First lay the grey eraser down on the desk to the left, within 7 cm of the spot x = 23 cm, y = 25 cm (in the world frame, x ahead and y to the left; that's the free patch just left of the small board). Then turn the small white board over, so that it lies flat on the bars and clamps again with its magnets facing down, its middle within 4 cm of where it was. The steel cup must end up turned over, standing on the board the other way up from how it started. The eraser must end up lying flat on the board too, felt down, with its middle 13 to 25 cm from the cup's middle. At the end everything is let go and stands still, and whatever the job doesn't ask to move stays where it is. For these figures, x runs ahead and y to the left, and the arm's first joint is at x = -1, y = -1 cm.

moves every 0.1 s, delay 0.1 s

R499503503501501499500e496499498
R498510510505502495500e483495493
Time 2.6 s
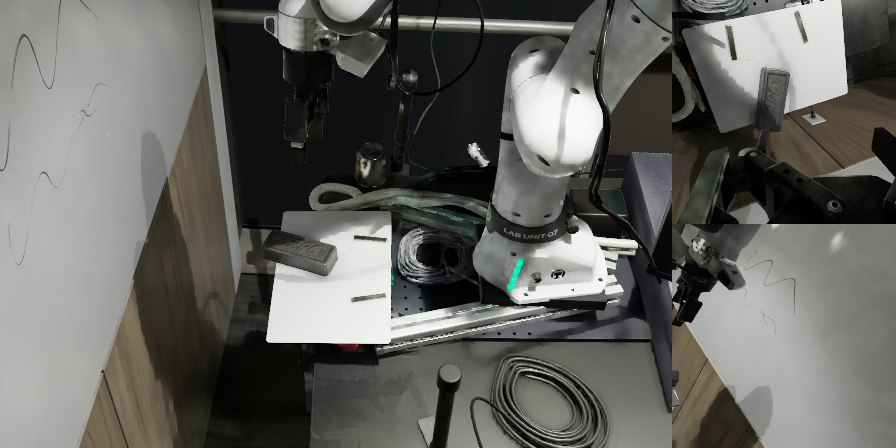C546 R491712490497596471475472407089e602605486

R495522520510504490500e463490487
R492536530516507485500e440487483
R489549534519508480500e416487486
R486561531518507477500e398491496
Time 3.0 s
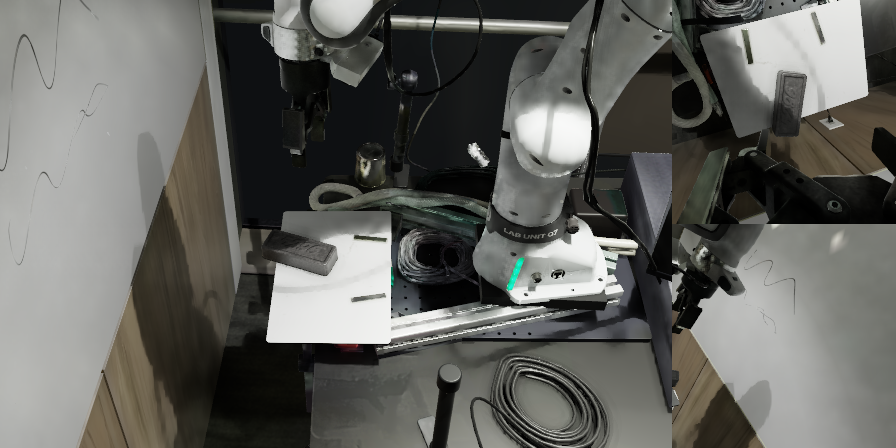C546 R491718495504598480469482406089e594604484

R484570521513506476500e388498512
R481575509508505477500e386508529
R478574495502504481500e394517545
R475567484498504485500e407524553
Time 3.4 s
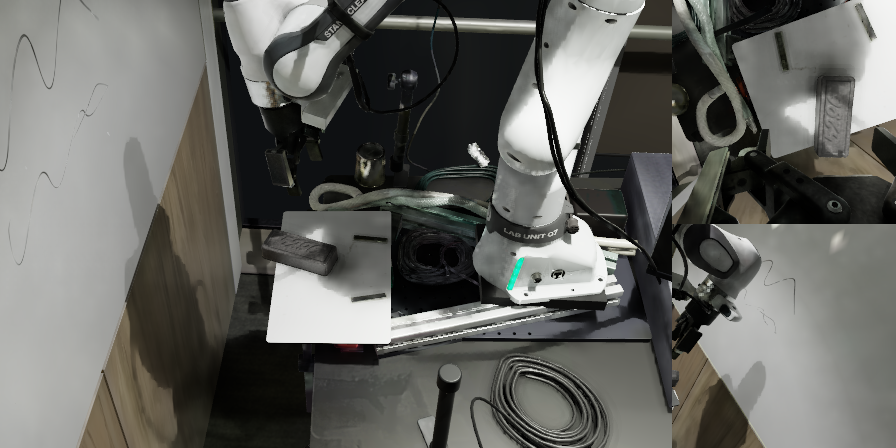C546 R489740500527596493463504407089e566603486

R473555477495504489500e426527556
R472541475493504494500e445527555
R475526479493504497500e464522545
R481513488495503499500e479515529
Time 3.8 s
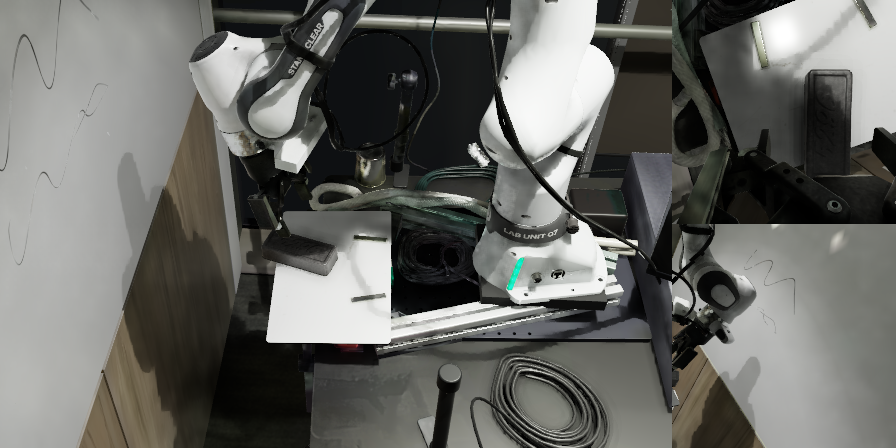C546 R484755493535593488461503408089e548608497

R487504495498502499500
R492499500
R495497501
R497497502
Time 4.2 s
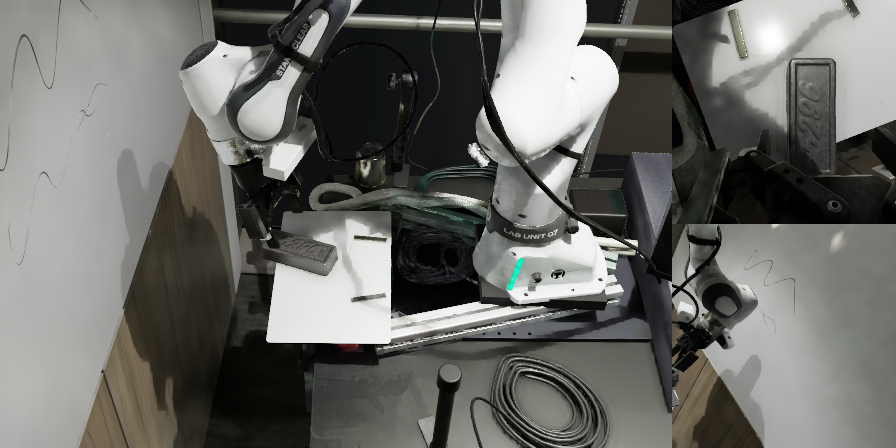C546 R482756491535592484460499408089e544611503

R498497502
R499498502
R500498501
hold
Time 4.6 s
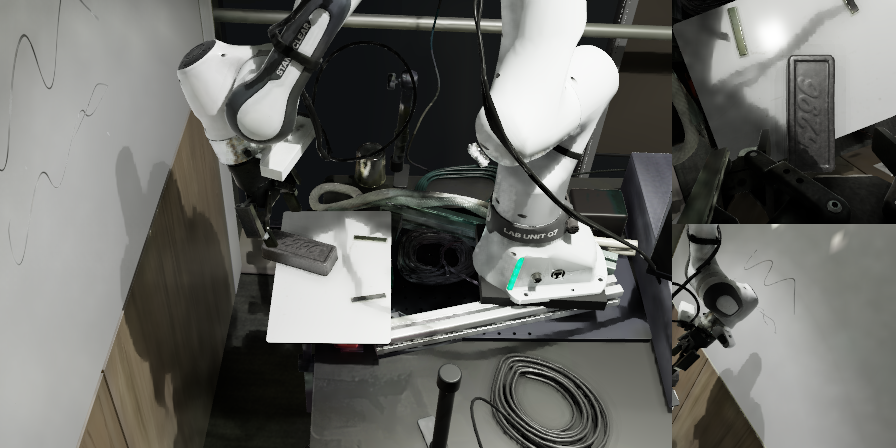C546 R481756491535593486460501408089e544611503

hold
hold
hold
hold
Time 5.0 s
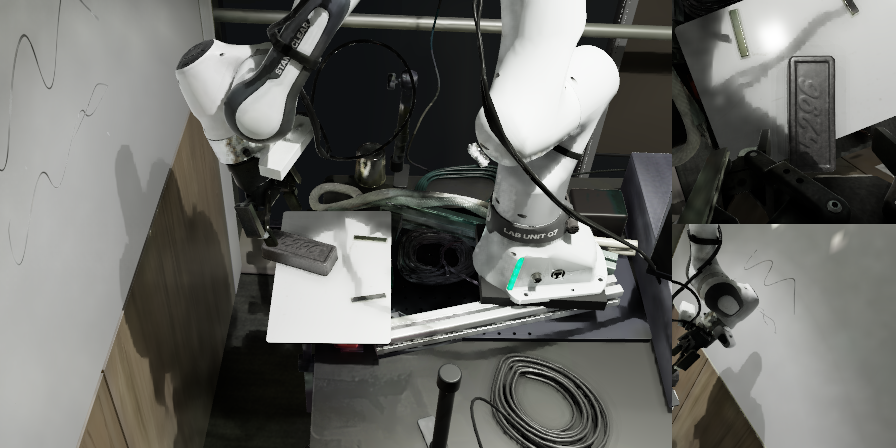C546 R481756491536592486460501408089e544611503

hold
R506514498500500500494
R511528496500500500494
R512531495500500501495
R512534494500500501493
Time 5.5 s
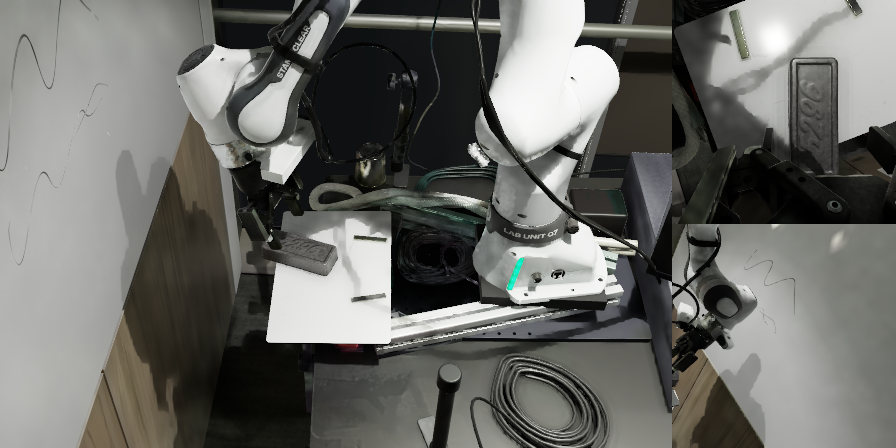C546 R483760491537592486460502408083e542613505

R511533495500501502493
R508525497500501502493
R505517498
R502510499
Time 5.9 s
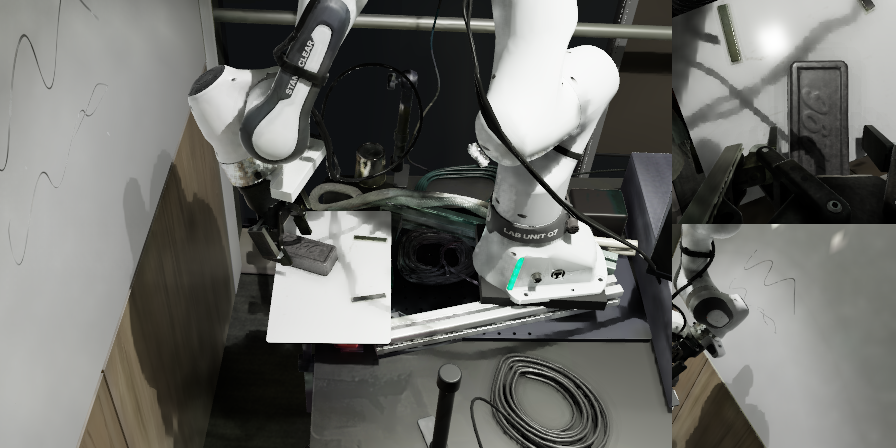C546 R486767489537591484460501409076e539615509

R501506500
R500504501502500502487
R501504501502499502487
R501504501502499502460
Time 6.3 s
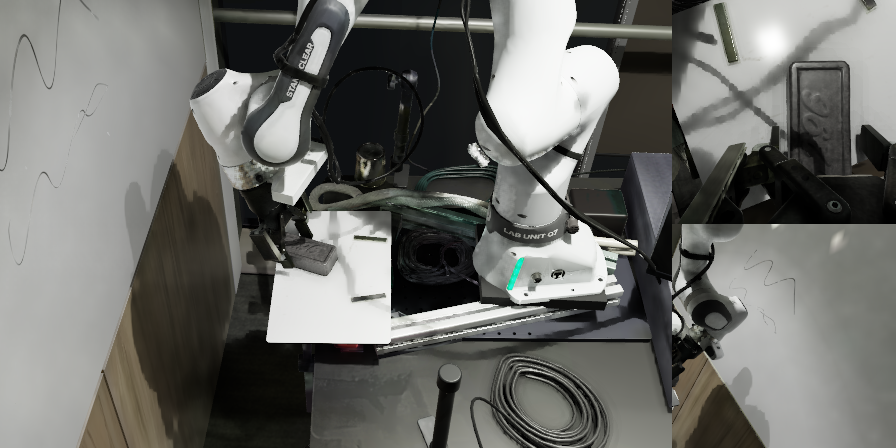C546 R486768489537592484460501409063e538616509

R501503500502500502460
R502501500501500501460
R502499501501500501460
R502500501500500501460
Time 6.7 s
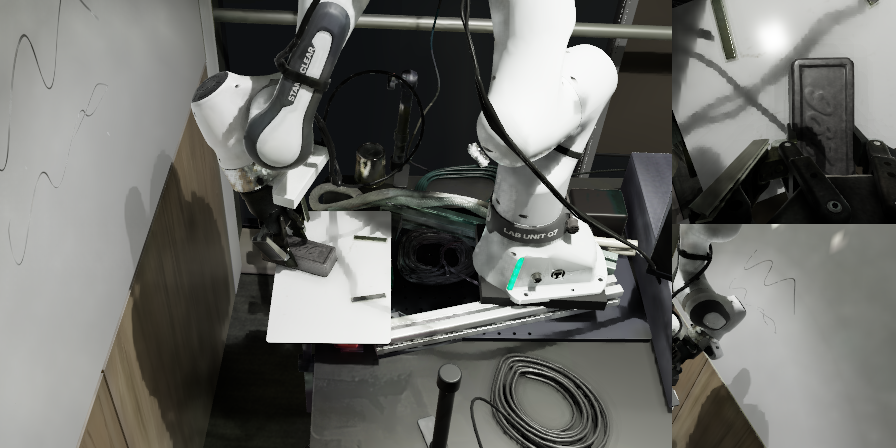C546 R485768489536592486460501408047e538616508

R502500501500500500460
R502500501500500500460
R502500501
R502500501
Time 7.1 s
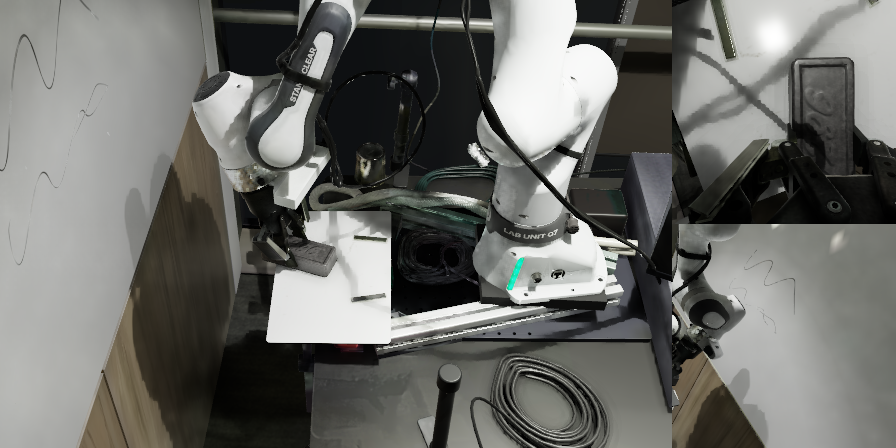C546 R486768490535593486460502408047e539615507

R502500501
R502500501
R504487495
R505474490
R509474475500499500490
R512477463500497501490
R517483456500495500490
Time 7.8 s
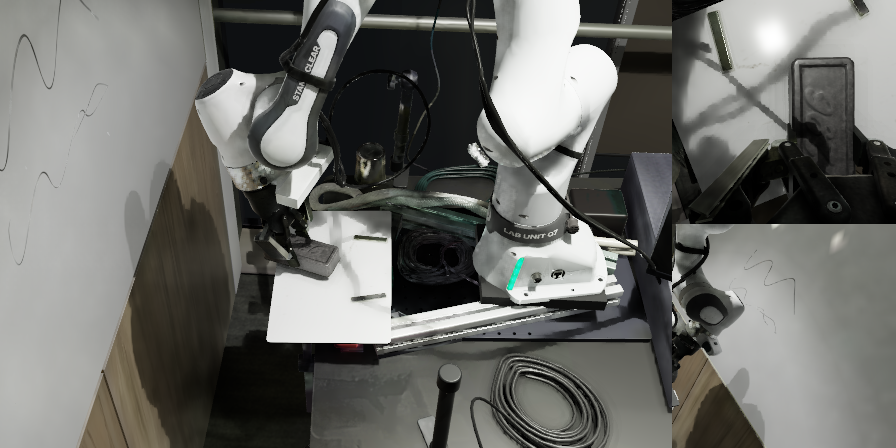C546 R487765485535593486459502409047e541613504

R514489464500496500490
R512492463
R511493460499499502490
R511494454499499502490
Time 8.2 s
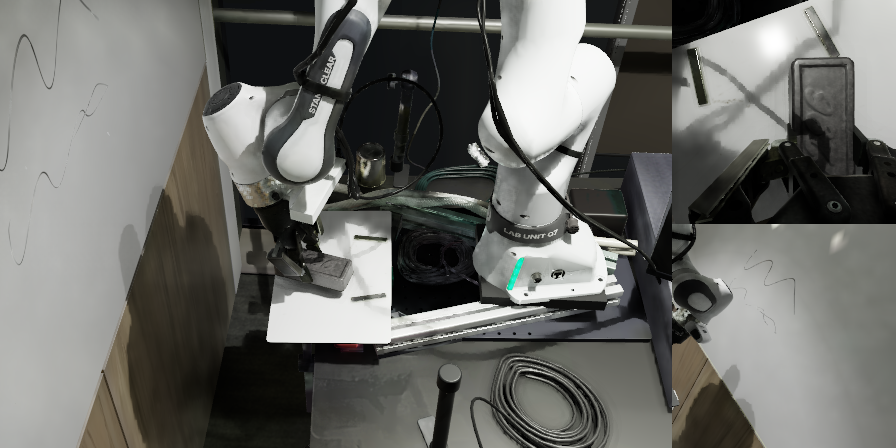C546 R493764474536592488463502407047e543610498

R508494462
R509494461500499502490
R509493458500499502490
R511493453500498502490
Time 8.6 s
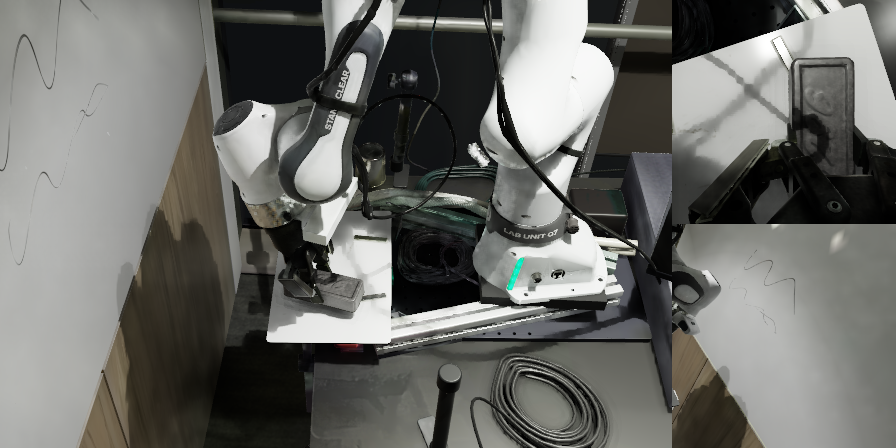C546 R497764463536593488465501406047e544609494

R508493461
R508493460
R508494458500499502490
R510494453
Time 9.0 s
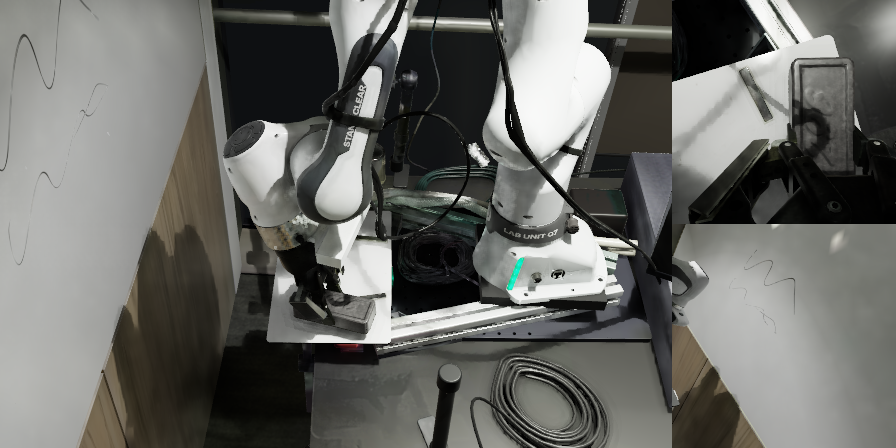C546 R501764453535593489467501406047e544609491

R507494460500499502490
R508494457500499502490
R508494455499498502490
R510494450
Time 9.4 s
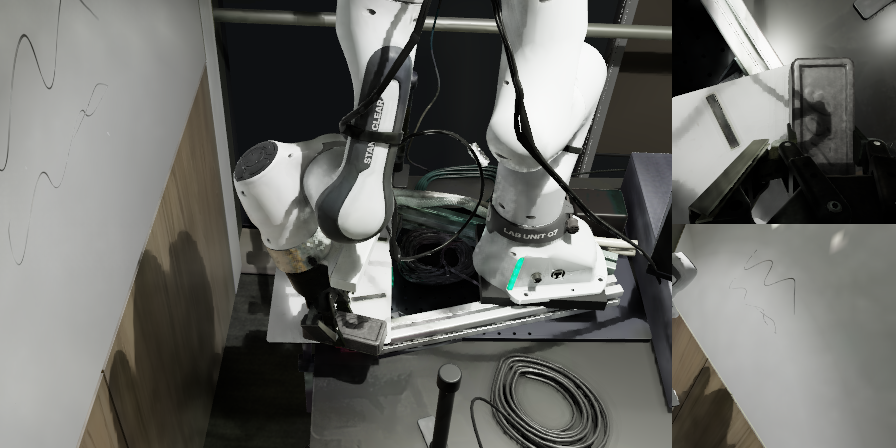C546 R506764442534594491470502405047e544609487

R508494456
R509500454498499500490
R509505452
R509508453497499500490
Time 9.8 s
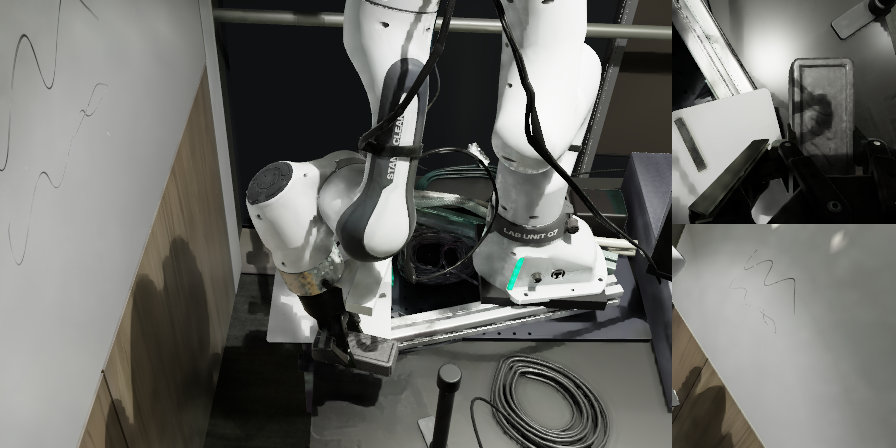C546 R510764431532594492471502404047e543609484

R504518463
R499524474
R495528481498501498490
R494527483497501498490
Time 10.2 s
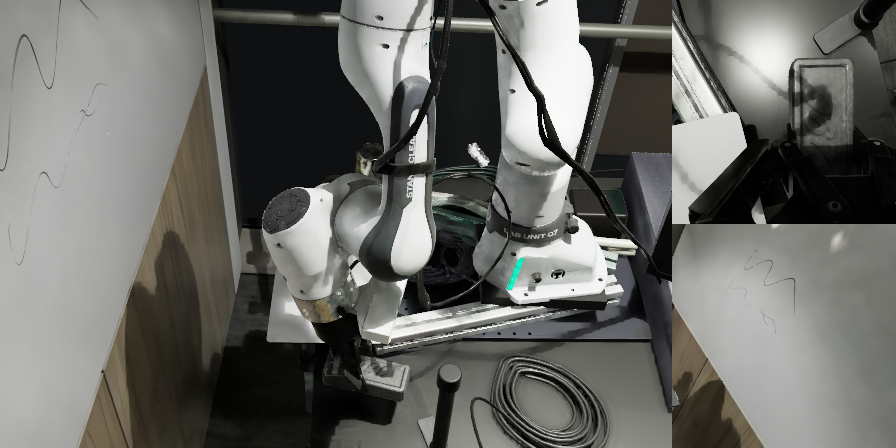C546 R513769426531595493473502404047e538612482

R493523483497501498490
R493518484498501498490
R492514485
R492511486
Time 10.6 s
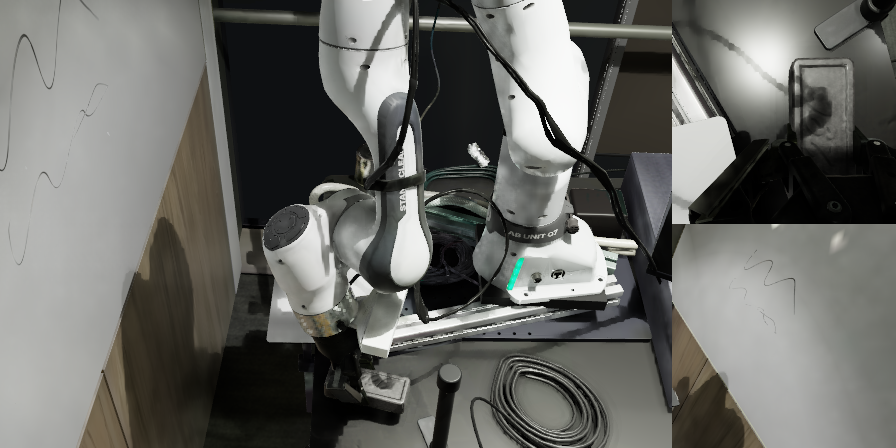C546 R513776425533594492472501404047e530617482

R492510486
R492510487
R493511488
R493510488
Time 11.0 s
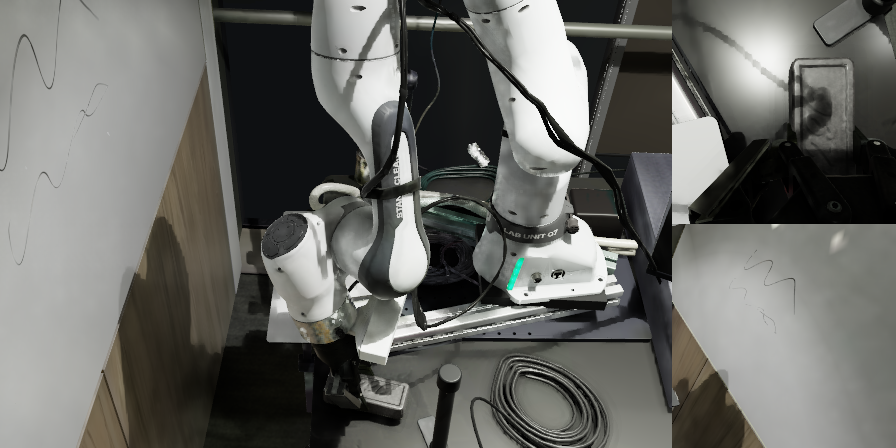C546 R513779424533594492472501404047e527619482

R493507488
R493504488
R493502488
R493501489
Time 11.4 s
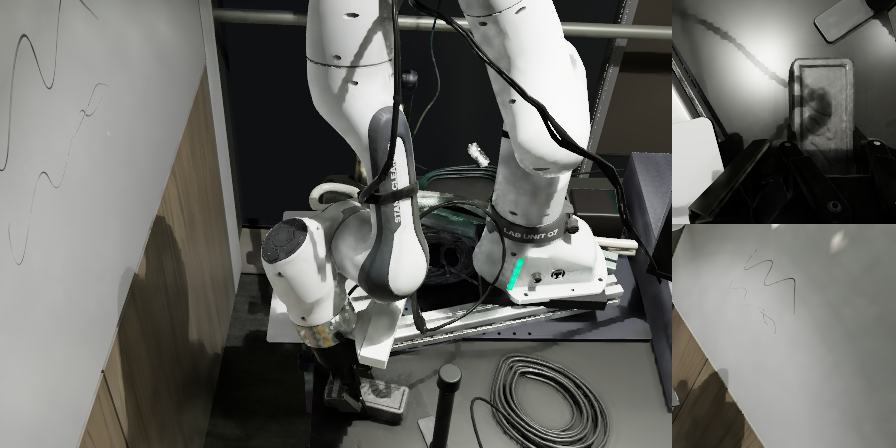C546 R513780424533594492472501404047e525621481

R494501490
R497501493
R499500496
hold
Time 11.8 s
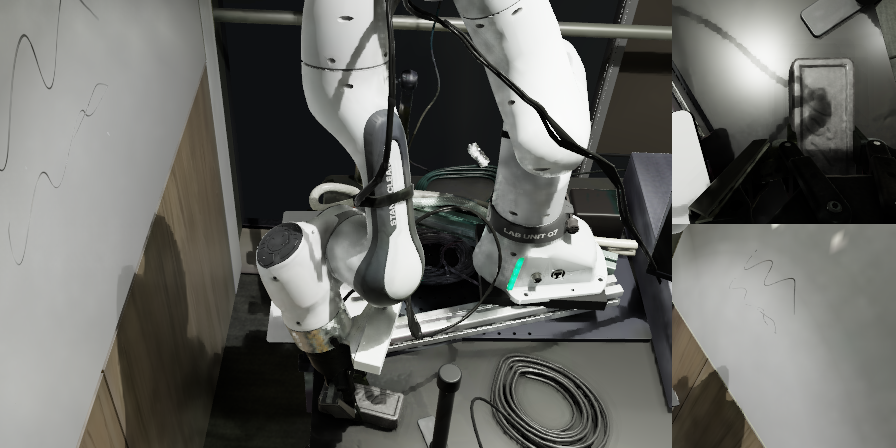C546 R511781421532594490472500404047e524622481

R502499501
R502498502
R502498502
R501498501
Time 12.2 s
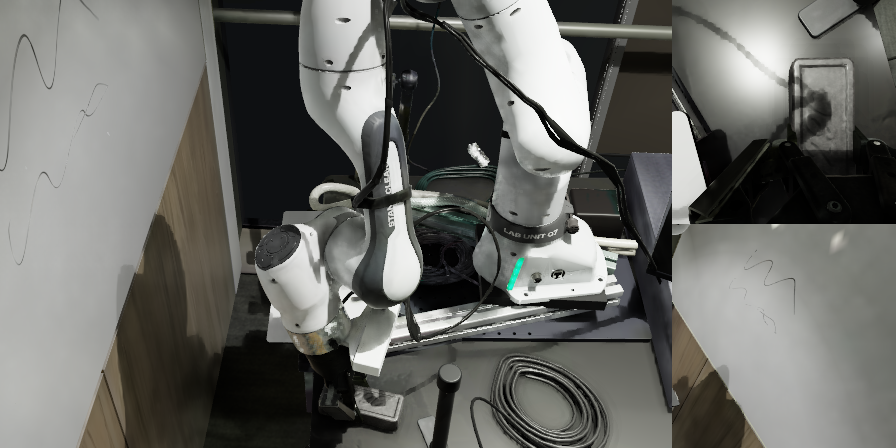C546 R511781421533594490472500404047e523623481

R500498501
R500498501
R499498502
R499498502
R499498502
R499498502500500500524
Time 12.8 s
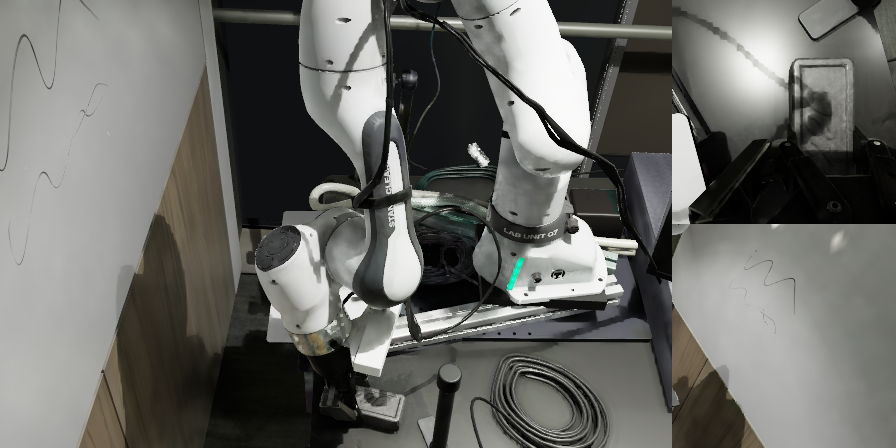C546 R511781421533594491472500404047e523622481

R499498502500500500524
R500499502500500500523
R500499501500500500515
R501500500500499500505
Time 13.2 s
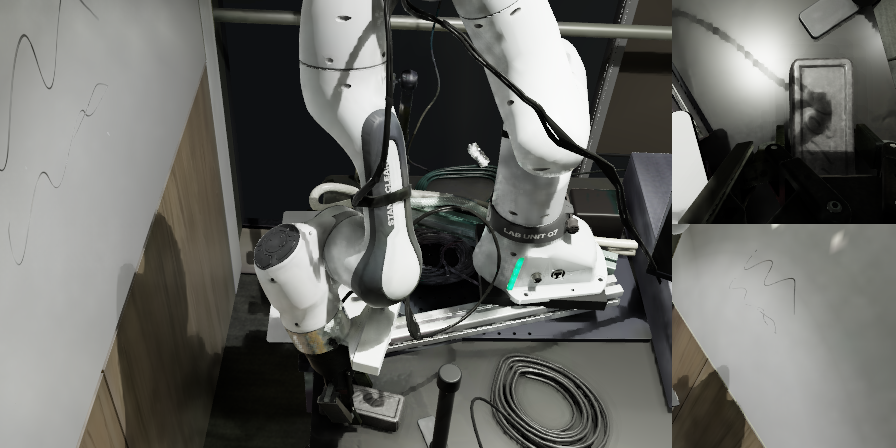C546 R511781421533594491472501404070e523622482

hold
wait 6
R496478501
R492456502
R478453507507499499500
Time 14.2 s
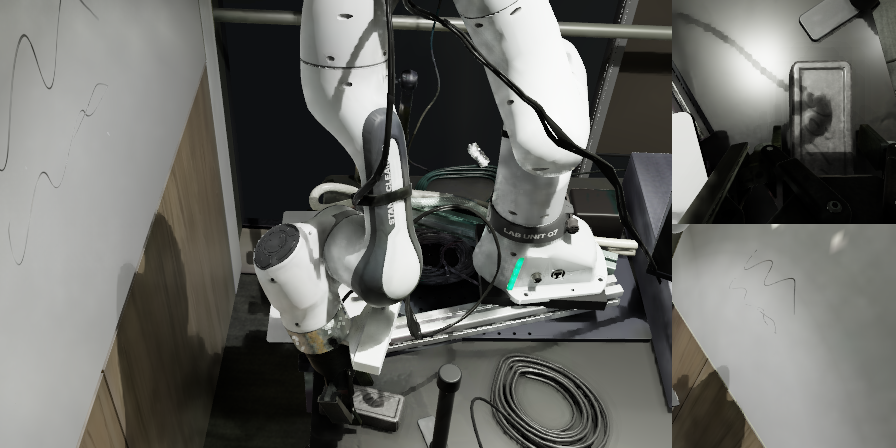C546 R511777420534593491472501404070e526620482

R465460514514499498500
R456474516520499496495
R452485511523500495495
R462496505517501496500
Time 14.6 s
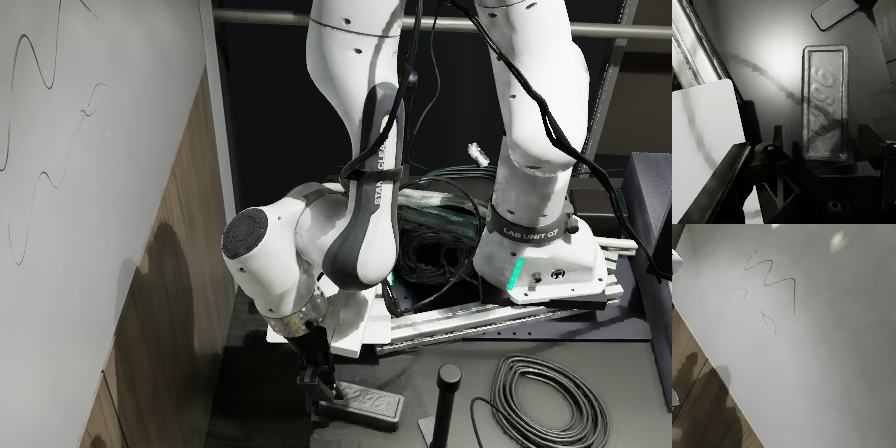C546 R503766426536593505476515404067e531616481

R461503504518501495491
R460508506520501493491
R467511504516502494494
R465513503517502494491
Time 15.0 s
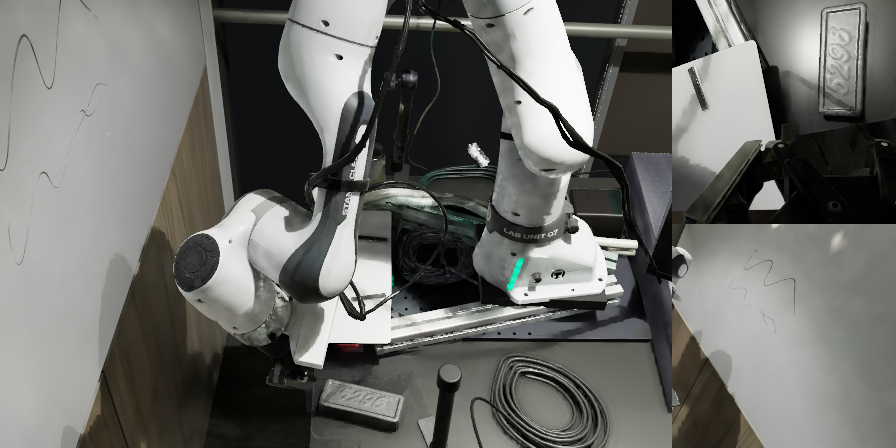C546 R491762431539588527478537410056e526621476

R464515507520502493491
R462515512524501493487
R461517513526501492494
R464521514527501492494
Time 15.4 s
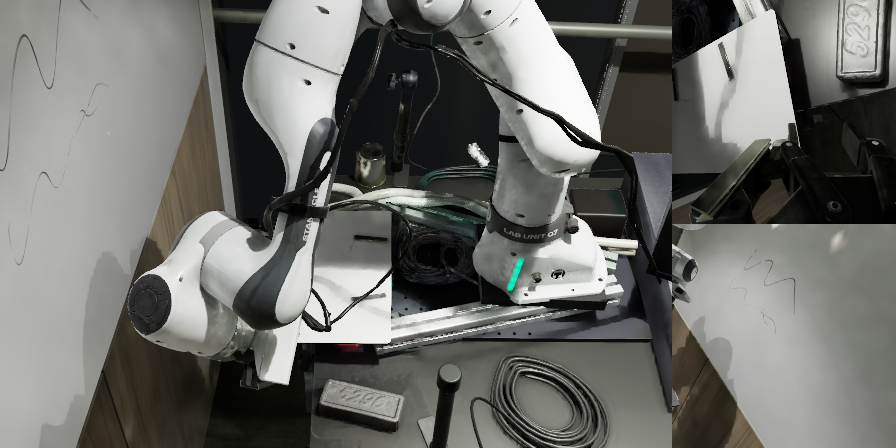C546 R481761436544578546482557420040e517631470

R467524516527500492500
R472527518527500492500
R476529520527500492500
R479530522527501493500
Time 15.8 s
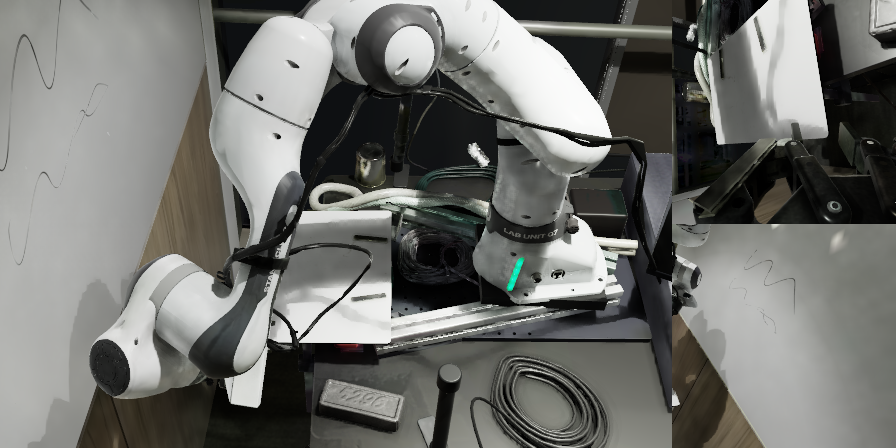C546 R473762443547559566488578439039e510646460

R482531523528500493500
R485530522528500493500
R488529520526500493500
R491527513519500495500
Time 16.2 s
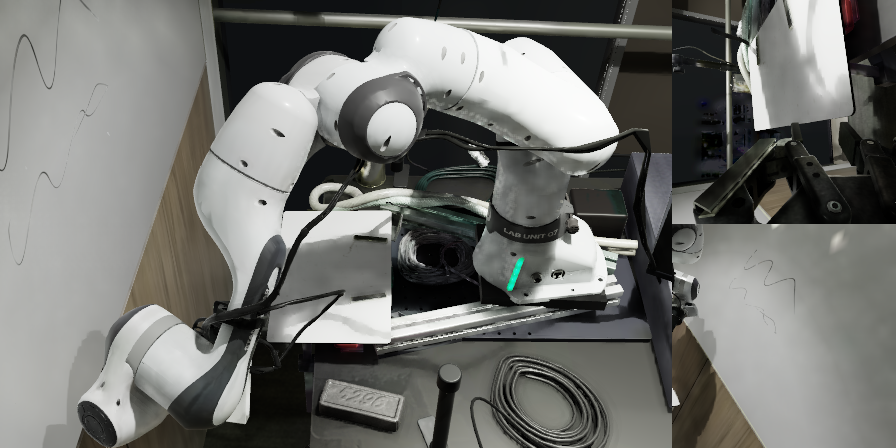C546 R469764452550535579494593463039e506663451

R494525511517500495500
R496521510516500495500
R497519510515499495500
R497520508511499495500
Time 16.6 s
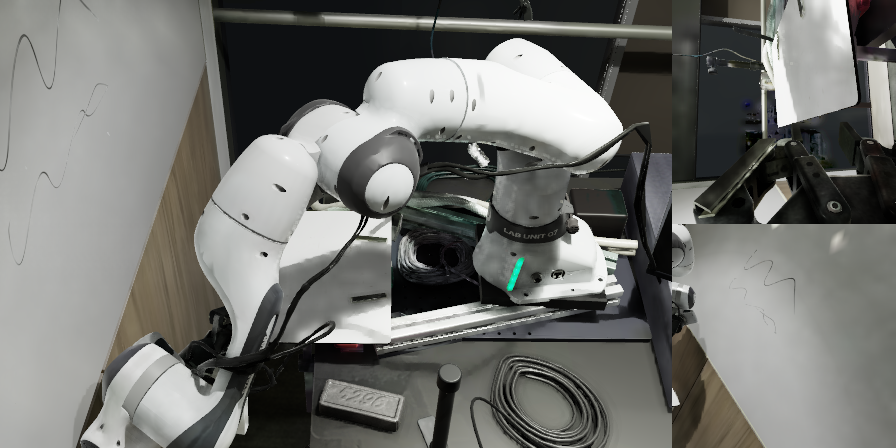C546 R468765455551521584497598478039e506676446

R499520508511499494500
R501519509512499494500
R502518510513498494500
R503520509512498494500
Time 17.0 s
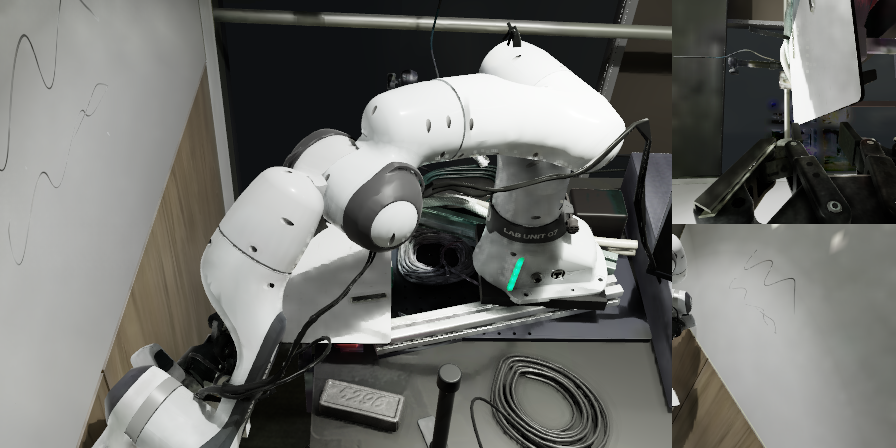C546 R469765457551506586500600493039e508688443

R502520506508498495500
R501520504504499496500
R500518503501499497500
R500516503
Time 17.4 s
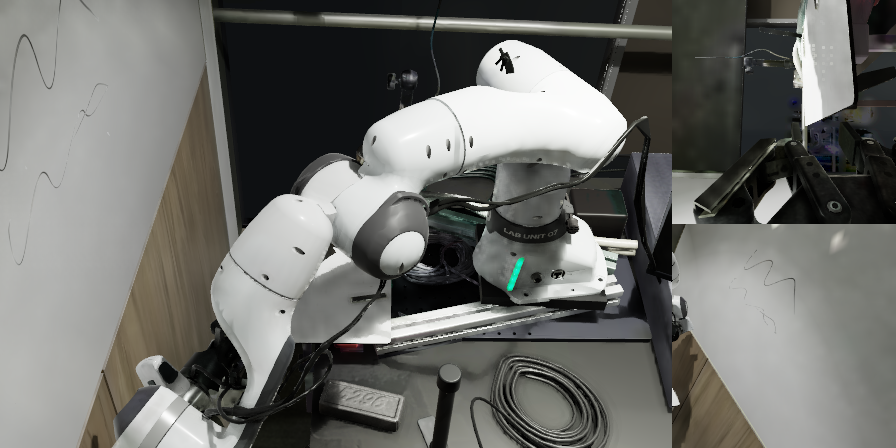C546 R469767458550498586502600501039e510696441

R500515504499500497500
R500515504499499497500
R501514504
R502512503
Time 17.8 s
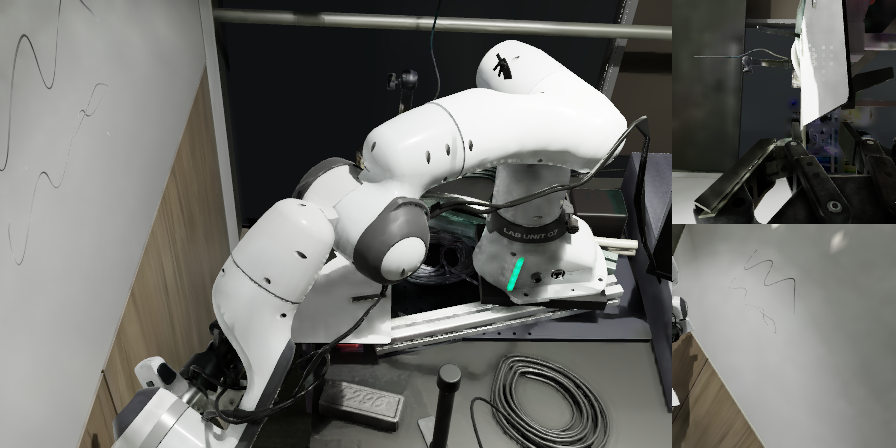C546 R469768459551498586504600500039e510699441

R501508501
R499503500
R497500500
R497499500
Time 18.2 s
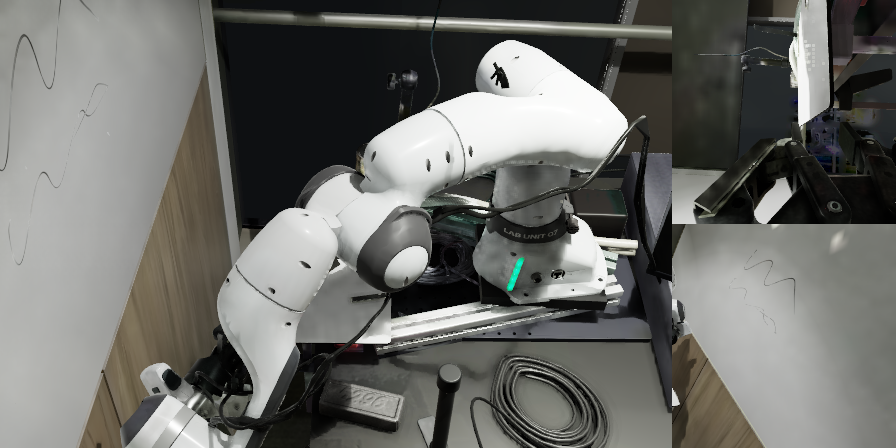C546 R470770459550497587505600500039e511701441

R498499500
hold
hold
hold
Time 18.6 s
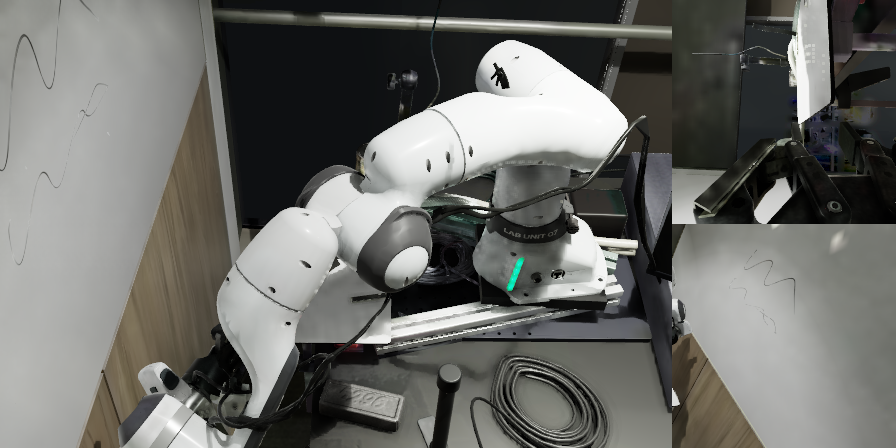C546 R469771459550498587504600500039e511700441

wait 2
R514499500500501500493
R527500499500501500493
R532499498500501500491
R533497497500502501495
R526495498500502501495
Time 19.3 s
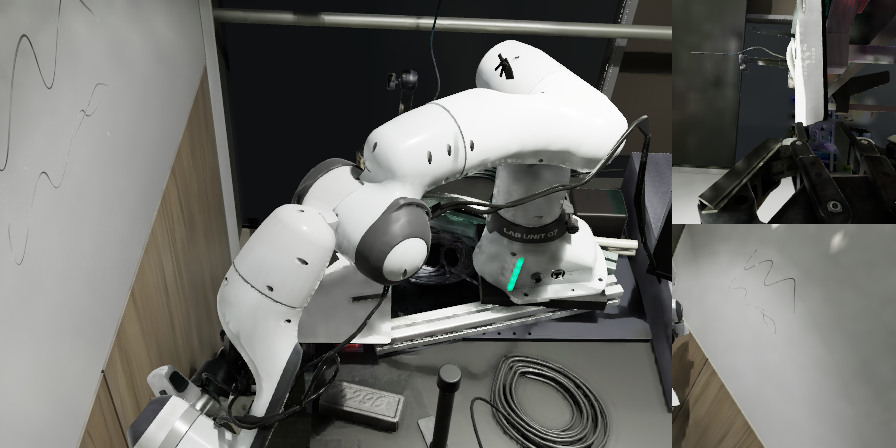C546 R474772459548497588506600500027e510696441

R519495499500503502500
R514496499500503502488
R512498499500503503488
R511499498500503503477
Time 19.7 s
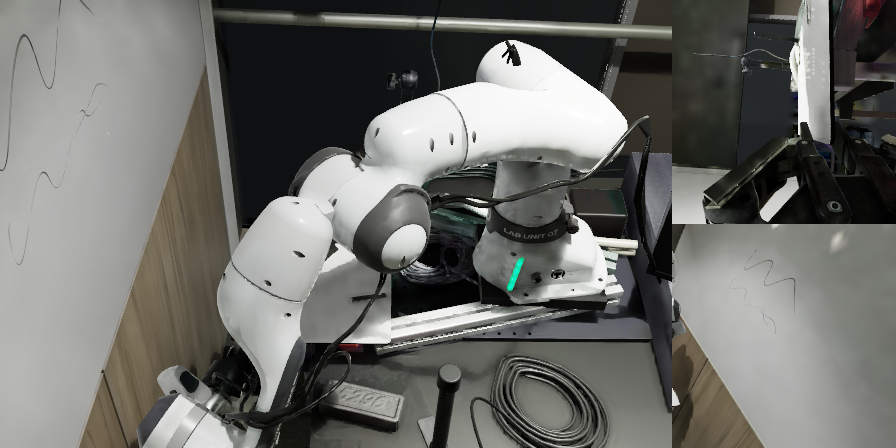C546 R476770459548496588507600500015e509691441

R511500498499503503485
R509500498499503502488
R506500498
R503500499
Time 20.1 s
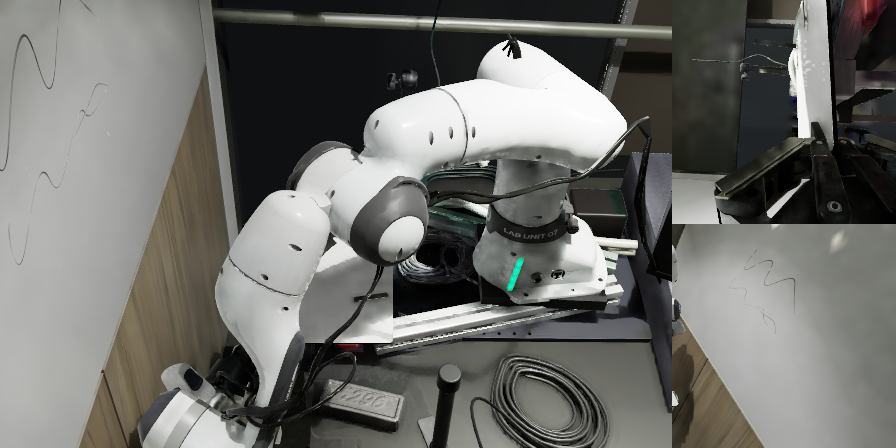C546 R478770458549498587505600500004e509689441

hold
hold
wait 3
R500478499494498502497
R500454499487497504497
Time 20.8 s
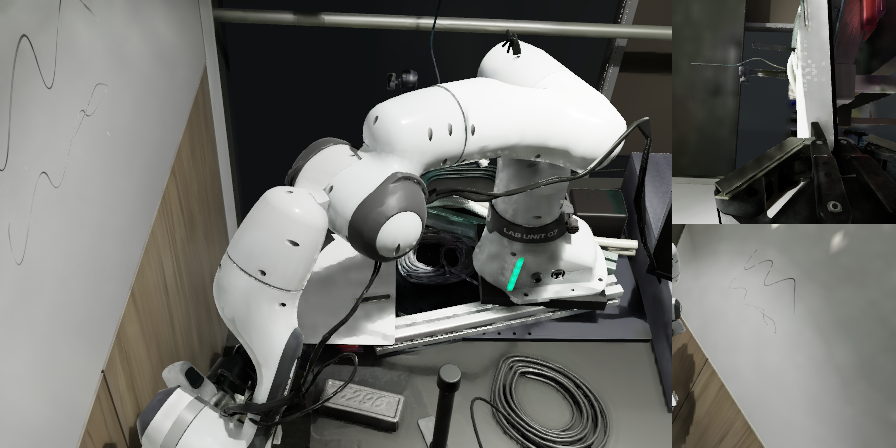C546 R479770458550499586504600499004e508683443

R500433500481496506497
R500416502478495508497
R502430506484496506497
R505432512484495506497
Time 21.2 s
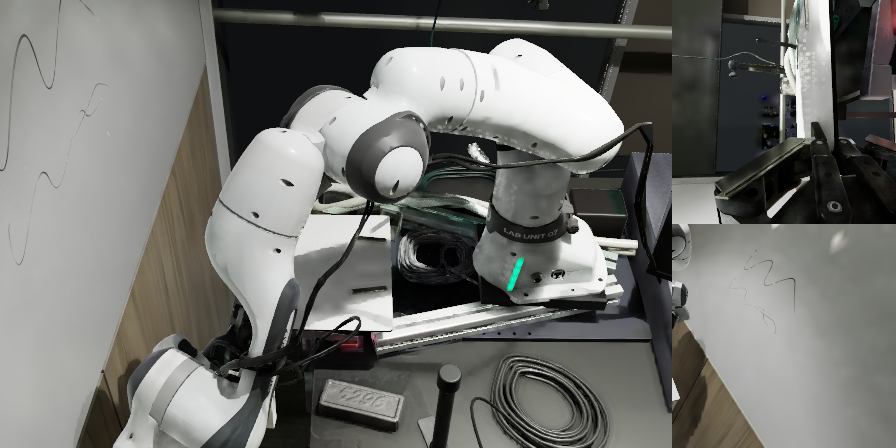C546 R476753455547520586498598479004e509662448

R506438515482494506497
R504438517479493506497
R502432519476492506497
R498429521475491507497
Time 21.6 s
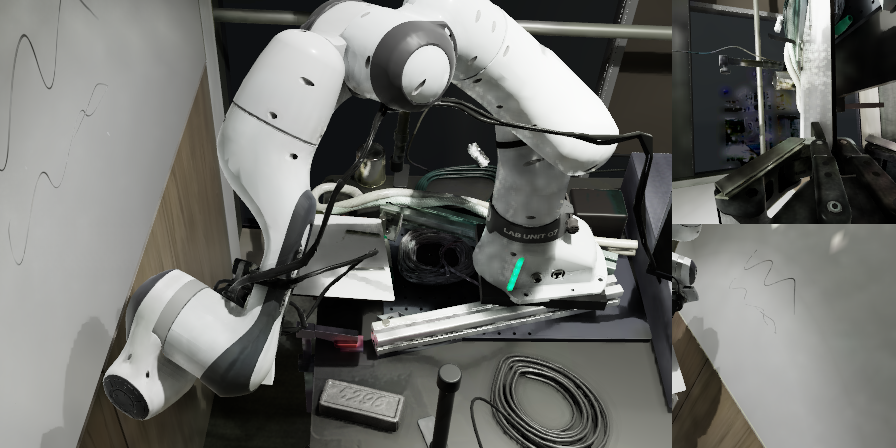C546 R476738456542540582491591460004e518636458

R498428522474491507497
R498432524474490507497
R497435525474490507497
R497440526475490507497
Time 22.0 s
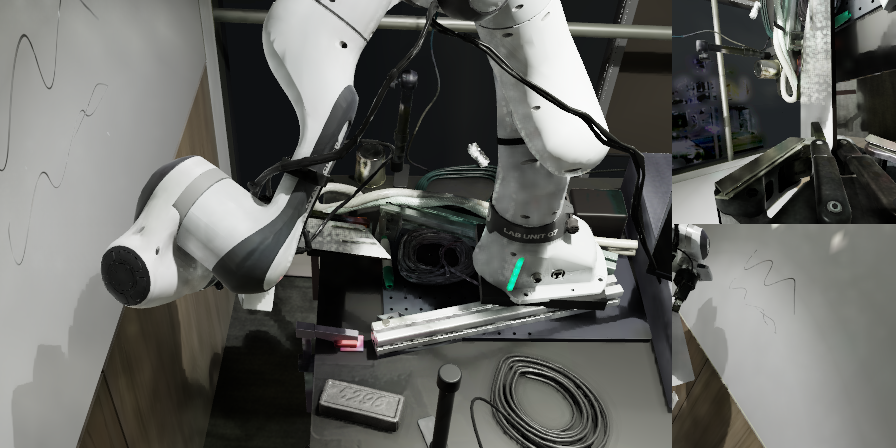C546 R474719461533564569486576437004e536615470

R497443526475490507497
R498447526475489507497
R498450526475489508497
R499454528475489509497
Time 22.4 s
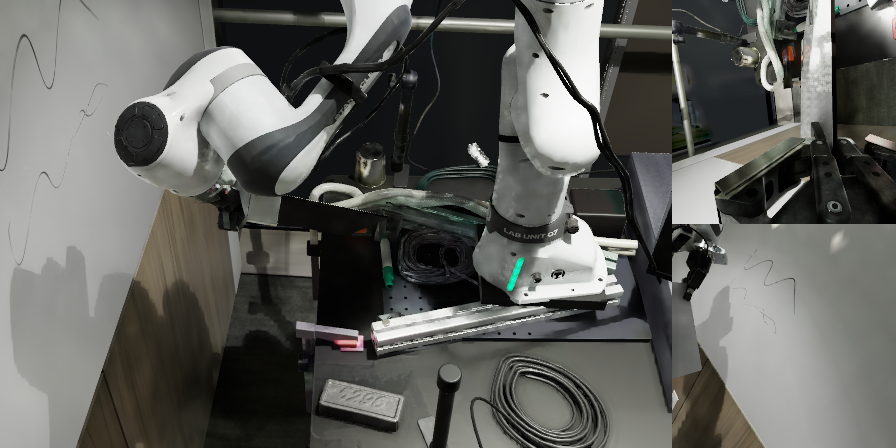C546 R473705466524582552484556418004e558605476

R500456529475489509497
R502461530475489509497
R503465530475488510497
R504470529475488510497
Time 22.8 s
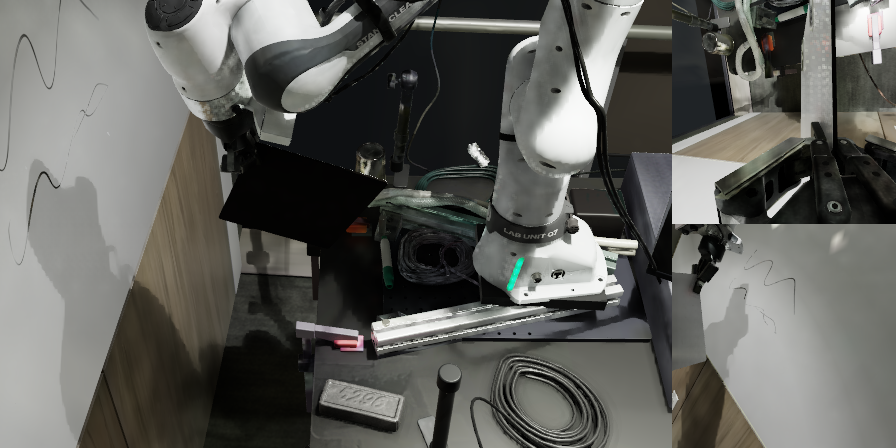C546 R473695474513595529485531406004e577602479

R505474529475488510497
R504480528475489509497
R502485528475489507497
R498492528474489504497
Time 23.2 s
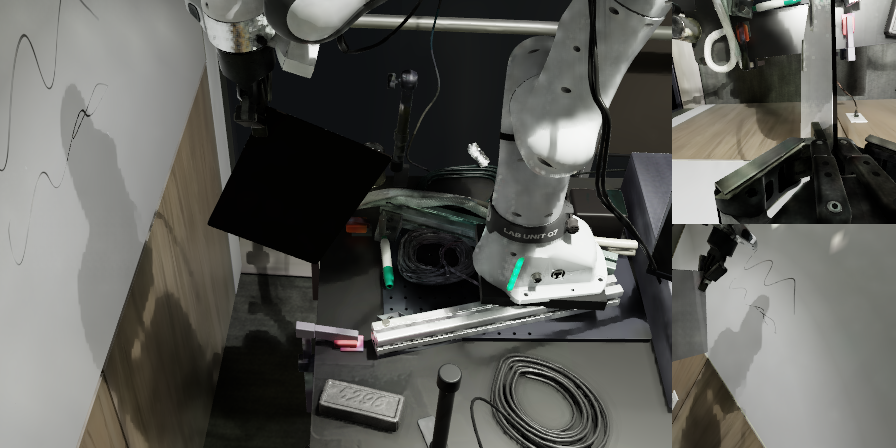C546 R475691482505600503489504401004e589602483

R494497528474489501497
R491504528474489499497
R489509528474489498497
R489514527474489496497
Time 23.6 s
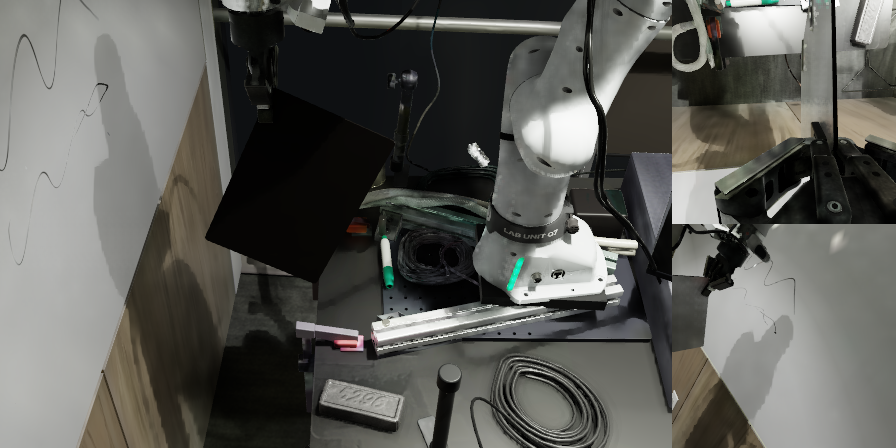C546 R476693489504597476494476403004e589602486

R488517527474488495497
R487521527474488495497
R486525528474488495497
R486530528474489496497
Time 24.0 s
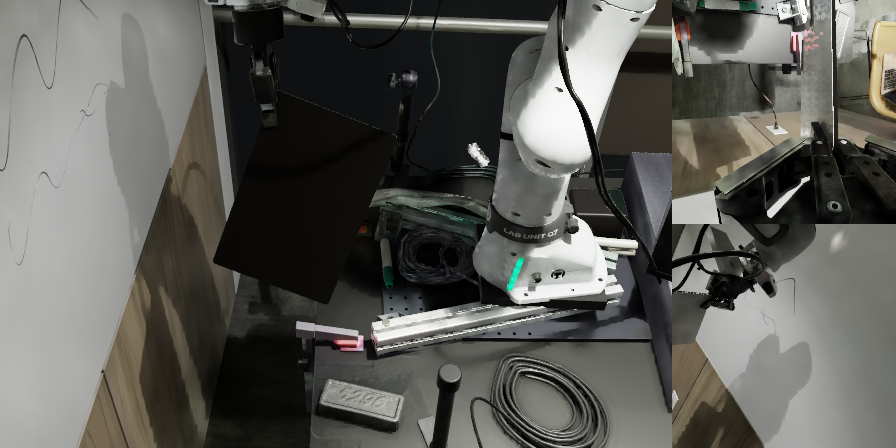C546 R477701495511586451498451413004e576602491

R486534528474489496497
R487524522482490497497
R487526521482490497497
R488528519481490497497
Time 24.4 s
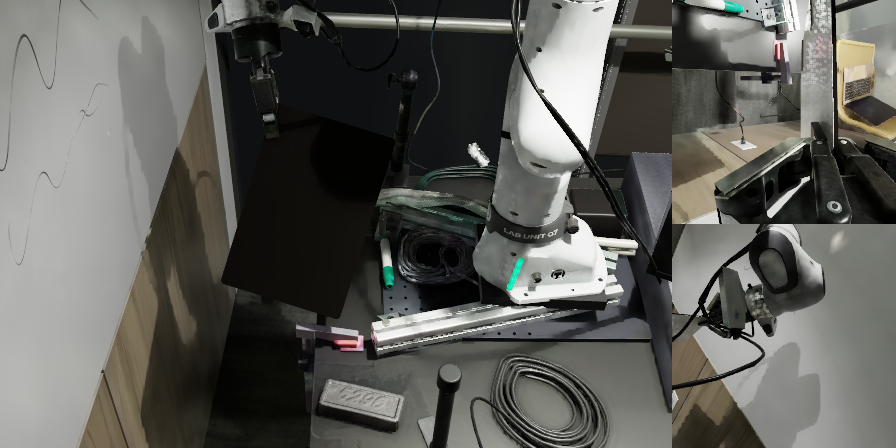C546 R477712500517573434500433426004e558605496

R489522516483491498497
R490529519482491498497
R491533519480491498497
R491529517482492498497
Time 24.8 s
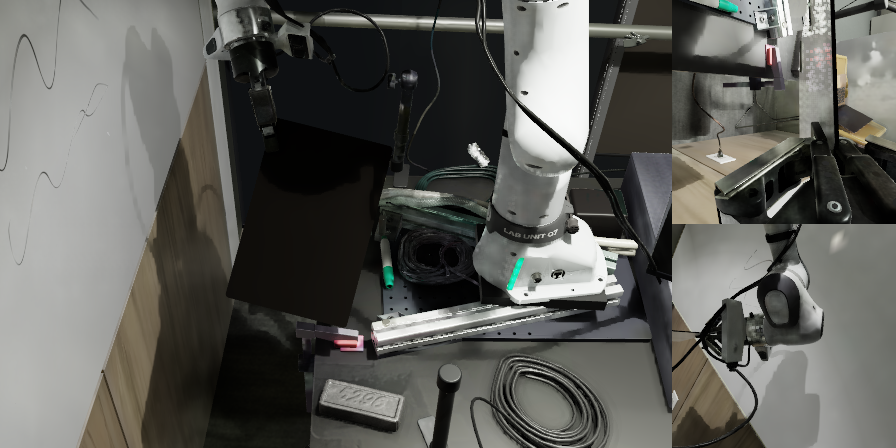C546 R476721502522560423500421439004e542612501

R491535517481492498497
R491538515480491498497
R491535514481491499497
R491539513480491498497
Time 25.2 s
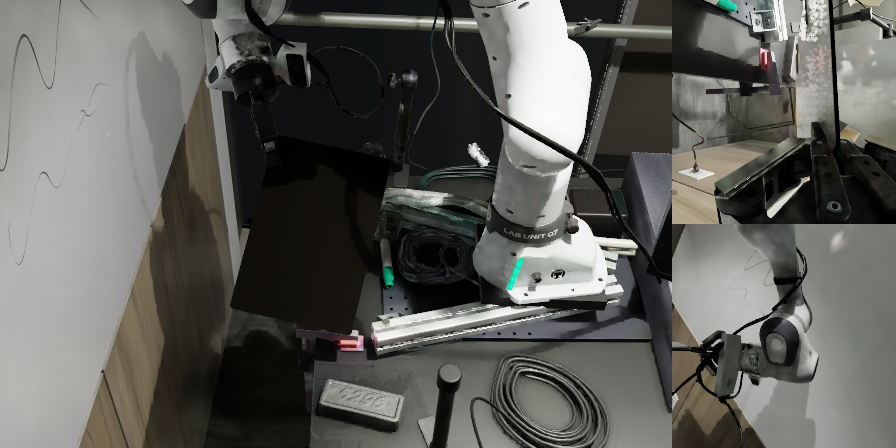C546 R476732505526545415499411454004e528623508

R492541512479491498497
R492539512480491499497
R496541511480492499497
R500543510480492499497
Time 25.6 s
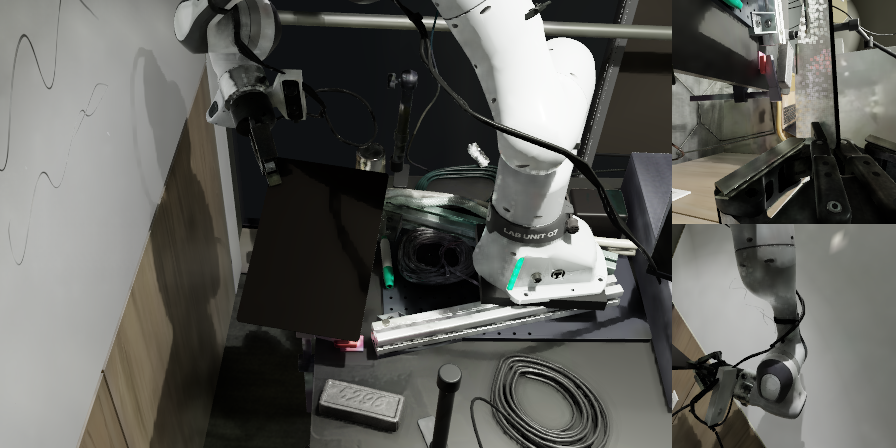C546 R476744506531528409498405469004e518639517

R503543509480492499497
R506542508481492499497
R508538508483493499497
R509533508485493500497
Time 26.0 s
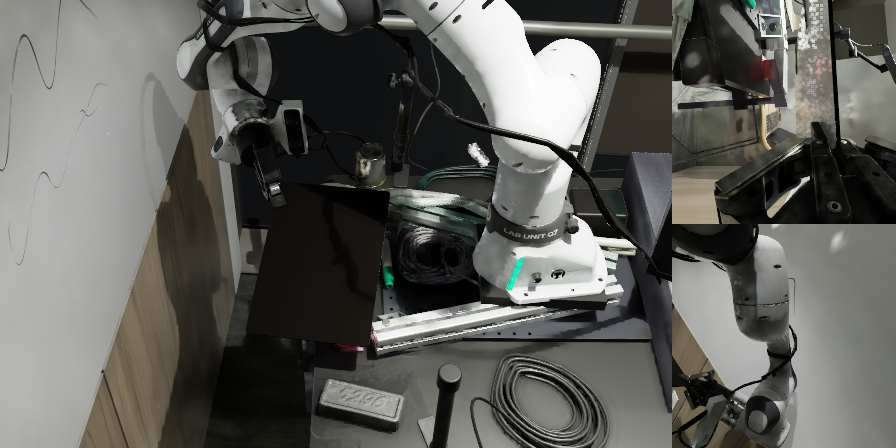C546 R478757506534512407496401485004e512657525

R509526508487493500497
R508520509489493501497
R508516509491493501497
R507513509493493501497
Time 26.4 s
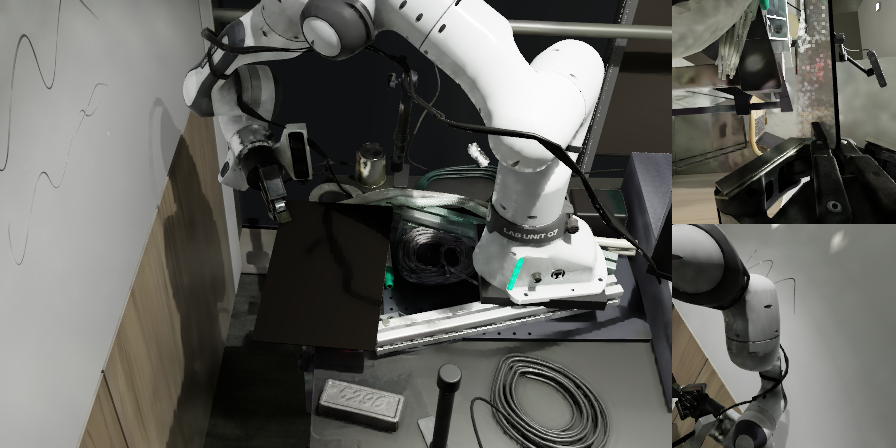C546 R479765505535503406494400495004e511669529

R507511509494493501497
R507509509495493502497
R508509509496493502497
R509510508496493501497
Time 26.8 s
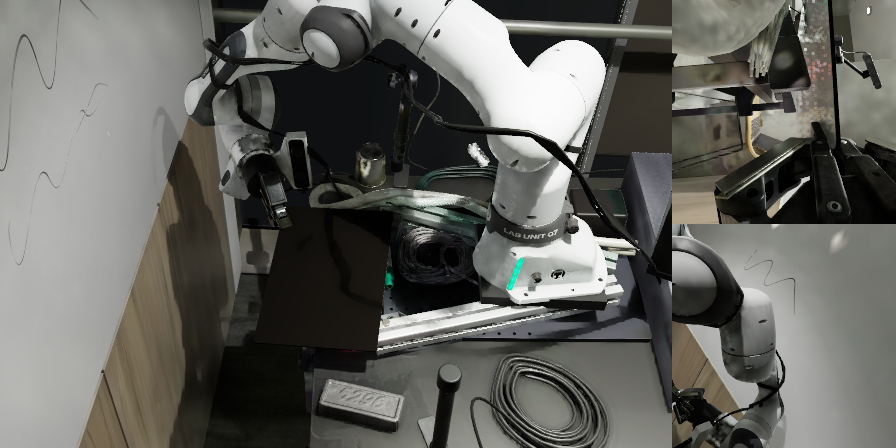C546 R479767505535500406494400498004e511674530

R509510508497493501497
R509508508497494501497
R508507508498494501497
R508505508499494502497
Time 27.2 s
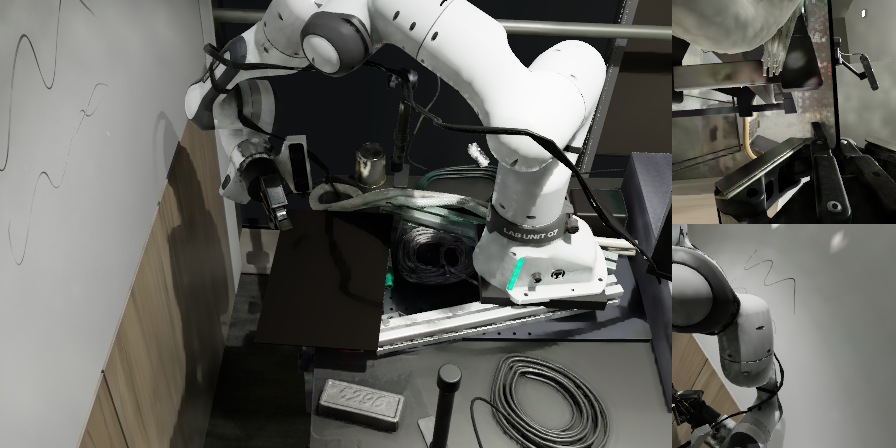C546 R480769505536498407494400500004e511677531

R508505508499494502497
R508504508499494502497
R506504507499495501497
R503503505499496501497
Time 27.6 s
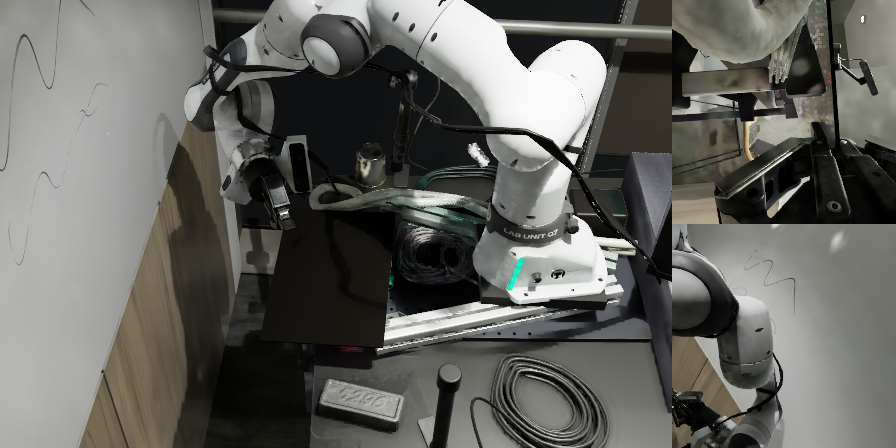C546 R481770507539498408495400500004e511678531

R501502503
hold
hold
hold
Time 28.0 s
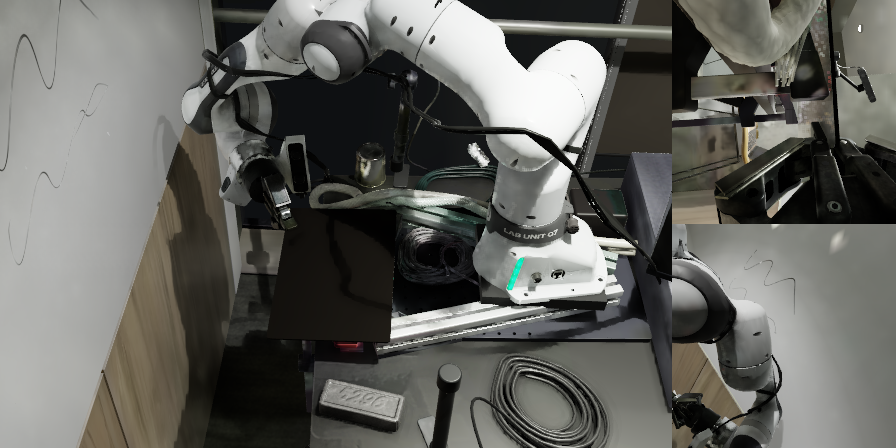C546 R482770508541497409495400501004e511680531

hold
hold
R500501500500501501531
R500501500500501501531
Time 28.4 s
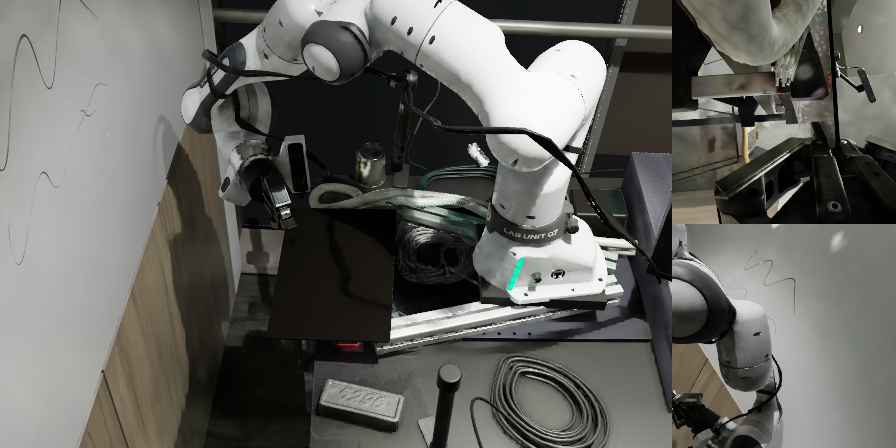C546 R482770508541497409495400501007e511681531

R500501500501501500528
R500501499501501500517
R499501498501500499508
R499500498
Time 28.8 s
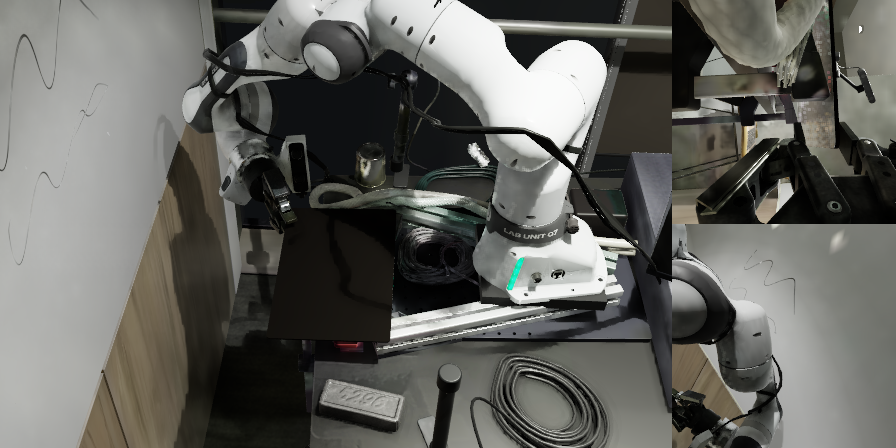C546 R482770508541497409496400501035e511681531

R500500498
R500500498
R500500498
R500500498
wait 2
R484499500501506499500
R469499501501511499500
R460498502500514500500
R466494507505511500500
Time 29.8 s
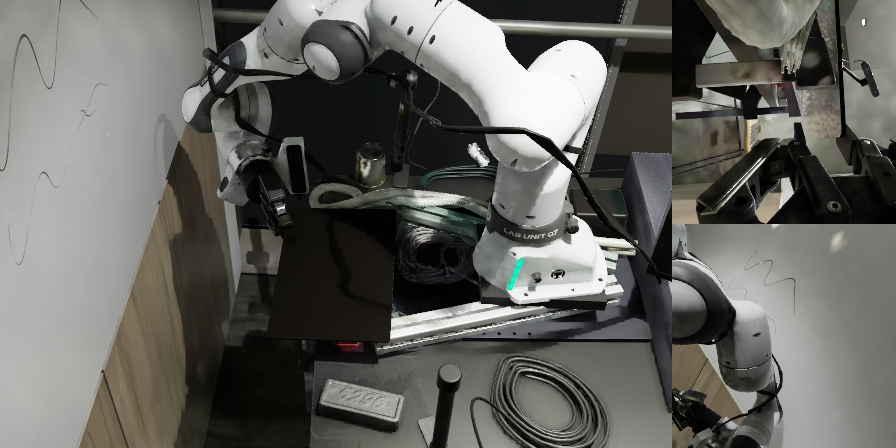C546 R477771507536499407495400500035e511680531

R474492512510507501500
R484481516517503498500
R491469517522500495500
R499460518525498493500
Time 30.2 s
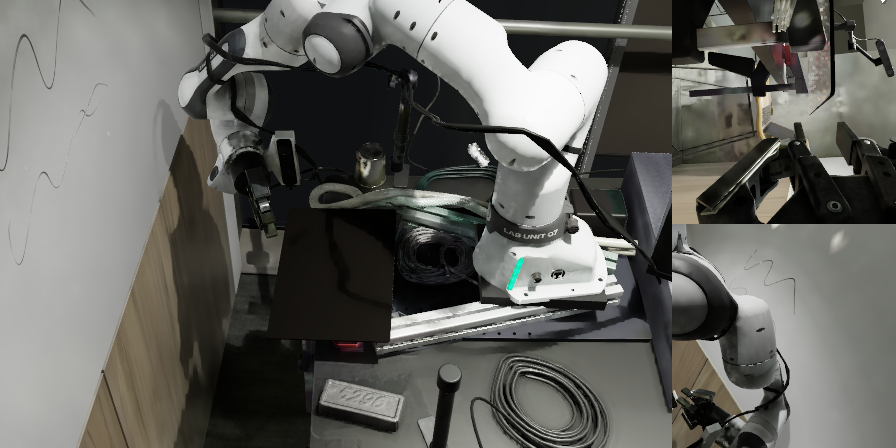C546 R471770511532510406494401487035e512674531

R506456518527496491500
R514461519527496489500
R521467520526497487500
R529478525524498484513
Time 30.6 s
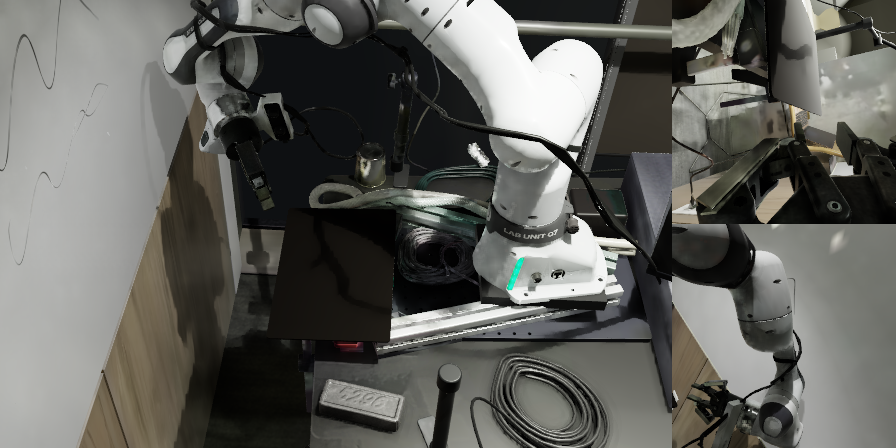C546 R471759517539531413486409461035e512658525

R535485528522498482513
R538490531521499481526
R538492532521499481517
R537493532521499481533
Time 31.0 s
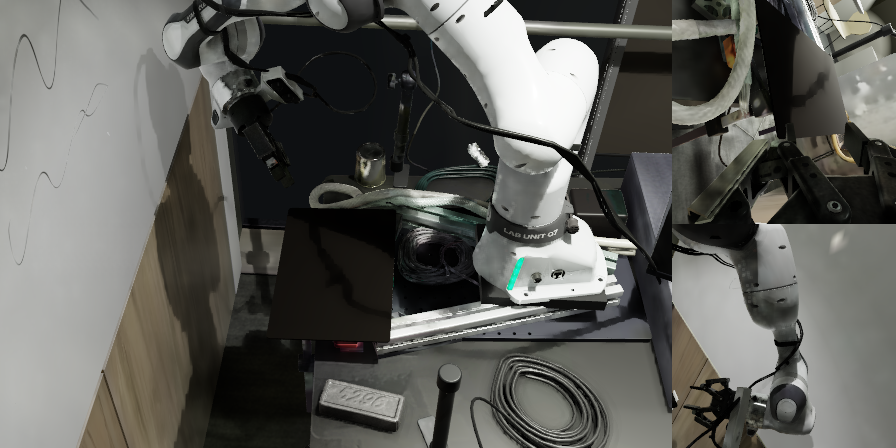C546 R482756527548541423472423442058e513650521

R535492532521498480523
R534492530519498479522
R534493530518497478512
R534495528516497477508
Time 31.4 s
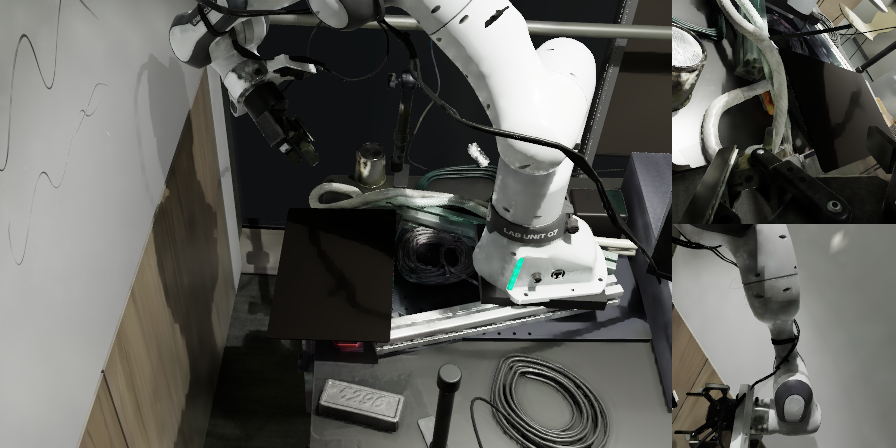C546 R491756535558544431461441429085e513648520

R535496528514497475500
R534499527512497473500
R533502527511497472500
R529504527509496471500
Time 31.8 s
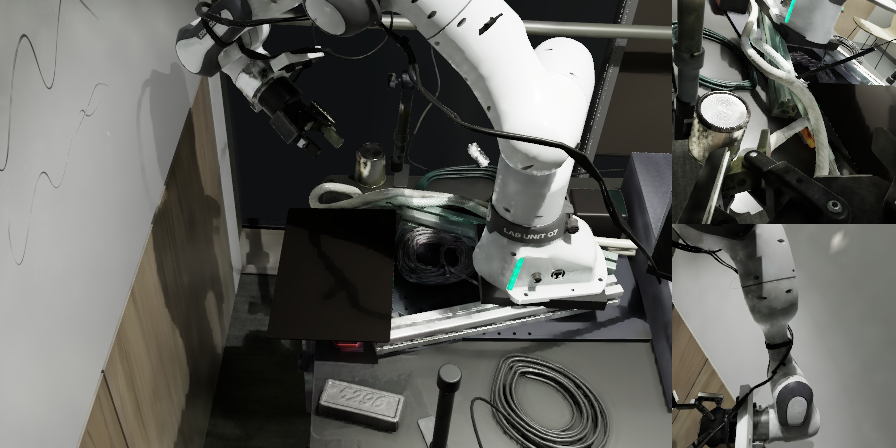C546 R504755544571538440452464420089e511651519

R525504526508496472500
R515503520506497479500
R511503518505497480500
R509501516504497481500
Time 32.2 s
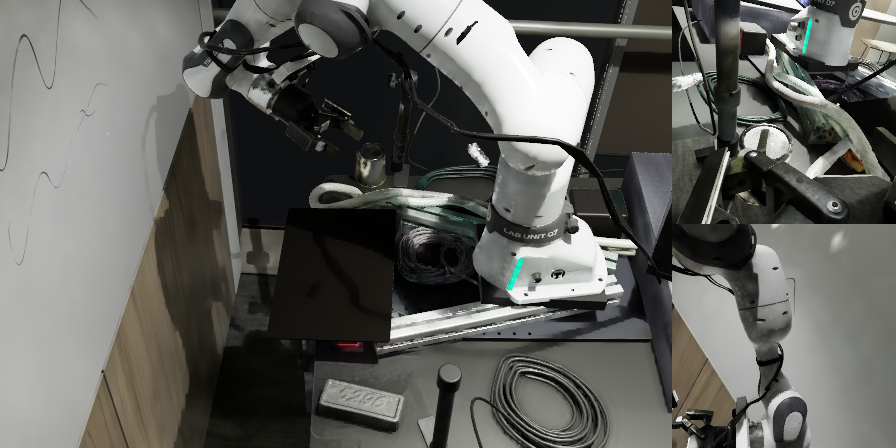C546 R511757549579525445449479417089e508660521

R508500516503497482500
R505500513502498486500
R503500512502499487500
R502500511502499487500
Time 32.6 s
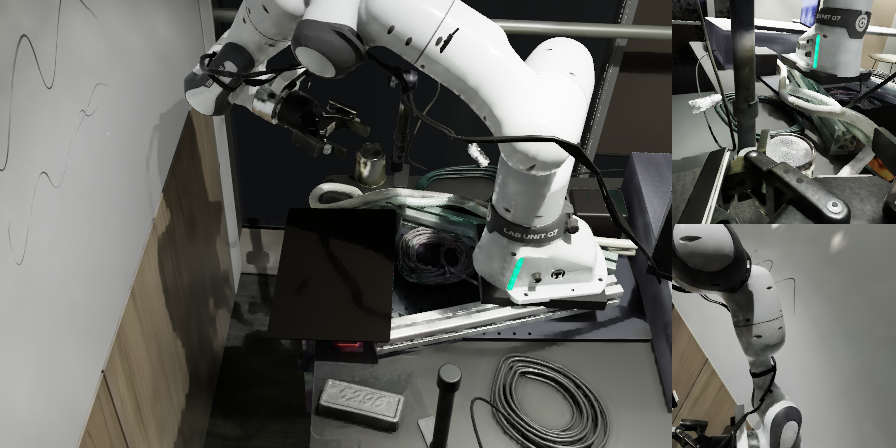C546 R515758552584515448449489415089e507668522

R502499511502499487500
R503500511501499487500
R503501511501499487500
R502501510501500490500
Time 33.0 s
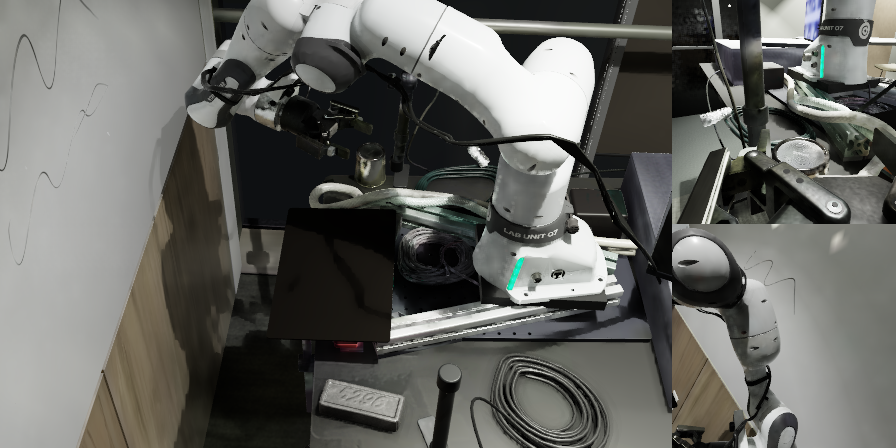C546 R517759554587505450451497413089e506676523

R500500508501501493500
R498499506501501496500
R496496504500501497500
R496495503
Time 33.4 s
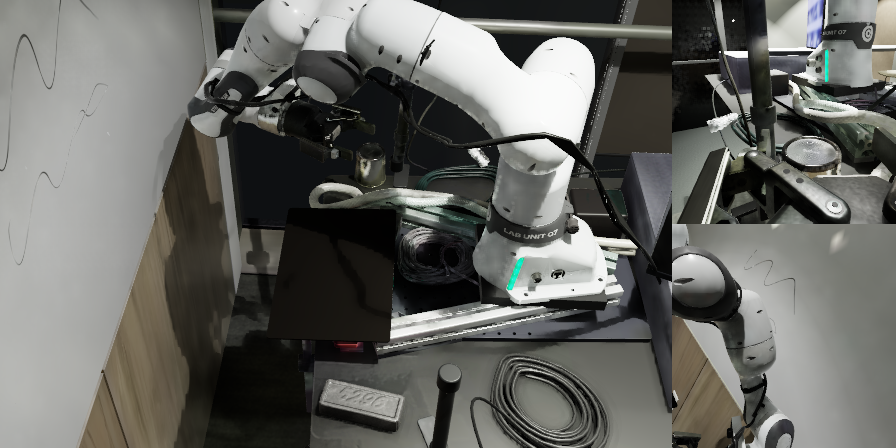C546 R518760555587501451451499413089e506680523

R496495503
R497496503
R498498503
R499499502
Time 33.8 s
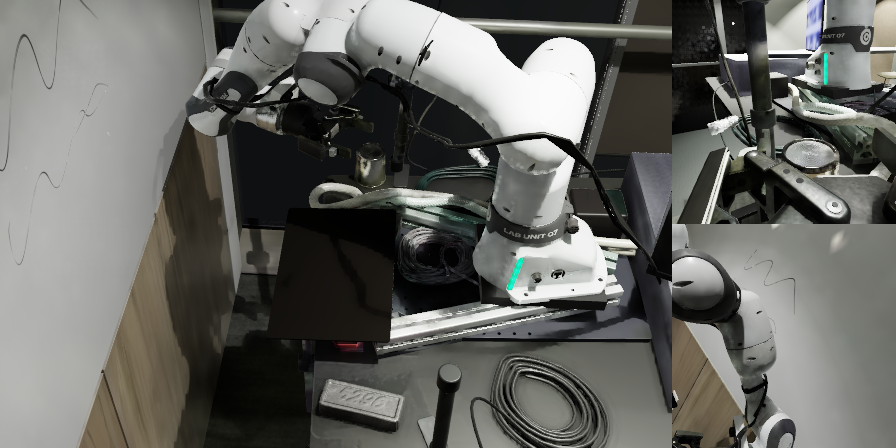C546 R517759555587500451451499413089e506682524

hold
hold
hold
hold
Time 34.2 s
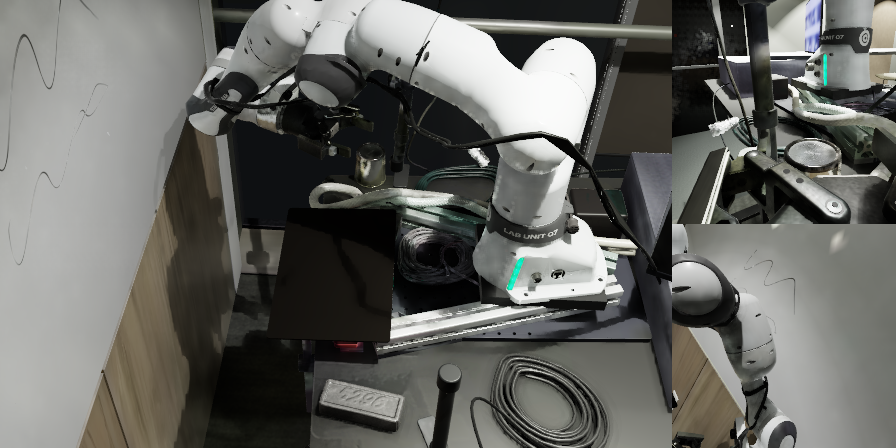C546 R517759556587499450450500413089e507683525

hold
hold
R506513498500499500487
R513526496500498500487
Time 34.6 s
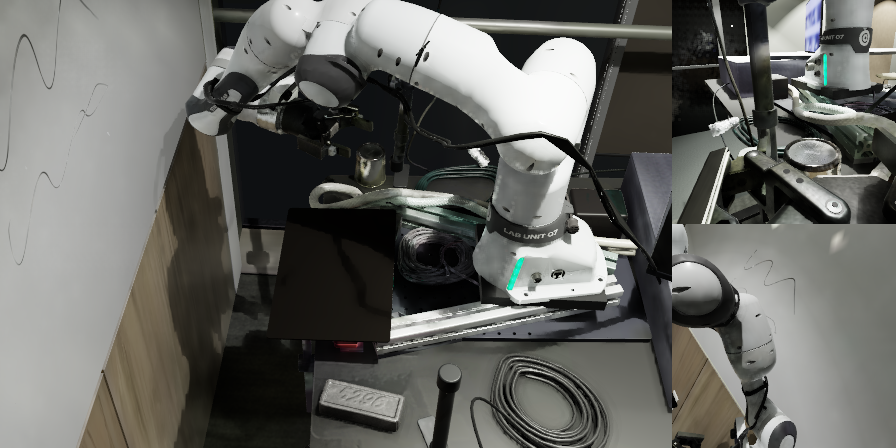C546 R517759556587499450450500413086e507684525

R516533495500498501491
R517535494500497501500
R515532492
R510522493
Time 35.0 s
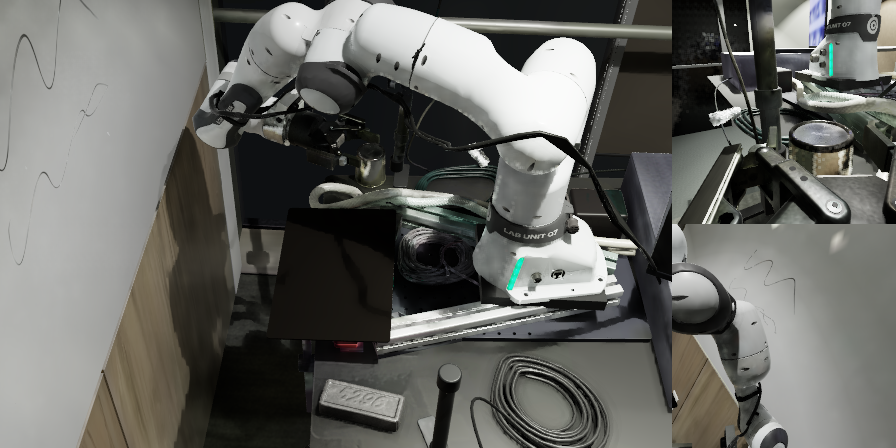C546 R521768555588499452452500412077e507687524

R505513495
R502507497
R501504498
R501504498501499502492
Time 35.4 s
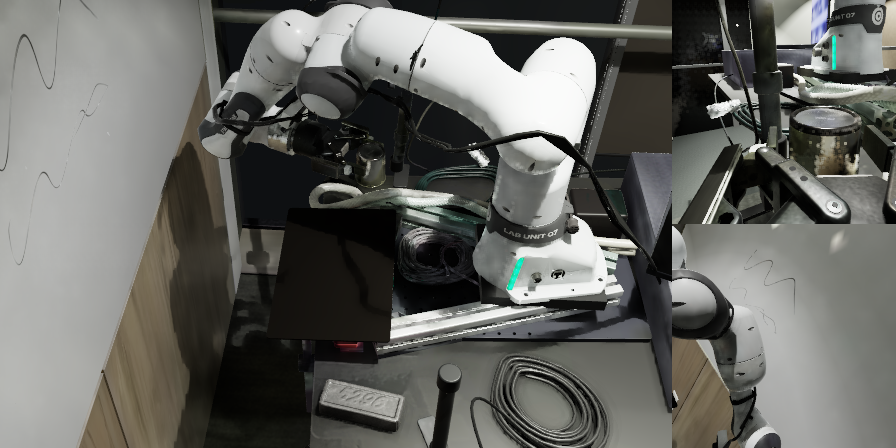C546 R522770555588498452452500412077e507688524

R501504498501499502492
R501502497500500501460
R501500497500500501460
R501498498500500501460
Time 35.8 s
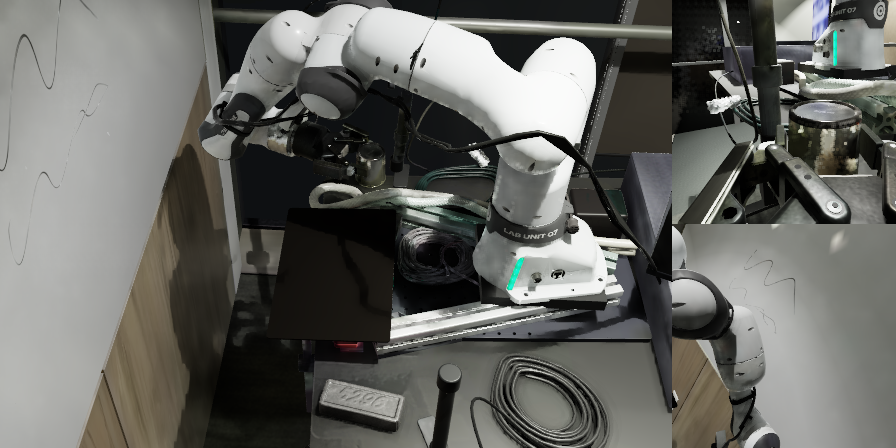C546 R522771554588499453453500412059e507688524

R501498499500500501460
R501498499500500500460
R500498499500500500460
hold
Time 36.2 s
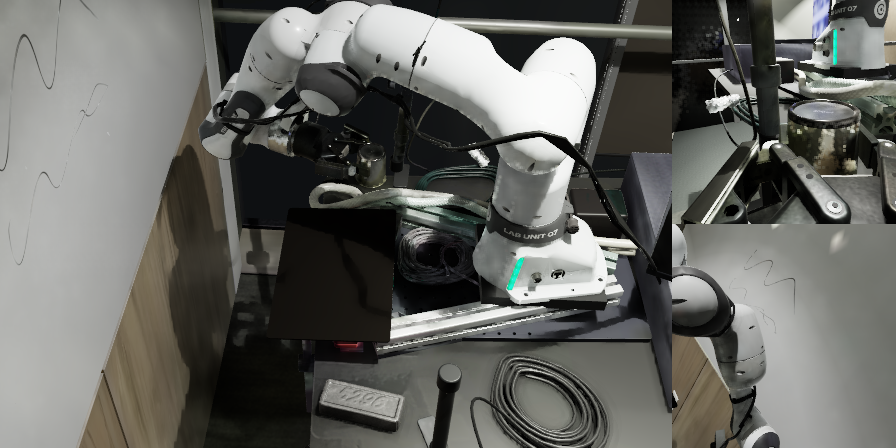C546 R522771554588500453453500412059e506687524

hold
hold
hold
R501478500504500501490
R502456500508500503490
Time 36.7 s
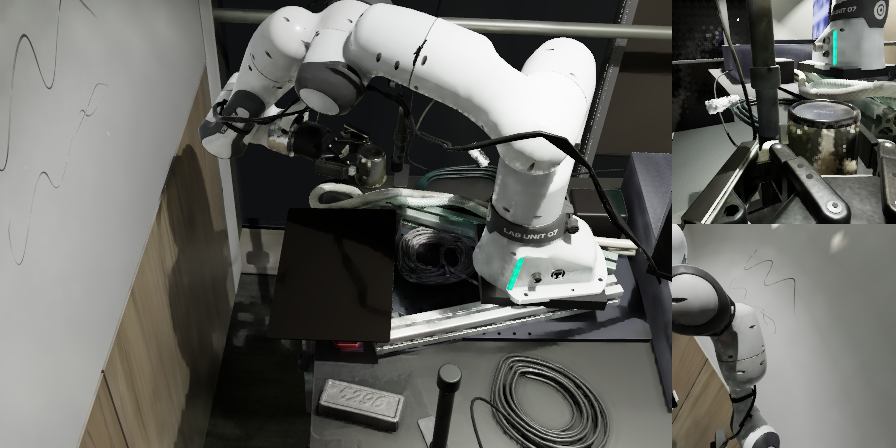C546 R522771554588500453453501412059e506683523

R497450497515501507490
R491450494521501511490
R488457488524502513490
R488464482525502513490
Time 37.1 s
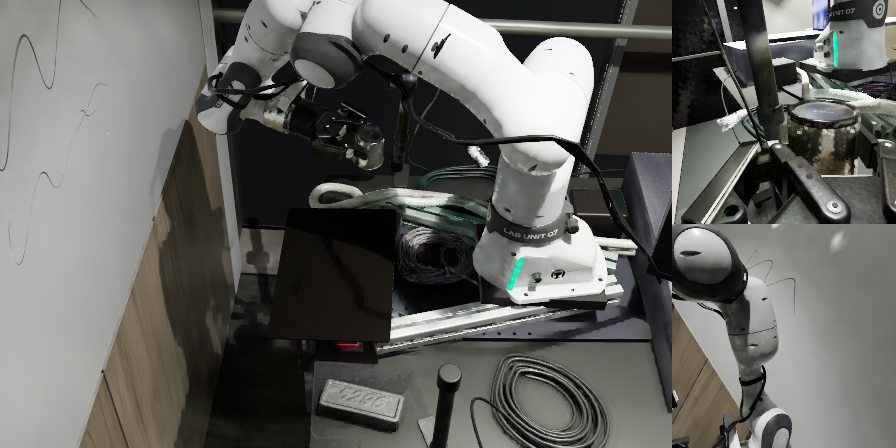C546 R520758556588515456454513412059e506666519

R489473475525504513490
R489480471525505513490
R488485467525505514490
R487488465525506514490
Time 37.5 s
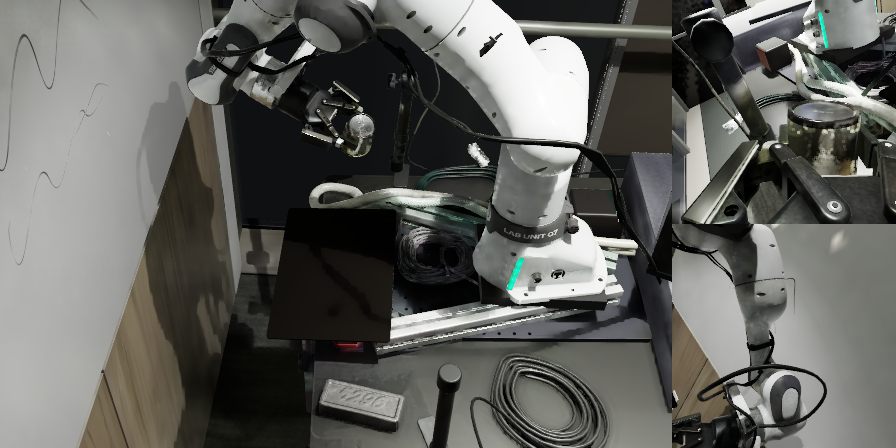C546 R515752551586533461452528417059e509648510

R486489463525506514490
R485490462525507515490
R484490462525507515490
R484489462525507515490
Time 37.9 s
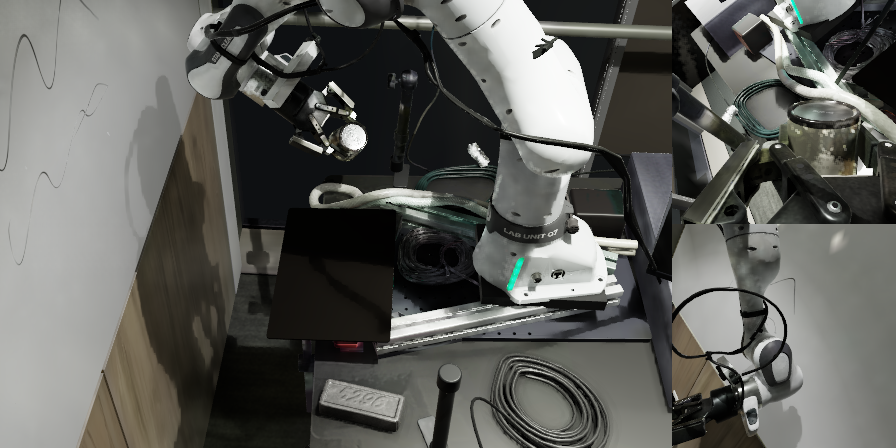C546 R510749540579555472445544429059e518630498

R484489461524508515490
R484489462524508515490
R485488463525507515490
R486488464525507514490
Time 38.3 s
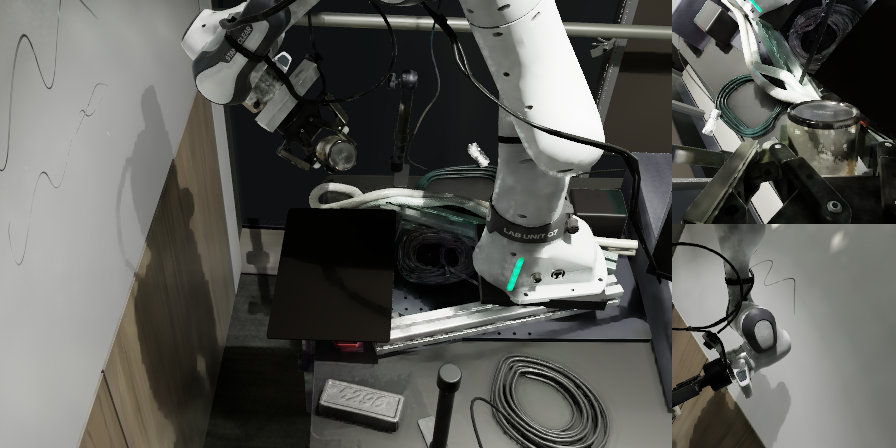C546 R504748528569570484435552445059e530618490

R486487463525508514490
R486488462525508514490
R486489462525508513490
R486490461525508512490
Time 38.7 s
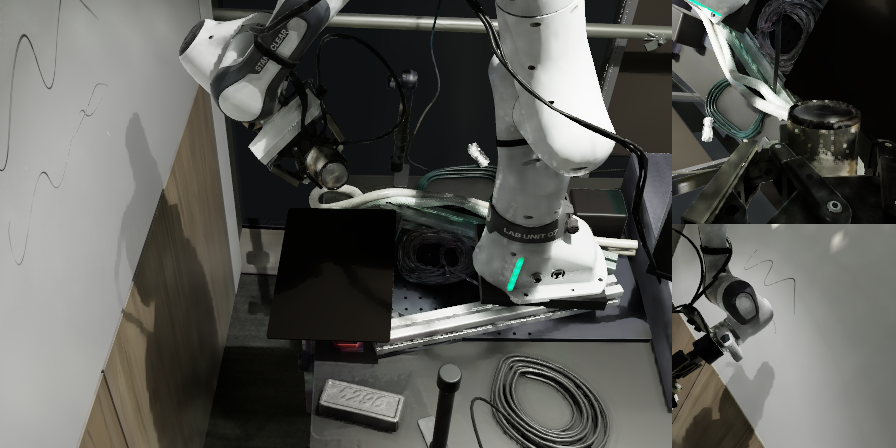C546 R500746515560580501426556464059e542610485

R486492461525509510490
R485494461525509509490
R485496462525509508490
R485498463526508506490
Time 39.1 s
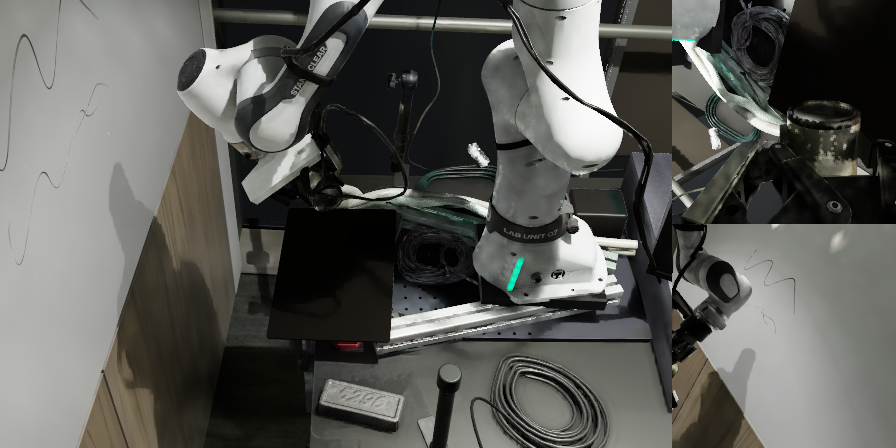C546 R498745501553583518419556484059e548607482

R486500465527508505490
R486501466528508503490
R486503468528508501490
R484503469529508500490
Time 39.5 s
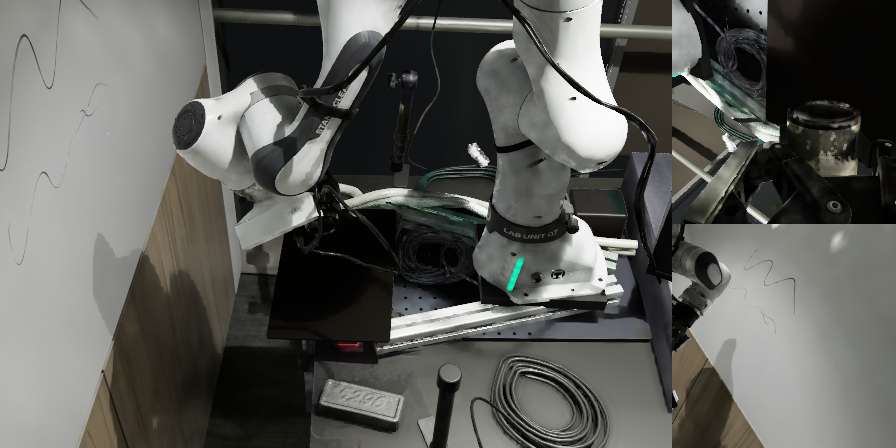C546 R497746488550579535415552504059e547608475

R481504471530507499490
R480504471531507499490
R479505472531506498490
R478506472531505498490
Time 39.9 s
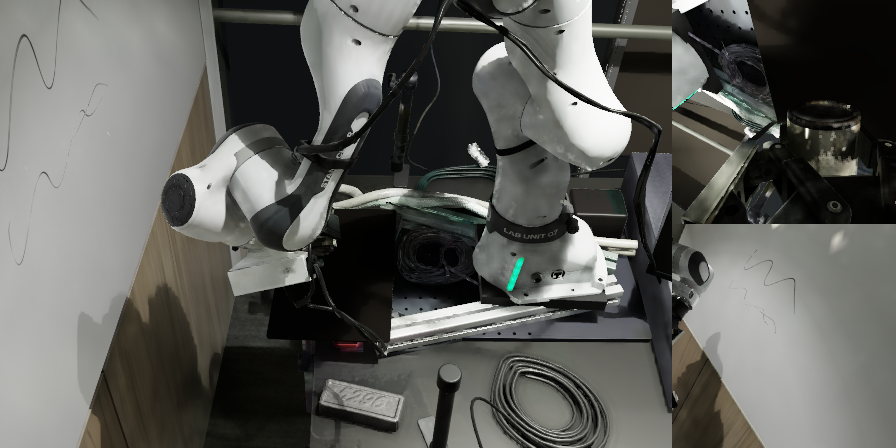C546 R496747478552568552415547523059e540614464

R478507472531505498490
R478508471532505498490
R479510473532505498490
R481512474531504498490
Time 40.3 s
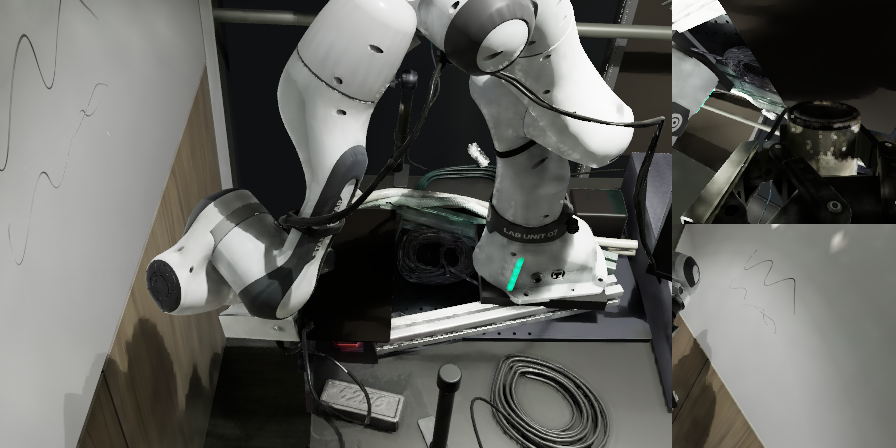C546 R493748469554551567416537539059e532625450

R483516478531504499490
R484519480531504499490
R486522485531504499490
R488524487530504499490
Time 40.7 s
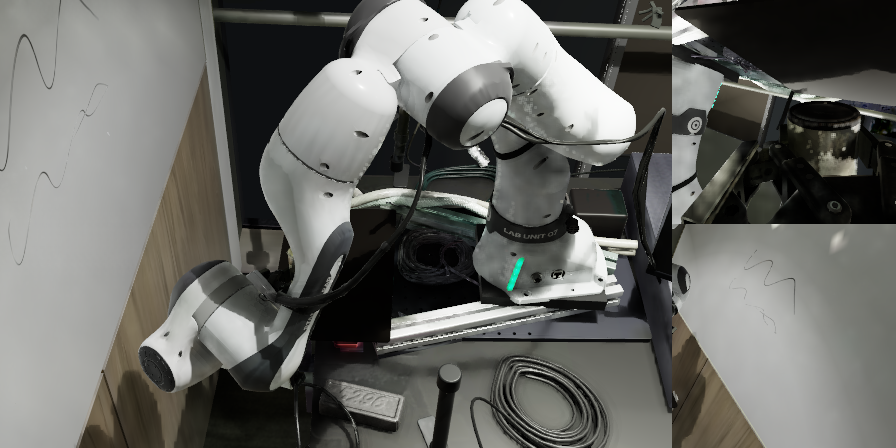C546 R492751464555533577416525549059e526639439

R489520491522503499490
R489518492520503499490
R490515493518503499490e496565474
R491512493517503499490e500563475
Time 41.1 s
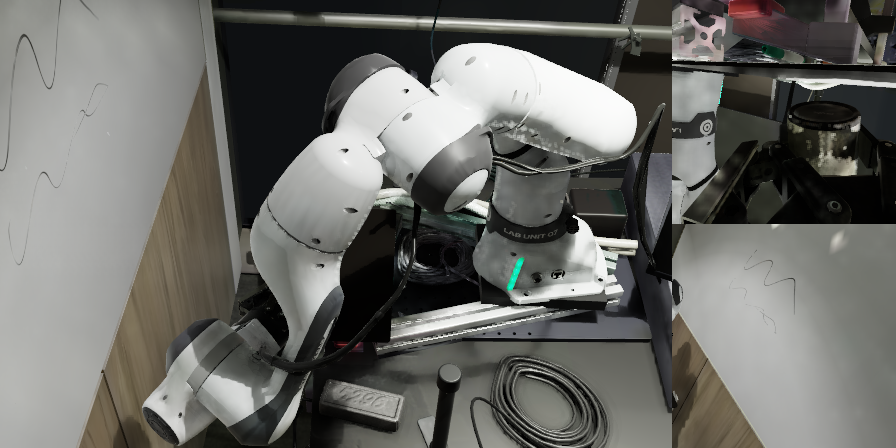C546 R492757463556515582417512554059e522655431

R492511492514502499490
R494512491510502499490
R495513492507502499490
R496512493504503499490e505536487
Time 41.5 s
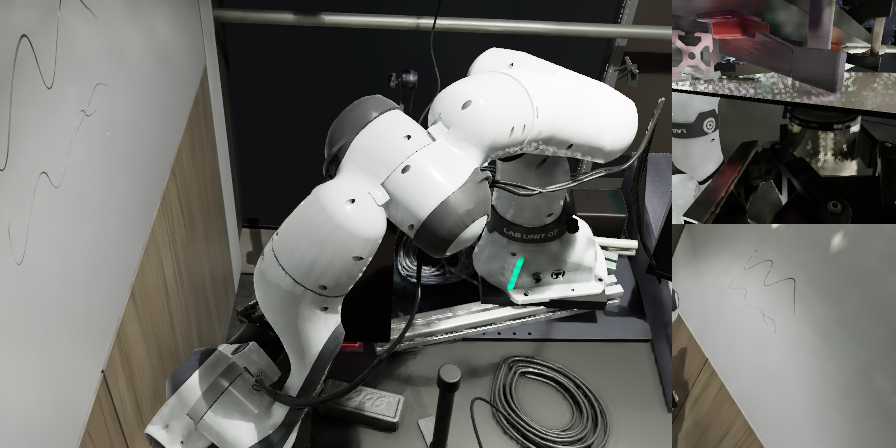C546 R491760463555504584416505555059e523667426

R496512494503504499490e506534488
R496508494502504499490
R496506494501502497490
R496503495500502496490
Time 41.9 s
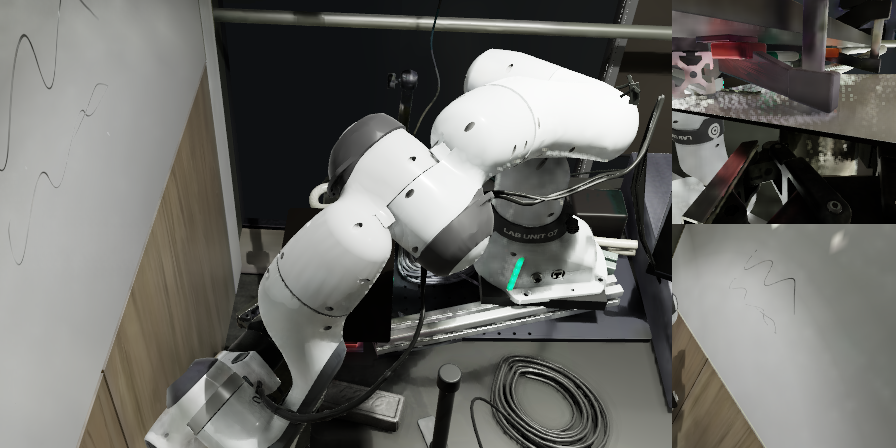C546 R490762462556503583417501556059e524671424

R496503495499502496490
R496503495499503496490
R496503495499503496490
R496503496499502497490
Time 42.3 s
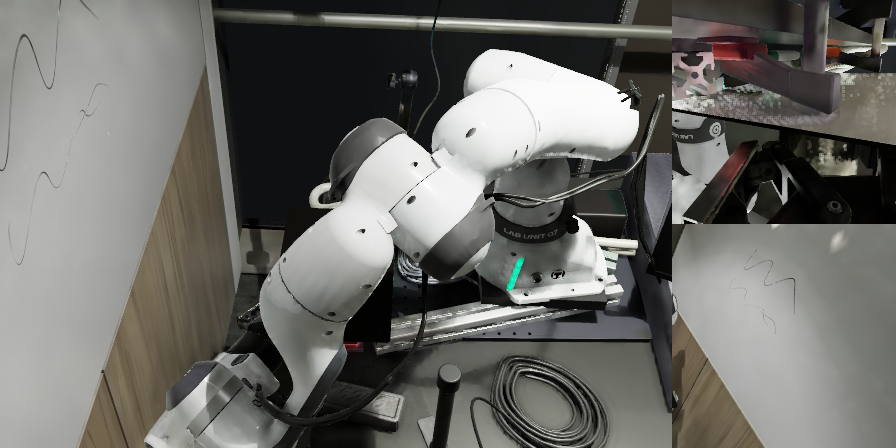C546 R490762462557502582418502557059e524673424

R496503497
R497502497
R498502497
R499502498
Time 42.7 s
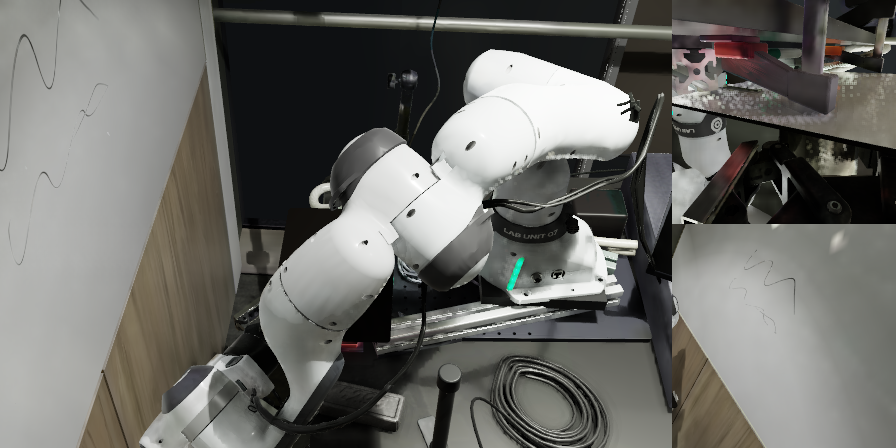C546 R490762461558500582419504558059e524676423

R500502499
R501502500
R501502501
R501502501
R501502501
R501502501
R501502501
R501502501
R501502501
R501502501499500500530
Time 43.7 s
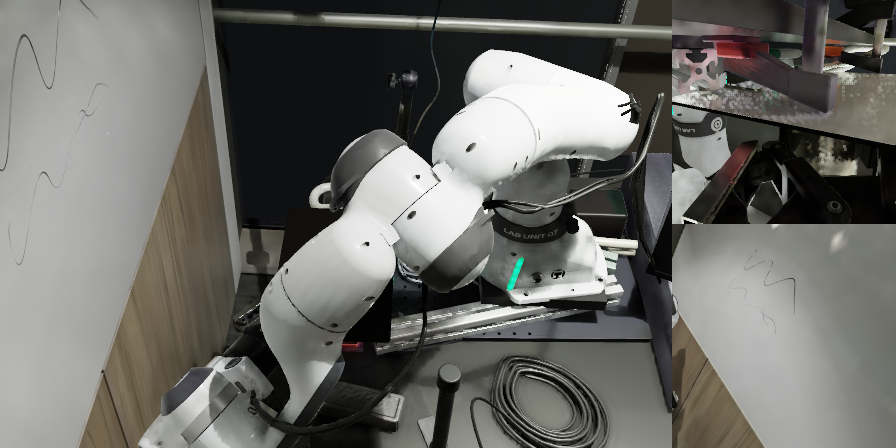C546 R489762461558501582418504558059e524676423

R501502501499500500530
R501502501499500500530
R501497501501500500521
R501495501502500499511
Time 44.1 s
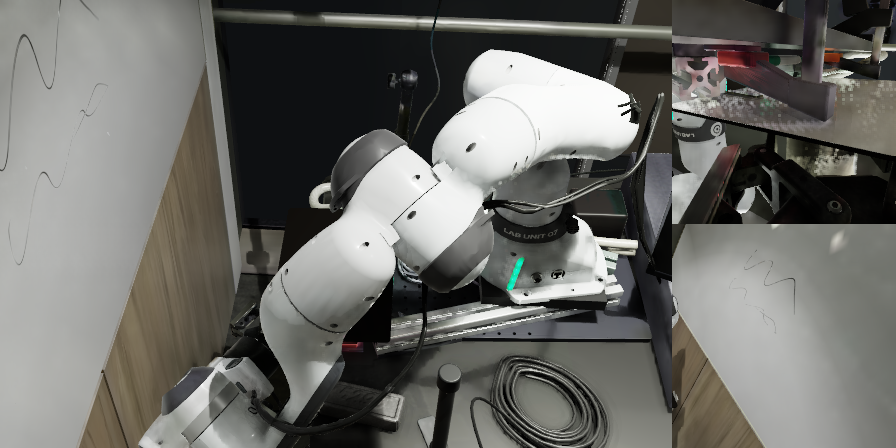C546 R489764461558503582418504558088e524676423

R500495500
R500495500
R500495500
R500495500
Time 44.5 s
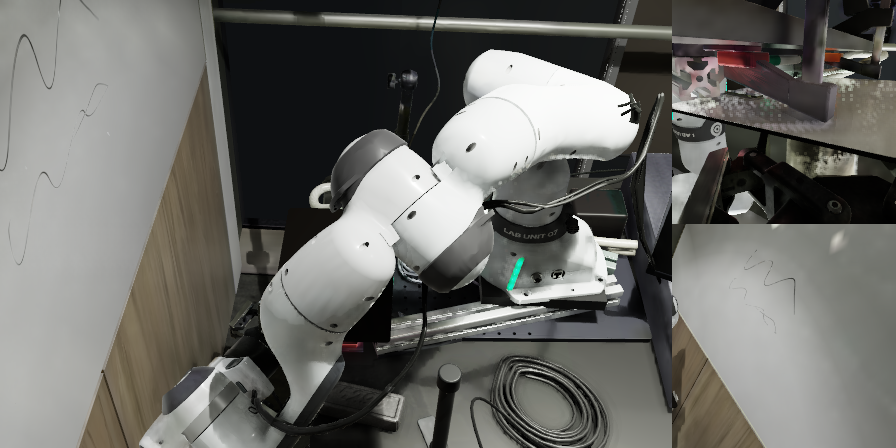C546 R490764461558502582418504558089e524676423

R500496500
R499497500
R498498500
R498498500
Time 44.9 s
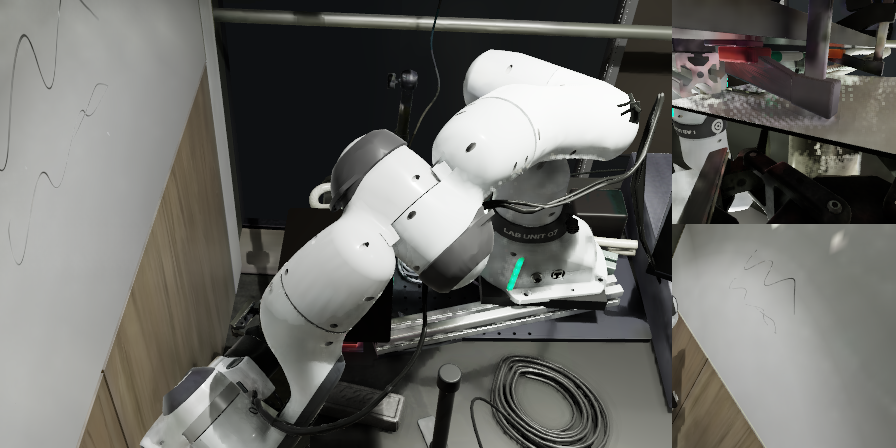C546 R490763461558501582418504558089e524675423

R496482496493500505500
R494465492486501510500
R493454490480500512500
R495448490476499513500
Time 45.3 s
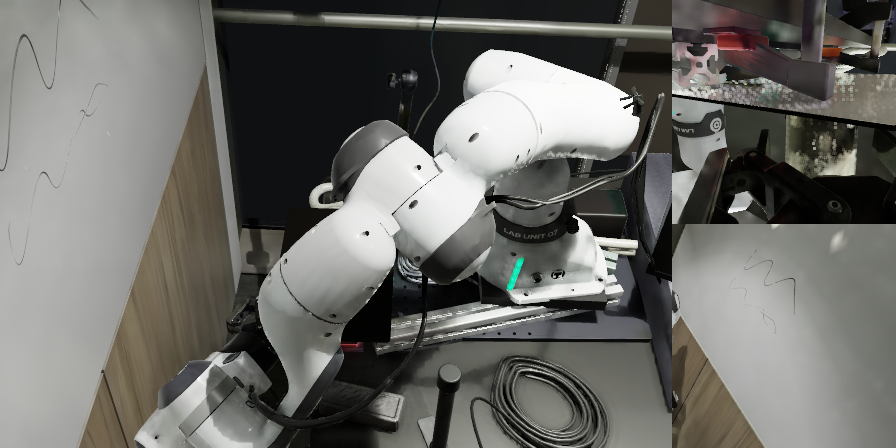C546 R487758459558509581418504558089e526667425

R501460492475494507500e535413510
R507476495475489501500e536427510
R510491498476484496500
R511499499478482493500
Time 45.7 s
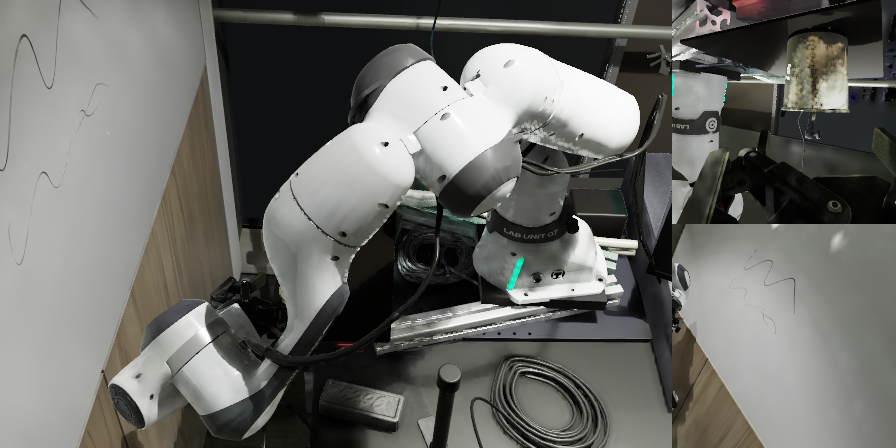C546 R485747455552532579415513551089e531646428

R509501500478481492500
R507501499477482492500
R506499497476482492500
R505497496476482492500
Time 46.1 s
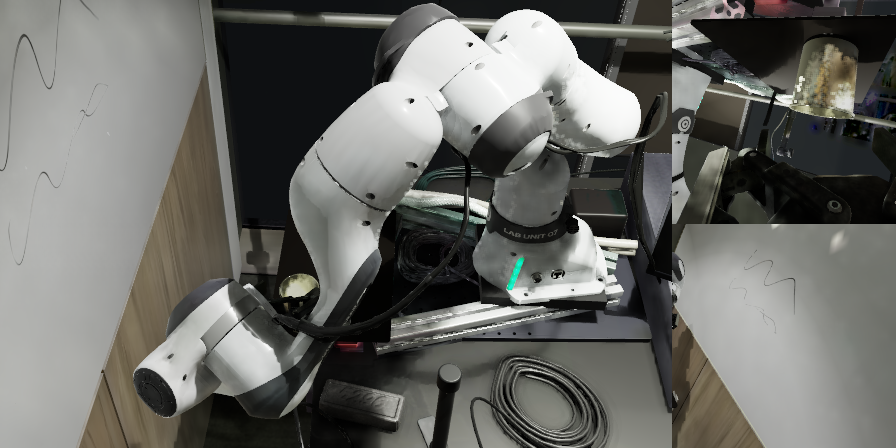C546 R485747454541545580409527531089e538635432

R506496495476482492500
R506497495476482492500
R507498494476482492500
R508499494476482492500
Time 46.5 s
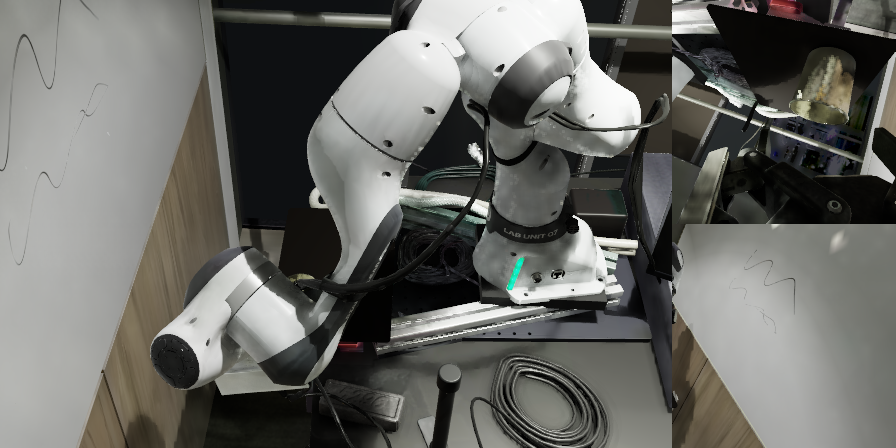C546 R484746452533557575408537512089e542626439

R509500493476482492500
R510501493476482492500
R510502492476482491500
R511503492476482491500
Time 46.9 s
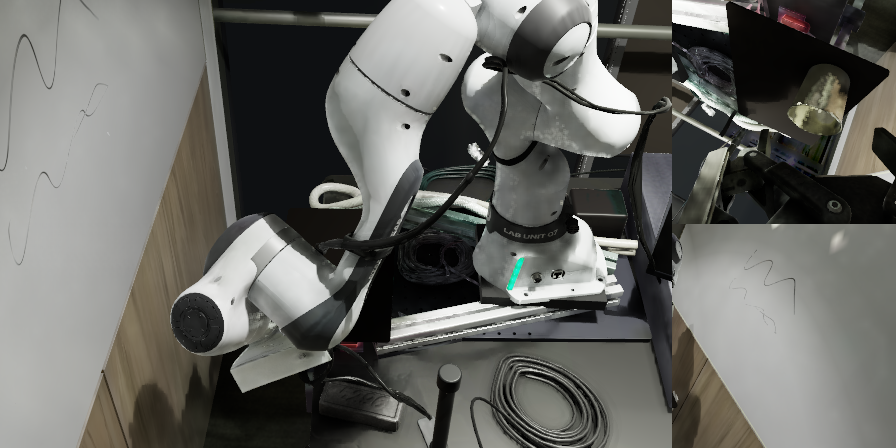C546 R485746448525571566411543487089e546618447

R511504491476483491500
R513505491476483492500
R515506489475483492500
R517507487475483491500
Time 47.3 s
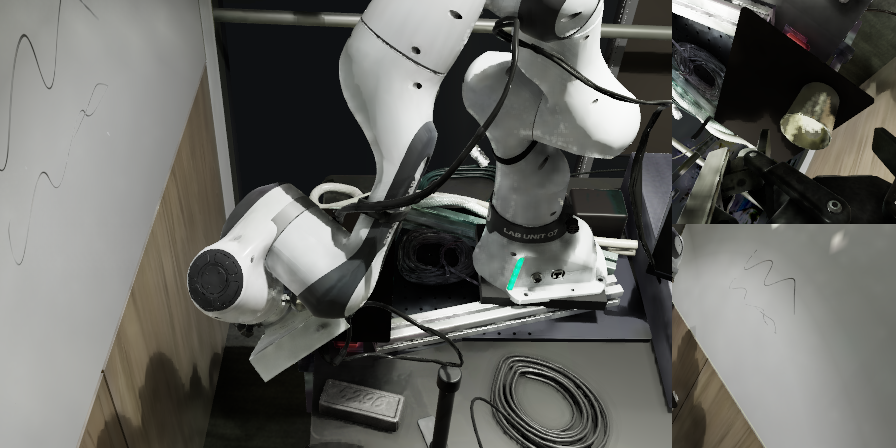C546 R486746445519583553420544460089e550612456

R519508485475484491500
R520509483475484491500
R520510483475484491500
R521510483475484491500
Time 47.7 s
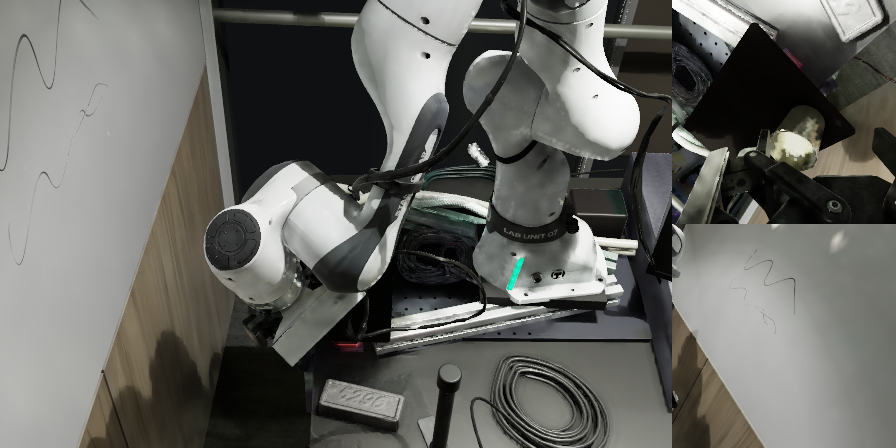C546 R489748440519591537432539438089e553608463

R520510483475484491500
R520510483476484491500
R521514481476484491500
R521519480476484492500
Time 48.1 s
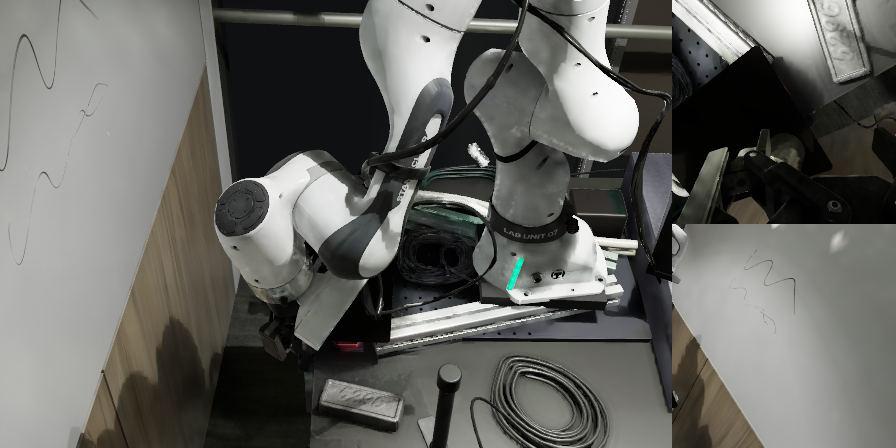C546 R494751435522596519447529420089e555607467

R523526479477485493500
R523530481479486494500
R518528486483489495500
R514528489487492496500
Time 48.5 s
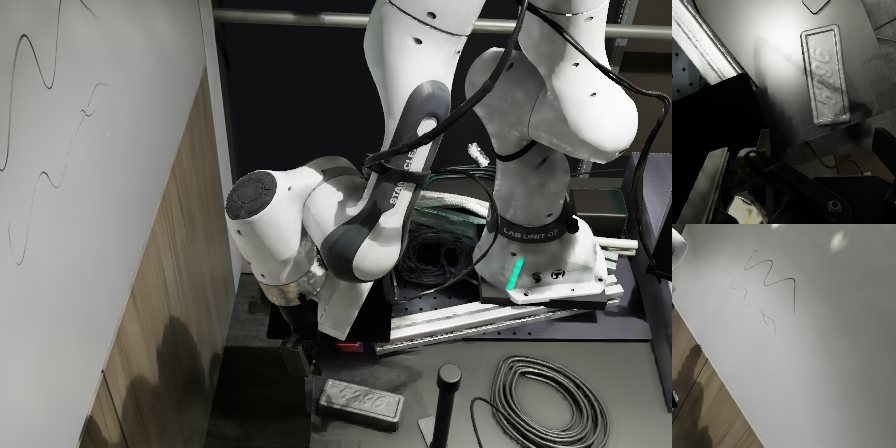C546 R500756428527596504460515409089e555607466

R510526492490494497500
R507525493492495498500
R506523495493496499500
R504520497495498499500e486507492
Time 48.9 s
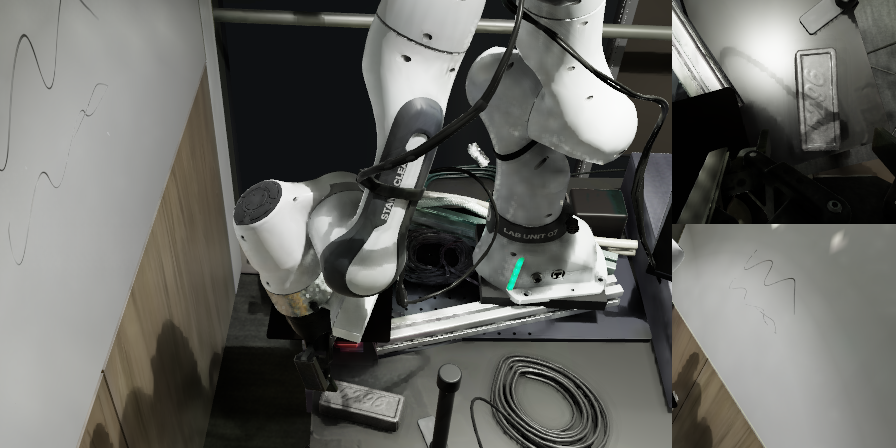C546 R505762424531595496469506405089e552608464

R503518499495499499500e487507494
R502516500496499499500
R502516500496499499500
R502516499496499499500
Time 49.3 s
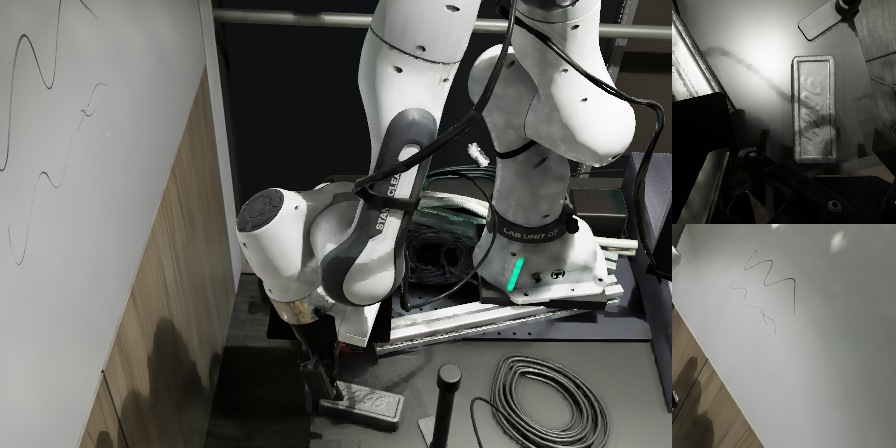C546 R506764423533594494472503404089e550610462

R502515499496500500500
R500513501
R498511502
R498509504
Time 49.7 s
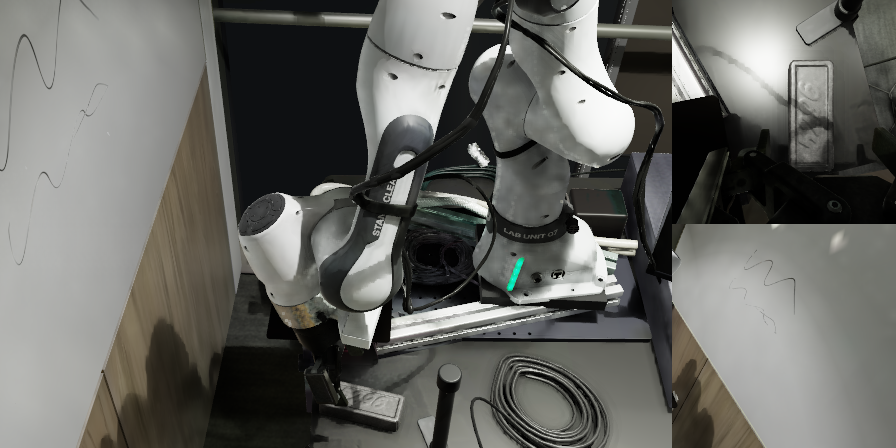C546 R507766422533594492474501404089e548610461

R498508504
R498507504
R499505504
R499503503
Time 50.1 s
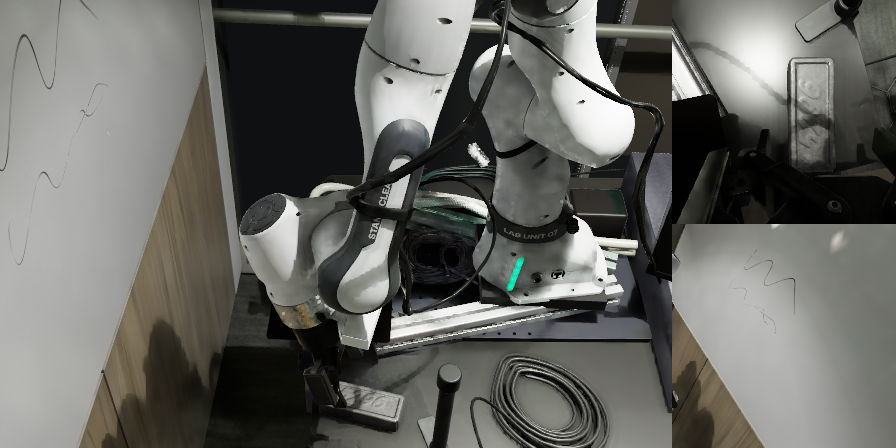C546 R507768422533594491472500404089e548611461

hold
hold
hold
hold
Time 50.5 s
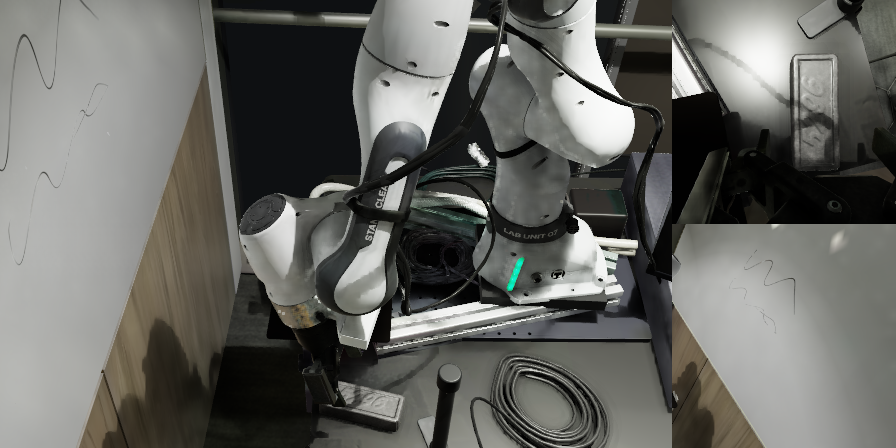C546 R506769423533594490472500404089e547611460

R501498498
R501498498
R501498499
R500498499
hold
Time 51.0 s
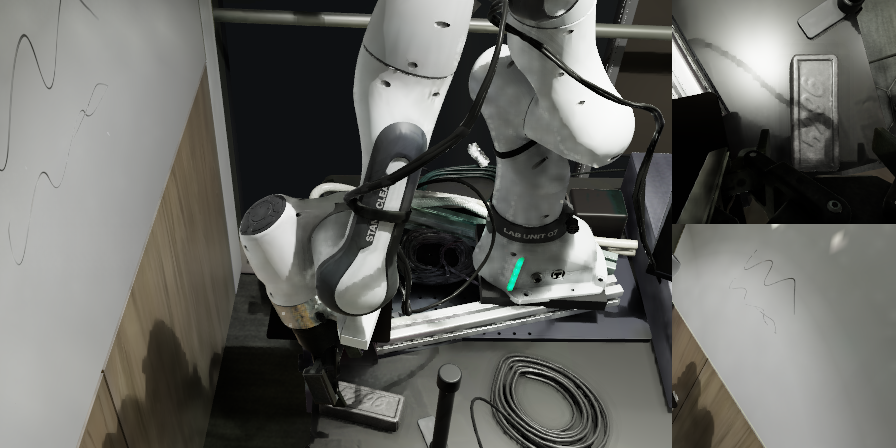C546 R507769423533594491472500404089e547611460

hold
R505513498500500500493
R510527496500499500493
R511530496
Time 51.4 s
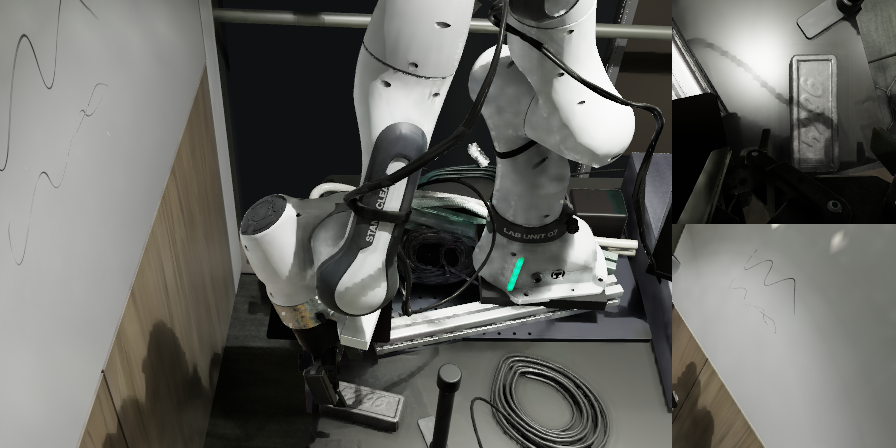C546 R507769422532594490472499404082e546612459

R512535497501498499494
R511536497501498499494
R507528497501499500495
R503521496
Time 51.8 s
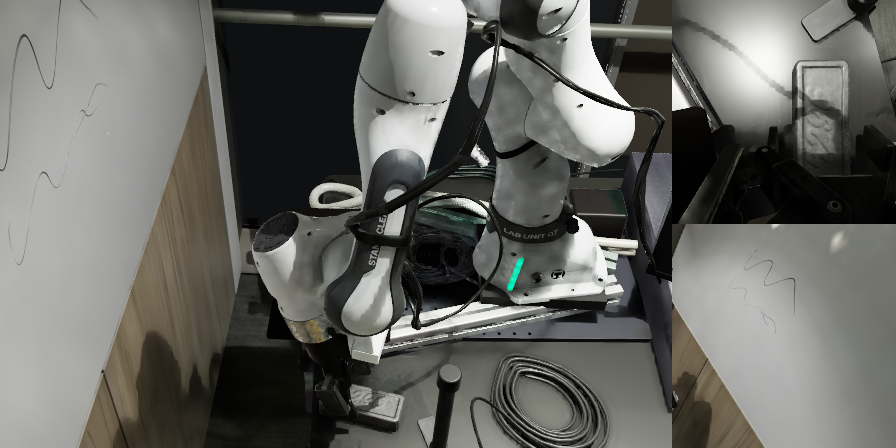C546 R511778422533594491473500404076e544615455

R500513495
R499508495
R499506495499499499487
R499506495499499499487
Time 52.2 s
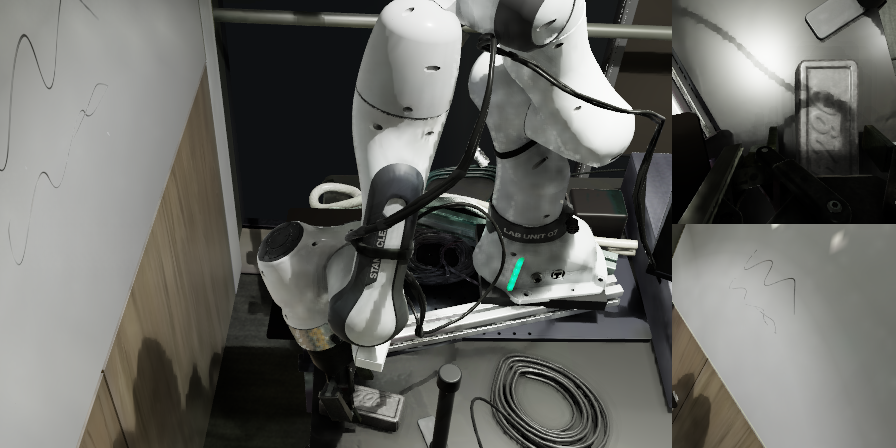C546 R511780422532594492473501404073e542617453

R499506496499499499460
R499505498500500499460
R499503500500500500460
R499501501500500500460
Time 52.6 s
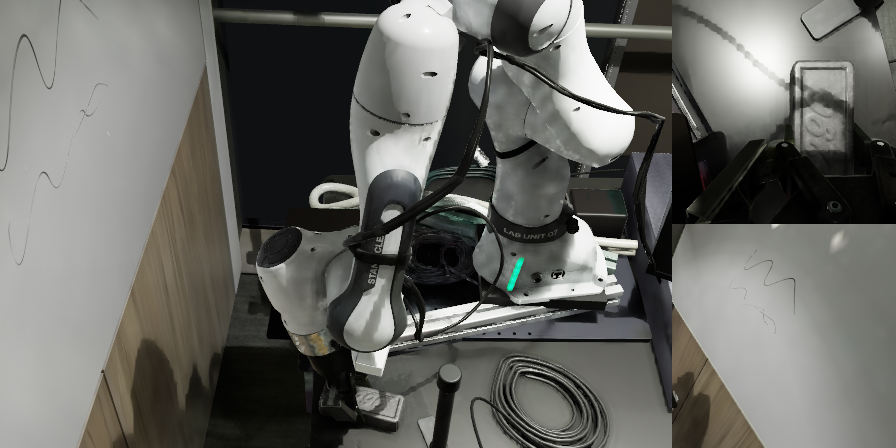C546 R511781421533594491474500404048e541617452

R499501502500500500460
R499501502500500500460
R499501502500500500460
R499501502
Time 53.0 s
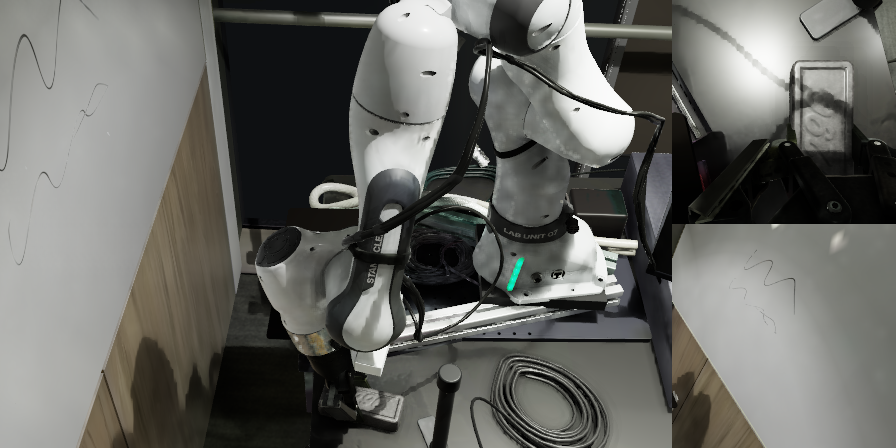C546 R511781421533594491473500404047e542617453

R499501502
R499501502
R499501502
R500487502
R500472502
R501447504
R504425507
R509414520
R513431520
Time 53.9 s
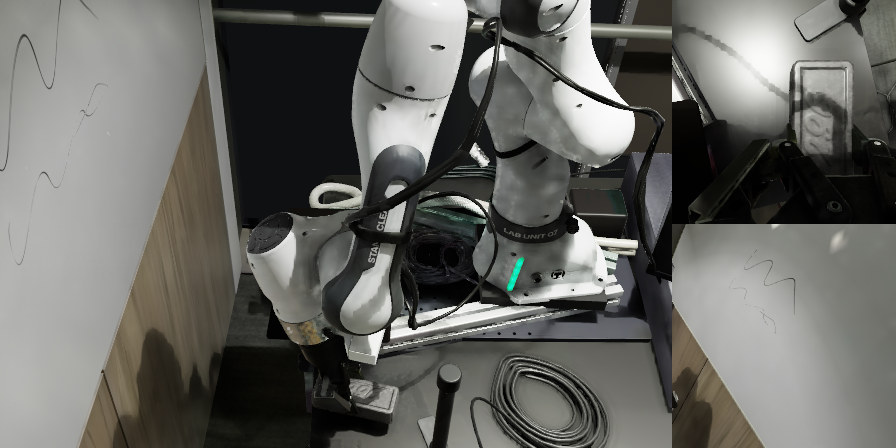C546 R508768421533594491475499403047e547612460

R519436531
R521451539502502499490
R520458547503502499490
R519463551502502499490
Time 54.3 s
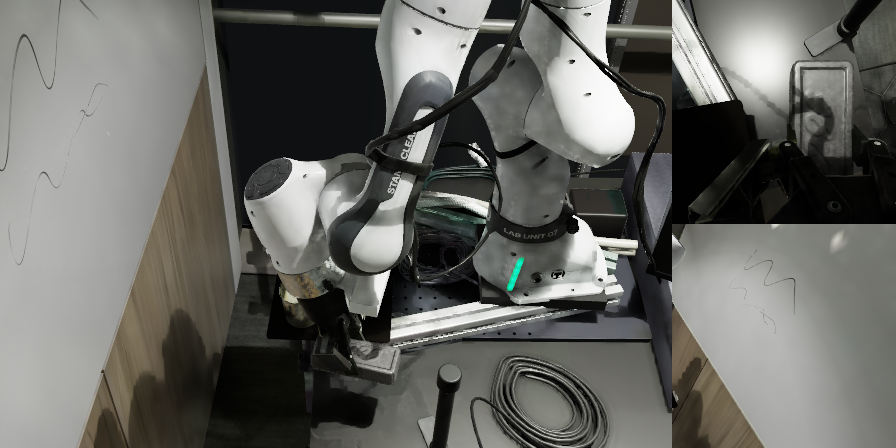C546 R509754428533594490475498403047e559605473

R517471542502502499490
R516476544
R515481546
R514483552e536497529
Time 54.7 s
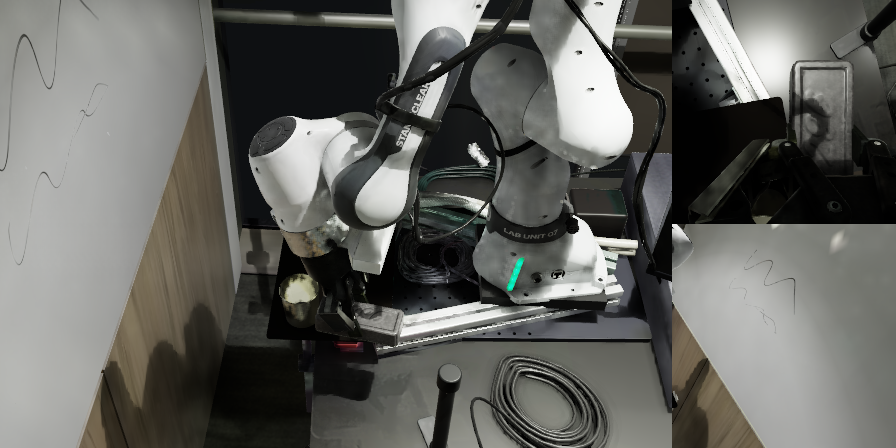C546 R511748440533594490474499403047e567602482

R513486543e532498523
R512488544501499499490
R512490545
R512491550501497499490
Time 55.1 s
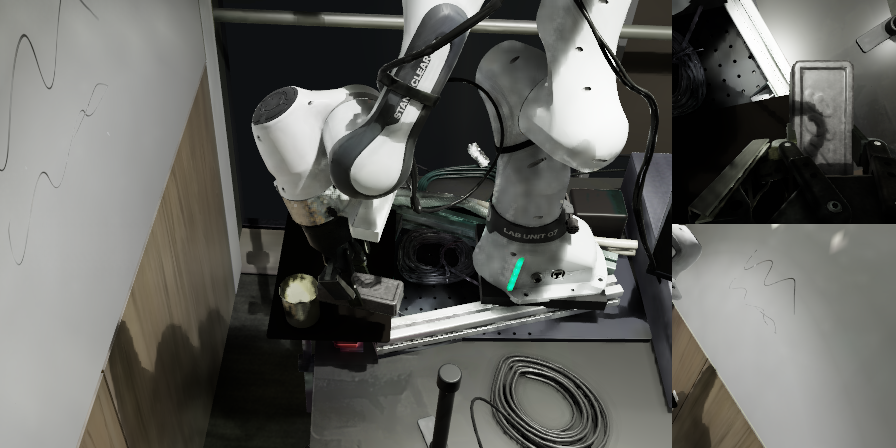C546 R511746451533594490473499404047e571602486

R512492542
R511493544
R510494546500498498490
R510494550
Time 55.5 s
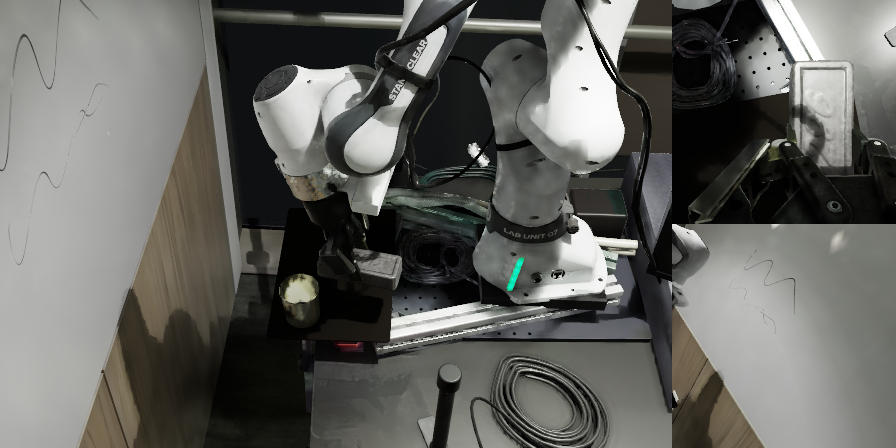C546 R511745463534594491474500403047e574602489

R509495541
R505499540
R501504540501498499490
R498508545501497498490
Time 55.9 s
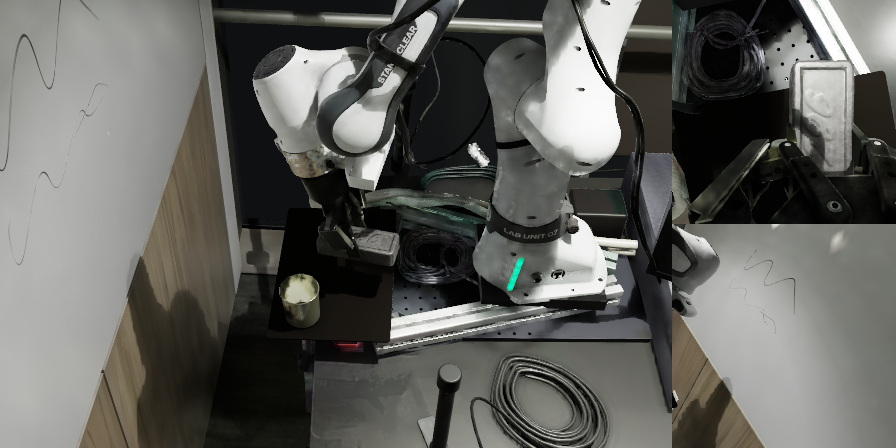C546 R511746476535593490474499403047e574602491

R498508537501497498490
R492513537502497498490
R487517538502497498490
R484521542502497498490
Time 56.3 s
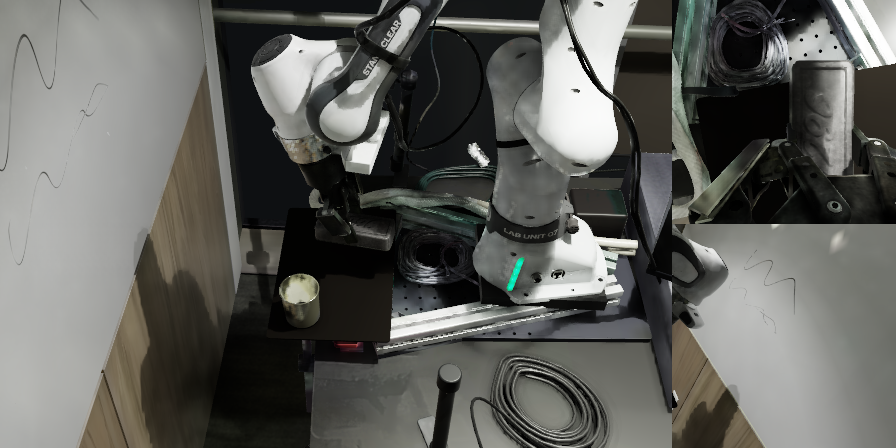C546 R509749486535593489475498403047e570602491

R487518537502498498490
R489523529502498498490
R492525519
R494525512
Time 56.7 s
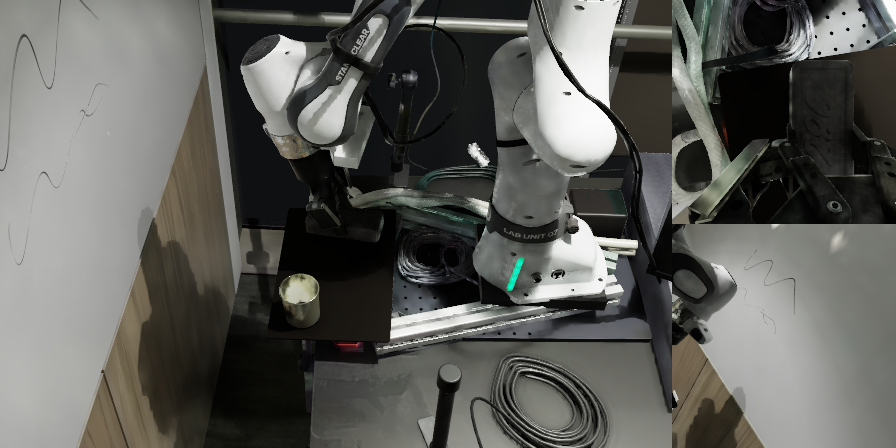C546 R505755495536593491477499403047e559604489

R495523510
R496520508
R497513506
R498510504
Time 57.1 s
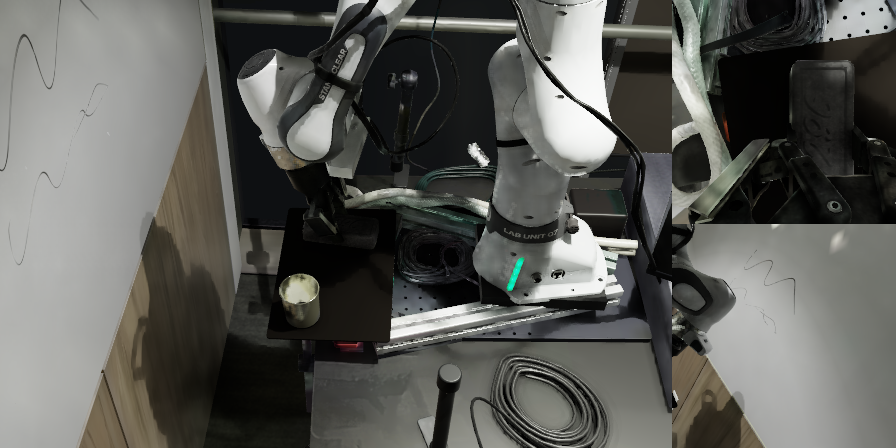C546 R504762497537592492477500403047e551606487

R498508502
R499508501
R499508500
R500509500
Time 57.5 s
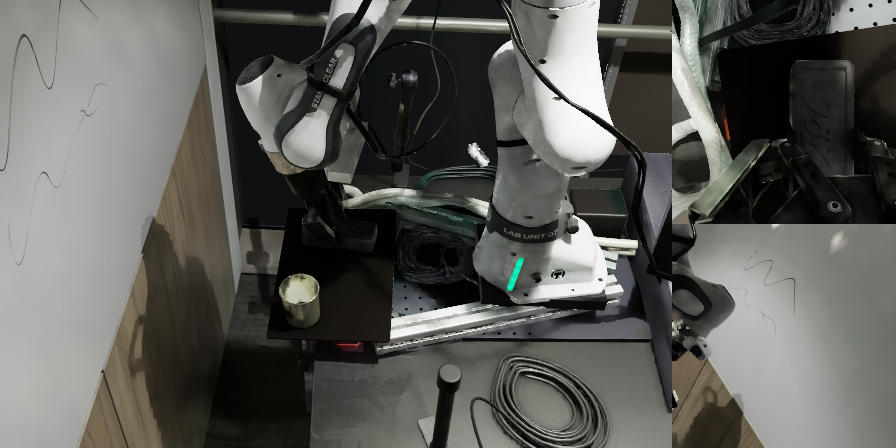C546 R504765498537592492477500403047e547607486

R500507499
R500505499
hold
hold
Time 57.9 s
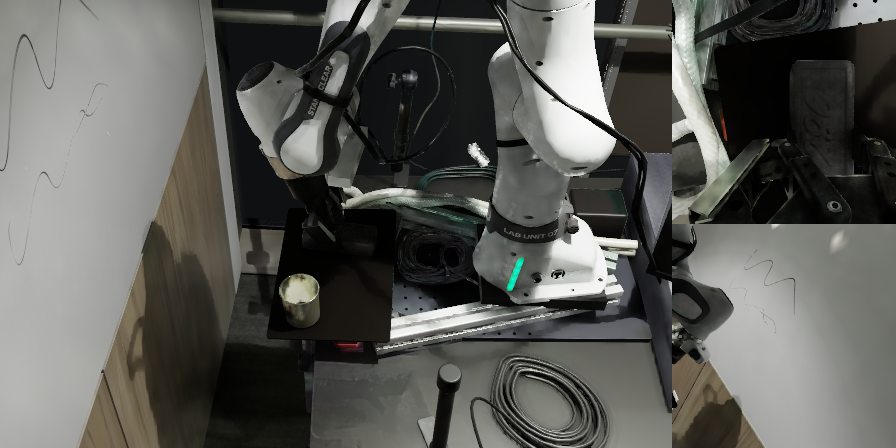C546 R504767498537592492478500403047e545608485

hold
hold
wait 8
R500498499500500500529
R500498499500500500529
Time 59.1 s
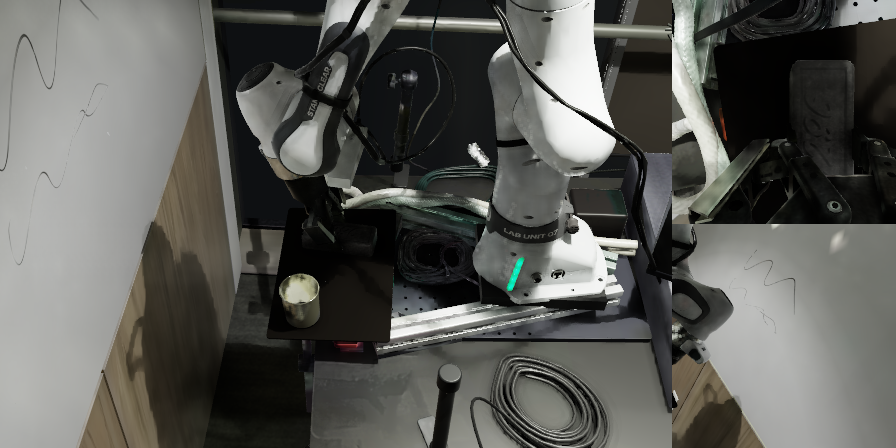C546 R504767498537592492478500403047e545608485

R500498499500500500529
R500499500500500500520
R500499500500501500511
hold
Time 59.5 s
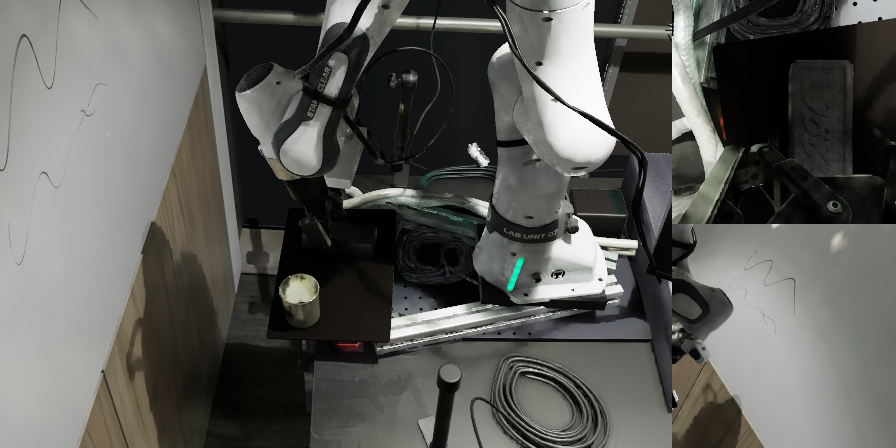C546 R503767498537592492478500402076e545608485

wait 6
R498479502500500500506
R494458502500500500506
R490439503501500500511
R488428503501500500507
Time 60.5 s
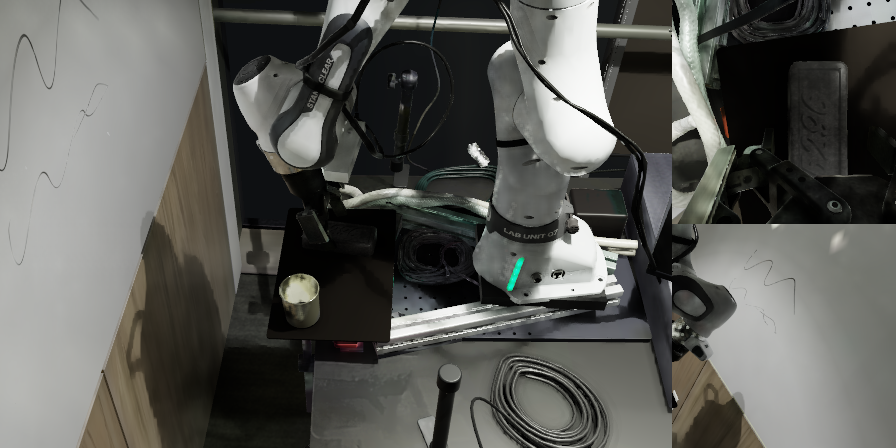C546 R502760498538592491477500403084e551606487

R492445503501500501505
R498467503
R502487504
R505499504503499498500
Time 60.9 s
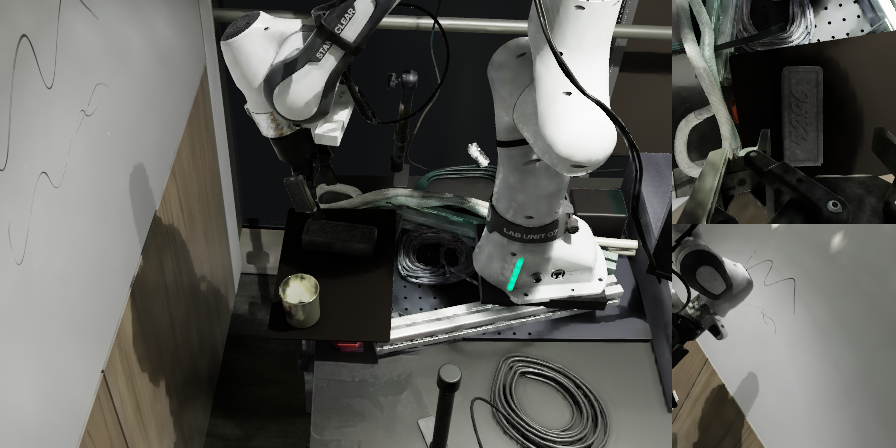C546 R498745497535593489477497403089e562603491

R506503504504499498500
R505504505504499498500
R503503504503499498500
R501502502
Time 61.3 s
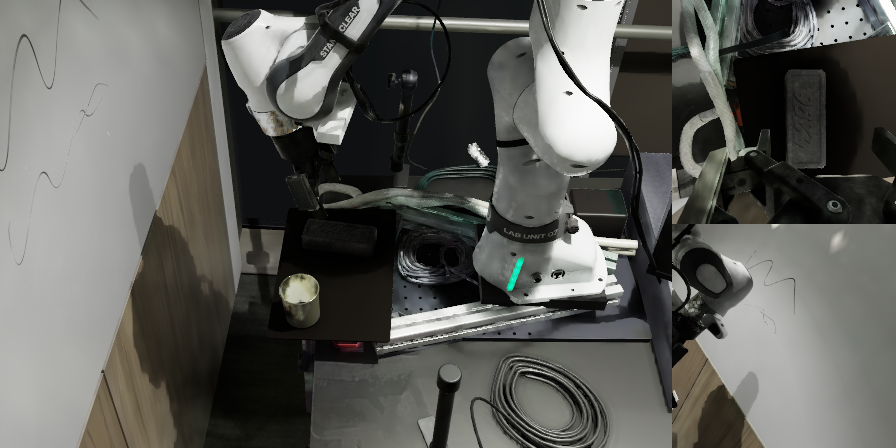C546 R500745498537592491477499403089e563603491

hold
hold
hold
hold
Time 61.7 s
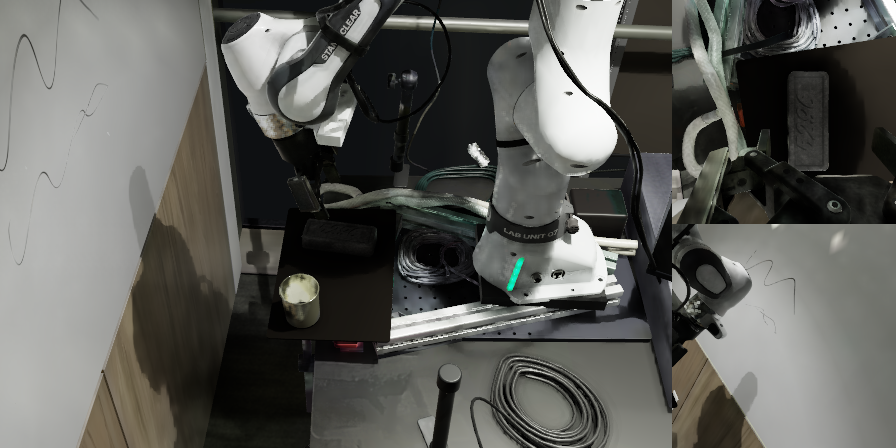C546 R500746498538592492477500403089e563603491

R498500501
R497499501
R498499500
hold
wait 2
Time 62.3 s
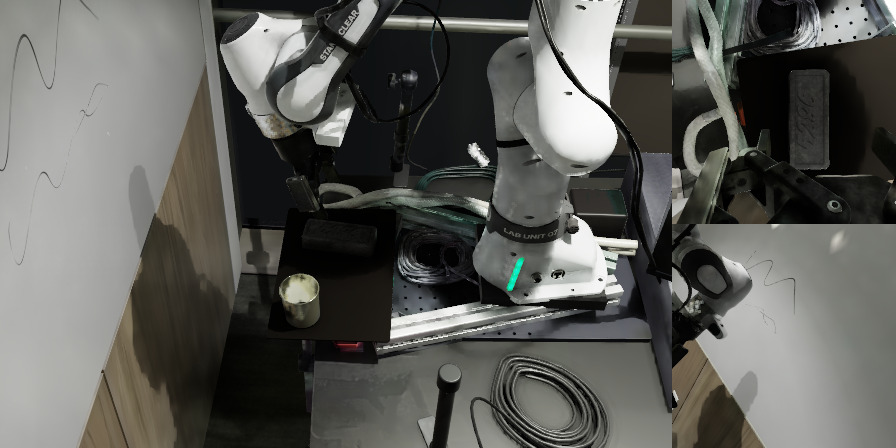C546 R500746499538592492477501403089e562603491

hold
hold
hold
hold
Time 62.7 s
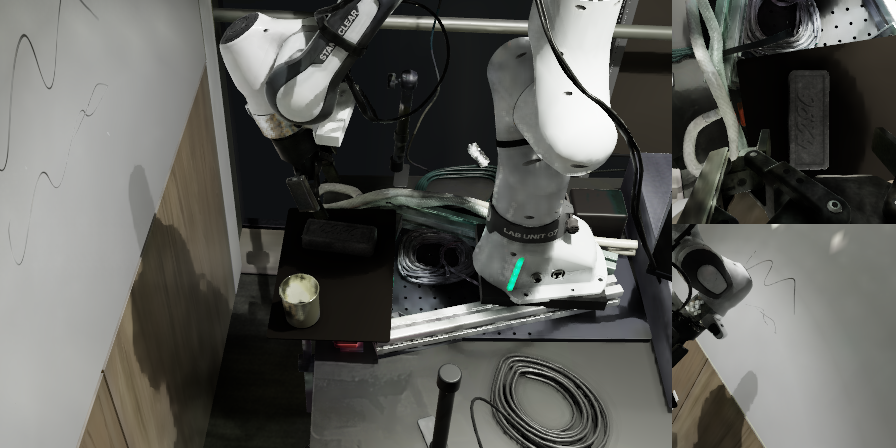C546 R500746499538592492478501403089e562603490

hold
hold
hold
hold
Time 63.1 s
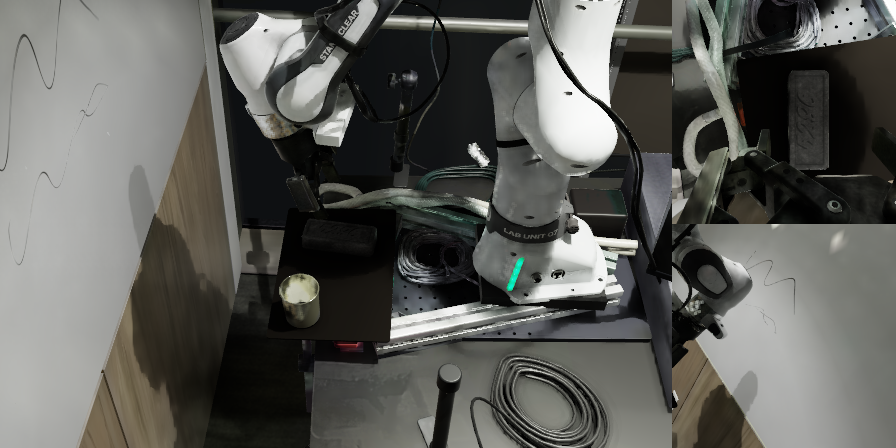C546 R500746499538592492478501403089e562603490

hold
hold
hold
hold
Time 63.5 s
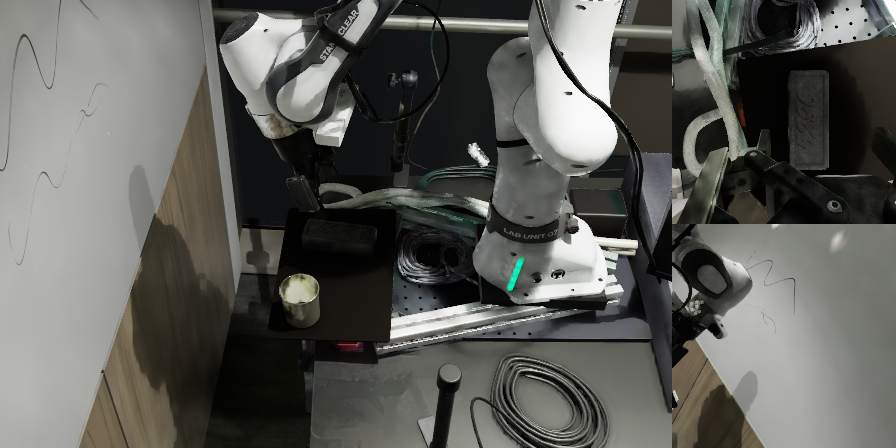C546 R500746499538592492478501403089e562603490

done
